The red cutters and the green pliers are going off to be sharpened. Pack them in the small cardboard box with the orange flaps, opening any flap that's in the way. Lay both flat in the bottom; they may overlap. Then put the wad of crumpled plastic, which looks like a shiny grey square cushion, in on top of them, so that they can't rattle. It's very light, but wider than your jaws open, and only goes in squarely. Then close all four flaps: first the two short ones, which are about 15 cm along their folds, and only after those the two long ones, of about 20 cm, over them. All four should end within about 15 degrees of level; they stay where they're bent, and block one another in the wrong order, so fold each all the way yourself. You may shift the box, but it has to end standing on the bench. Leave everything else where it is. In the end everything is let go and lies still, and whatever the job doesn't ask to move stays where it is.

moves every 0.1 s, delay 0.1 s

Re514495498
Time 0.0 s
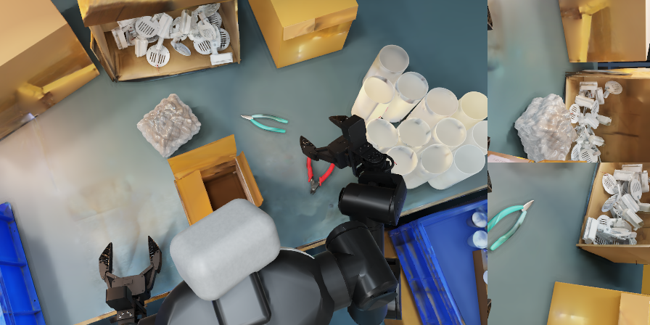C575 R547793355453558566582502557093e576783240 L427794282484530594598499517093e462737146

Re528490497
R504501499e534486496
R504501499e534484496
R504501499e533483497
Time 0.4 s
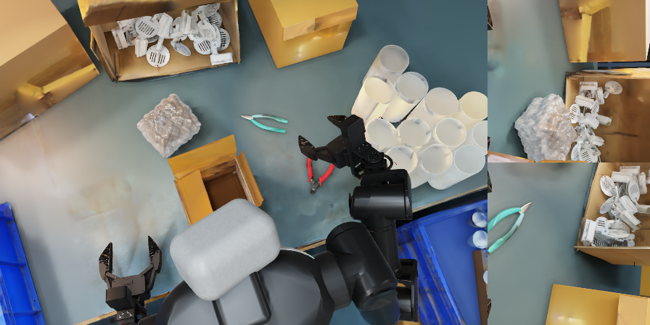C575 R546793356452557566582503557093e585779239 L427794282484530594598499517093e462737146

R505501499e532481497
R509502500e536477498
R512501502500501497500e539473499
R511501502500502497500e539470500
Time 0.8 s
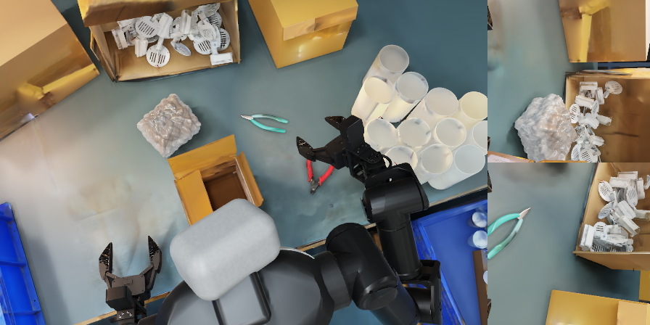C575 R544793355450557565581504558093e596773238 L427794282484530594598499517093e462737146

R509500502500502497500e538468500
R504500500e538466502
R503499501e537463502
Re535462503
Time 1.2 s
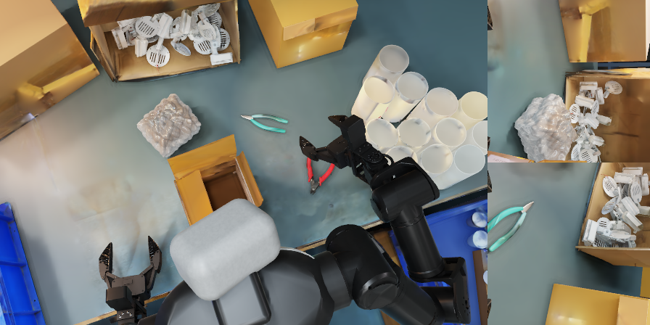C575 R546793355452558566582501558093e607764238 L427794282484530594598499517093e462737146

Re533461505
Re531459506
Re530458508
Re527457510
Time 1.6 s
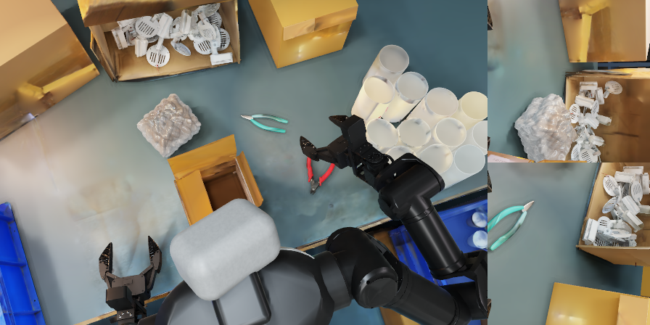C575 R547793355453558566582501558093e617753240 L427794282484530594598499517093e462737146

Re525457512
Re523456514
Re521456516
Re515465514
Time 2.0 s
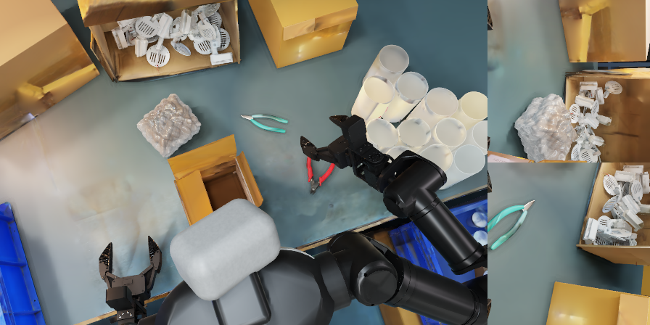C575 R547793355453558566582501557093e624741243 L427794282484530594598499517093e462737146

hold
R498499501
R498498502
hold
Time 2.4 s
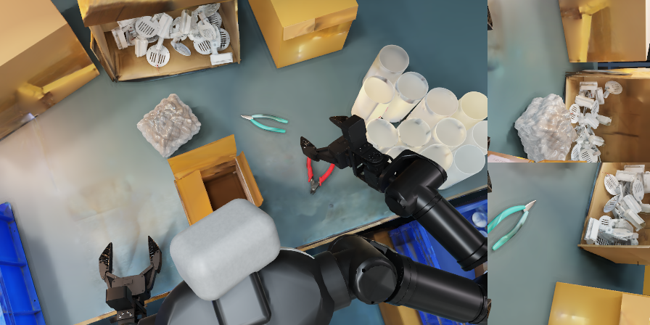C575 R547793355453559566582502557093e626735245 L427794282484530594598499517093e462737146

hold
hold
hold
hold
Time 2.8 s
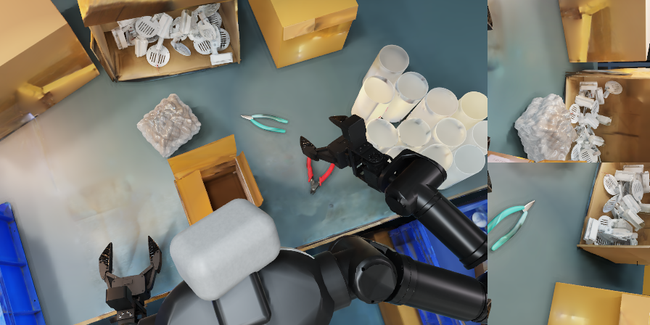C575 R547793355453558566582502557093e627734246 L427794282484530594598499517093e461737146

hold
hold
R494507504498496497500 L497500511495506502500
R488515508495491493500 L494500523490512503500
R484517511495489491500 L491492531491515506500e434530509
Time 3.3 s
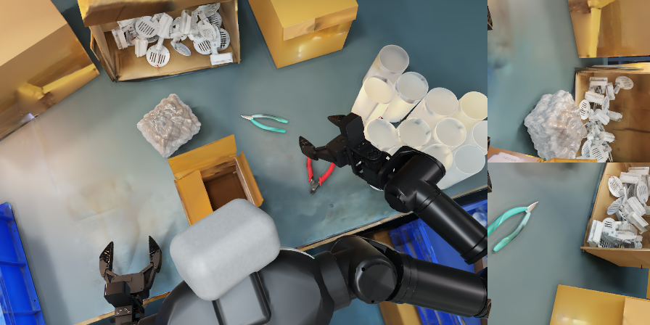C575 R546795356452562563580501560093e628732252 L427797283489536593599499512093e456740147

R484516512495489491500 L490490532491515506500e427534518
R484517510494489491494 L494491529490516507500
R485517511494489491494 L495488529491515507500
R485518510494489491492 L499487526491515506500
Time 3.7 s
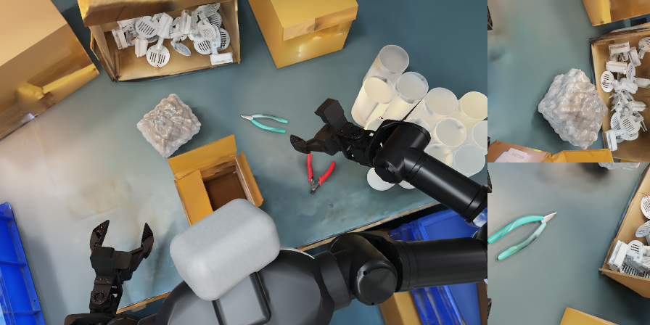C575 R539802360452572550570497572091e627724274 L425796294506551586599505490093e431753156

R486518510494489491495 L501485524492515506500
R487518510494489490495 L503485520492515507500
R487518511495489490500 L505486516491514506500e442506561
R487520509494489490500 L508487514491514505500e446498565
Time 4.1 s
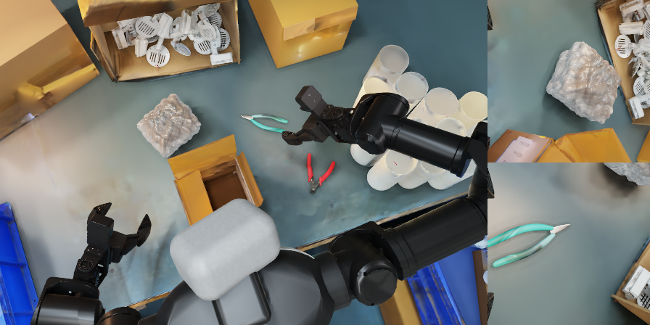C575 R533809365455582536557495582084e618711296 L428794300520565574595507468093e409763177

R488521508493489490500 L506487513491514507500
R487519510494489491500 L511487511490515506500
R486518511495489491500 L514485511491515505500
R493512506497494494500 L503490509495508504500
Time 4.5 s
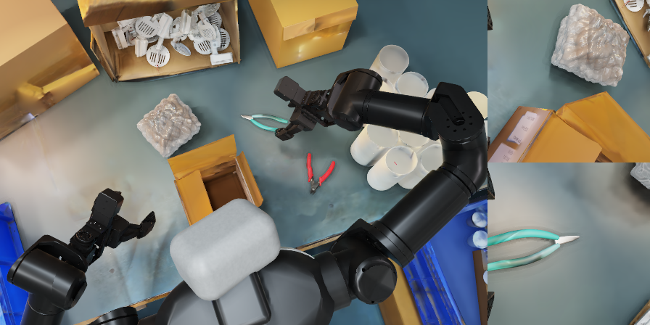C575 R527816368462590522542496590082e603703313 L434790303530577557585506448093e391760203

R494510505497495495494 L502494507495506504500e477468529
R494512505496494494494 L510496503493509503500e478465533
R490511506497493494495 L506494505493508504500
R495507504498496497500 L504496503496505502500
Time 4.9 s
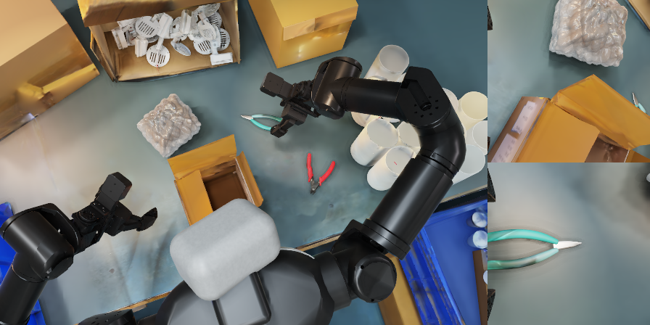C575 R524821371468594514534497594078e591701321 L437787305533583546578504438093e380747217

R498506502498497497500 L503497504497504502500e494483515
R498506503498497497500 L505498501496505501500e493481515
R495505503498496497500 L503497502497504502500
R497505503499497497500 L503497502497503502500
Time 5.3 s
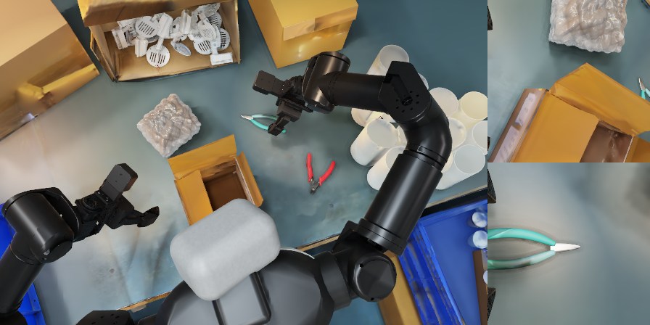C575 R522823372471595510529499596077e585702324 L439786306534586539574502432093e378740225

R497505503499497498500 L504498502497504501500e497486513
R498505502498497498500 L503498502498504501500
R498504502499498498500 L503498501497503501500
R498503502499498498500 L503498501498502501500
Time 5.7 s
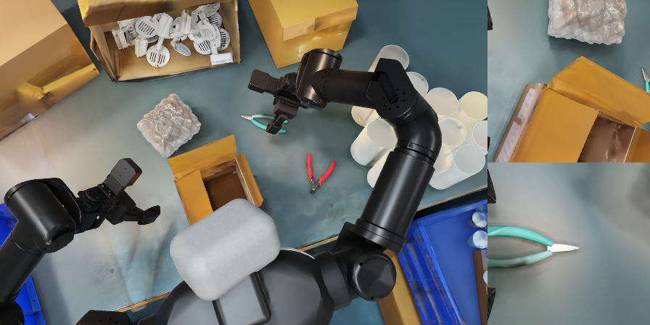C575 R520825373473596507525500597077e580702326 L441785306534587534570500429093e377737230

R499502500 L501499502
Le498493500
Le498493499
hold
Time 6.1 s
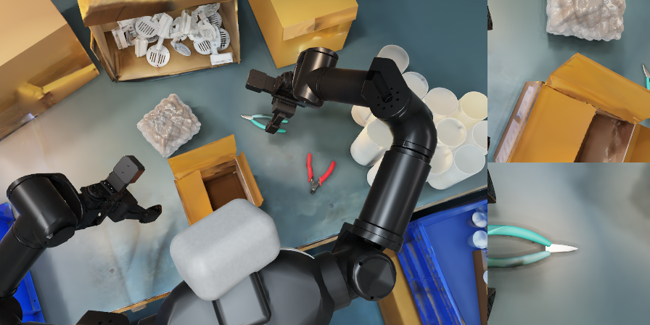C575 R520826373474597506524500597077e578703327 L441785307534588533569500428093e377734232

hold
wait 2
R499505500 L510501501498494504500
R498510501 L519502502496487508500
R498513501 L525502503494482510500e506465545
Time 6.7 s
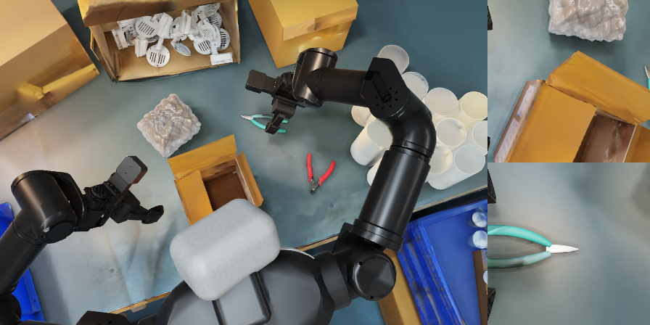C575 R520827373475597506524501597077e577703327 L444785306532589533571501430093e377732235

R498513501 L524503502492479513500e511464549
R498512501500501500500 L521506500490477515500e516468552
R498510501 L519508498490478516500e521472551
R497508501 L520508497492482515500e525478548
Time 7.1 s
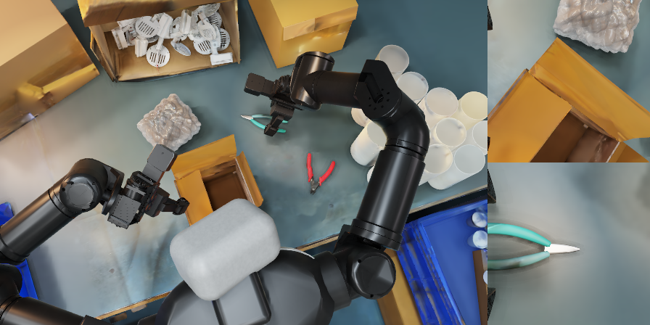C575 R519832374475597506524501597077e575707328 L454784308513594532587505450093e381724251

R497507501 L521506499494485512500
R498506501 L522505500495485511500
R498506501 L522504501495485510500e534471539
R498507501 L517508502496488509500
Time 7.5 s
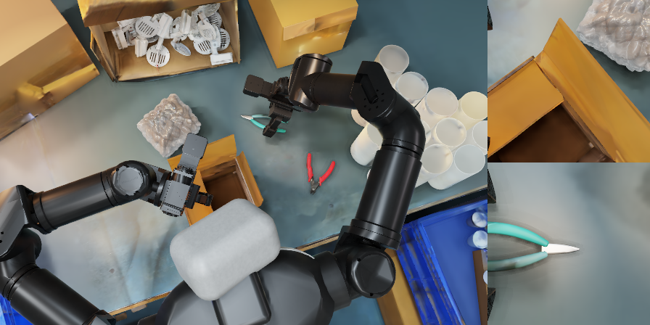C575 R518835374475597506524501597077e574709328 L464786308491597523595516472093e392717268

R497507501 L509511505498490508500
R498506501 L502519503498495504500
R498505501 L497519504e508489506
R499504501 L496518503e506486504
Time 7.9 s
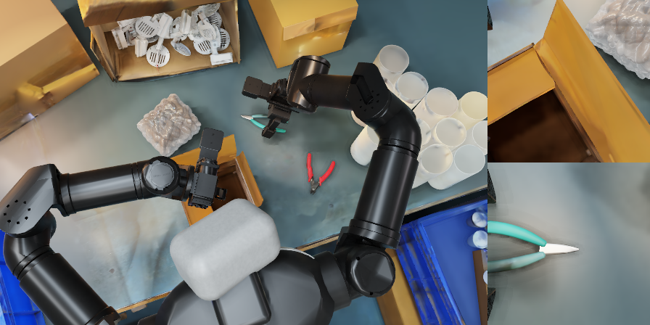C575 R518837374475597506524501597077e573711329 L468792309482597518596521482093e401711276

R499503500 L494513504
R498502501 L494511503
R498502501 L496509502e505487502
L497509501e507481503
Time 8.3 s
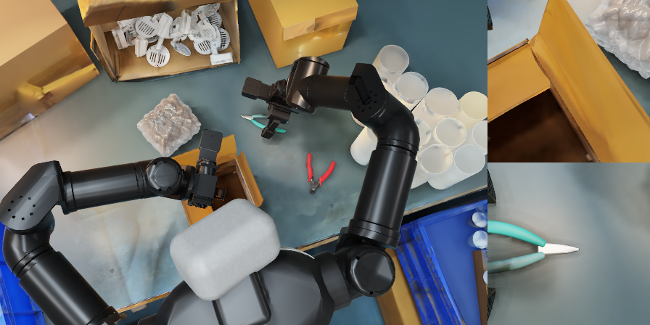C575 R517839374475597506524501597077e572712329 L467797310482597518596522482093e402708277

L494505503
R499501501 L495506502
L497506502
R499501500 L497506502e507487503
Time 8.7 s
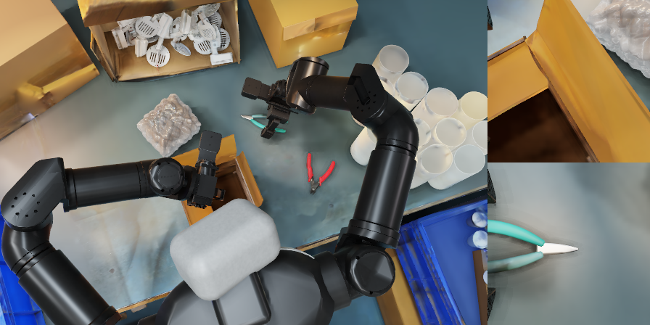C575 R517839374475597506524501597077e572712329 L466799311481597518596522481093e404704278

R499501500 L498505501e508484503
L495501503
L497500501
L498500500
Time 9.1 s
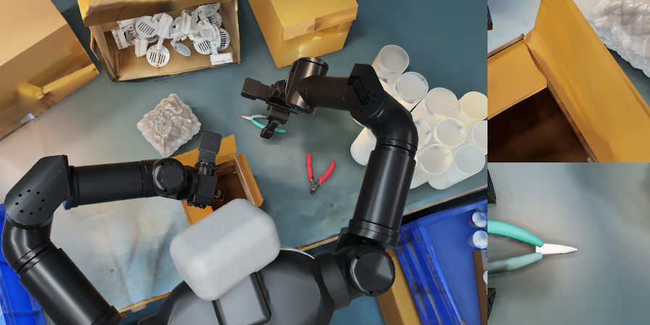C575 R517839374475597506524501597077e572712329 L466801311481597518596522481093e406701279

hold
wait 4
R500500500500500500460 L497502500
R500500500500500500460 L495504500
R500500500500500500460 L493497497
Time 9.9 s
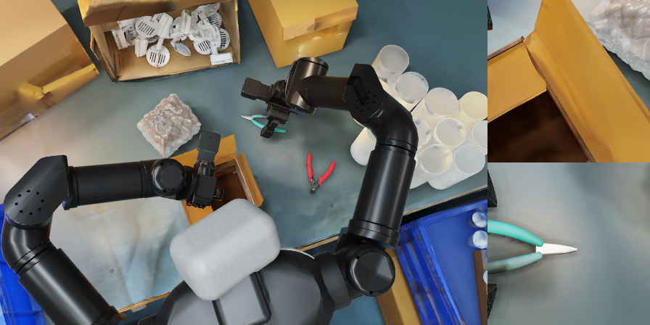C575 R517839374475597506524501597061e572712329 L465801311481596518596522482093e405700278

R500500500500500500460 L492490495
R500500500500500500460 L489485494e494482491
R500500500500500500460 L487484494e493480490
R500500500500500500460 L484484494
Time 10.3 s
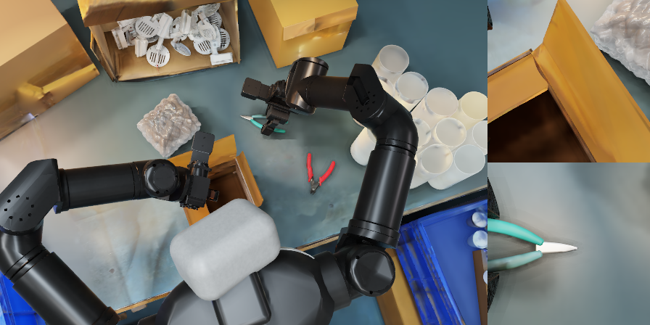C575 R517839374475597506525501597051e572712329 L462797309481597518596522482093e402697275

L484485494
R501487500 L483487493
R501474499 L481488492
R502464497501498500490 L481491492
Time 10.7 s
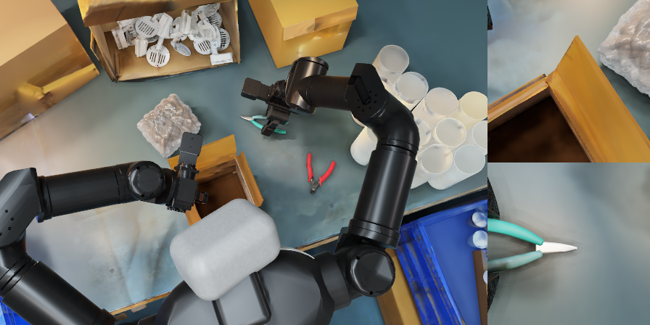C575 R517837373475597505524501597051e573710328 L455792307481597518596522482093e397692269

R503462492501496501490 L482493492
R504467490501495501490 L485494493e492491487
R506468489500495500490 L486497494e494491488
R506467486500494500490 L486500495
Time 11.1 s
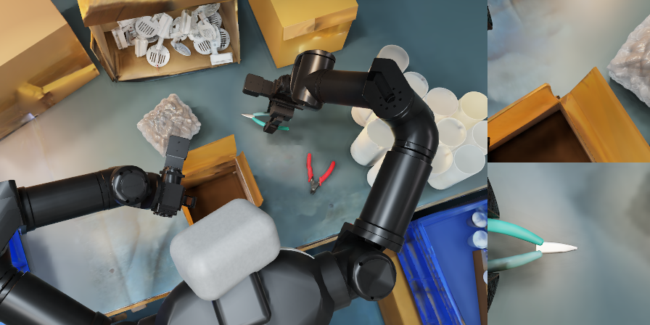C575 R518823370474597504519501598051e579701326 L449789304481597518596522482093e392690263

R505464487501494500490 L485502494
R504477493501497500490 L491501496
R503478493501496500490 L492502496
R506473487500495500490 L490503496
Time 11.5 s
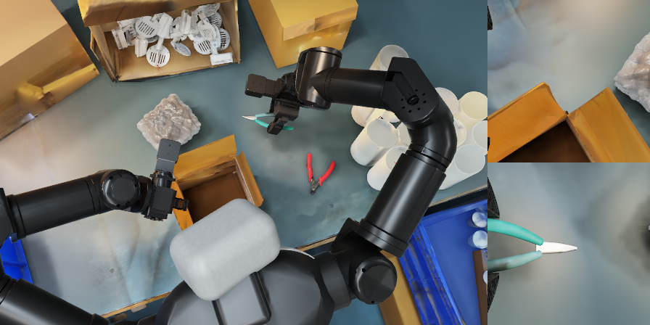C575 R520812365474597503512500599051e585694322 L444789302481596518596523482093e390689259

R505465485500494500490 L487505494
R503478493501496500490 L492503496
R502480490501496501490 L493504496
R504476482500495500490 L492506496e497499494
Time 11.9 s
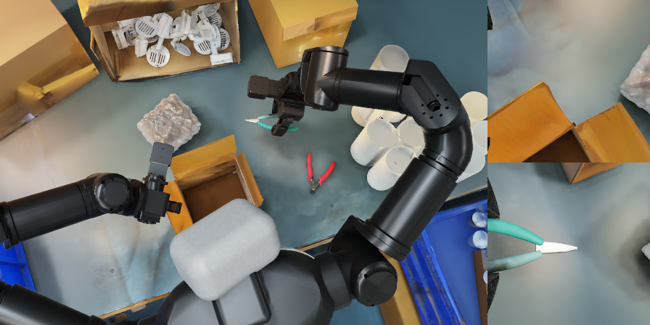C575 R521803360474597501505501600051e590688318 L440791301481596518596523482093e387690256

R502470480500494500490 L490507495e496500493
R499472479501493500490 L493504497
R499475475501493500490 L497501498
R498476473501493501490
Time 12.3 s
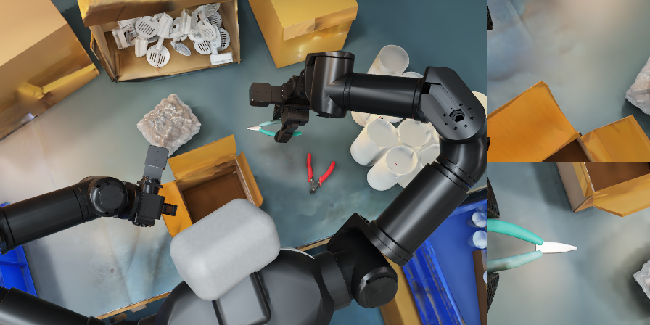C575 R522792351475597498496501600051e596684313 L437792300481596518596523482093e386690254

R496474466501492501490 L501485502
R494471458500490500490 L503469505
R493473460500490500490 L500469513502502499500
R493477468501492501490 L498479514503504497500
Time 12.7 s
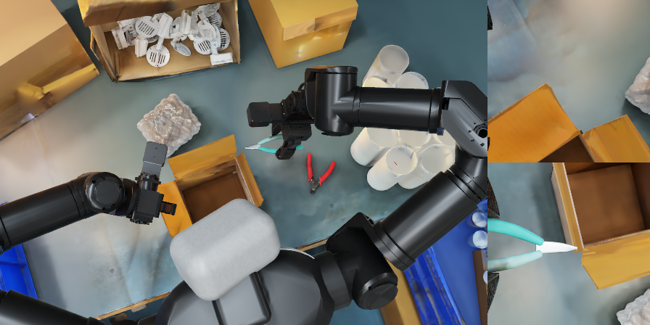C575 R520783336475597495484501599051e601681307 L438786300481597517596522481093e386687253

R495480470501493501490 L496485512502504496500
R496487482501496500490 L498490508501503498500
R498494495 L495491512502506495500
R500498501 L493491517503511491500
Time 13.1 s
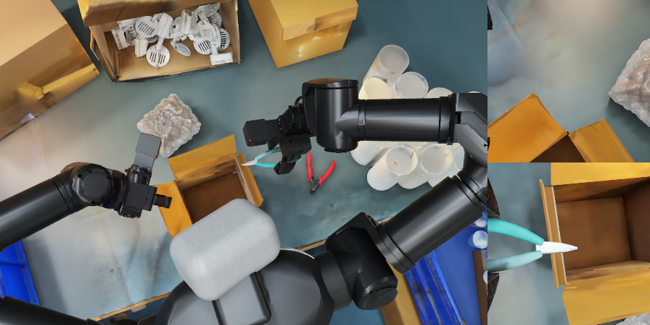C575 R519776326475597493477501597051e603678303 L436781304487597520595518475093e385686249

L490489521503509490495
L492492517502508492495
L493494514502507494495
L497496508501503496500
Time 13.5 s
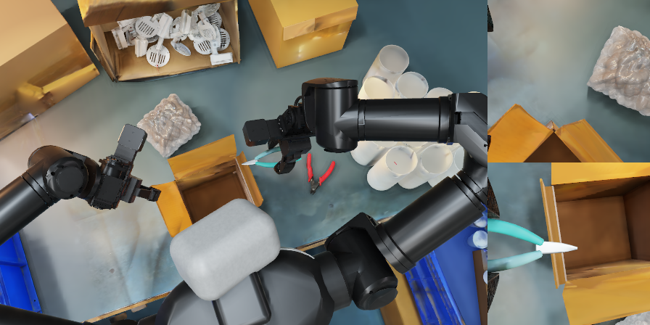C575 R519776326475597494477501597051e603678303 L433777311502597524592508462089e381689245

L498497506501503496500
L498497506501504496500
L497497507501503497500
L498497506500503497500
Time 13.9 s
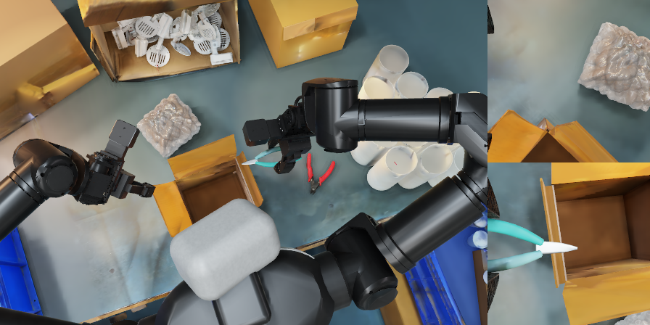C575 R519776326475597494477500597051e603678303 L432776313508596526590504457088e380691243

L498498505500503497500
L497498505501502498500
L498498504501502498500
L499498503500502498500
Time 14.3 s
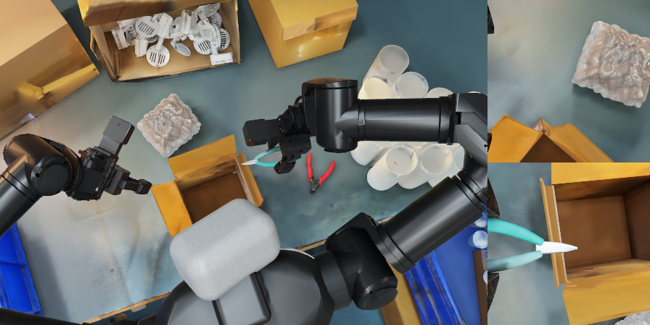C575 R519776326475597494477500597051e603678303 L431775315512596526589501454088e380692243

L500499502
hold
hold
hold
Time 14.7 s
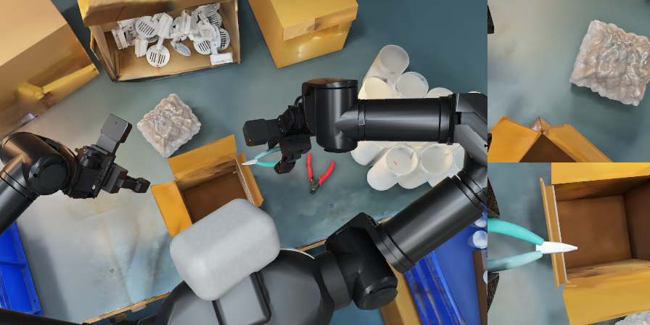C575 R519776326475597494477500597051e602677304 L430775316514596526588500453088e379692243

R487501494 L500505504500502499495
R473501487 L499509509501503499495
R467501484500498500490 L499511510500503500500
R480501490 L501506506
R480502490 L501506506500502499500
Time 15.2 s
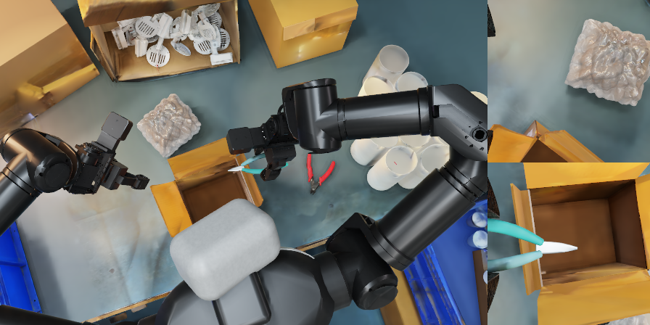C575 R509776321475597494476500597051e593672307 L430778319515595526586500450083e380694245

R473502487 L499509508501502499500
R467502484 L499511510501502499500
R480502491 L501507506
R480503491 L501507507500502500495
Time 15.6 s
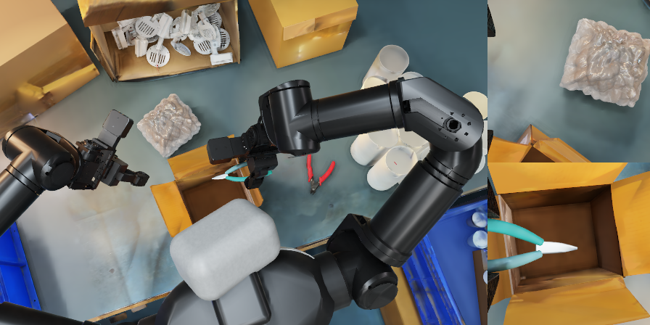C575 R499776316475597494476500597051e582669311 L429781322517595526585500447083e380696246

R472504487500499500490 L500509510500503500495
R469505485 L500510511500503499500
R473513487 L500512511501503499495
R475520488 L499514513501504499500
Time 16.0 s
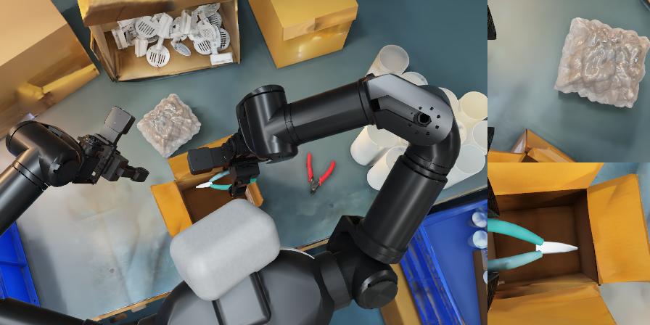C575 R489778311475597494475499597051e571667314 L429785326518595526583500444078e381698249

R484517490 L500510509500503499500
R491523494 L500509508500502499500
R493532498 L500510510501503499500
R497537496 L499512510
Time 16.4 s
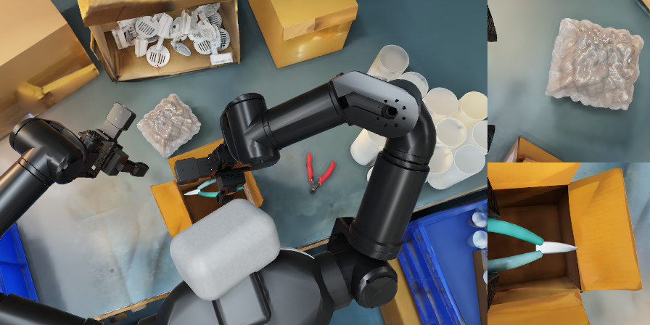C575 R482786309474597494475499597051e561670318 L429788331520594527580500440076e382700251

R500537497 L499513509500503500495
R501538498 L499512509500503500495
R502540498 L499512508500503499500
R502526498 L499508505
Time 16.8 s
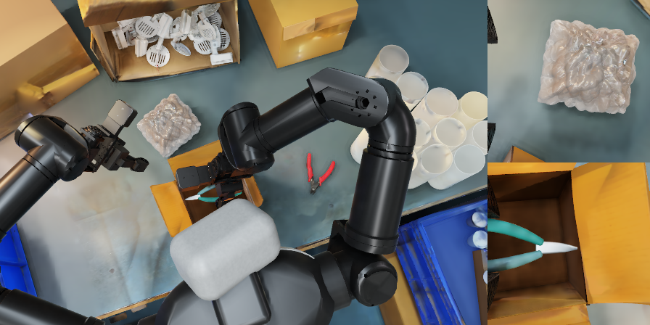C575 R481800308474597494474499597051e556679323 L428792335522594527577500436072e383701254

R502526499 L499509505500501500500
R499532501 L500510508500502500500
R503540498 L499513509500503500500
R503526497 L499509505
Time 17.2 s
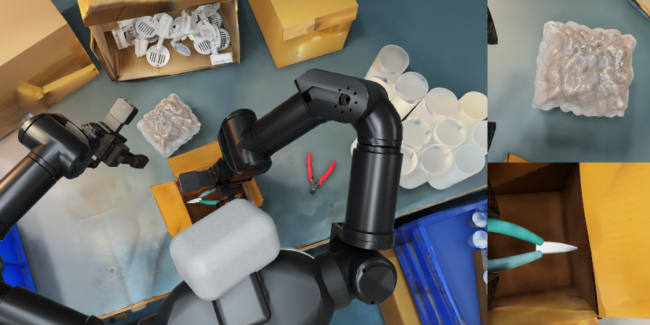C575 R481812308474597494474499597051e552687326 L428796339523594527575500434071e384703256

R503525498 L499509505499502499494
R500531500 L499510509500503499495
R503536498 L498512509e502511506
R503524498e500524505 L499509504500501500500e501509503
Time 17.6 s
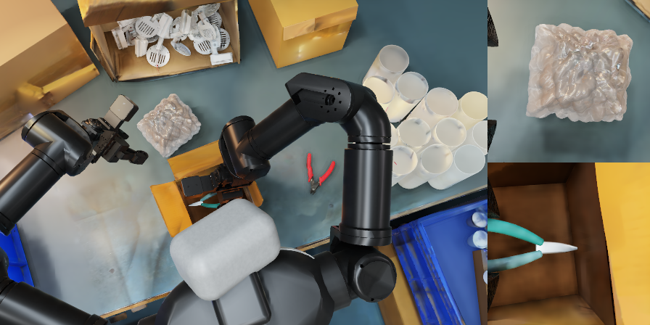C575 R481823308475597494475499597051e549695329 L427799342525593526573500432067e385704258

R502520499e502521504 L501508506500502499500
R499518499 L500508509501503499500
R500518499 L499511507
R501514499 L499509505499502500500
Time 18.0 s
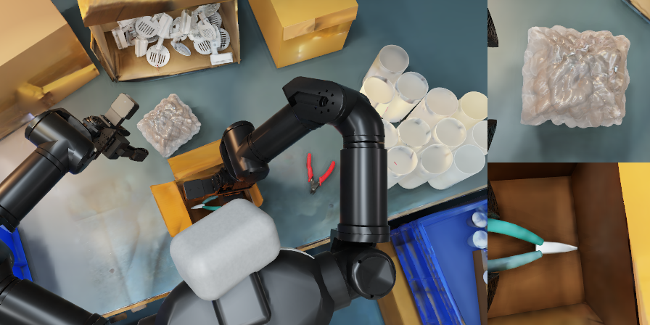C575 R481831308475597494475500597051e549703330 L427802345526593527571500429066e386707260

R502512499 L500508505500502500494
R501510499 L499507505500502500494
R501509500e504512501 L499507503500501500495
R501508500e505512501 L499506504
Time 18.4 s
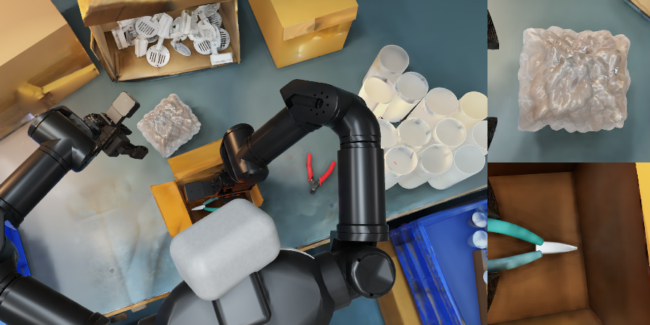C575 R481835308475597494474500597051e548706330 L427805347527593526569500427062e387708262

R500506499 L499506504500501500500
R500506500 L499506504
R500506501 L499506503500501500500
R500505500 L500504501
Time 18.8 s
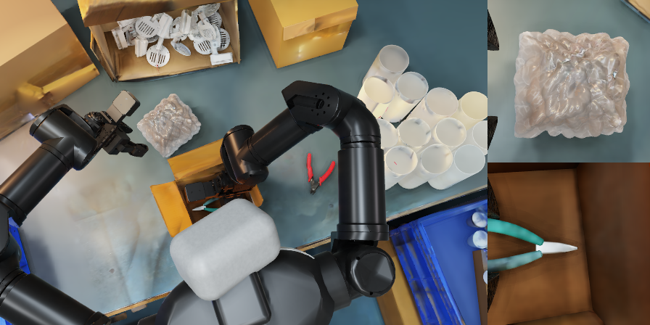C575 R481837308475597494475500597051e549709330 L427806349527593526568501427061e388709263

R501503499499500500514 L500502500
R501502499499500500510
R501502500500500500508
R501502500
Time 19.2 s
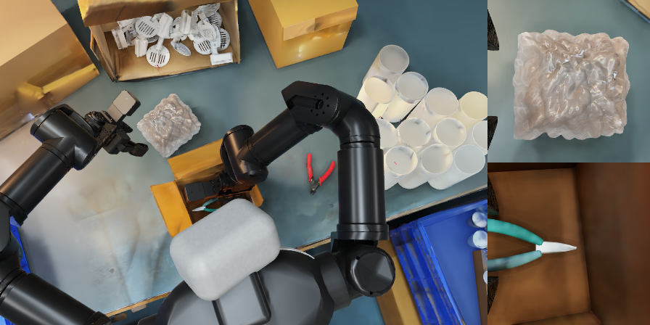C575 R481837308475597493474500597058e548710330 L427807350527593526568501426061e388709263

R502502500
R501501500
hold
hold
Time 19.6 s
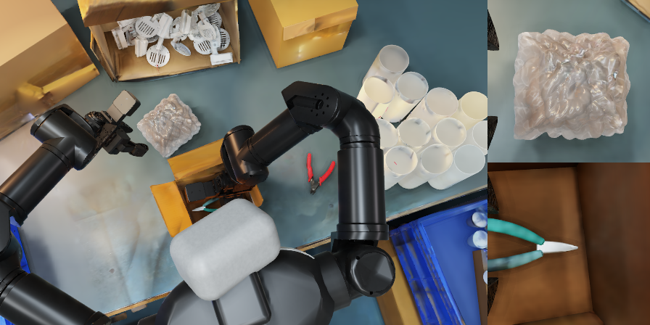C575 R481838308475597493475500597059e549709330 L427807349527593526568501426061e388709263

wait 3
R500491500
R500482500
R499463501
R499449502
R497441504
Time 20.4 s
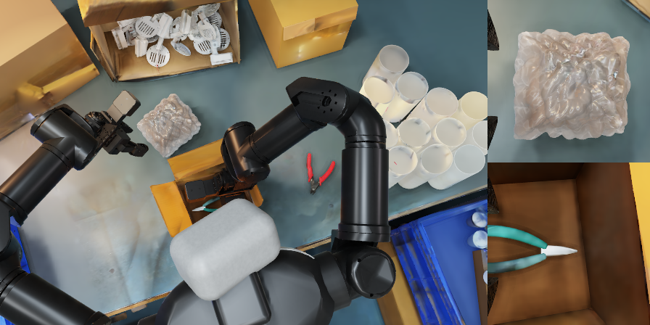C575 R482829307476597492475501597059e551703330 L427807349527593526568500426061e388709263

R497441504
R497441503
R498441504e519465488
R501443505e521468486
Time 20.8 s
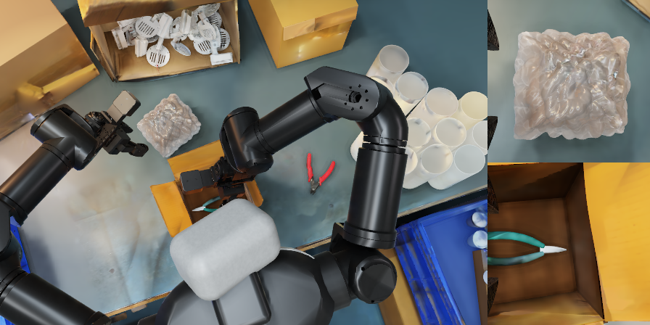C575 R483806307476597492475502597059e558687326 L427807349527593526568500426061e388709263

R502446505
R512457508501496501500
R521467511501492501500
R529482513501489501500
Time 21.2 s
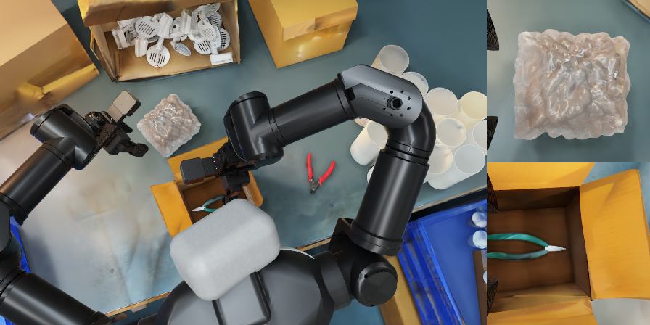C575 R487787309476597491471502596059e568678321 L427807349527593526568500426061e388709263

R532492513501488501500
R532498511501490500500
R532500510500490500507
R533501511500489500507
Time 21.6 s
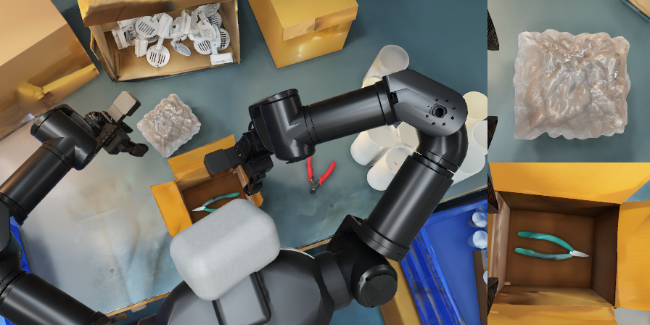C575 R499784315477597488455500589060e584679317 L427807349527593526568500426061e388709263

R535502512500490500505
R521501507500494500500
R522504507500494500500
R528506509500489500500
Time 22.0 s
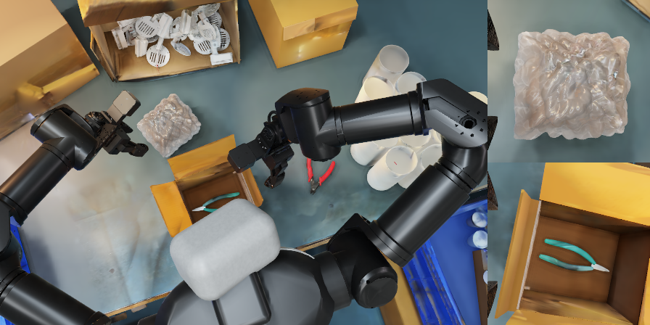C575 R510785319479597485443500582066e597684312 L427807349527593526568500426061e388709263

R534508510500490500500
R532511511500491500506
R531515511500490500506
R529516510500491500505
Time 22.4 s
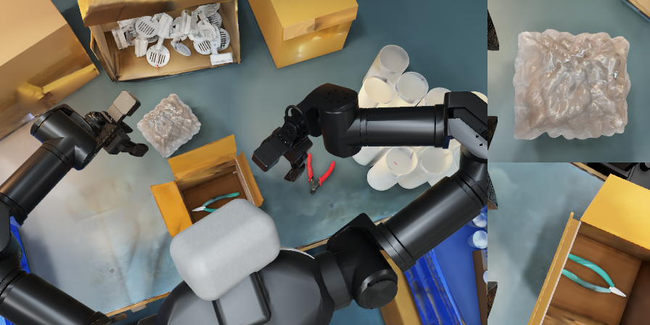C575 R523789323481597482430500572068e608691305 L427807349527593526568500426061e388709263

R527519509499492500505
R526523509500491500500
R526525508500492499500
R525526506499492499505
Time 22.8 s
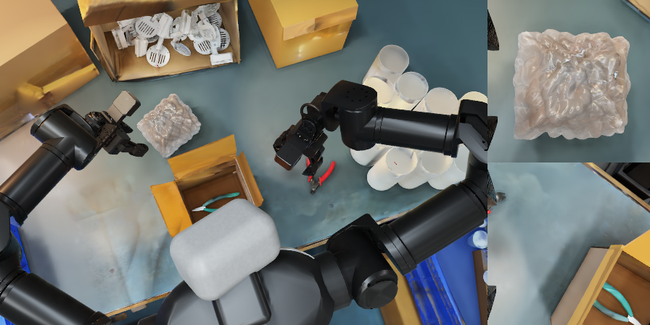C575 R533797326484597480421499561073e613698302 L427807349527593526568500426061e388709263

R525528507499491500500
R525529507499491500500
R516518504500496499500
R516518505500495499500
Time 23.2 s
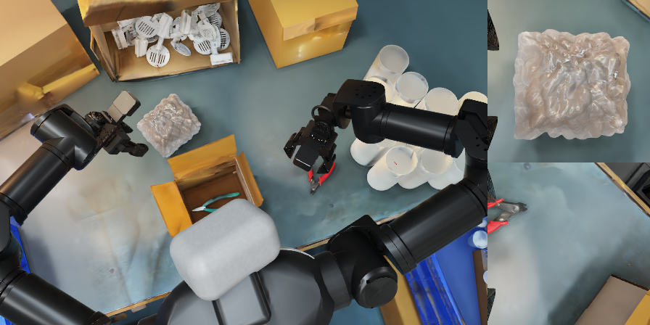C575 R542807329487596477414500550078e613701302 L427807349527593526568500426061e388709263

R519523506500492500500
R524527507500492499500
R516518503499495499500
R513514503499496499506
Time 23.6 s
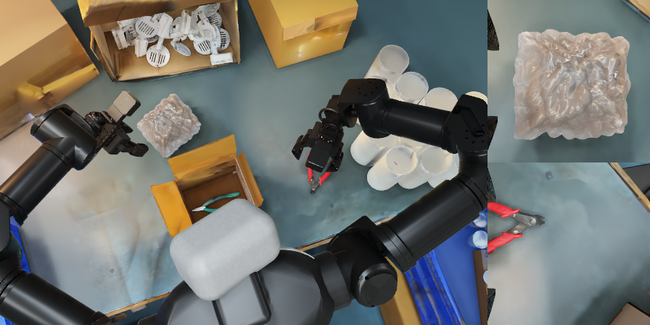C575 R549815331489597476409500541078e611702305 L427807349527593526568500426061e388709263

R512514504500495500506e496505505
R512514504500496500505e497506505
R508510504500497500500
R506508504501497500500
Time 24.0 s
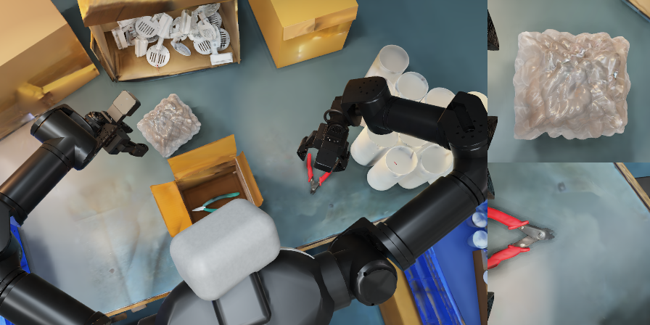C575 R554821332491596475406500535083e609704307 L427807349527593526568500426061e388709263

R504506503501497500500
R504505501
R503504502500498500500
R503504502
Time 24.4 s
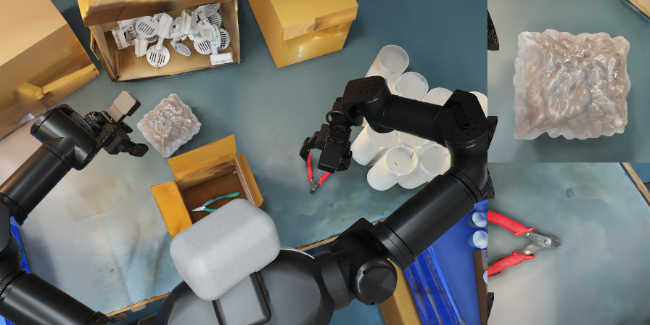C575 R556823333492596475405500532083e608704308 L427807349527593526568500426061e388709263

R503504503
R503504502500498500500
R501502502
hold
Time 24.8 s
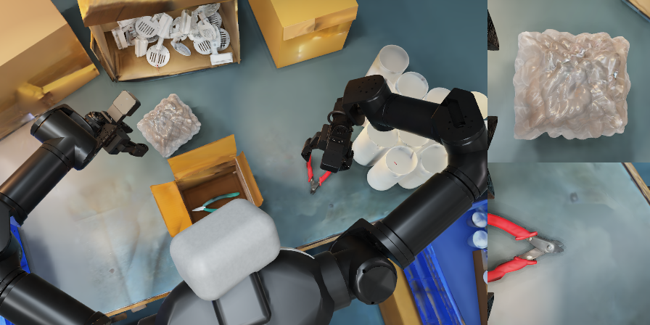C575 R558825333492596475405500530083e607705309 L427807349527593526568500426061e388709263

hold
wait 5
R499512498
R498521497
R500522495
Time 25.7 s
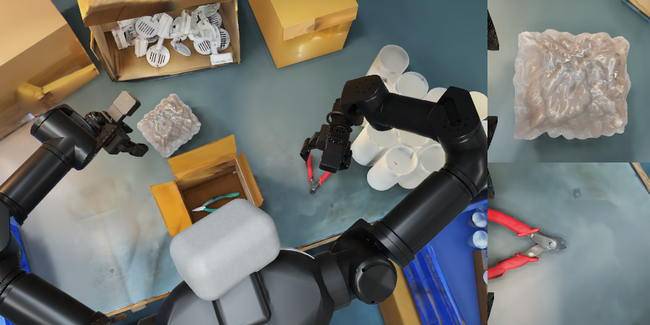C575 R557828333492597475405499530083e606705311 L427807349527593526568500426061e388709263

R500517496
R500514496
R500511497
R501506498
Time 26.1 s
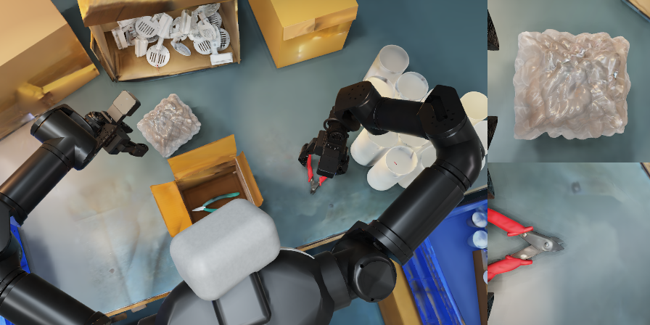C575 R557834332492596475405500530083e603707313 L427807349527593526568500426061e388709263

R501505499
R500506499
R500507498
R500506499
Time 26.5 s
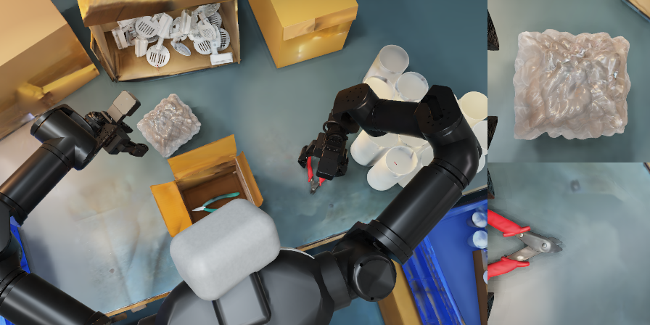C575 R557836331492596475405500530083e602708314 L427807349527593526568500426061e388709263

R500506499
R500506499
R500503499
hold
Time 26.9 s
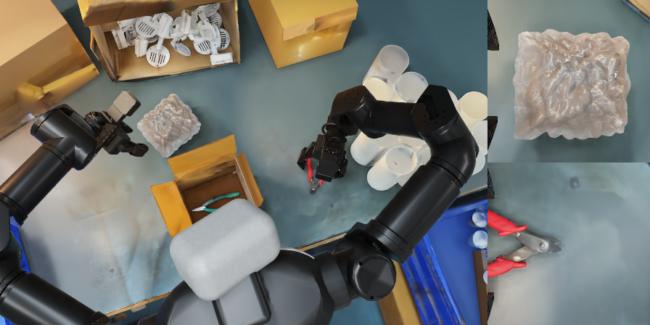C575 R556839331492596475404500530083e601709315 L427807349527593526568500426061e388709263

hold
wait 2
R500500500500500500460
R500500500500500500460
R500500500500500500460
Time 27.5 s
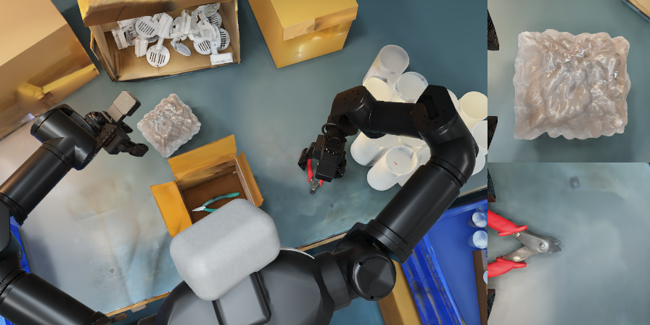C575 R557839330493596474404501529070e601709315 L427807349527593526568500426061e388709263

R499500502501501500460
R501500500500500500460
R500500500500500500460
R500500500500500500460
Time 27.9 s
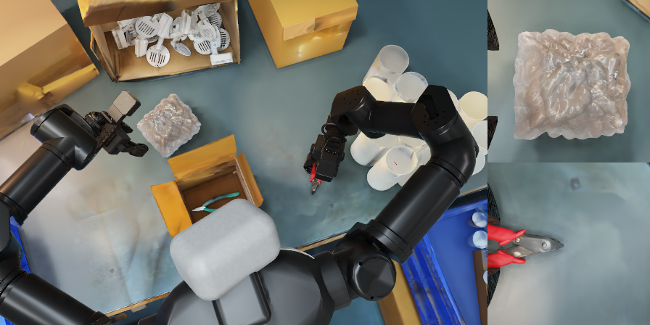C575 R557839331493597475404500530041e601709315 L427807349527593526568500426061e388709263

R501500499500500500460
R500486499
R499473499
R490459500501507501490
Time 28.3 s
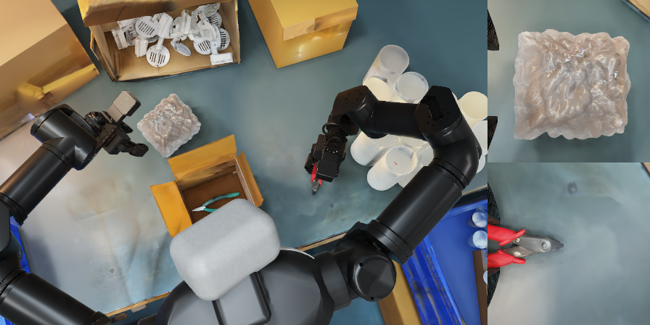C575 R557835330493596474404501529041e604708313 L427807349527593526568500426061e388709263

R483451498501514501490
R477447496500517501490
R475445496501518502490
R471446494501518502490
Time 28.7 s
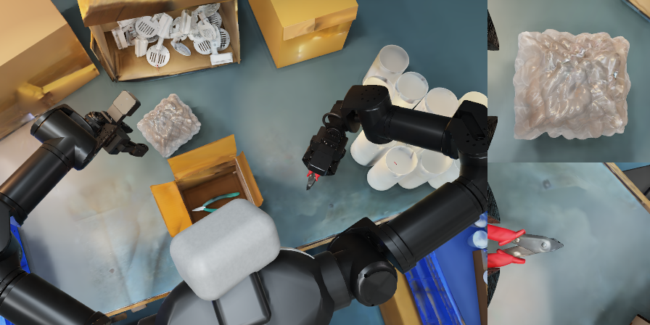C575 R552817329489597476413502548041e614706302 L427807349527593526568500426061e388709263

R467448493501518502490
R464450493502515502490
R463453492502513502490
R462456490501513501490
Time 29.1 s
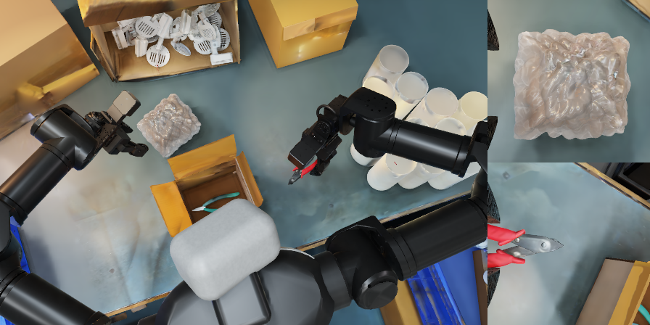C575 R540797325483596480428501570041e619707294 L427807349527593526568500426061e388709263

R459458490501513500490
R459459489502512500490
R460459489502512499490
R476475494502506500490
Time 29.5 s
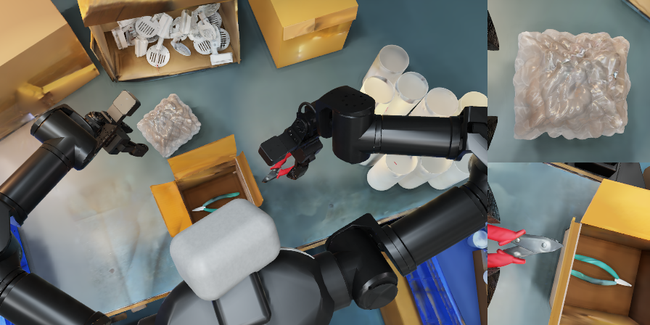C575 R523781320478596484445502584041e613694301 L427807349527593526568500426061e388709263

R491491501
hold
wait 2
R486500496
R471500492
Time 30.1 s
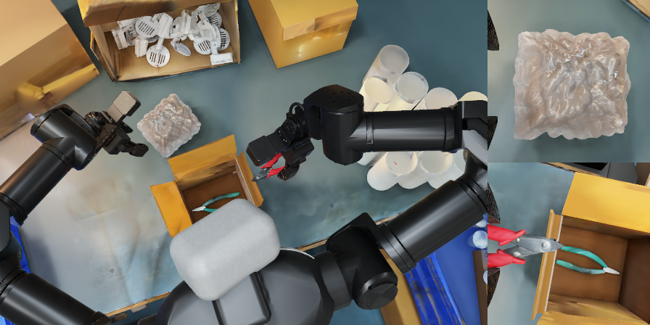C575 R518776319477596486448500585041e607687304 L427807349527593526568500426061e388709263

R465500491500500499490
R480500495
R479500495
R471500493
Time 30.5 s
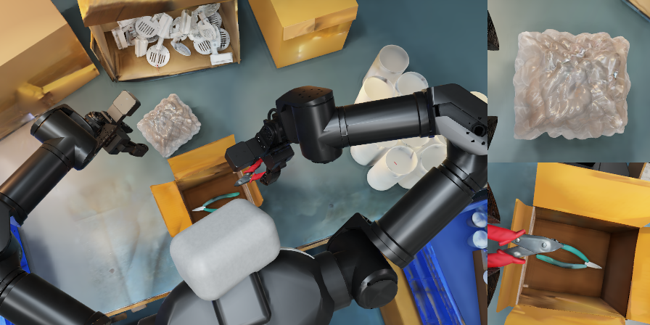C575 R507777316478596486448500586041e595680311 L427807349527593526568500426061e388709263

R464500491500500500490
R479500495
R479501495
R471502493500501500490
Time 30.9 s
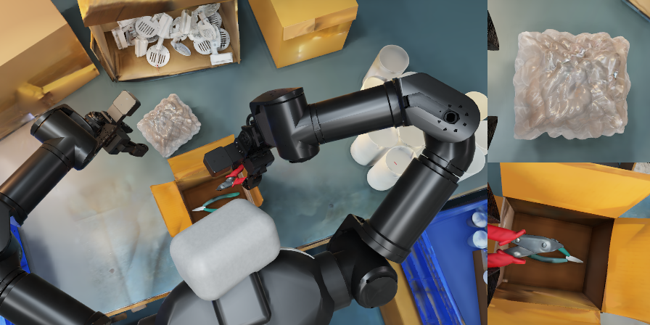C575 R497777314477596486449500586041e583676316 L427807349527593526568500426061e388709263

R466502491
R468508492
R469514492500501500490
R479512493
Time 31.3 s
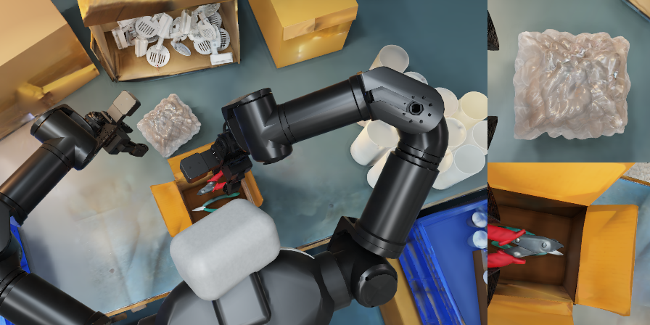C575 R484779311477596487450500587041e570675319 L427807349527593526568500426061e388709263

R488519496
R491530498
R495534496
R498535497
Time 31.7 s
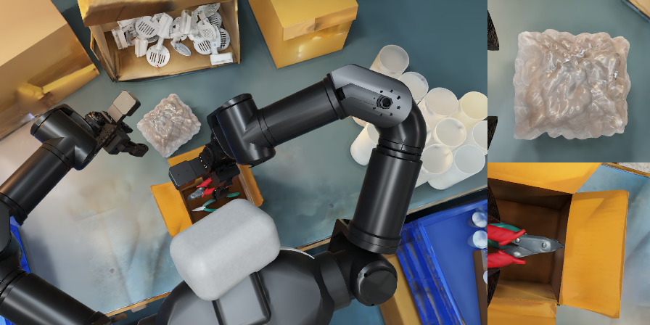C575 R478788309477596487450499587041e561679323 L427807349527593526568500426061e388709263

R499536499
R502539498
R502524498
R502524498
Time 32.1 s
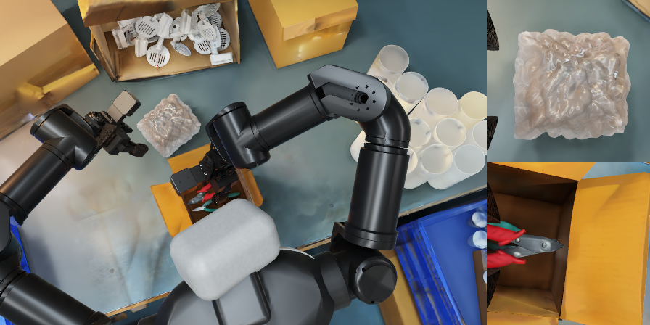C575 R477801309477596487450500587041e556687326 L427807349527593526568500426061e388709263

R499530501e493524507
R503539498e492530508
R502525497
R502524498
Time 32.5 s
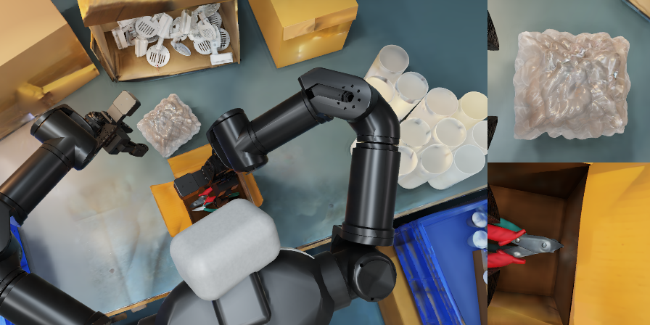C575 R478813309477596487450500587041e554695329 L427807349527593526568500426061e388709263

R499529501
R503534498
R502523498
R501518499
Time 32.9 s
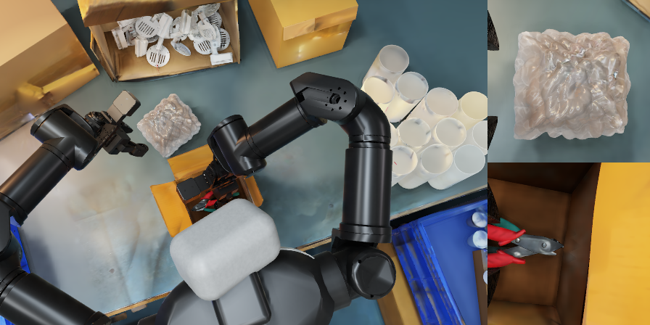C575 R477823308477596487450500587041e551702330 L427807349527593526568500426061e388709263

R500517500
R502517499
R501514499
R500508500
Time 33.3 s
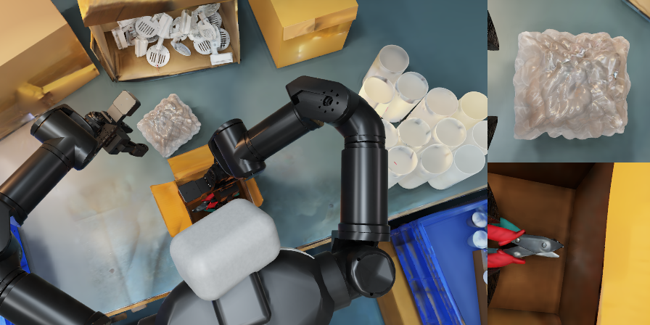C575 R477829308477596487450500587041e550706330 L427807349527593526568500426061e388709263

R500507500
R500507500
R501507499
R501507500e502510500
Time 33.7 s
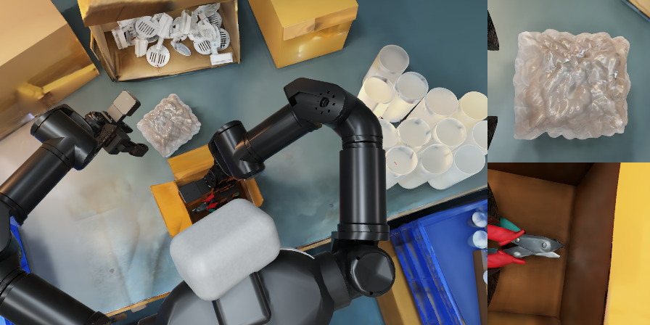C575 R477832308477596487450500587041e549709330 L427807349527593526568500426061e388709263

R501507501e502510500
R500506499
R499504500
R499502500500500500526
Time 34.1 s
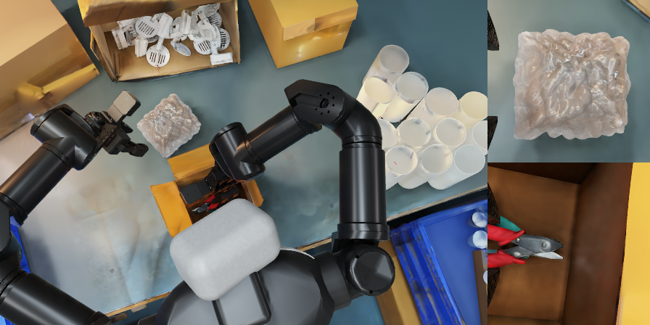C575 R478834308477596487450500587041e550711330 L427807349527593526568500426061e388709263

R500501500500500500526
R500501499500500500523
R500501500500500500510
hold
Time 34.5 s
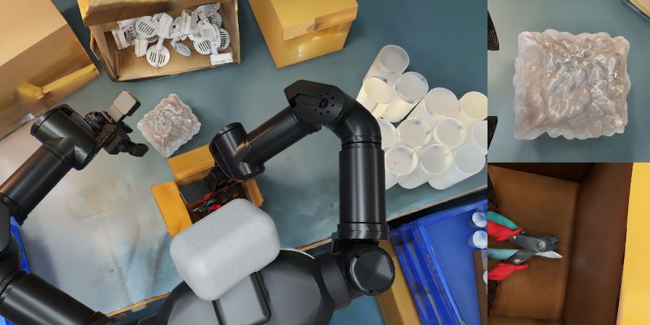C575 R478835308477596487451500587064e549712330 L427807349527593526568500426061e388709263

hold
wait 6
R500490500
R500481500
R500462502501500500494
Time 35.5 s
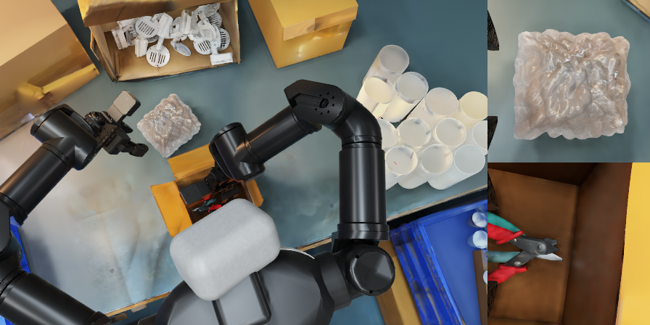C575 R478833308478596486450501587065e550710330 L427807349527593526568500426061e388709263

R501449503501500500494
R499441504501500501488
R500441505501500501491
R500441505501500501486
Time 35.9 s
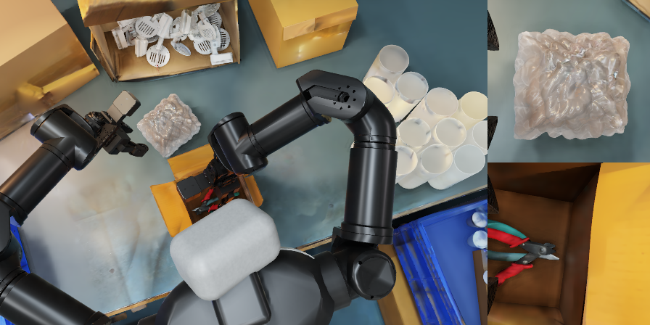C575 R479814308479597486451502587057e555697329 L427807349527593526568500426061e388709263

R499441506501500501490
R499441507501500501485
R499442508502500502489
R496451516502499502485
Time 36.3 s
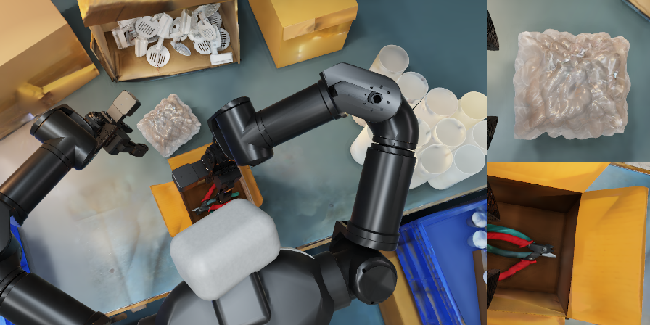C575 R480792309479597486451502587042e561684325 L427807349527593526568500426061e388709263

R494459522502499502489
R491473531504498503484
R490482535504496504488
R493490527503497502492
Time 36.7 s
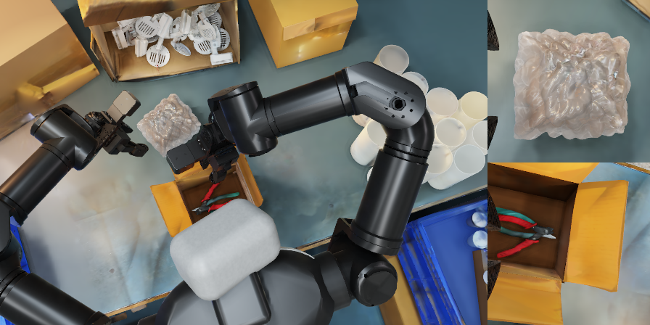C575 R477778318476596488447498585025e565677322 L427807349527593526568500426061e388709263

R493496529503498502489
R490498532503497503491
R491501537502498503493
R495501522
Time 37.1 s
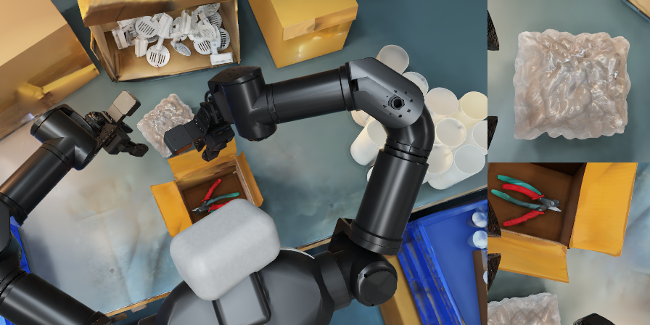C575 R473775331473596490443492582013e565678322 L427807349527593526568500426061e388709263

R495503522502498501494
R491504528503496502494
R492506535503497502500
R494511534502498502495
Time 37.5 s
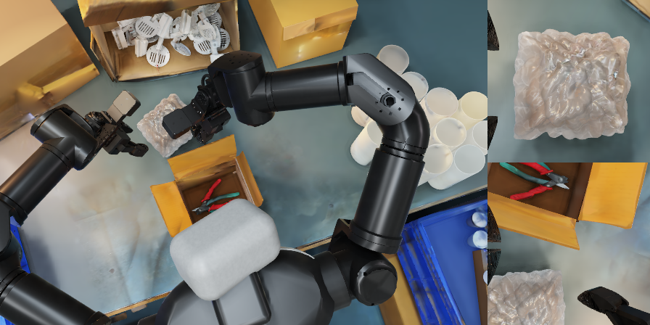C575 R470776341470595492440487579004e564681324 L427807349527593526568500426061e388709263

R494515533501498502500
R495516531
R496519529501499501500
R496522529
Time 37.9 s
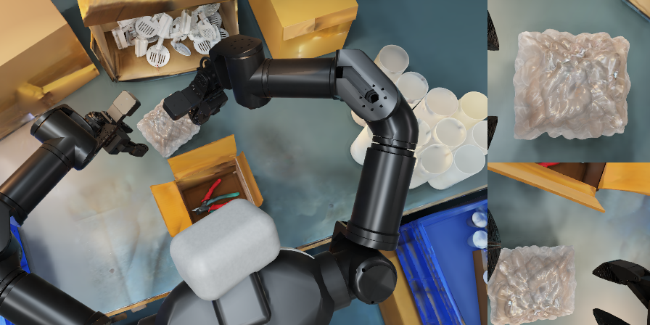C575 R467781354468594493437484576000e560687326 L427807349527593526568500426061e388709263

R498526529501499500500
R497526528
R497526527501499501500
R498524526
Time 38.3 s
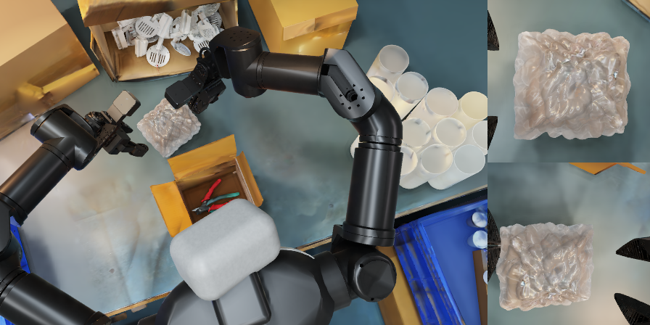C575 R465790366467594494436482574000e555695329 L427807349527593526568500426061e388709263

R500517518
R499514514500500501500
R498512513
R500513513
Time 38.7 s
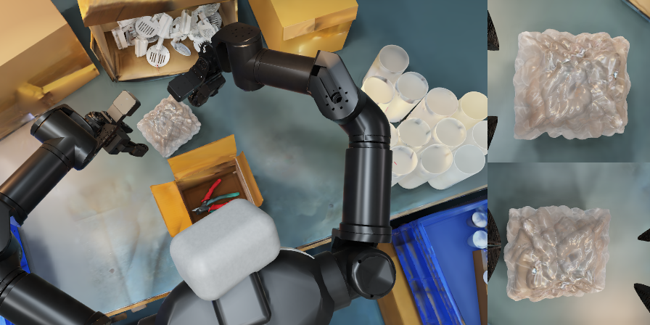C575 R464797373466594494435481574000e551702330 L427807349527593526568500426061e388709263

R499510511501500500500
R499508509
R499506507
R499505505
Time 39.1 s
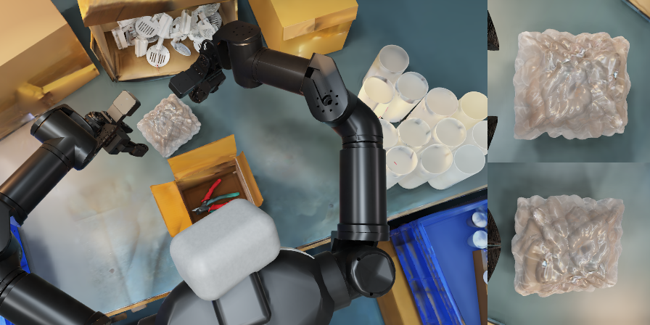C575 R464801377465594495435480573000e548706330 L427807349527593526568500426061e388709263

R499504504
R499503504500499501500
R499503505
R499504505
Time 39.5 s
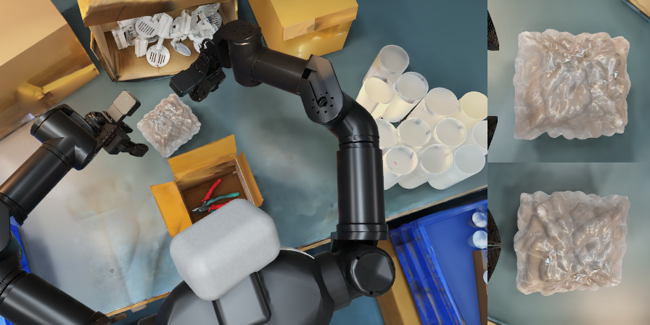C575 R464803379465594495434480573000e547708330 L427807349527593526568500426061e388709263

R498502503
hold
hold
hold
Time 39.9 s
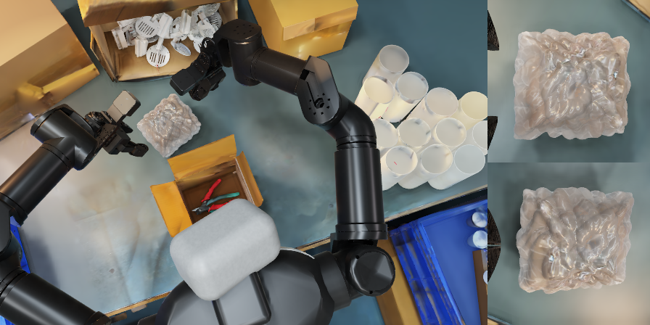C575 R463804380465594495435480573000e545710330 L427807349527593526568500426061e388710263

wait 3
R496507498 L501510501
R493515497 L502520503500501500500
R492519495 L502528502
R494519496 L502530501
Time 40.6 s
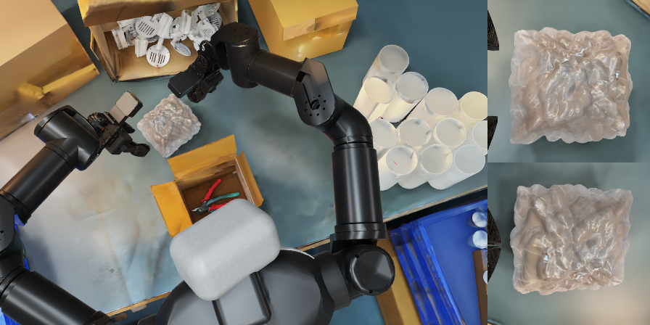C575 R461807379465593495434480573000e544712330 L427812351528592526567501426061e389712264

R497511499 L501519500
R498509499 L500517499
R499509500 L500516502
R499510498 L500518500
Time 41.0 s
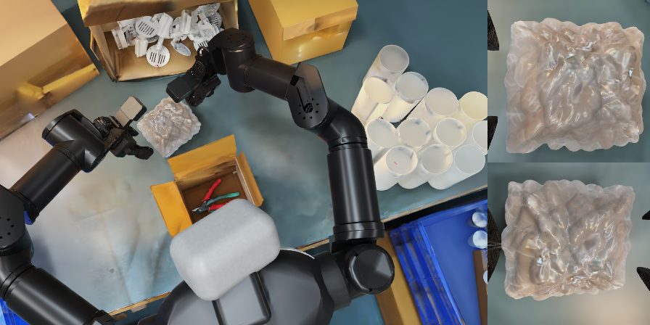C575 R460811379465593495435479573000e541715329 L428820351528593526567500426061e391716266

R500508499 L500515500
R500505500 L499509500
R498504498e502506500 L501504501e501507501
R496503496e502506500 L503501504e502506502
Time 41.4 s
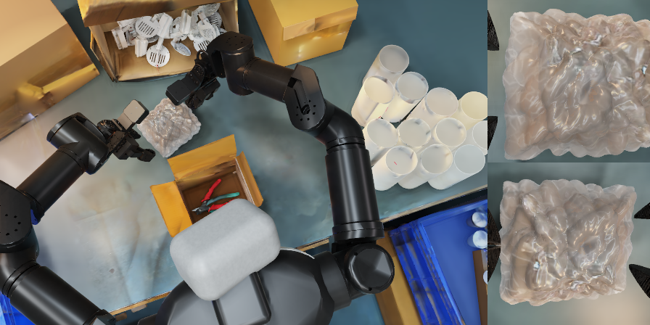C575 R459814378465594495434479573000e541717329 L428824351528593525567500426061e392719267

R494501494 L506500504
R497500497 L503499503
R498501498 L502499502
R496501497 L503500503
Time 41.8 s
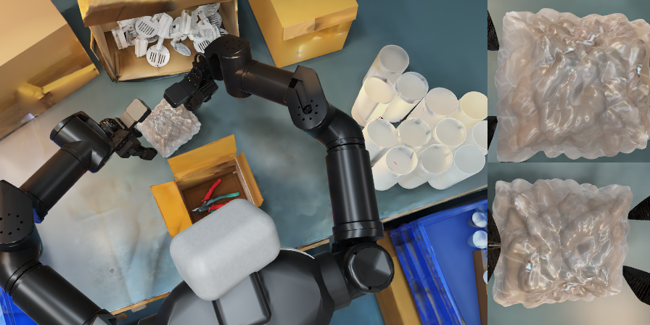C575 R458815377465594495435480573000e541718329 L429825352528593525567501426061e393720268

R495501496 L504500503
R495501496 L503500503
R497501498 L502499502
hold
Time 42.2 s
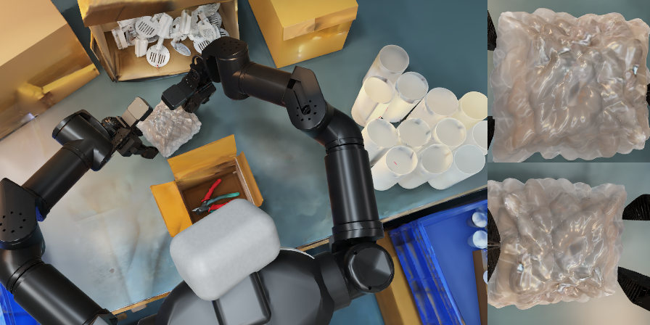C575 R456815376465594495434480573000e540718329 L430825353527593525567501426061e393721269

hold
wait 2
R498501498
R496501497
R496501496
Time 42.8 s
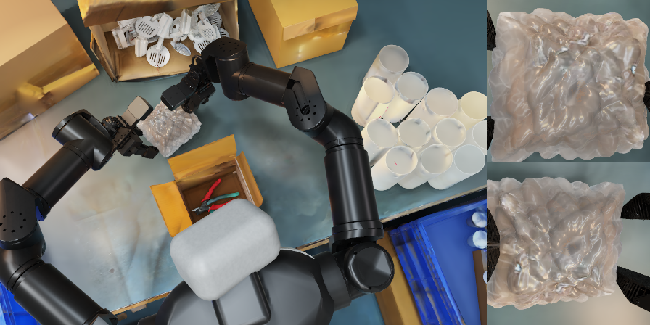C575 R456815375465594495435479573000e540718329 L430825353528593525567500426061e394721269

R496501495
R495502495
R495501494
R496501495
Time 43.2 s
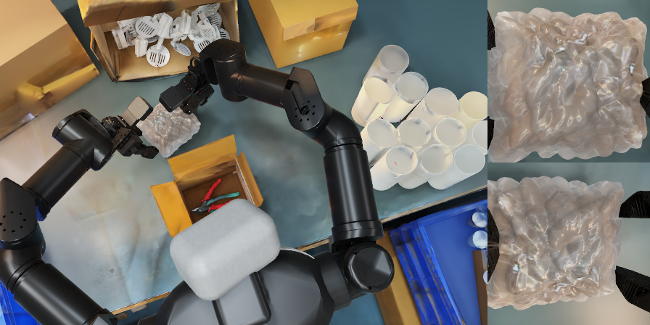C575 R455816375465594496435479573000e539718329 L430825353527593525567500426061e394721269

R496501495
R496501495
R497501495
R497501494
R497501494
R497501495
R497501495
R497501495
R497501495
R497501495
R498501495
R498501495
R498498495 L500497500
R498494494 L500493500
R499484493499501500500 L501483500500502499500
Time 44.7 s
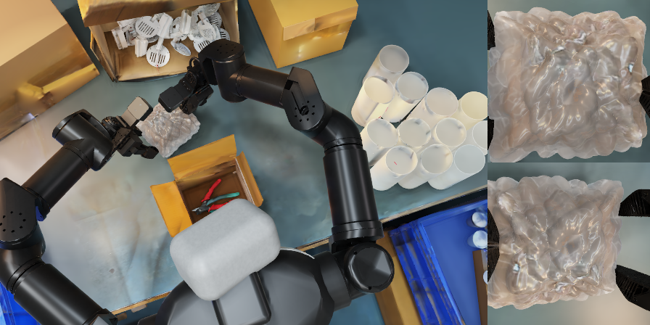C575 R455815375465594496435479573000e540717329 L430824353527593525567500426061e393720269

R501474493500503500500 L502474500500504500500
R502464494500504501500 L500465501501505501500
R503460493500504501500 L501462500501505500500
R504454492500505501500 L501457500500506500500
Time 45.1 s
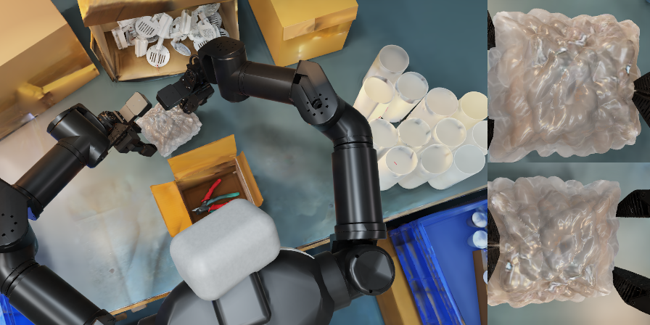C575 R457806372466594497439481577000e545710330 L432814352530593523563500422061e392715268

R504451491500505501500 L501454499500507501500
R504448492500506501500e520472498 L501451500501507501500e495481493
R505449491500506501500 L501452499501507500500e496483493
R506449490499506502500 L504452499501506500500
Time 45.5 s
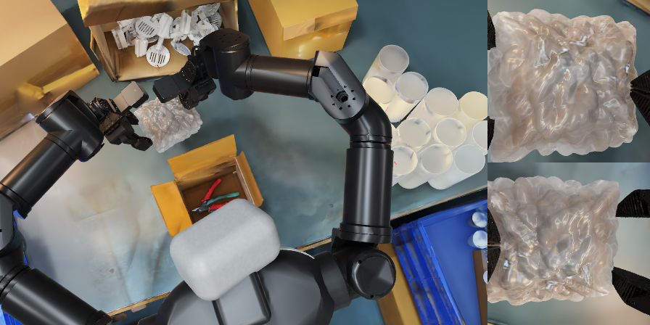C575 R459788368465594499446481582000e552698329 L433796351532593520554499416061e390706266

R509451493500506501500 L501453499501506501500
R511453493500507501500 L502456496500506501500
R511453490500507501500 L502458495500506501500
R514457487500506501500 L505462491500506501500
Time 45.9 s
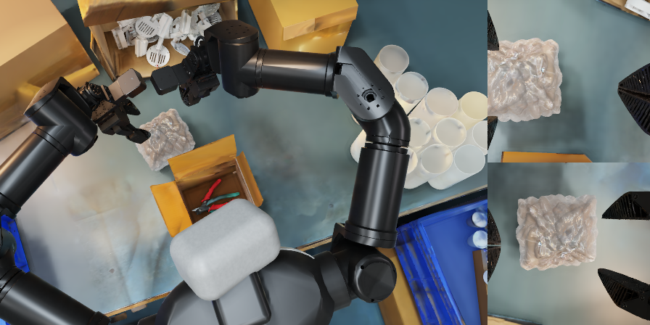C575 R463770363464593500455483587000e559689327 L437778350535592517545499411061e390698263

R515461484500506501500 L508466488501505501500e497489492
R519468479500506500500 L511472481500504501500e495493490
R520472475500505500500 L514475478500504500500
R516482479 L512485480
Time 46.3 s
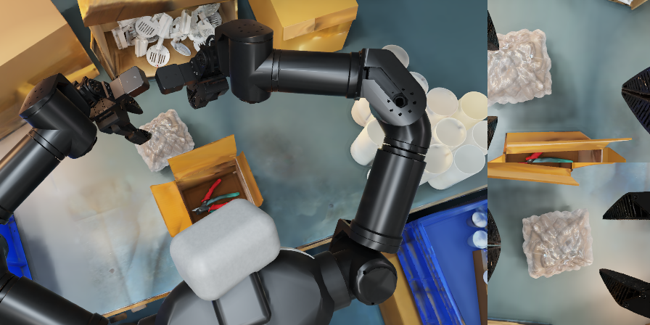C575 R469757355464593501462484591000e566681323 L442765344535592514538500407061e389693261

R511490486 L506493485500501501500
R509495490500501500500 L503499488
R508496493 L502499491
R506496495 L500499493
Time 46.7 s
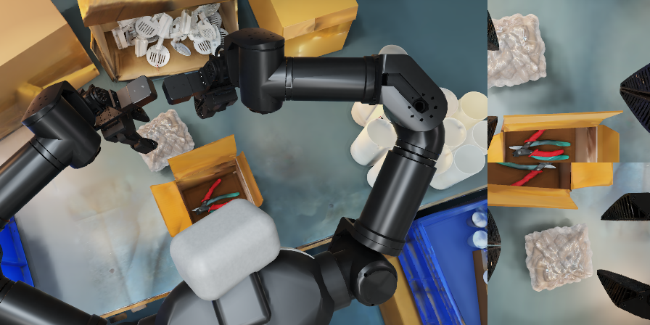C575 R474754348464593501464485592000e572679321 L446762338536592513535500406061e388691258

R505497496 L499499495
R504496497 L499499495
R505497498500502500500 L499499496500500501500
R505497498 L499499496
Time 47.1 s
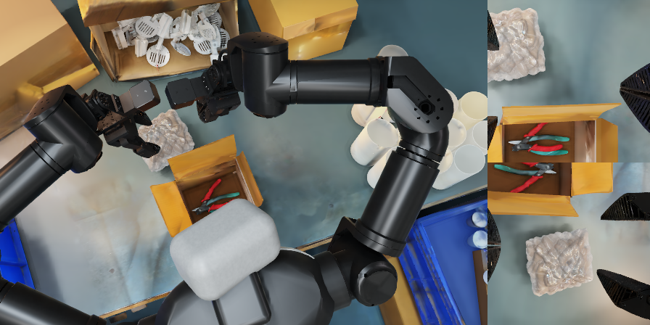C575 R475754345464593501464485592000e573678320 L448762335536592513535500406061e388691257

R504497497 L499500496
R503497499 L498500497
R502497501 L496500499
R502498502 L496500500
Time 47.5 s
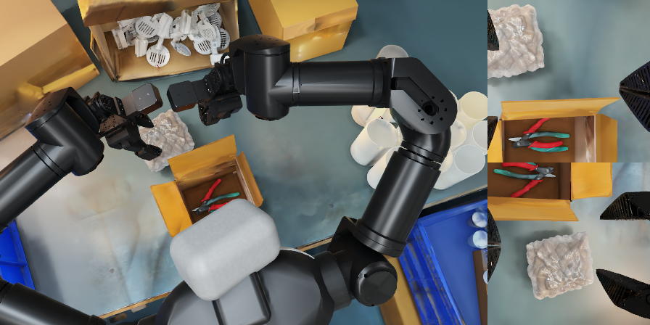C575 R476753344464593501465485592000e574678320 L449761334536593513534500406061e387690257

R502498502 L496500500
R502498503 L496500500
R502498503 L495500500
R501498502 L497501501
L498501500
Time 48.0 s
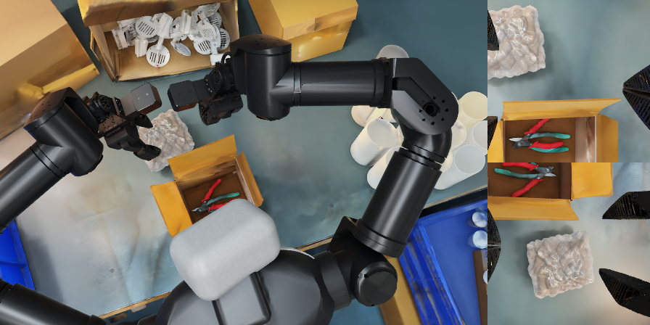C575 R476753344464593502465485592000e574678320 L448761334535593513535500406061e387690256

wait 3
R496512508499499500521 L492511503500499500500
R491524515498497500521 L485521506500498500500
R491534516496497499518 L482528505499496500500
R491535515496497500528 L483529504498496501500
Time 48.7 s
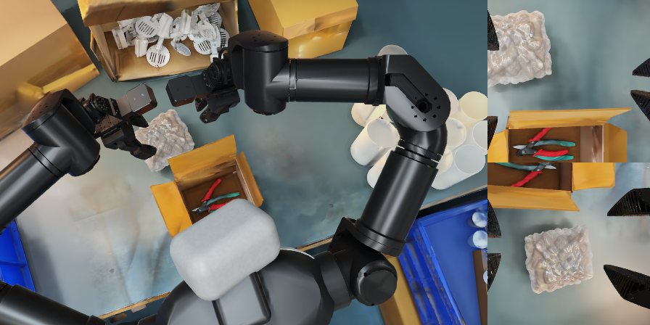C575 R474757349464593500463485592016e572681322 L444766336534593515537501407061e386693256

R490535516496497500523 L483528505498497501500
R491535516496498499517 L483528505499497501500
R491535514497498499524 L484529504499497500500
R491536513497497500520 L484530503499497500500
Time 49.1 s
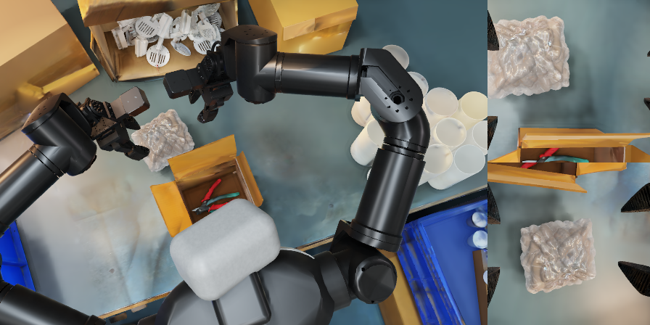C575 R469770356463593495459489591042e567688326 L437776338532593515541501409061e385697256

R492536511496497500515 L484530503499496501500
R493537510496497500506 L486530502499496501500e497521501
R493538508496497500500 L488530502499497500500e498522502
R494538507496497499500 L490529501498497500500
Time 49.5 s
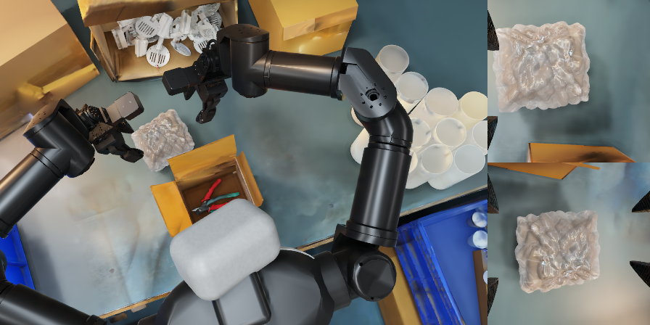C575 R465782361463592489455492589060e560696329 L430788340530594516545501411061e384703257

R494538506496497499500 L489528502499496501500
R493538505496496500500 L489530501499496501500
R495537504496497500500 L491529499499497500500
R497526502 L494520499
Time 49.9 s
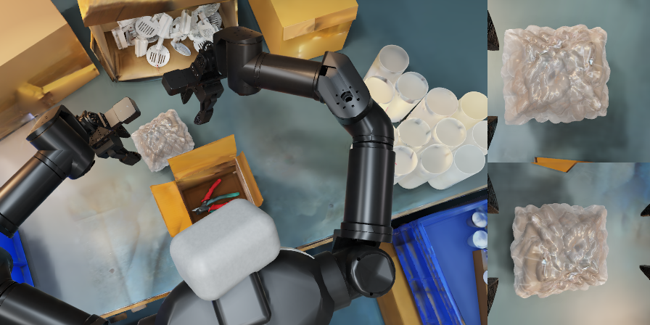C575 R462796364463591483450496587060e553706330 L426799341528595517550501413061e384709257

R497520501498499499500 L495516499499499500500
R496518501498498500500 L494515501
R497519500 L495516500499498500500
R498517500499499500500 L497513499
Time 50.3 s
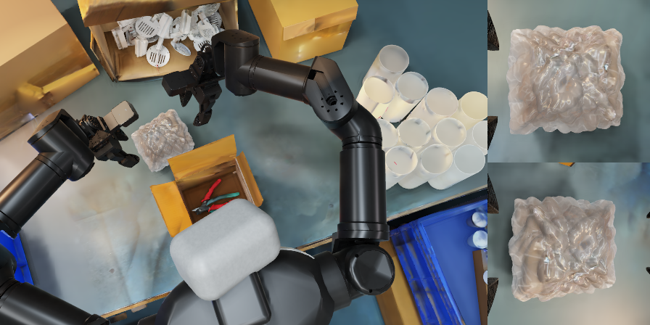C575 R461804365464591480449498586060e549712330 L423805341527595517552501414061e384712258

R497514500499498500500 L498510499
R498512499 L499508500
R499510499 L499507500500499500500
R499508499499499500500 L499507500
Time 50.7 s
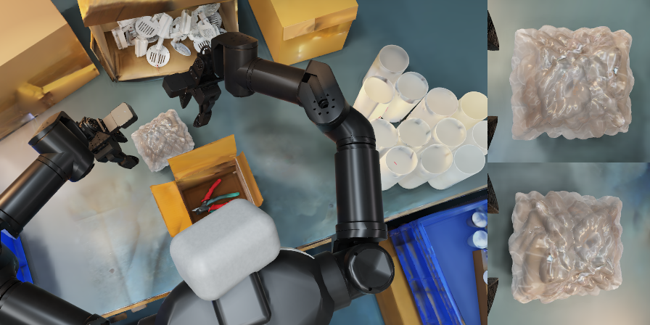C575 R460808366464591479447499585060e546715330 L422809341527595517553500415061e384714258

R499508499 L500506499
R499509499 L499506500
R498508498499499500500 L499506500499500500500e501508501
R499506497 L500505499
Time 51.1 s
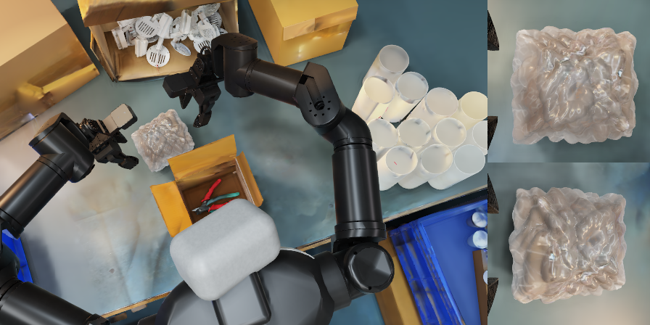C575 R460810367464591478447499585060e545717330 L421811341526595517553501416061e384715258

R499504498 L504501499
R499502498 L502500500
R499502498
R500502497 L502500500
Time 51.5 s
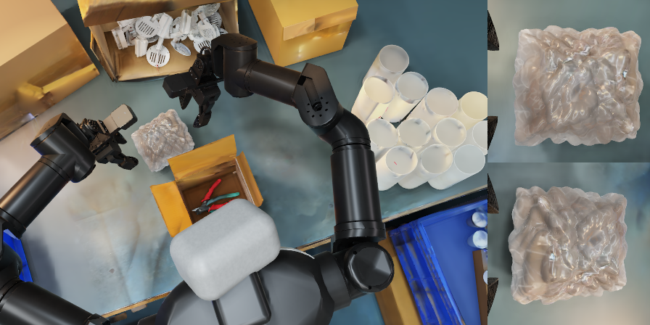C575 R460811367464590478447500584060e544718330 L421812341526595517554500416061e384716258

R500502497
R500502498
hold
hold
hold
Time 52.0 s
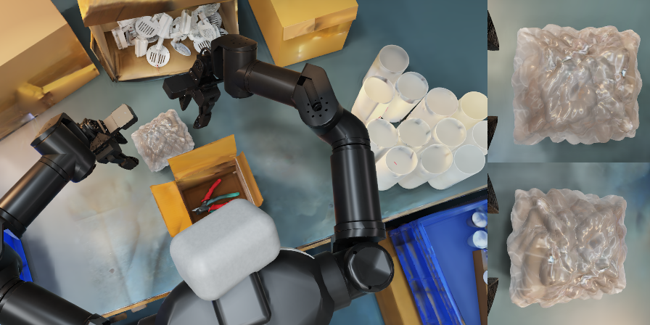C575 R460812366464590477446500584060e544719329 L421812341527595517554500416061e384717258

hold
R499512500 L501512500
R498523499 L502523501
R499519497 L501519499
R499517498 L500518499
R498516501 L499517501500499501500
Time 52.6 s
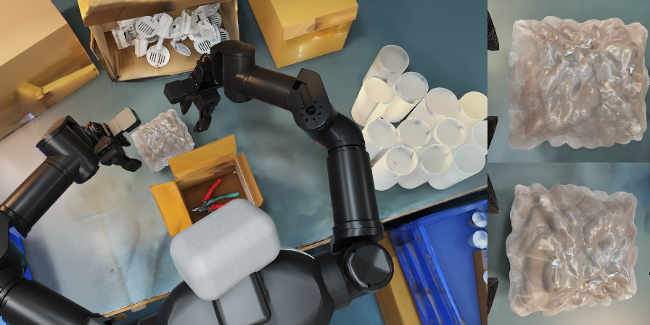C575 R459818366464590477446500584060e542723329 L422818342527595517553500415061e385720259

R499518499 L500519499
R500512499 L500513499
R497505497 L502507501
R493501496 L503503503
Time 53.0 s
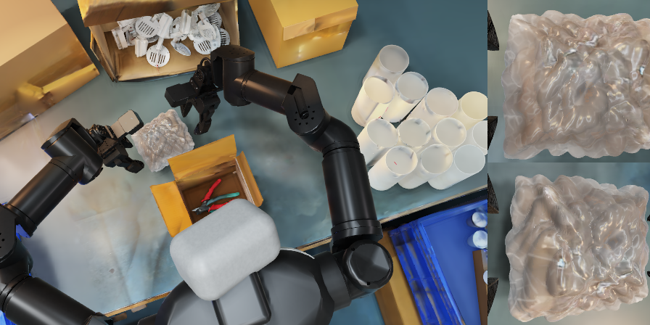C575 R459823365464590477446500584060e539726328 L422823342526595516554500416061e387722260

R492500495 L504502503
R495500497 L502501502
R496500498e498506498 L502501502
R494500497e498506498 L502501502
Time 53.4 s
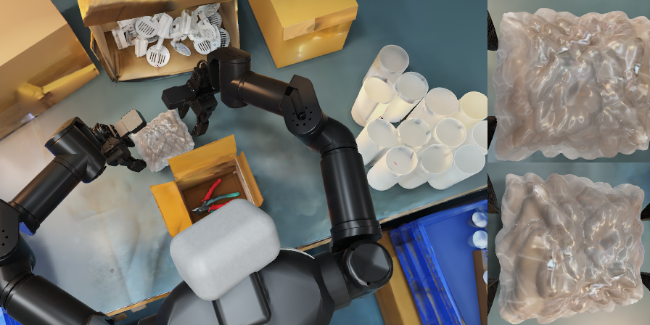C575 R457824364465591478446500584060e538727327 L424824343526595516554500416061e388723262

R493499495 L503501502
R494500495 L504500503
R494500495 L503500502
R495499496 L502500502e500504499
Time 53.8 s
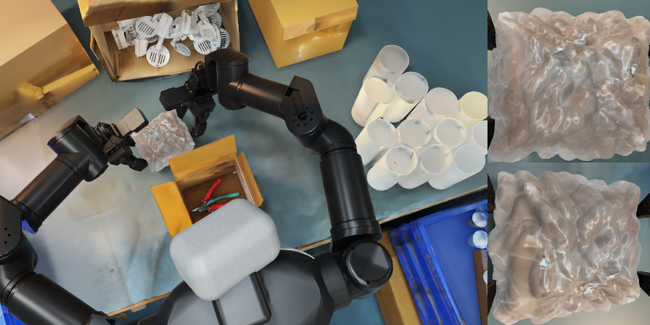C575 R456824364464591478447500585060e538728327 L425824344526595516554500416061e388723263

R496499497
R497499497 L502499501
R497499497
R497499497
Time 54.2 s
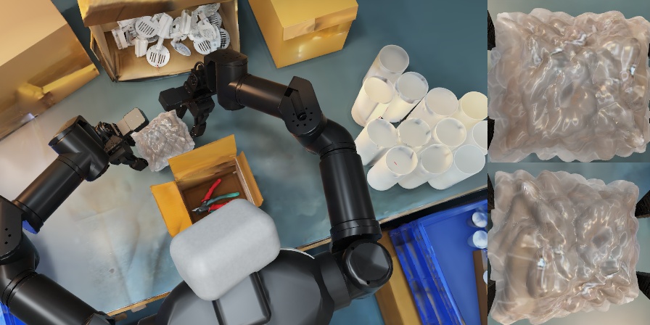C575 R455824363464591478447500585060e538728327 L425824344526595516554500416061e389724263

R497499497
R498499498
R498499498
R498499498
R498500498
R499500499
R499499499
R498499498
R498499499
R499499499
R499499499
R499499499
R498498498 L501499501
R497497498 L502498501
R498493498 L502494502
R498490498 L503490502
R499482499 L503482504
R499477499499501500500 L503476505501502499500
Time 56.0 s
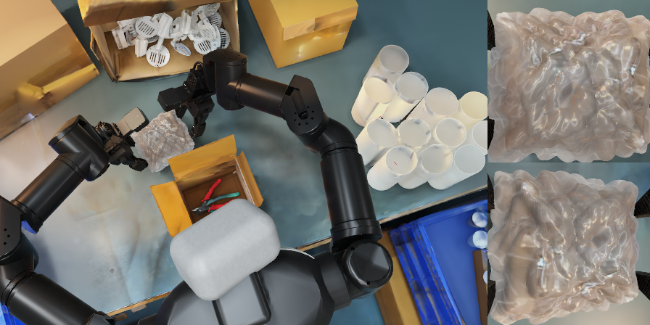C575 R456822363465591478447500585060e539726327 L425823343525595515555499416061e388723262

R500470500500502501500 L503469506502503499500
R501466499500502501500 L503466506502503500500
R502461500500502501500 L505461507501504500500
R502458500500503501500 L505459507501504500500
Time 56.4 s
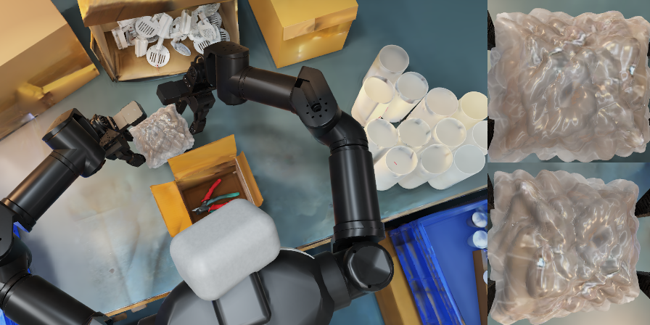C575 R457812363465591478449501586060e544719329 L426812344527595515552499414061e387718262

R502456500500503501500 L505458508501504500500
R502456499500503501500 L505458507501505500500
R502456500501503501500 L505458507502505500500e500487500
R502457499500503502500 L505459506501504500500e501488500
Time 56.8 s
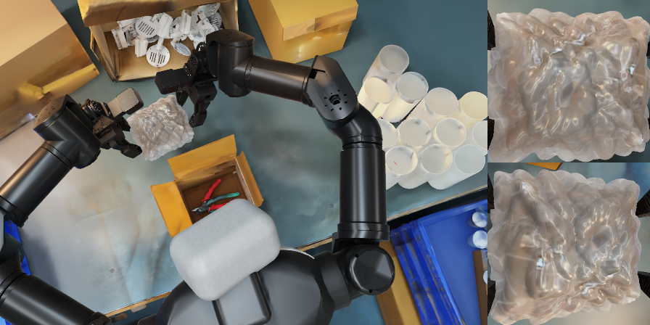C575 R459796363464591480454501589060e550709330 L427796346527595513547499412061e387710262

R504456499500503502500e515480499 L507458505501503499500
R505456498500503501500 L508457505501504500500
R506455496501503501500 L509457503501504500500
R508455494501503501500 L510458501501504500500
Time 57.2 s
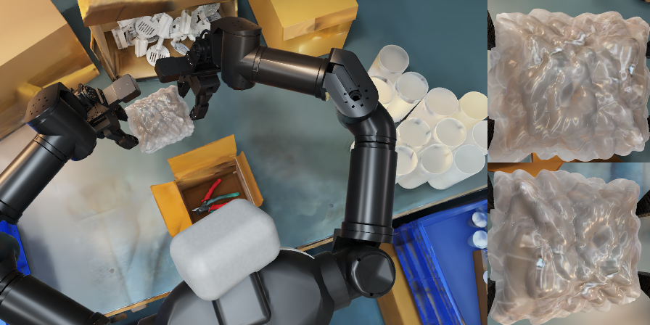C575 R462781362463591482459501591060e555701330 L429780347528595512542499409061e388704262

R511459489500503501500 L514462495501504500500
R514463486 L517465491501503500500
R517469480500501502500 L521472484501503500500
R519473476501502502500 L523475480501503500500e498494496
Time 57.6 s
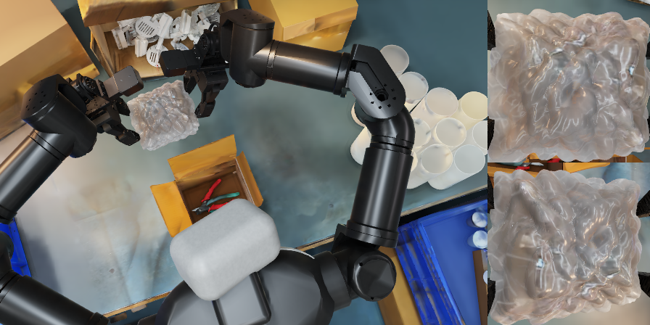C575 R468767357462591484463501593060e563693328 L434766344529595511539499408061e388698261

R515482479 L519485482e498500497
R509489485 L515493487
R506494488 L511499490
R504494490 L509498492
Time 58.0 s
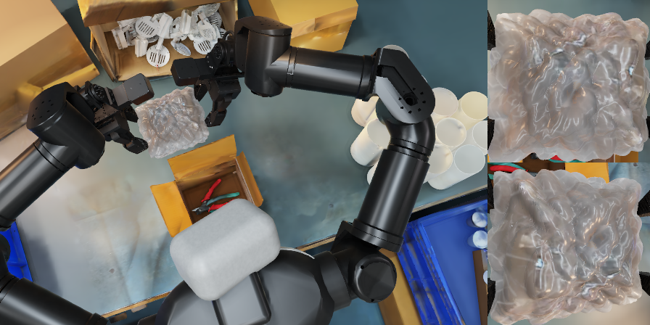C575 R474763350461591485465500594060e572690326 L440761337528595512537500407061e388696260

R503494491 L508498493
R502494493 L507499495
R501494494 L506499496
R500494494 L505499496
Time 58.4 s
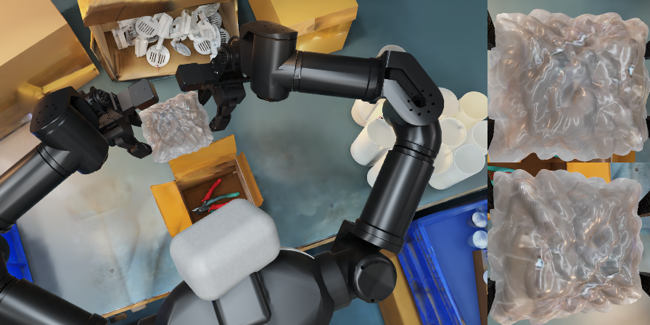C575 R477762348461591485465500594060e575690325 L443761334529595511537500407061e387697259

R500494494 L505499496
R501494494 L506499496
R499494496 L504499498
R498495498 L503499500
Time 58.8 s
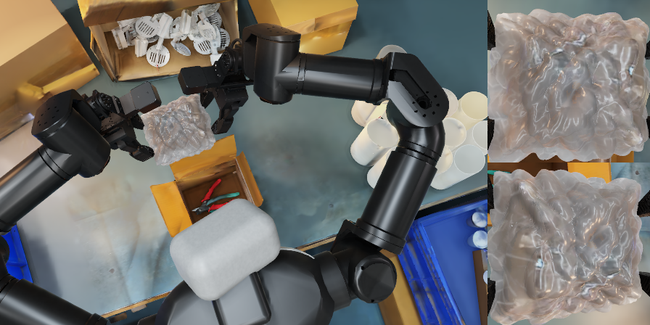C575 R478762346461591485465500594060e577690324 L444761333529595511537500407061e387697259

R497495498 L502499501
R497495498 L502499501
R497495499 L502499501
R497495499 L502499500
R497495498 L502499500
R497495498 L502499501
R497495499 L502499501
R497495499 L502499501
R497495499 L502499501
R497495499 L502499501
R497495499 L502499501
R497495499 L502499501
R505496486 L510500488
R513497474 L518501476
R515497471 L520501473500502500500
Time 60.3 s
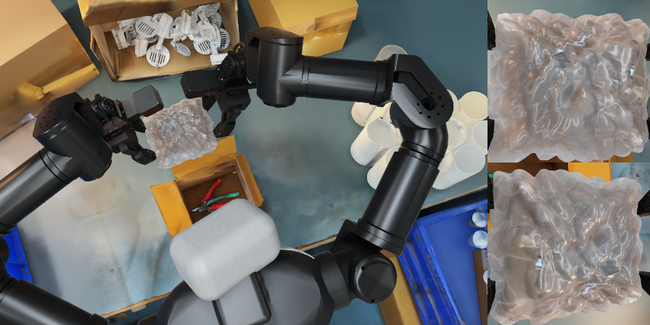C575 R480762342461591485465500594060e579690323 L446761329528595511538500407061e387697259

R515496471500500501500 L520501474
R516496470 L521501473
R515496472 L521501474e500500499
R515501473 L521504476e501500501
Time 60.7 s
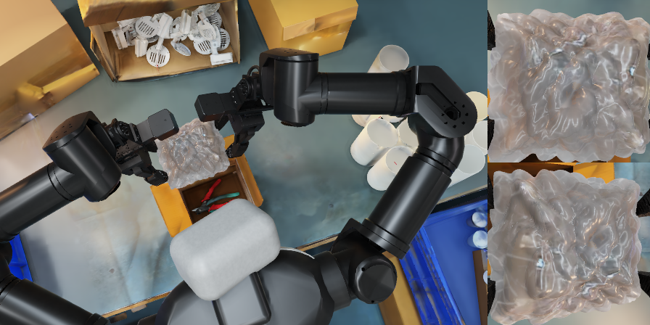C575 R488763330462591485465501594060e588690320 L454762317528595510537499407061e386700259

R515505473 L519507476
R511504479 L516506483
R509511484 L514514487500502499500
R509520484 L514523486e500498500
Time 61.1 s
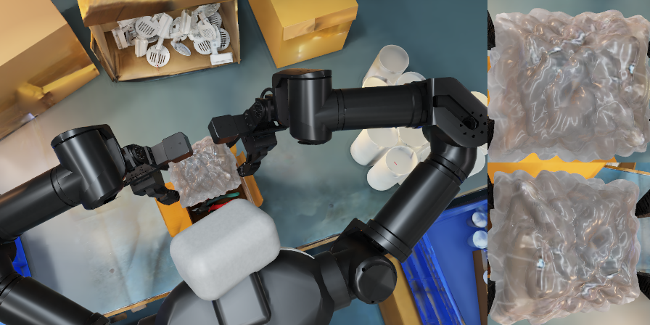C575 R493766321461591485465500594060e595692317 L460766308527596510536500407061e387702260

R507517486 L512518489e500491497
R502520492 L506521494500500501500
R500527496 L505529498
R502527493 L506529495499500501500
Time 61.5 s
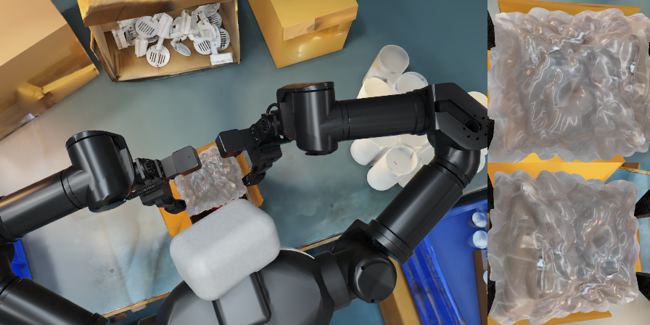C575 R496774317461591486465499594060e598696316 L462775304526596511535501406061e387702260

R501527494 L505530496498500501500e504499505
R500531497 L505533499498500502500e505499507
R499526496 L502527498
R500526497 L503528499499500502500
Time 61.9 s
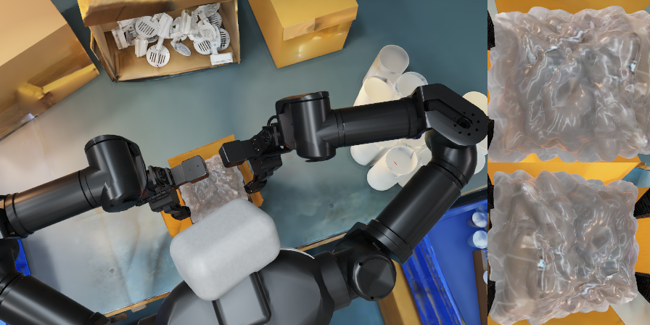C575 R497786315461591486465500594060e598702316 L463787302523597509535500406061e388704262

R499530499 L503534501499500503500
R500523497 L504526499e508501510
R499520498 L503523500498500502500e509498510
R497522501 L500525503499500504500
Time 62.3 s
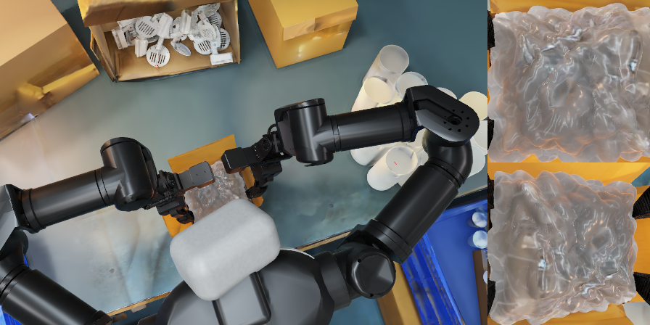C575 R498797315462591485465500594060e598706317 L463798302519598507535500406061e390707266

R498516499 L502519501
R499512498 L502517500499499502500
R498512501 L501518503499499503500e511501511
R499510499 L502516501e510498510
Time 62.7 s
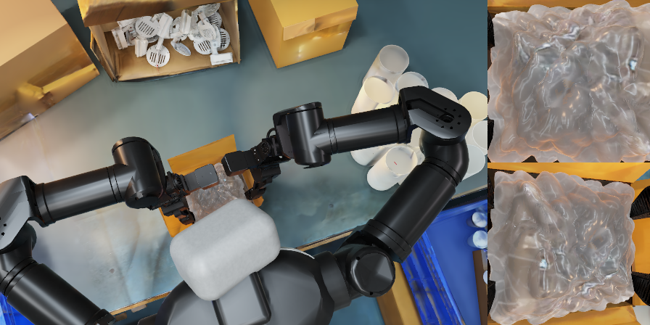C575 R498803315461591486465500594060e597709318 L463805302515599506535500406061e394708270

R497507499 L500513501499500503500
R496506499 L499513501499500503500
R497505499 L500513501499500503500
R498503499 L500510501
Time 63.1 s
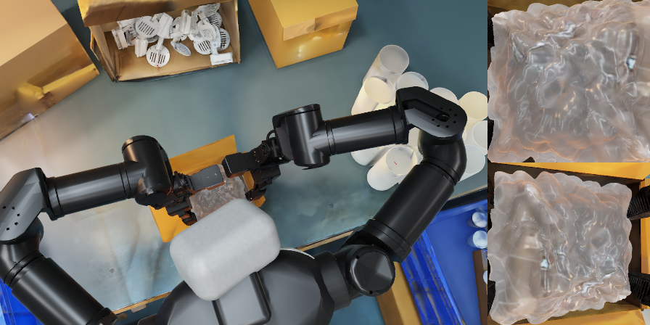C575 R498806315462591486465500594060e596710318 L463810302511599504535500406061e397708273

R498504499 L500510501
R497504499 L500511501500500502500e507498506
R498504499 L500512501e509497507
R498504499 L500513501500500502500
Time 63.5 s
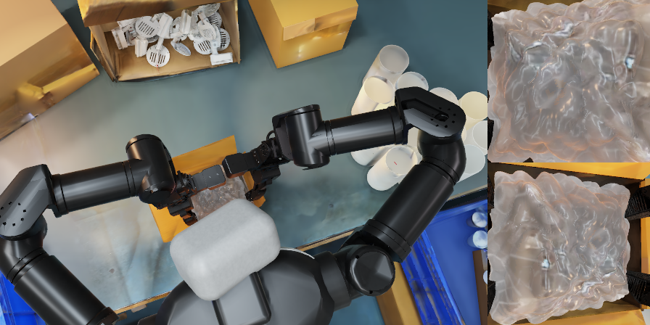C575 R498807315461591486465500594060e596711319 L463811302509600503535500406061e399708275

R497505499 L500514501
R497506499 L500516501500500502500
R497506499 L500515501
R497506499 L500514501
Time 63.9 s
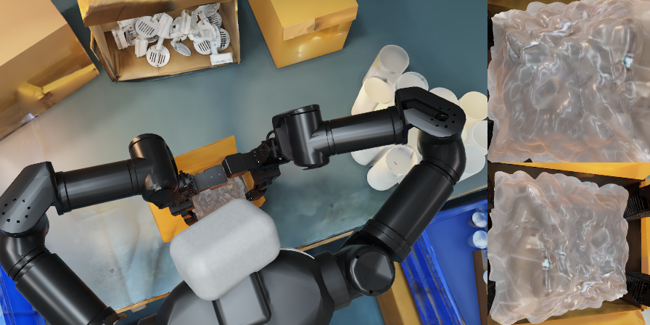C575 R498807315462591486464500593060e596711319 L463812302508600503535500406061e401707276

R497506498 L500514501
R497506498 L500514501
R497506499 L500514501
R497506499 L500513501
R497506499 L500513501
R497506499 L500513501
R497506498 L500513501
R497506498 L500513501
R497506499 L500513501
R497506499 L500513501
R497506499 L500513501
R501502499 L499508501
R504499500 L499503500
R506496501 L498502500
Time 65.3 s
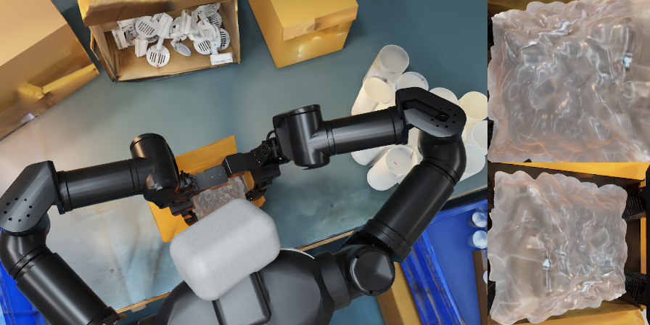C575 R498807315461591485464500593061e597711318 L463812302507600503535500406061e401707276

R508494502 L498502500
R509491503 L498502500
R510489503 L498502500
R510481506 L498496501e503490501
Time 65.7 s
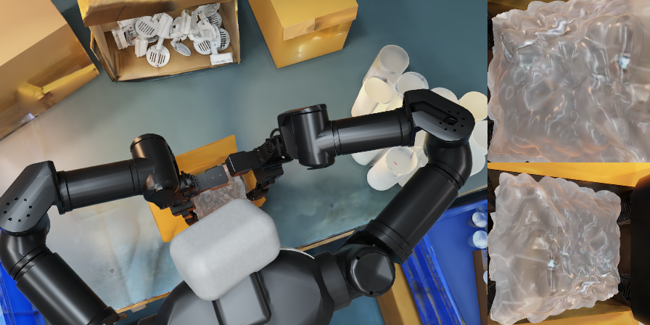C575 R499803314460590484463500593061e600709316 L464812302507600503535500406061e401706276

R509475509 L498490501e503485500
R508469510501502501494 L494479501501499498500
R509467510501502502494 L493473499501498495500
R514460512500501505471 L490469499504498491492
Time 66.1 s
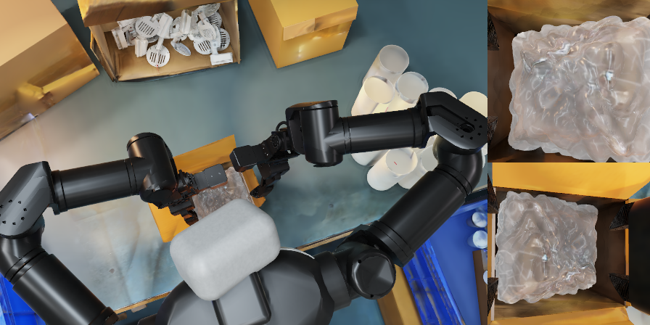C575 R502793314460590483463501593058e604706312 L464806301510599503535500406061e399702273

R517454513498500508473 L488469498506499487492
R512471513500501505480 L485473495506499486483
R505491510501502502493 L486478495505499487486
R502500505 L488483494504499489490
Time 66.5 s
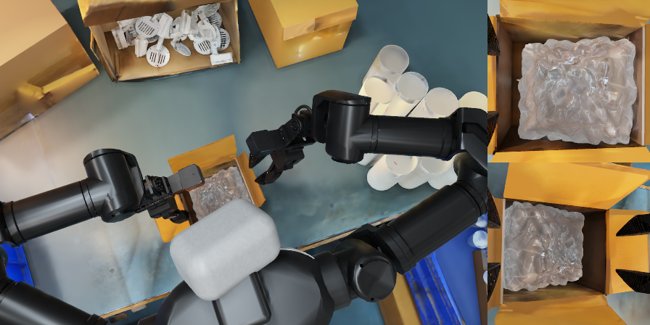C575 R506780317453586480462501592031e613705304 L461794301528595511535500407049e385701256

R503501505 L491491496502499494500
R503501505 L492493497501499496488
R503501505 L493492498502499495489
R502501504 L492492498502499495491
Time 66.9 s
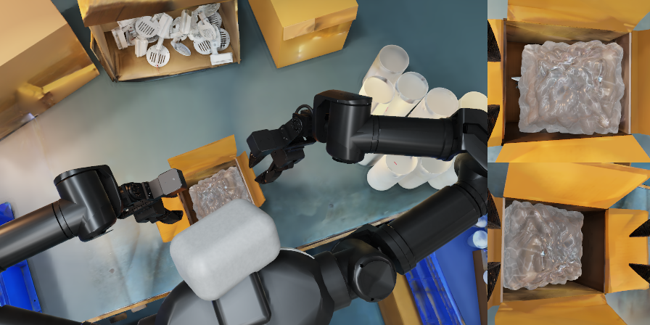C575 R506779317453586480462500593031e613706303 L459789299538591515536500407037e377703243

R501500503 L493494497501499496500
L494496498500499497500
L494497498500499497500
L494497498501499497500e495508484
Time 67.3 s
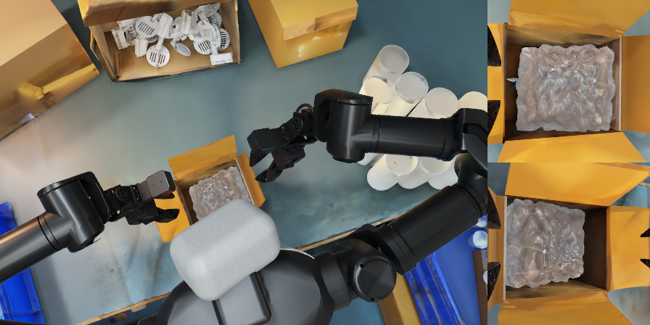C575 R507780318453586481463500593031e613706303 L457786299544588517536501407031e375704235

L494498497501499497500
L496498497
L497500498
L497501499
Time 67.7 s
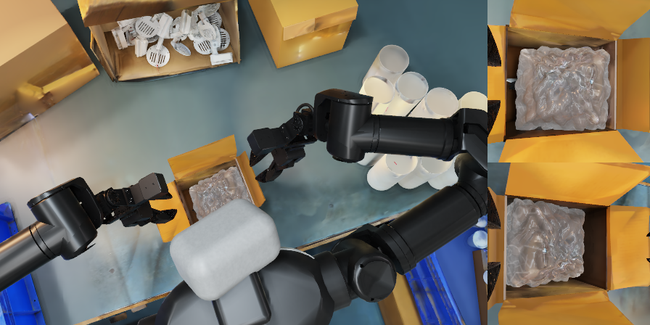C575 R507780318453586481463500593031e613706303 L456785298547586519536501407031e373706230

L497502499
L497502499
L497502499
L497502499
L498502499
L498501500
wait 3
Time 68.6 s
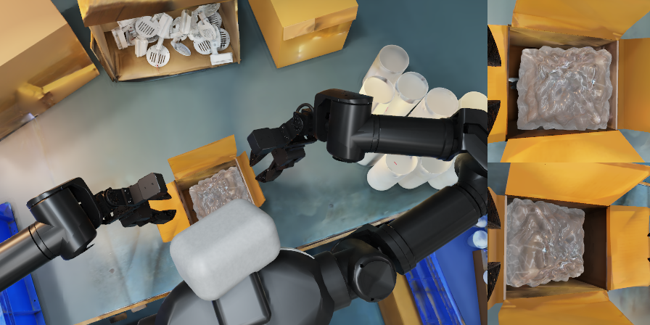C575 R507780318453586481463500593031e612705304 L456785298546587519536500407031e373706230

hold
R489507494501500497486
R477515489502500495486
R476513487502498496490
R478514487502499496486
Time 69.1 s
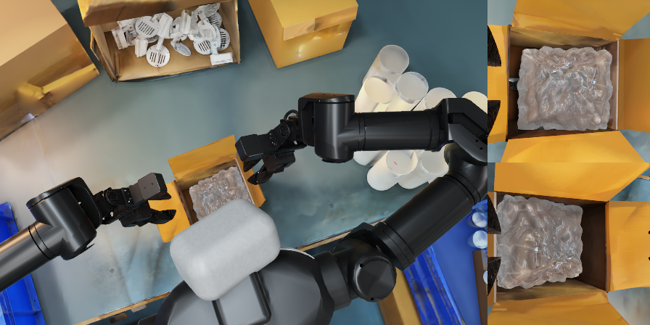C575 R501783316457588483464500593019e606703310 L456785298546587519537500407031e373706230

R474516487502500495489
R477513486501499495492
R479516489501499496492
R478521491501499496494
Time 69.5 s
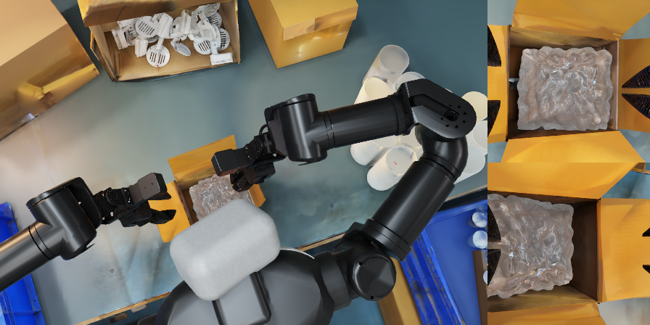C575 R492789311463592486464500593004e591701320 L456785298546587519537500407031e373706230

R480525489501499496500
R482526490501500497500
R492521493
R500517497499499498500
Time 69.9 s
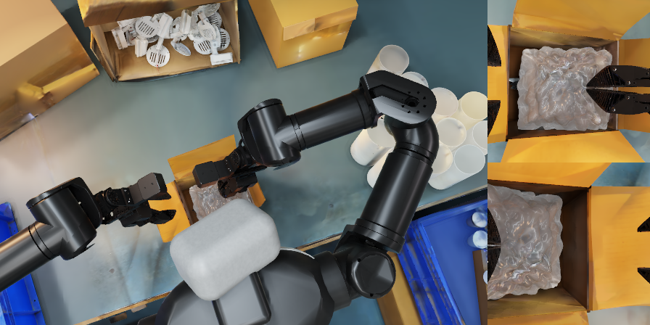C575 R485798308467593488464499593000e579703326 L456785298546587519537500407031e373706230

R507512502
R511509502
R514508503
R513508502
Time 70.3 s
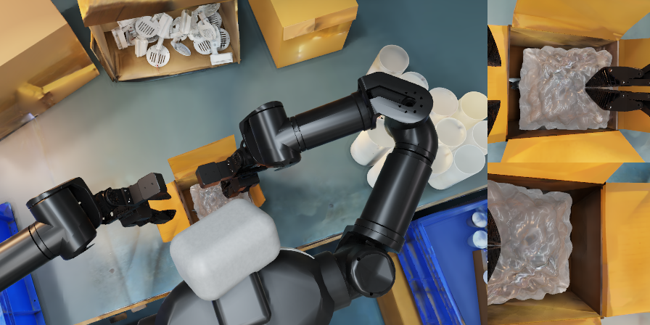C575 R488802310468594487463500593000e580705326 L456785298546587519537500407031e373706230

R512508502
R511509501
R511510501
R512510501
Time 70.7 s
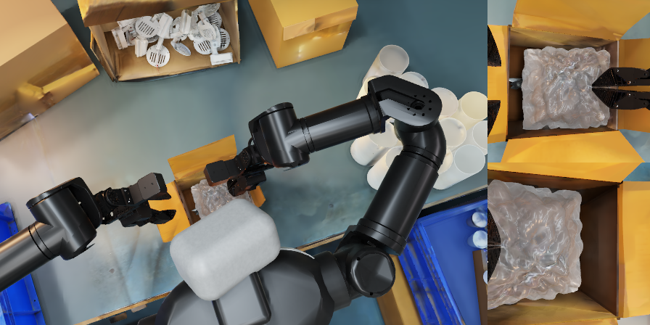C575 R491804311467593487463499593000e584706325 L456785298546587519537500407031e373706230

R511509500
R510508500
R511494500500501498500
R513480502499501499500
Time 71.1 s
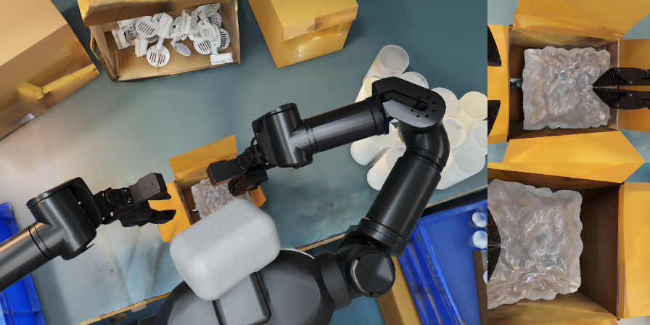C575 R492804312466593487463499593000e587706323 L456785298546587519537500407031e373706230

R513469504499501502500
R508462507500500505500
R517463511499500507500
R525463516498500509500
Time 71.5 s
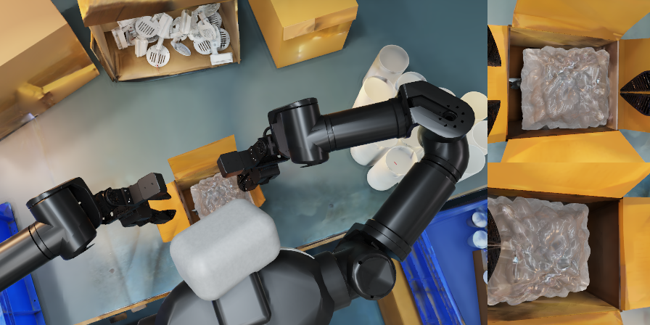C575 R499793313464592484463501593000e597703317 L456785298546587519537500407031e373706230

R526477514498501506500
R518490510499501504500
R513497505
R511498505500500502500
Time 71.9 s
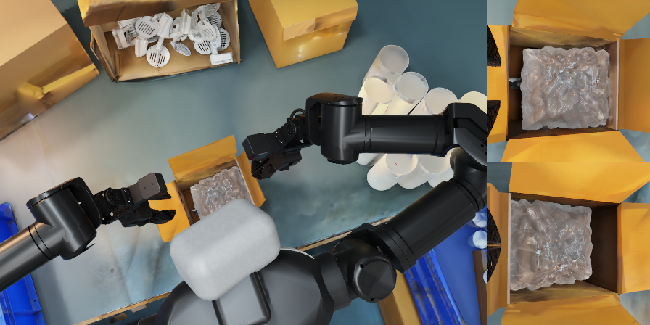C575 R507784318456588482463501593000e611705305 L456785298546587519537500407031e373706230

R508498503
R507498502499500501500
R505498502
R504498503500501501500
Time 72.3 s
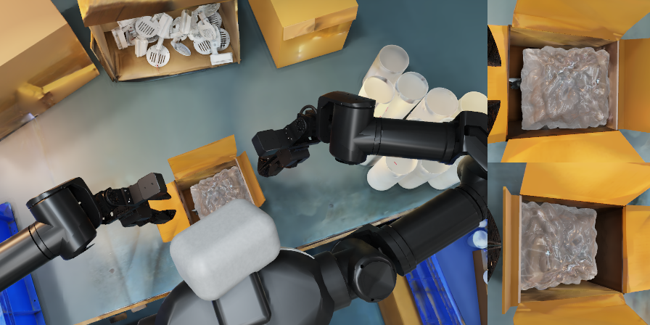C575 R511784319455587482463501593000e615707301 L456785298546587519537500407031e373706230

R504498503
R505499502500500502500
R504499502
R502500501
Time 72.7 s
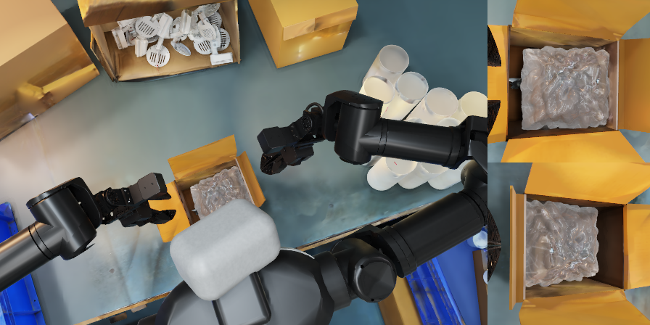C575 R513783320453587482464500593000e617708299 L456785298546587519537500407031e373706230

hold
hold
hold
R500506499 L486503496502501495479
R501512500 L472505493503503490479
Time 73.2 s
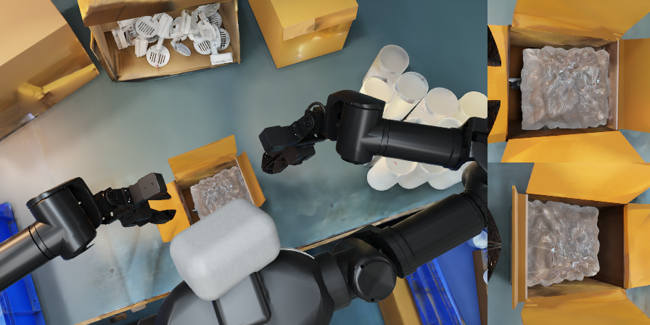C575 R513783321453586482464500593000e617708298 L455784299547586519536501407029e373707227

R502516499499500501500 L465509487502502488484
R501512499 L477508490501500492495
R502513499 L478514491501500492489
R501514500499500501500 L477517492502503490490
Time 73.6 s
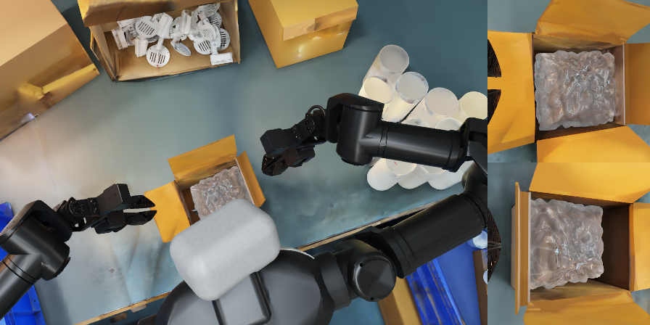C575 R513788321452586482464500593000e617710298 L444786296559578521532502405008e373714207

R501517499 L469524490501501489495
R498515498 L478530492501501491500
R494512496499500501500 L485538494500500493500
R494507496 L493531495500501496500
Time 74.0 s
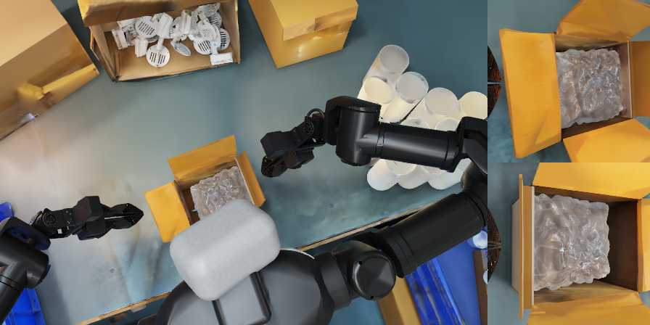C575 R512793321451585481464500593000e617711299 L435795294569569522529502404000e374717201

R490504494 L506525500
R483501493 L519522506
R480499491 L526510506
R480497491 L525497505
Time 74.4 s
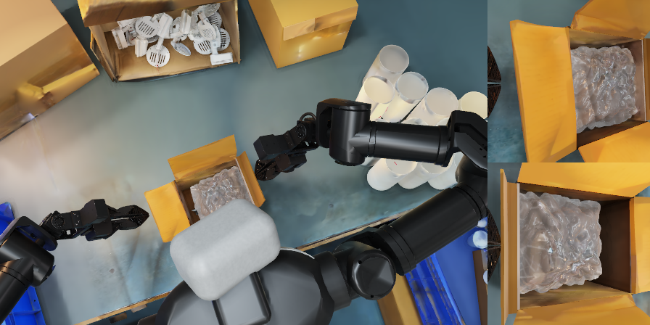C575 R508795319450585481464501593000e614710303 L438805295571567522529501404000e373718207

R480500491 L522482507
R481503491 L519472509500501501500
R483508491 L521470510500501503500
R483511493 L525472510500501504500e499498512
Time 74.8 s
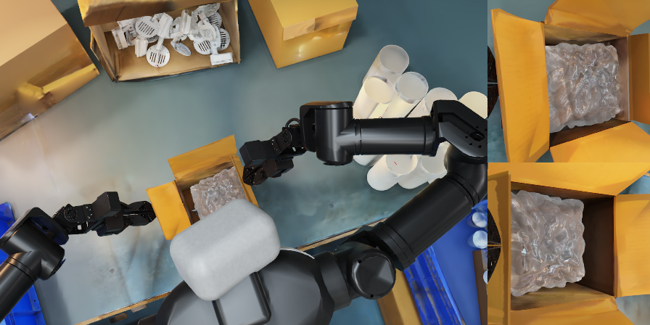C575 R500795315450585481464500593000e608709309 L445799297570569520529499404000e372717211

R486514494 L529477512500501506500e499499523
R489514494 L532482512500501507500
R493513495 L535490512500502508500
R496513496 L534496513499502508500
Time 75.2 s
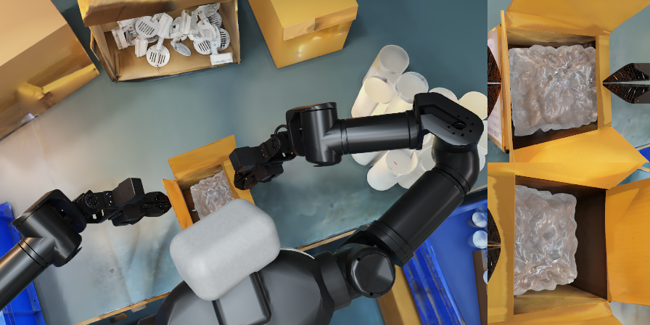C575 R495800314450585481464500593000e603710314 L456792301563575519530499405000e372716221

R499508498 L533505512499502507500
R500504498 L531511512500502506500
R502489497500502500500 L525518508499501503500
R505476495500504501500 L521522506499501501500
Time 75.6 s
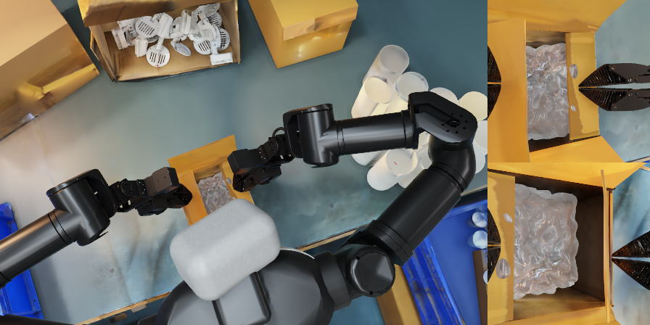C575 R494802313451585480464501593000e602710314 L467795306556581517529501404000e375715239

R506468494501504502500 L513522503
R507468494501505502500 L509520500e505517509
R508470491501505501500 L504512499e502513503
R509472490501506501500 L503504499
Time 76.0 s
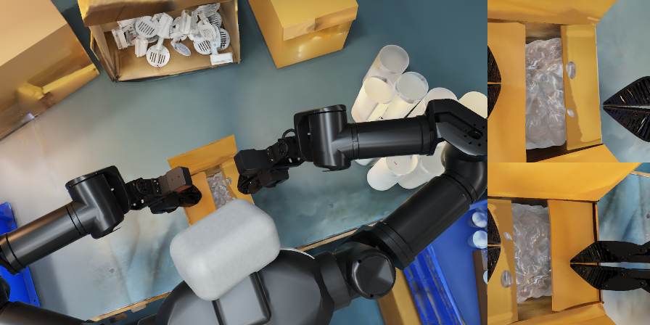C575 R498791309449584483471501596000e608708309 L472803308555582516528500404000e378719246

R509473488501506501500 L500482503500504500500
R510474487501506501500 L497464505500508500500
R509476488502505501500 L493457515502509500500
R508479490502504501500 L491463518502509500500
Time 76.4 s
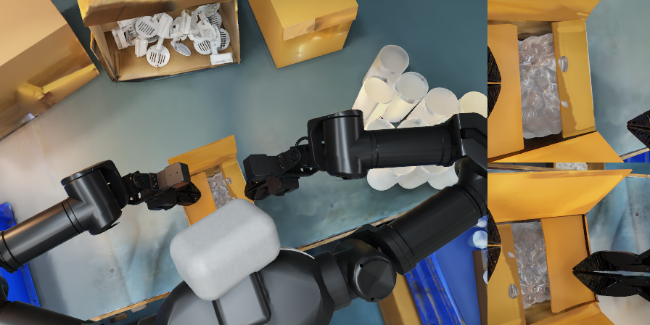C575 R502782304447584488480502598000e614706302 L471795308556582510521498402000e378717246

R507482492501503500500 L492469517502509500500
R503490497 L496482511502505500500e501498502
R500496501 L497486509501504500500e501500502
L497487507499505499500
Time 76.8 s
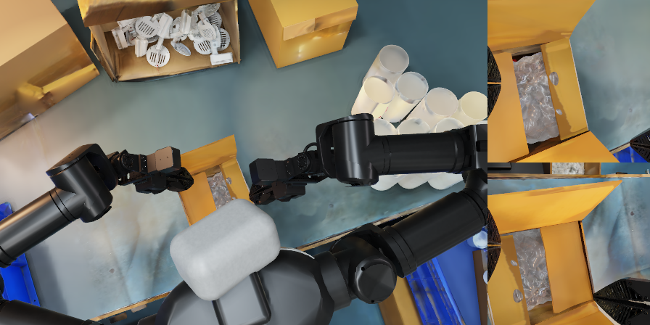C575 R505776301447584490484501599000e616705299 L468785313557582506510500401000e378712247

L496485510501505499500
L497487509501504500500
L498490507501504500500
L499491506501503500500
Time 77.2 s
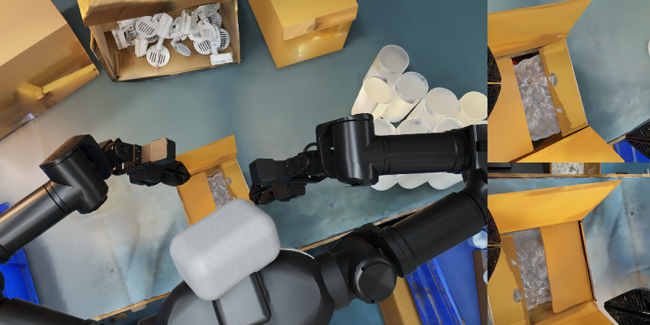C575 R505776301447584490484501599000e616705299 L466780315557582502504500400000e379711248

L499493505
L500494504500502500500
L500494504500503500500
L500494504
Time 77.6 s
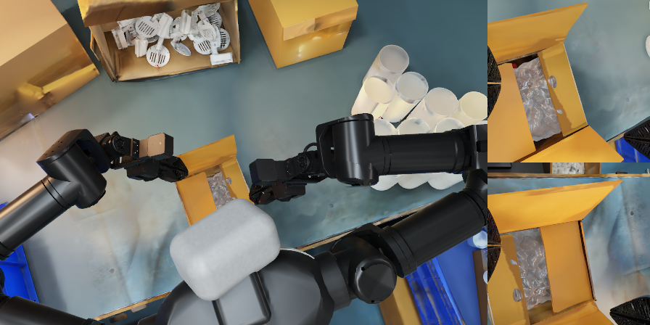C575 R505776301447584491484501599000e616705299 L465778317557582500501499400000e379710249

L499494503501502499500
L500496502
L500498502
hold
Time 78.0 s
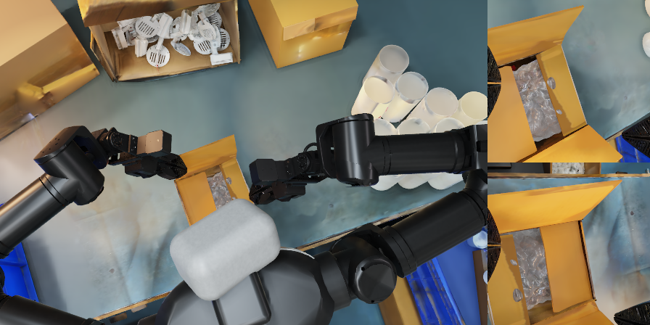C575 R505776301447584491484501599000e616705299 L465777318558582499499500400000e380710250

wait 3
R502501485500503499500 L500499505500502500500
R504501470501505497500 L499500511500503500500
R505501463501505496500 L498501514500503500500
R503501478501503498500 L499502507
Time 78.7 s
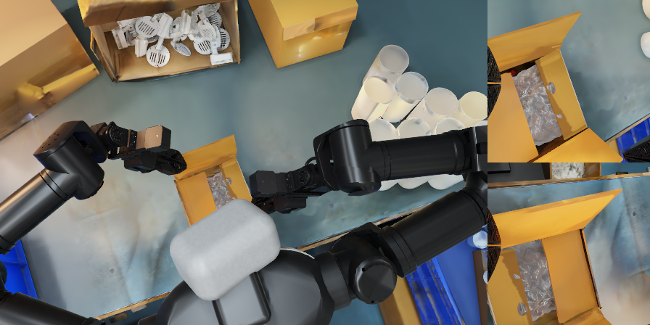C575 R506776293448585494490501599000e616704300 L464776321558582498496501400000e381710252

R502503477500503498500 L498503508499502500500
R502506470500506496500 L498503511499504500500
R504508466499504495500 L497503513500503500500
R500518477499501497500 L497503514500504500500
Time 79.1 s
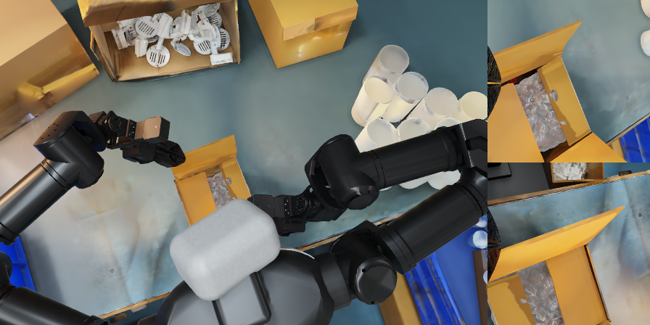C575 R506778283451587499497500600000e612701304 L463776325557582496492501400000e383710256

R495528486 L496504517499505500500
R493529493 L497505519499505500500
R492524499 L497505519499505500500
R488512514 L498507516499505500500
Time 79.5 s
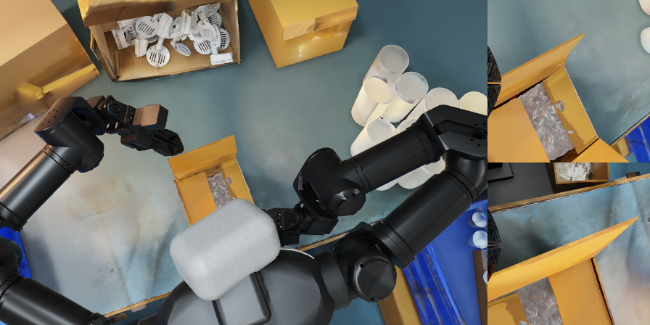C575 R504786280452588499497499600000e605703311 L462776332557582491484501401000e386711261

R487502521 L499510514500505500500
R487495528500499501500 L500512509500503500500
R487492530501498502500 L501513506499502500500
R488495532501499503500 L502514503499502500500e507513507
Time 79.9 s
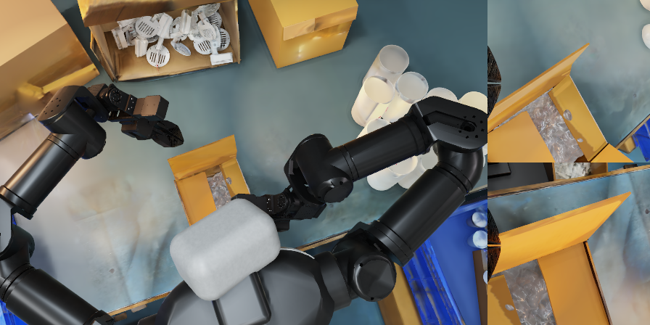C575 R499787288453588497495501600000e602703314 L461779338556582488478501402000e391714266

R488499532501498503500e501505500 L503516502499503500500e506514506
R490506529500498502500 L505515501
R490511526499498502500 L504515502500502500500
R491518522499498502500 L504516501500503500500
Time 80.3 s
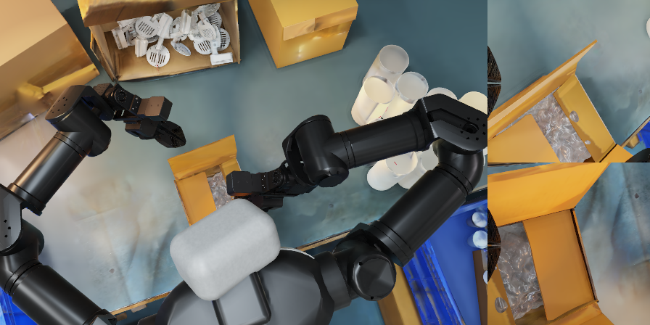C575 R494787300449586496492499600000e602704314 L462784339556582486475501403000e393718269

R492523520499498502500 L504517500
R496526513 L504514496499502500500
R498526509 L505510493
R499523503 L507504487
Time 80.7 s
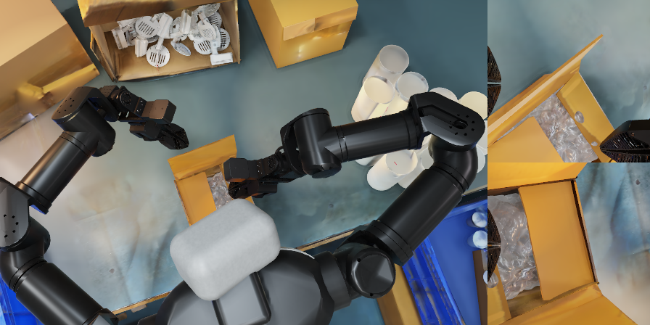C575 R491795309447584495490499599000e601708315 L464789338555582484472501404000e394720270

R500521501 L508501482
R500512499 L508497478
R501506498 L509495476
R508489496499499500514 L509496476
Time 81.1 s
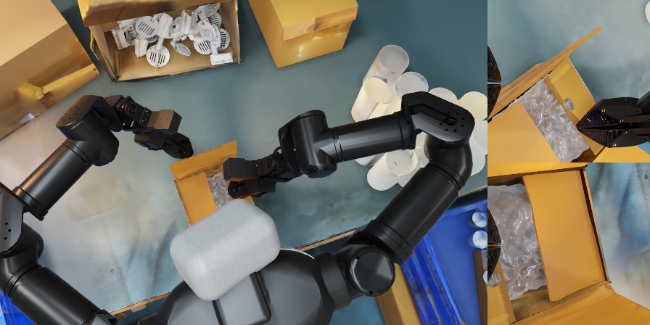C575 R490801310447585495490499599000e600710316 L467789331555582484472500404000e391719267

R516477493499499500509 L508498476e490504488
R515474496501500500507 L507499480e492505490
R516475499501500501523 L508502481
R520473500500499501522 L509505481
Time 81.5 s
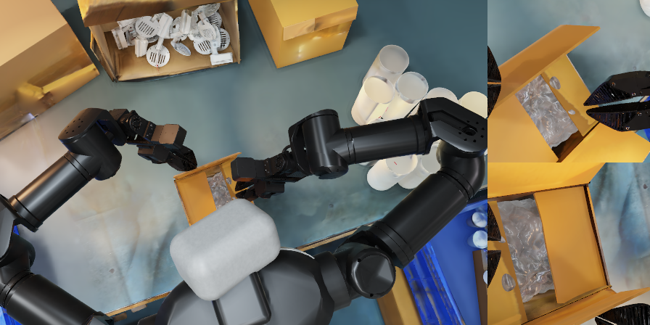C575 R496794307448585493489501599010e606708310 L470788323555582484471500404000e388719262

R520475503501499500517 L508506481
R520476505501499501538 L507510482
R524476506501498501533 L506514482
R524476507501499500525 L505515482
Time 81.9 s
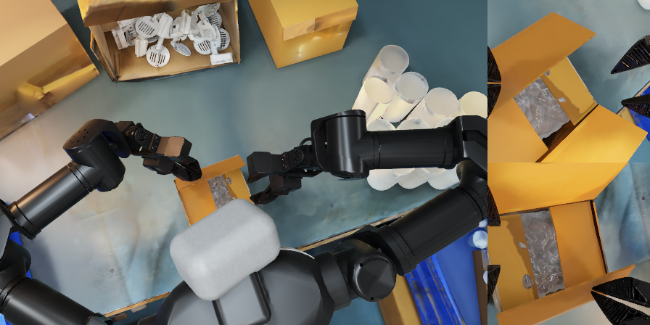C575 R506784308448585492486501599044e615707300 L473790317555582484471501404000e386720260

R520478507501499501540 L504514486
R517481506501499501533 L503512490
R515486504501500500525 L502511492
R511488503501500500510 L502510494
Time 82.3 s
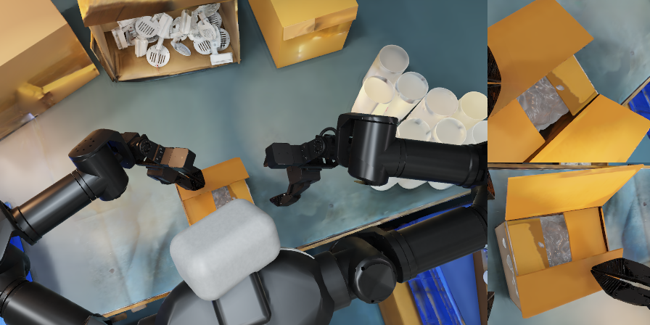C575 R514776310448585491485501599086e622710290 L474795312555582484471501404000e385722258

R509490503 L502508495
R507492503 L501507495
R505495502 L501505496
R502498501 L501506497
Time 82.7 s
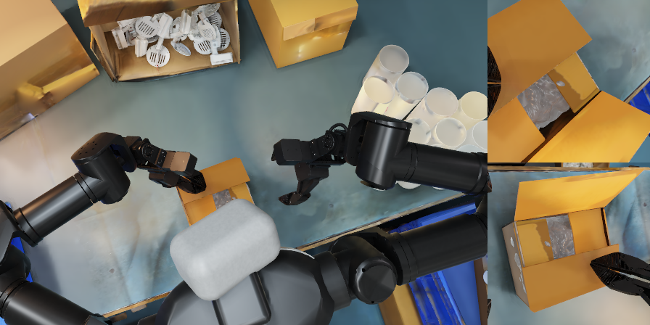C575 R518772310448585491485501599093e624711286 L475797311555582484471501404000e385723258

L501507497
L501508496e500509498
L501508496e500509498
L502507496
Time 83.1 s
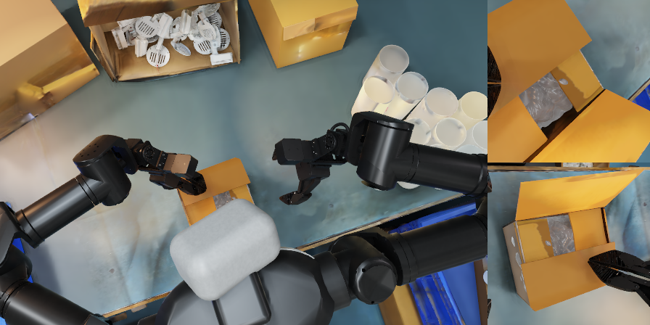C575 R518772311448585492485500599093e625711285 L475799310555582484471501404000e385724257

L501505498
L501503499
L501502499
hold
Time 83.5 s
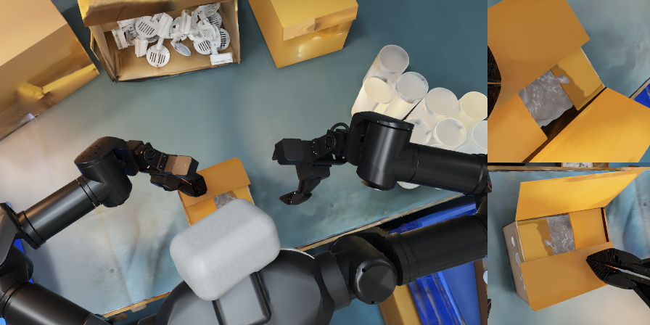C575 R518772311448585492485500599093e625711285 L475800310555582484471500404000e384725256

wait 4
L490485500500500500514
L480469500500500500509
L470459503501496501531
L467459503502493501526
L463461501502490502540
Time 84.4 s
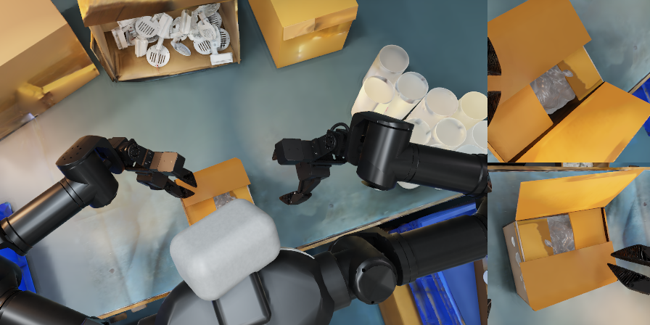C575 R518772311448585492485500599093e625711285 L467790309555582485474499403020e381721251

L462462500502489502537
L461462498502489502540e487490465
L460463498501489502540e489492465
L477476500501493501531
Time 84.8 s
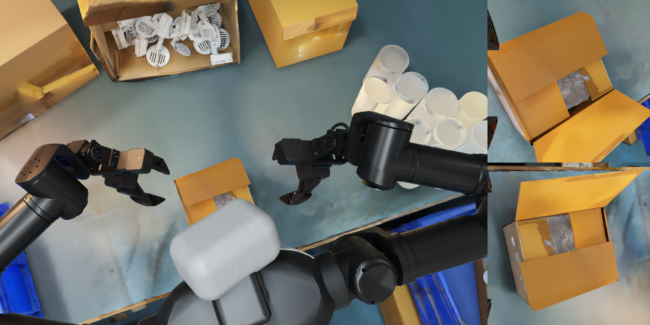C575 R518772311448585492485500599093e625711285 L451777308554584493490499401067e375715239

L493490501501498500519
L501497500501500500508
L500497500
L500497501
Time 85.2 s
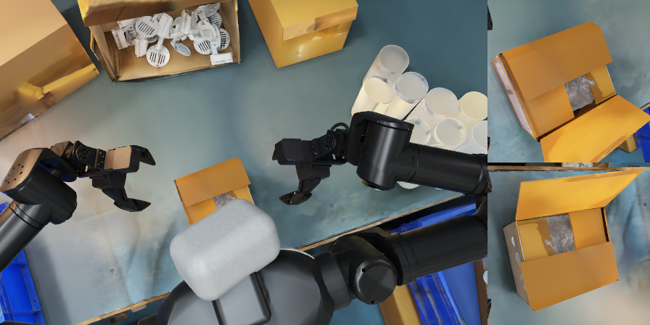C575 R518772311448585492485500599093e625711285 L448773308554584496494500400093e374714234

L499497501
L499498501
hold
hold
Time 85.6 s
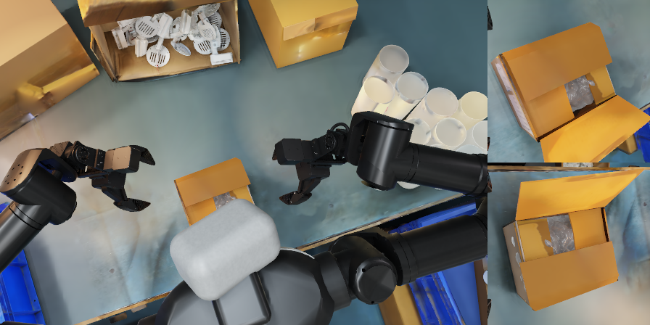C575 R518772311448585492485500599093e625711285 L448773308554584497494500400093e374714234

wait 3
R499500487500497499473
R498500473501495497473
R497500467501494497460
R497499469502494497463
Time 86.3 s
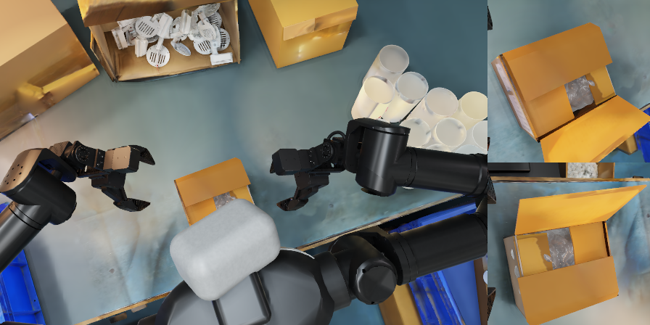C575 R518772303450586489480501598070e624710286 L448772308554584497494500400093e374714234

R497501470502495496460
R497502471502494496461
R495506471501494497468
R492510471501495497481
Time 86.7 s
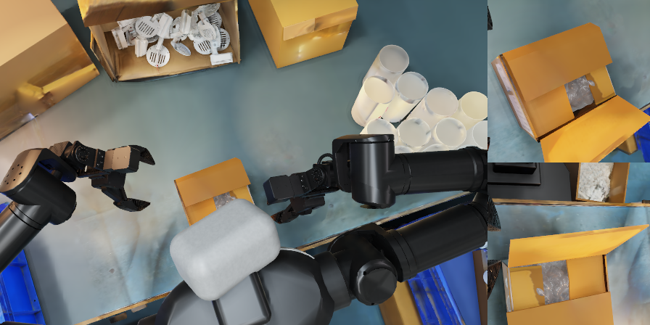C575 R516773291455589487473500596021e620705292 L448772308554584497494500400093e374714234

R491515472501495497485
R491519473500495496492
R496513482499497497500
R498515489
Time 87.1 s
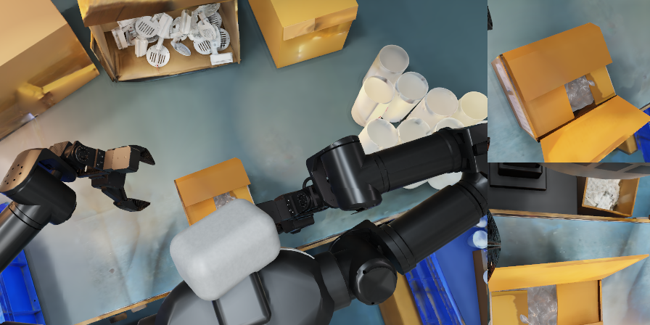C575 R512779281459590487467499595000e612700303 L448772308554584497494500400093e374714234

R496519495
R497520492
R498516493
R499513496
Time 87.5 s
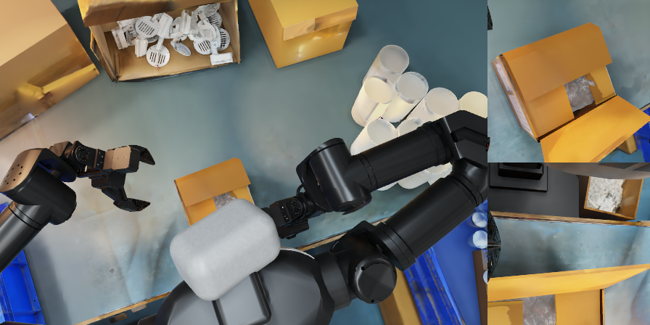C575 R510785280460591487467499594000e608701308 L448772308554584497494500400093e374714234

R499511498
R499509498
R499507498
R499506498
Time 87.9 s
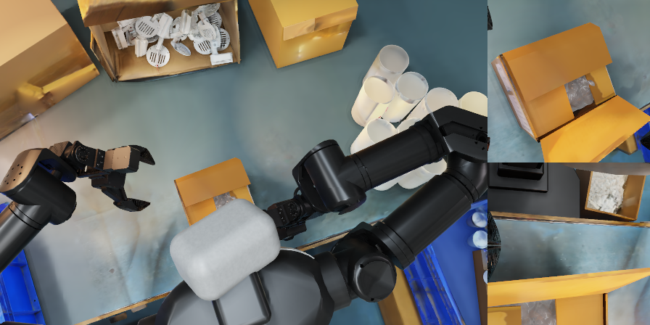C575 R510789279460591486467500594000e606702310 L448772308554584497494500400093e374714234

R499506498
R500507498
R500506499
R500503499
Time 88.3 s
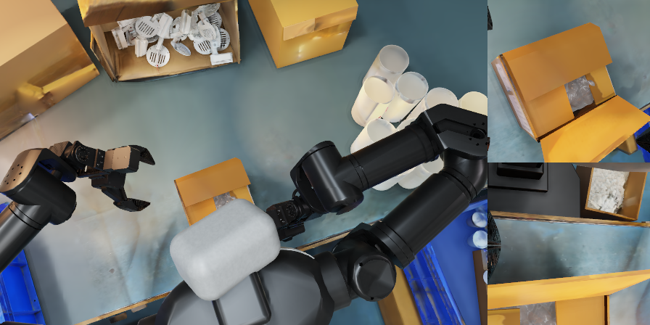C575 R509791279460591486467500594000e605703311 L448772308554584497494500400093e374714234

hold
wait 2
R496500510
R492499520
R490495526
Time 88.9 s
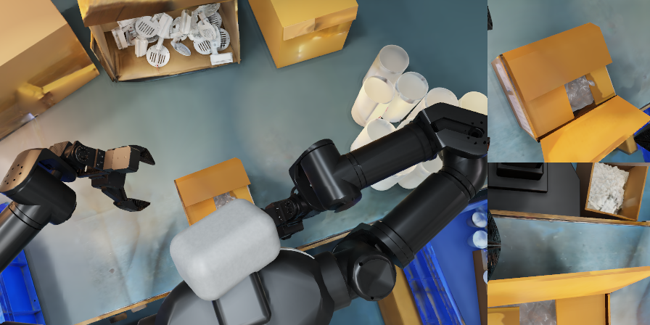C575 R508792281460591485467501594000e604704312 L448772308554584497494500400093e374714234

R491492526
R490490527
R490490527
R489494528
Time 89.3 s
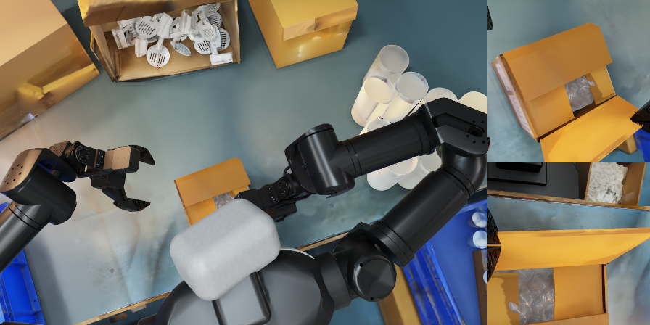C575 R504789291460591485467501594000e603702313 L448772308554584497494500400093e374714234

R489498529
R490504526
R491509524
R493515519
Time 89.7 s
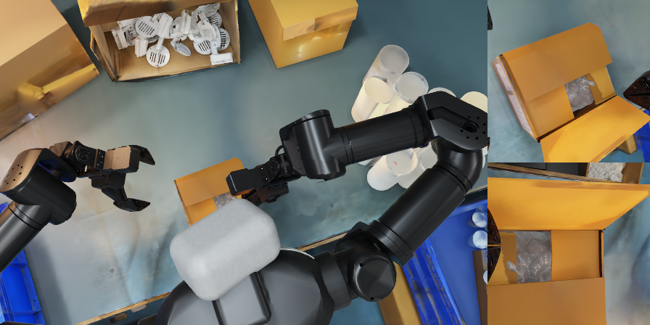C575 R500789302460591486467499594000e601702315 L448772308554584497494500400093e374714234

R495516516
R498513509
R498512506
R498512504
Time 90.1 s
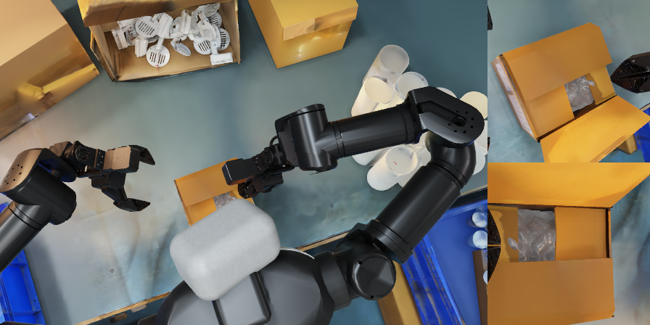C575 R498794308460591486467499594000e598704317 L448772308554584497494500400093e374714234

R499511503
R500509503
R500505502
R500504500
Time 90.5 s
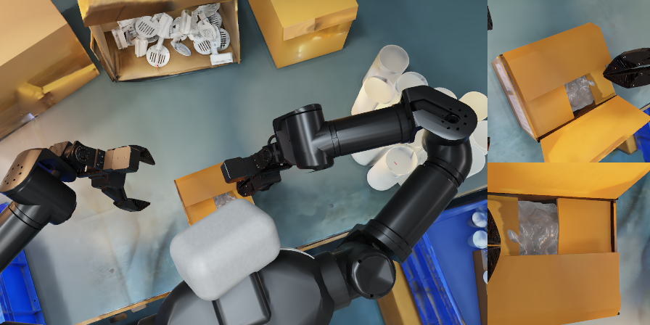C575 R497798310460591486467500594000e597705318 L448772308554584497494500400093e374714234

R500505500
R500506501
R500506501
R500506501
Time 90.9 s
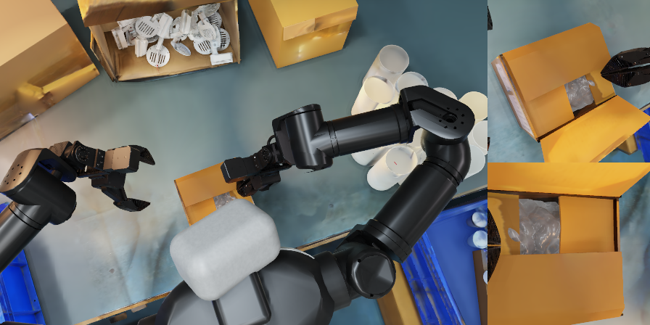C575 R497799310460591486467500594000e597706318 L448772308554584497494500400093e374714234

R500504501
R500502500
hold
hold
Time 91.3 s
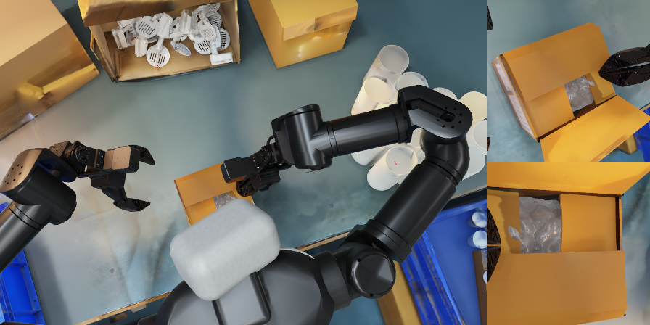C575 R497801310460591486467500594000e597706318 L448772308554584497494500400093e374714234

R500482494499500502500
R500464488499500504500
R499455486500499505500
R499457484500499505500
R499465475499500506500
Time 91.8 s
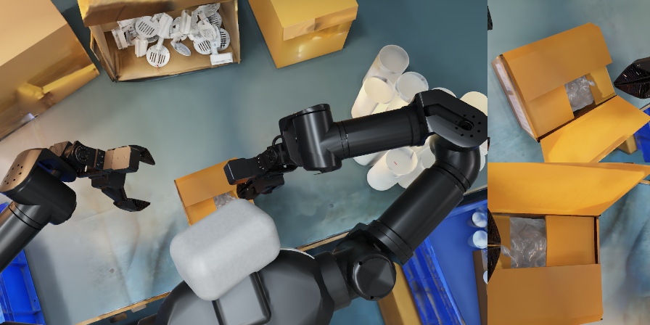C575 R497788304456588483467501594000e601703314 L448772308554584497494500400093e374714234

R500472468499500506500
R501480465499499506500
R500483468500499506500
R500488474499499504500
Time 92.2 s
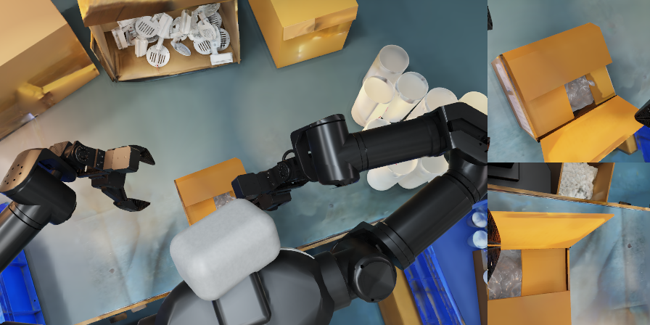C575 R497778291449584481466501594000e607701309 L448772308554584497494500400093e374714234

R499495474500499503500
R498502469500500504500
R499509465499499503500
R499515465498499502500
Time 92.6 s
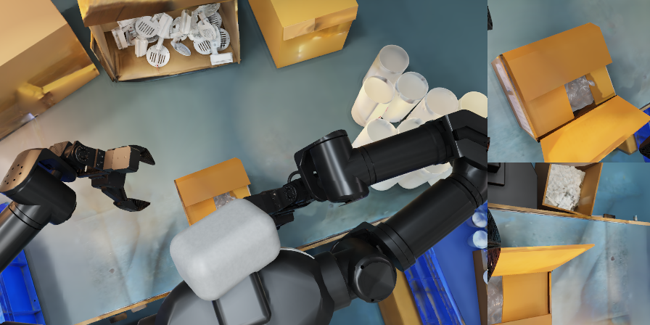C575 R496777280445581481466499594000e608702308 L448772308554584497494500400093e374714234

R496522474
R495528482
R493530489
R492531492
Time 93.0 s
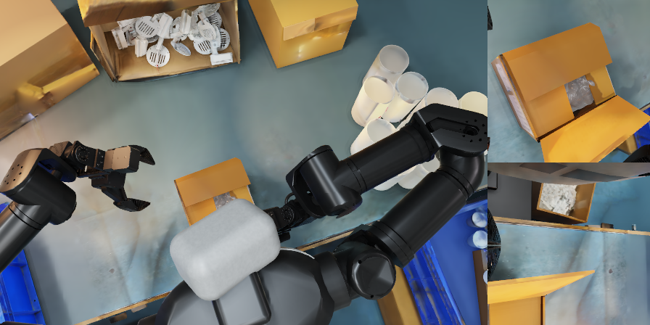C575 R493785272443580480465498594000e603706313 L448772308554584497494500400093e374714234

R492524501
R494516508
R492509517
R492506520
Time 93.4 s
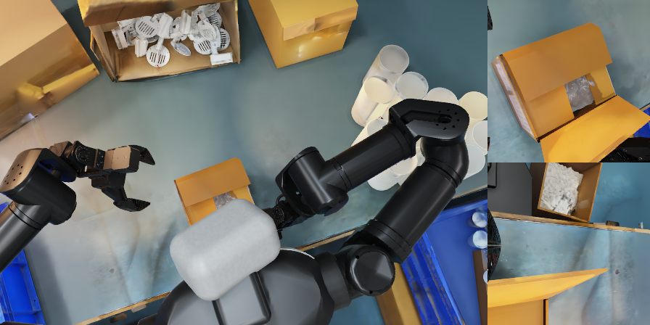C575 R490794274444580479465500594000e598711318 L448772308554584497494500400093e374714234

R493502520
R494498518
R495497513
R495496512
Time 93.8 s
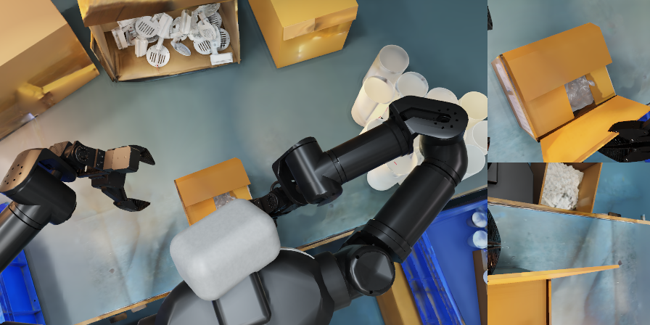C575 R488795280444580478465501594000e597711318 L448772308554584497494500400093e374714234

R495495511
R495495512
R496496508
R497497507
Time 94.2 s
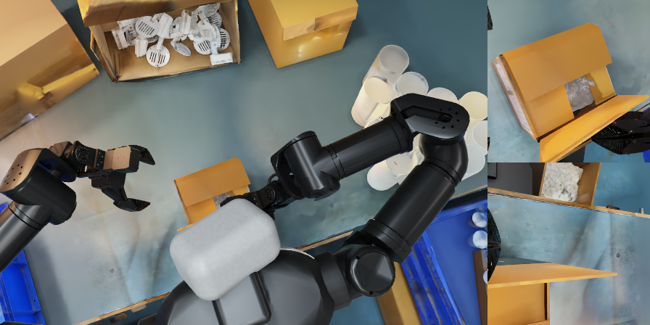C575 R486793284444580479465501594000e597710318 L448772308554584497494500400093e374714234

R497497507
R497497507
R497497507
R497497507
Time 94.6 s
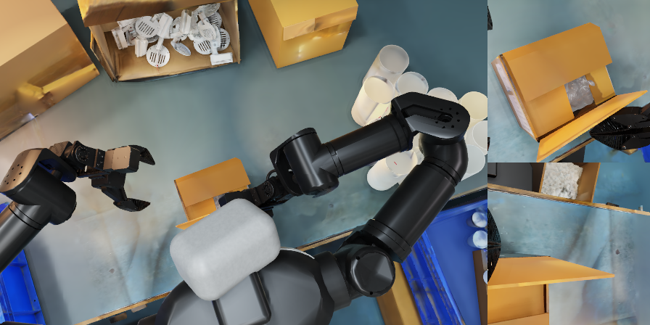C575 R486793286444580478465501594000e597709318 L448772308554584497494500400093e374714234

R497497507
R498498504
R498498502
R499498501
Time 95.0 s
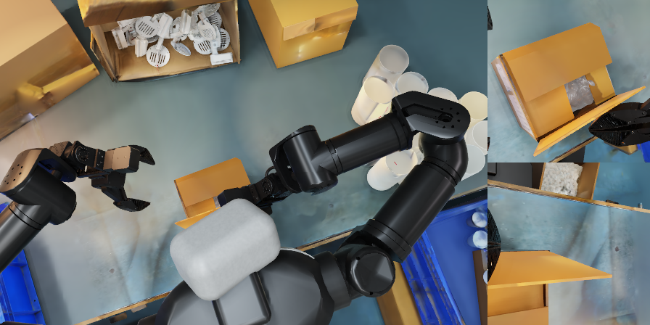C575 R485792287444580479465501594000e596709318 L448772308554584497494500400093e374714234

R499499502
R499499502
hold
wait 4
R497500508
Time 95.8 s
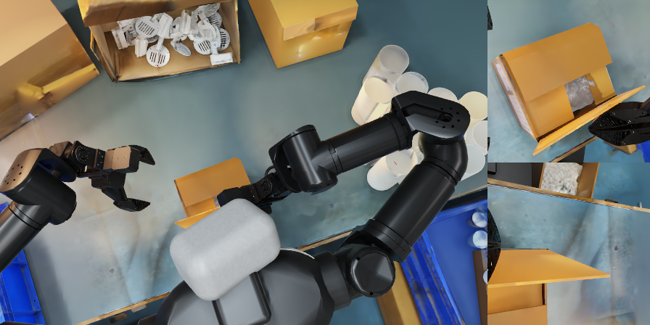C575 R485792287444580479465500594000e596708318 L448772308554584497494500400093e374714234

R494501516
R492504521
R492507519
R494511515
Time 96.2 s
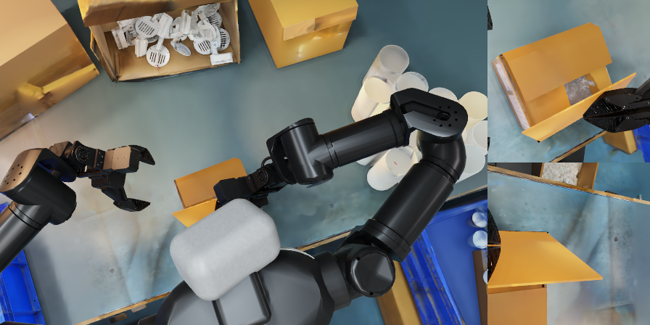C575 R482793294443580479465500594000e595709319 L448772308554584497494500400093e374714234

R497513511
R499511506
R500510503
R500510502
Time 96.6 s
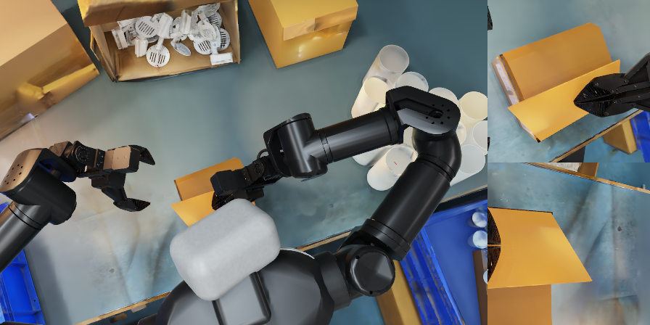C575 R480796299443580480465499594000e593710320 L448772308554584497494500400093e374714234

R500510502
R500507500
R501507499
R501507499
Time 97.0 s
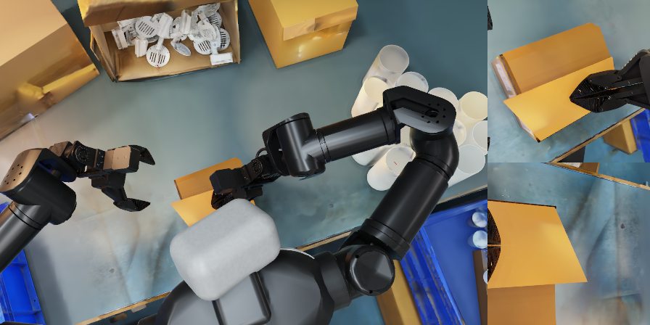C575 R480798300443580480465499594000e593711321 L448772308554584497494500400093e374714234

R501508499
R501508499
R501506499
R501503498
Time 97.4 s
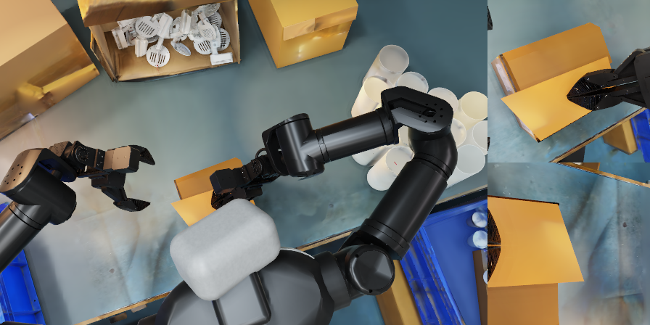C575 R479800300443580480465499594000e592712321 L448772308554584497494500400093e374714234

R502503498
R502503498
R502503498
R502503498
R502502498
R502502498
R502502499
R502502499
R501502499
R501502498
R502502498
R502502499
R502502499
R510487502499500500514
R517473504499500500508
R521464512501501500519
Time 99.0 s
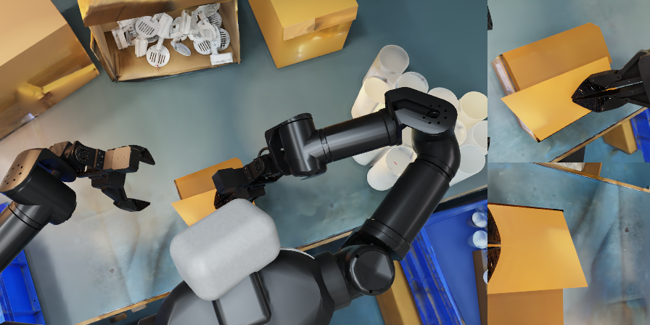C575 R483799300444580478465502594004e595711319 L448772308554584497494500400093e374714234

R523463514502502500514
R530466517503503500535
R534469518503503500528
R532473518503504499540
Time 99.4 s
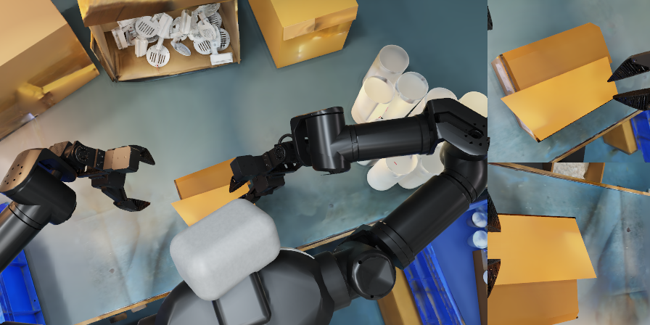C575 R495786304446581479467502594031e608707309 L448772308554584497494500400093e374714234

R527476515502503499531
R521480512502502500521
R511487509502502501509
R509489507502501501526
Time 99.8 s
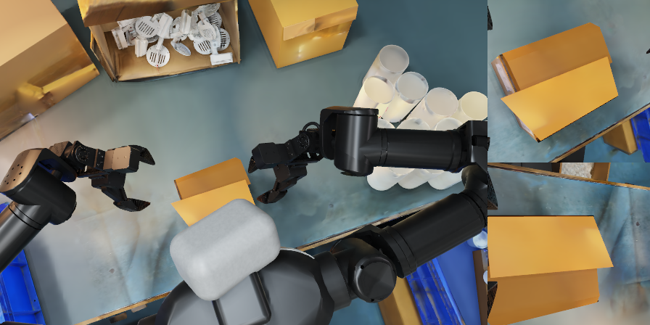C575 R506779309447583482471502596067e617707298 L448772308554584497494500400093e374714234

R511488507502501500525
R511488508502501500519
R508490506502500500508
R506492505
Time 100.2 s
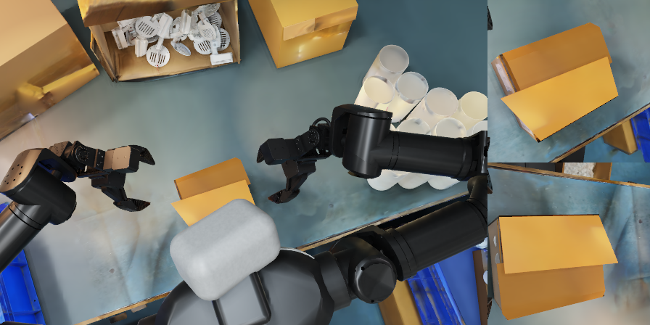C575 R511776311447583484472501596092e620709293 L448772308554584497494500400093e374714234

R504492504
R504493504501501500500
R504494504
R503494503
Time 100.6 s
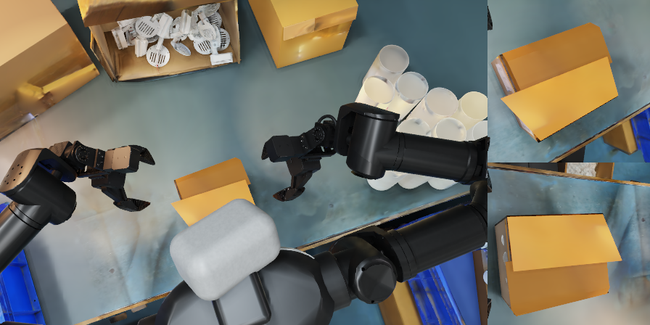C575 R513775312448584484473501596092e622709291 L448772308554584497494500400093e374714234

R503494504
R502494504
R501495503
R499496502
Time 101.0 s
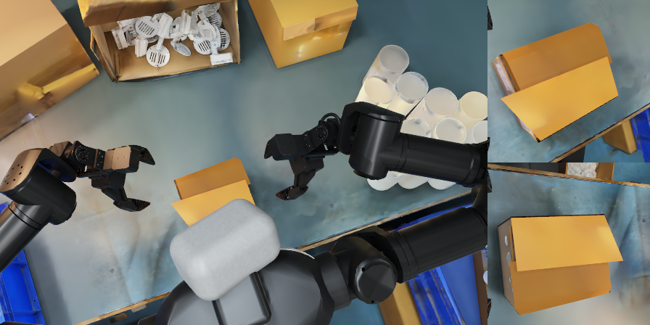C575 R515774312448584484473502596092e622710290 L448772308554584497494500400093e374714234

R499497502
R499497502
R499497502
R499498501
hold
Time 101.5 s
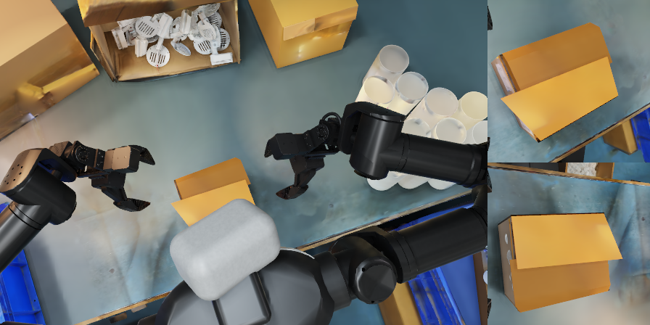C575 R515773313448584485473501596092e622710289 L448772308554584497494500400093e374714234

hold
hold
hold
hold
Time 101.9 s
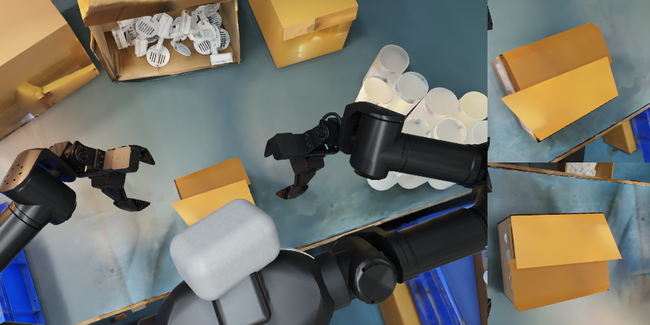C575 R515773313448584485473501596092e623710289 L448772308554584497494500400093e374714234

hold
hold
hold
hold
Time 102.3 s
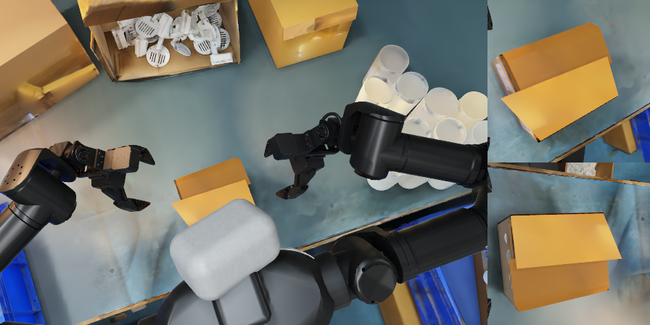C575 R515773313448584485473501596092e623710289 L448772308554584497494500400093e374714234

hold
hold
hold
hold
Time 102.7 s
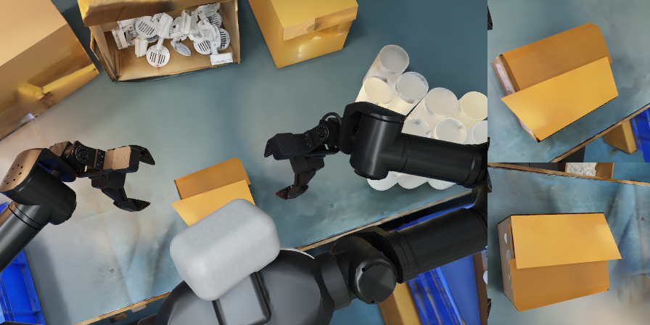C575 R515773313448584485473500596092e623710289 L448772308554584497494500400093e374714234

done
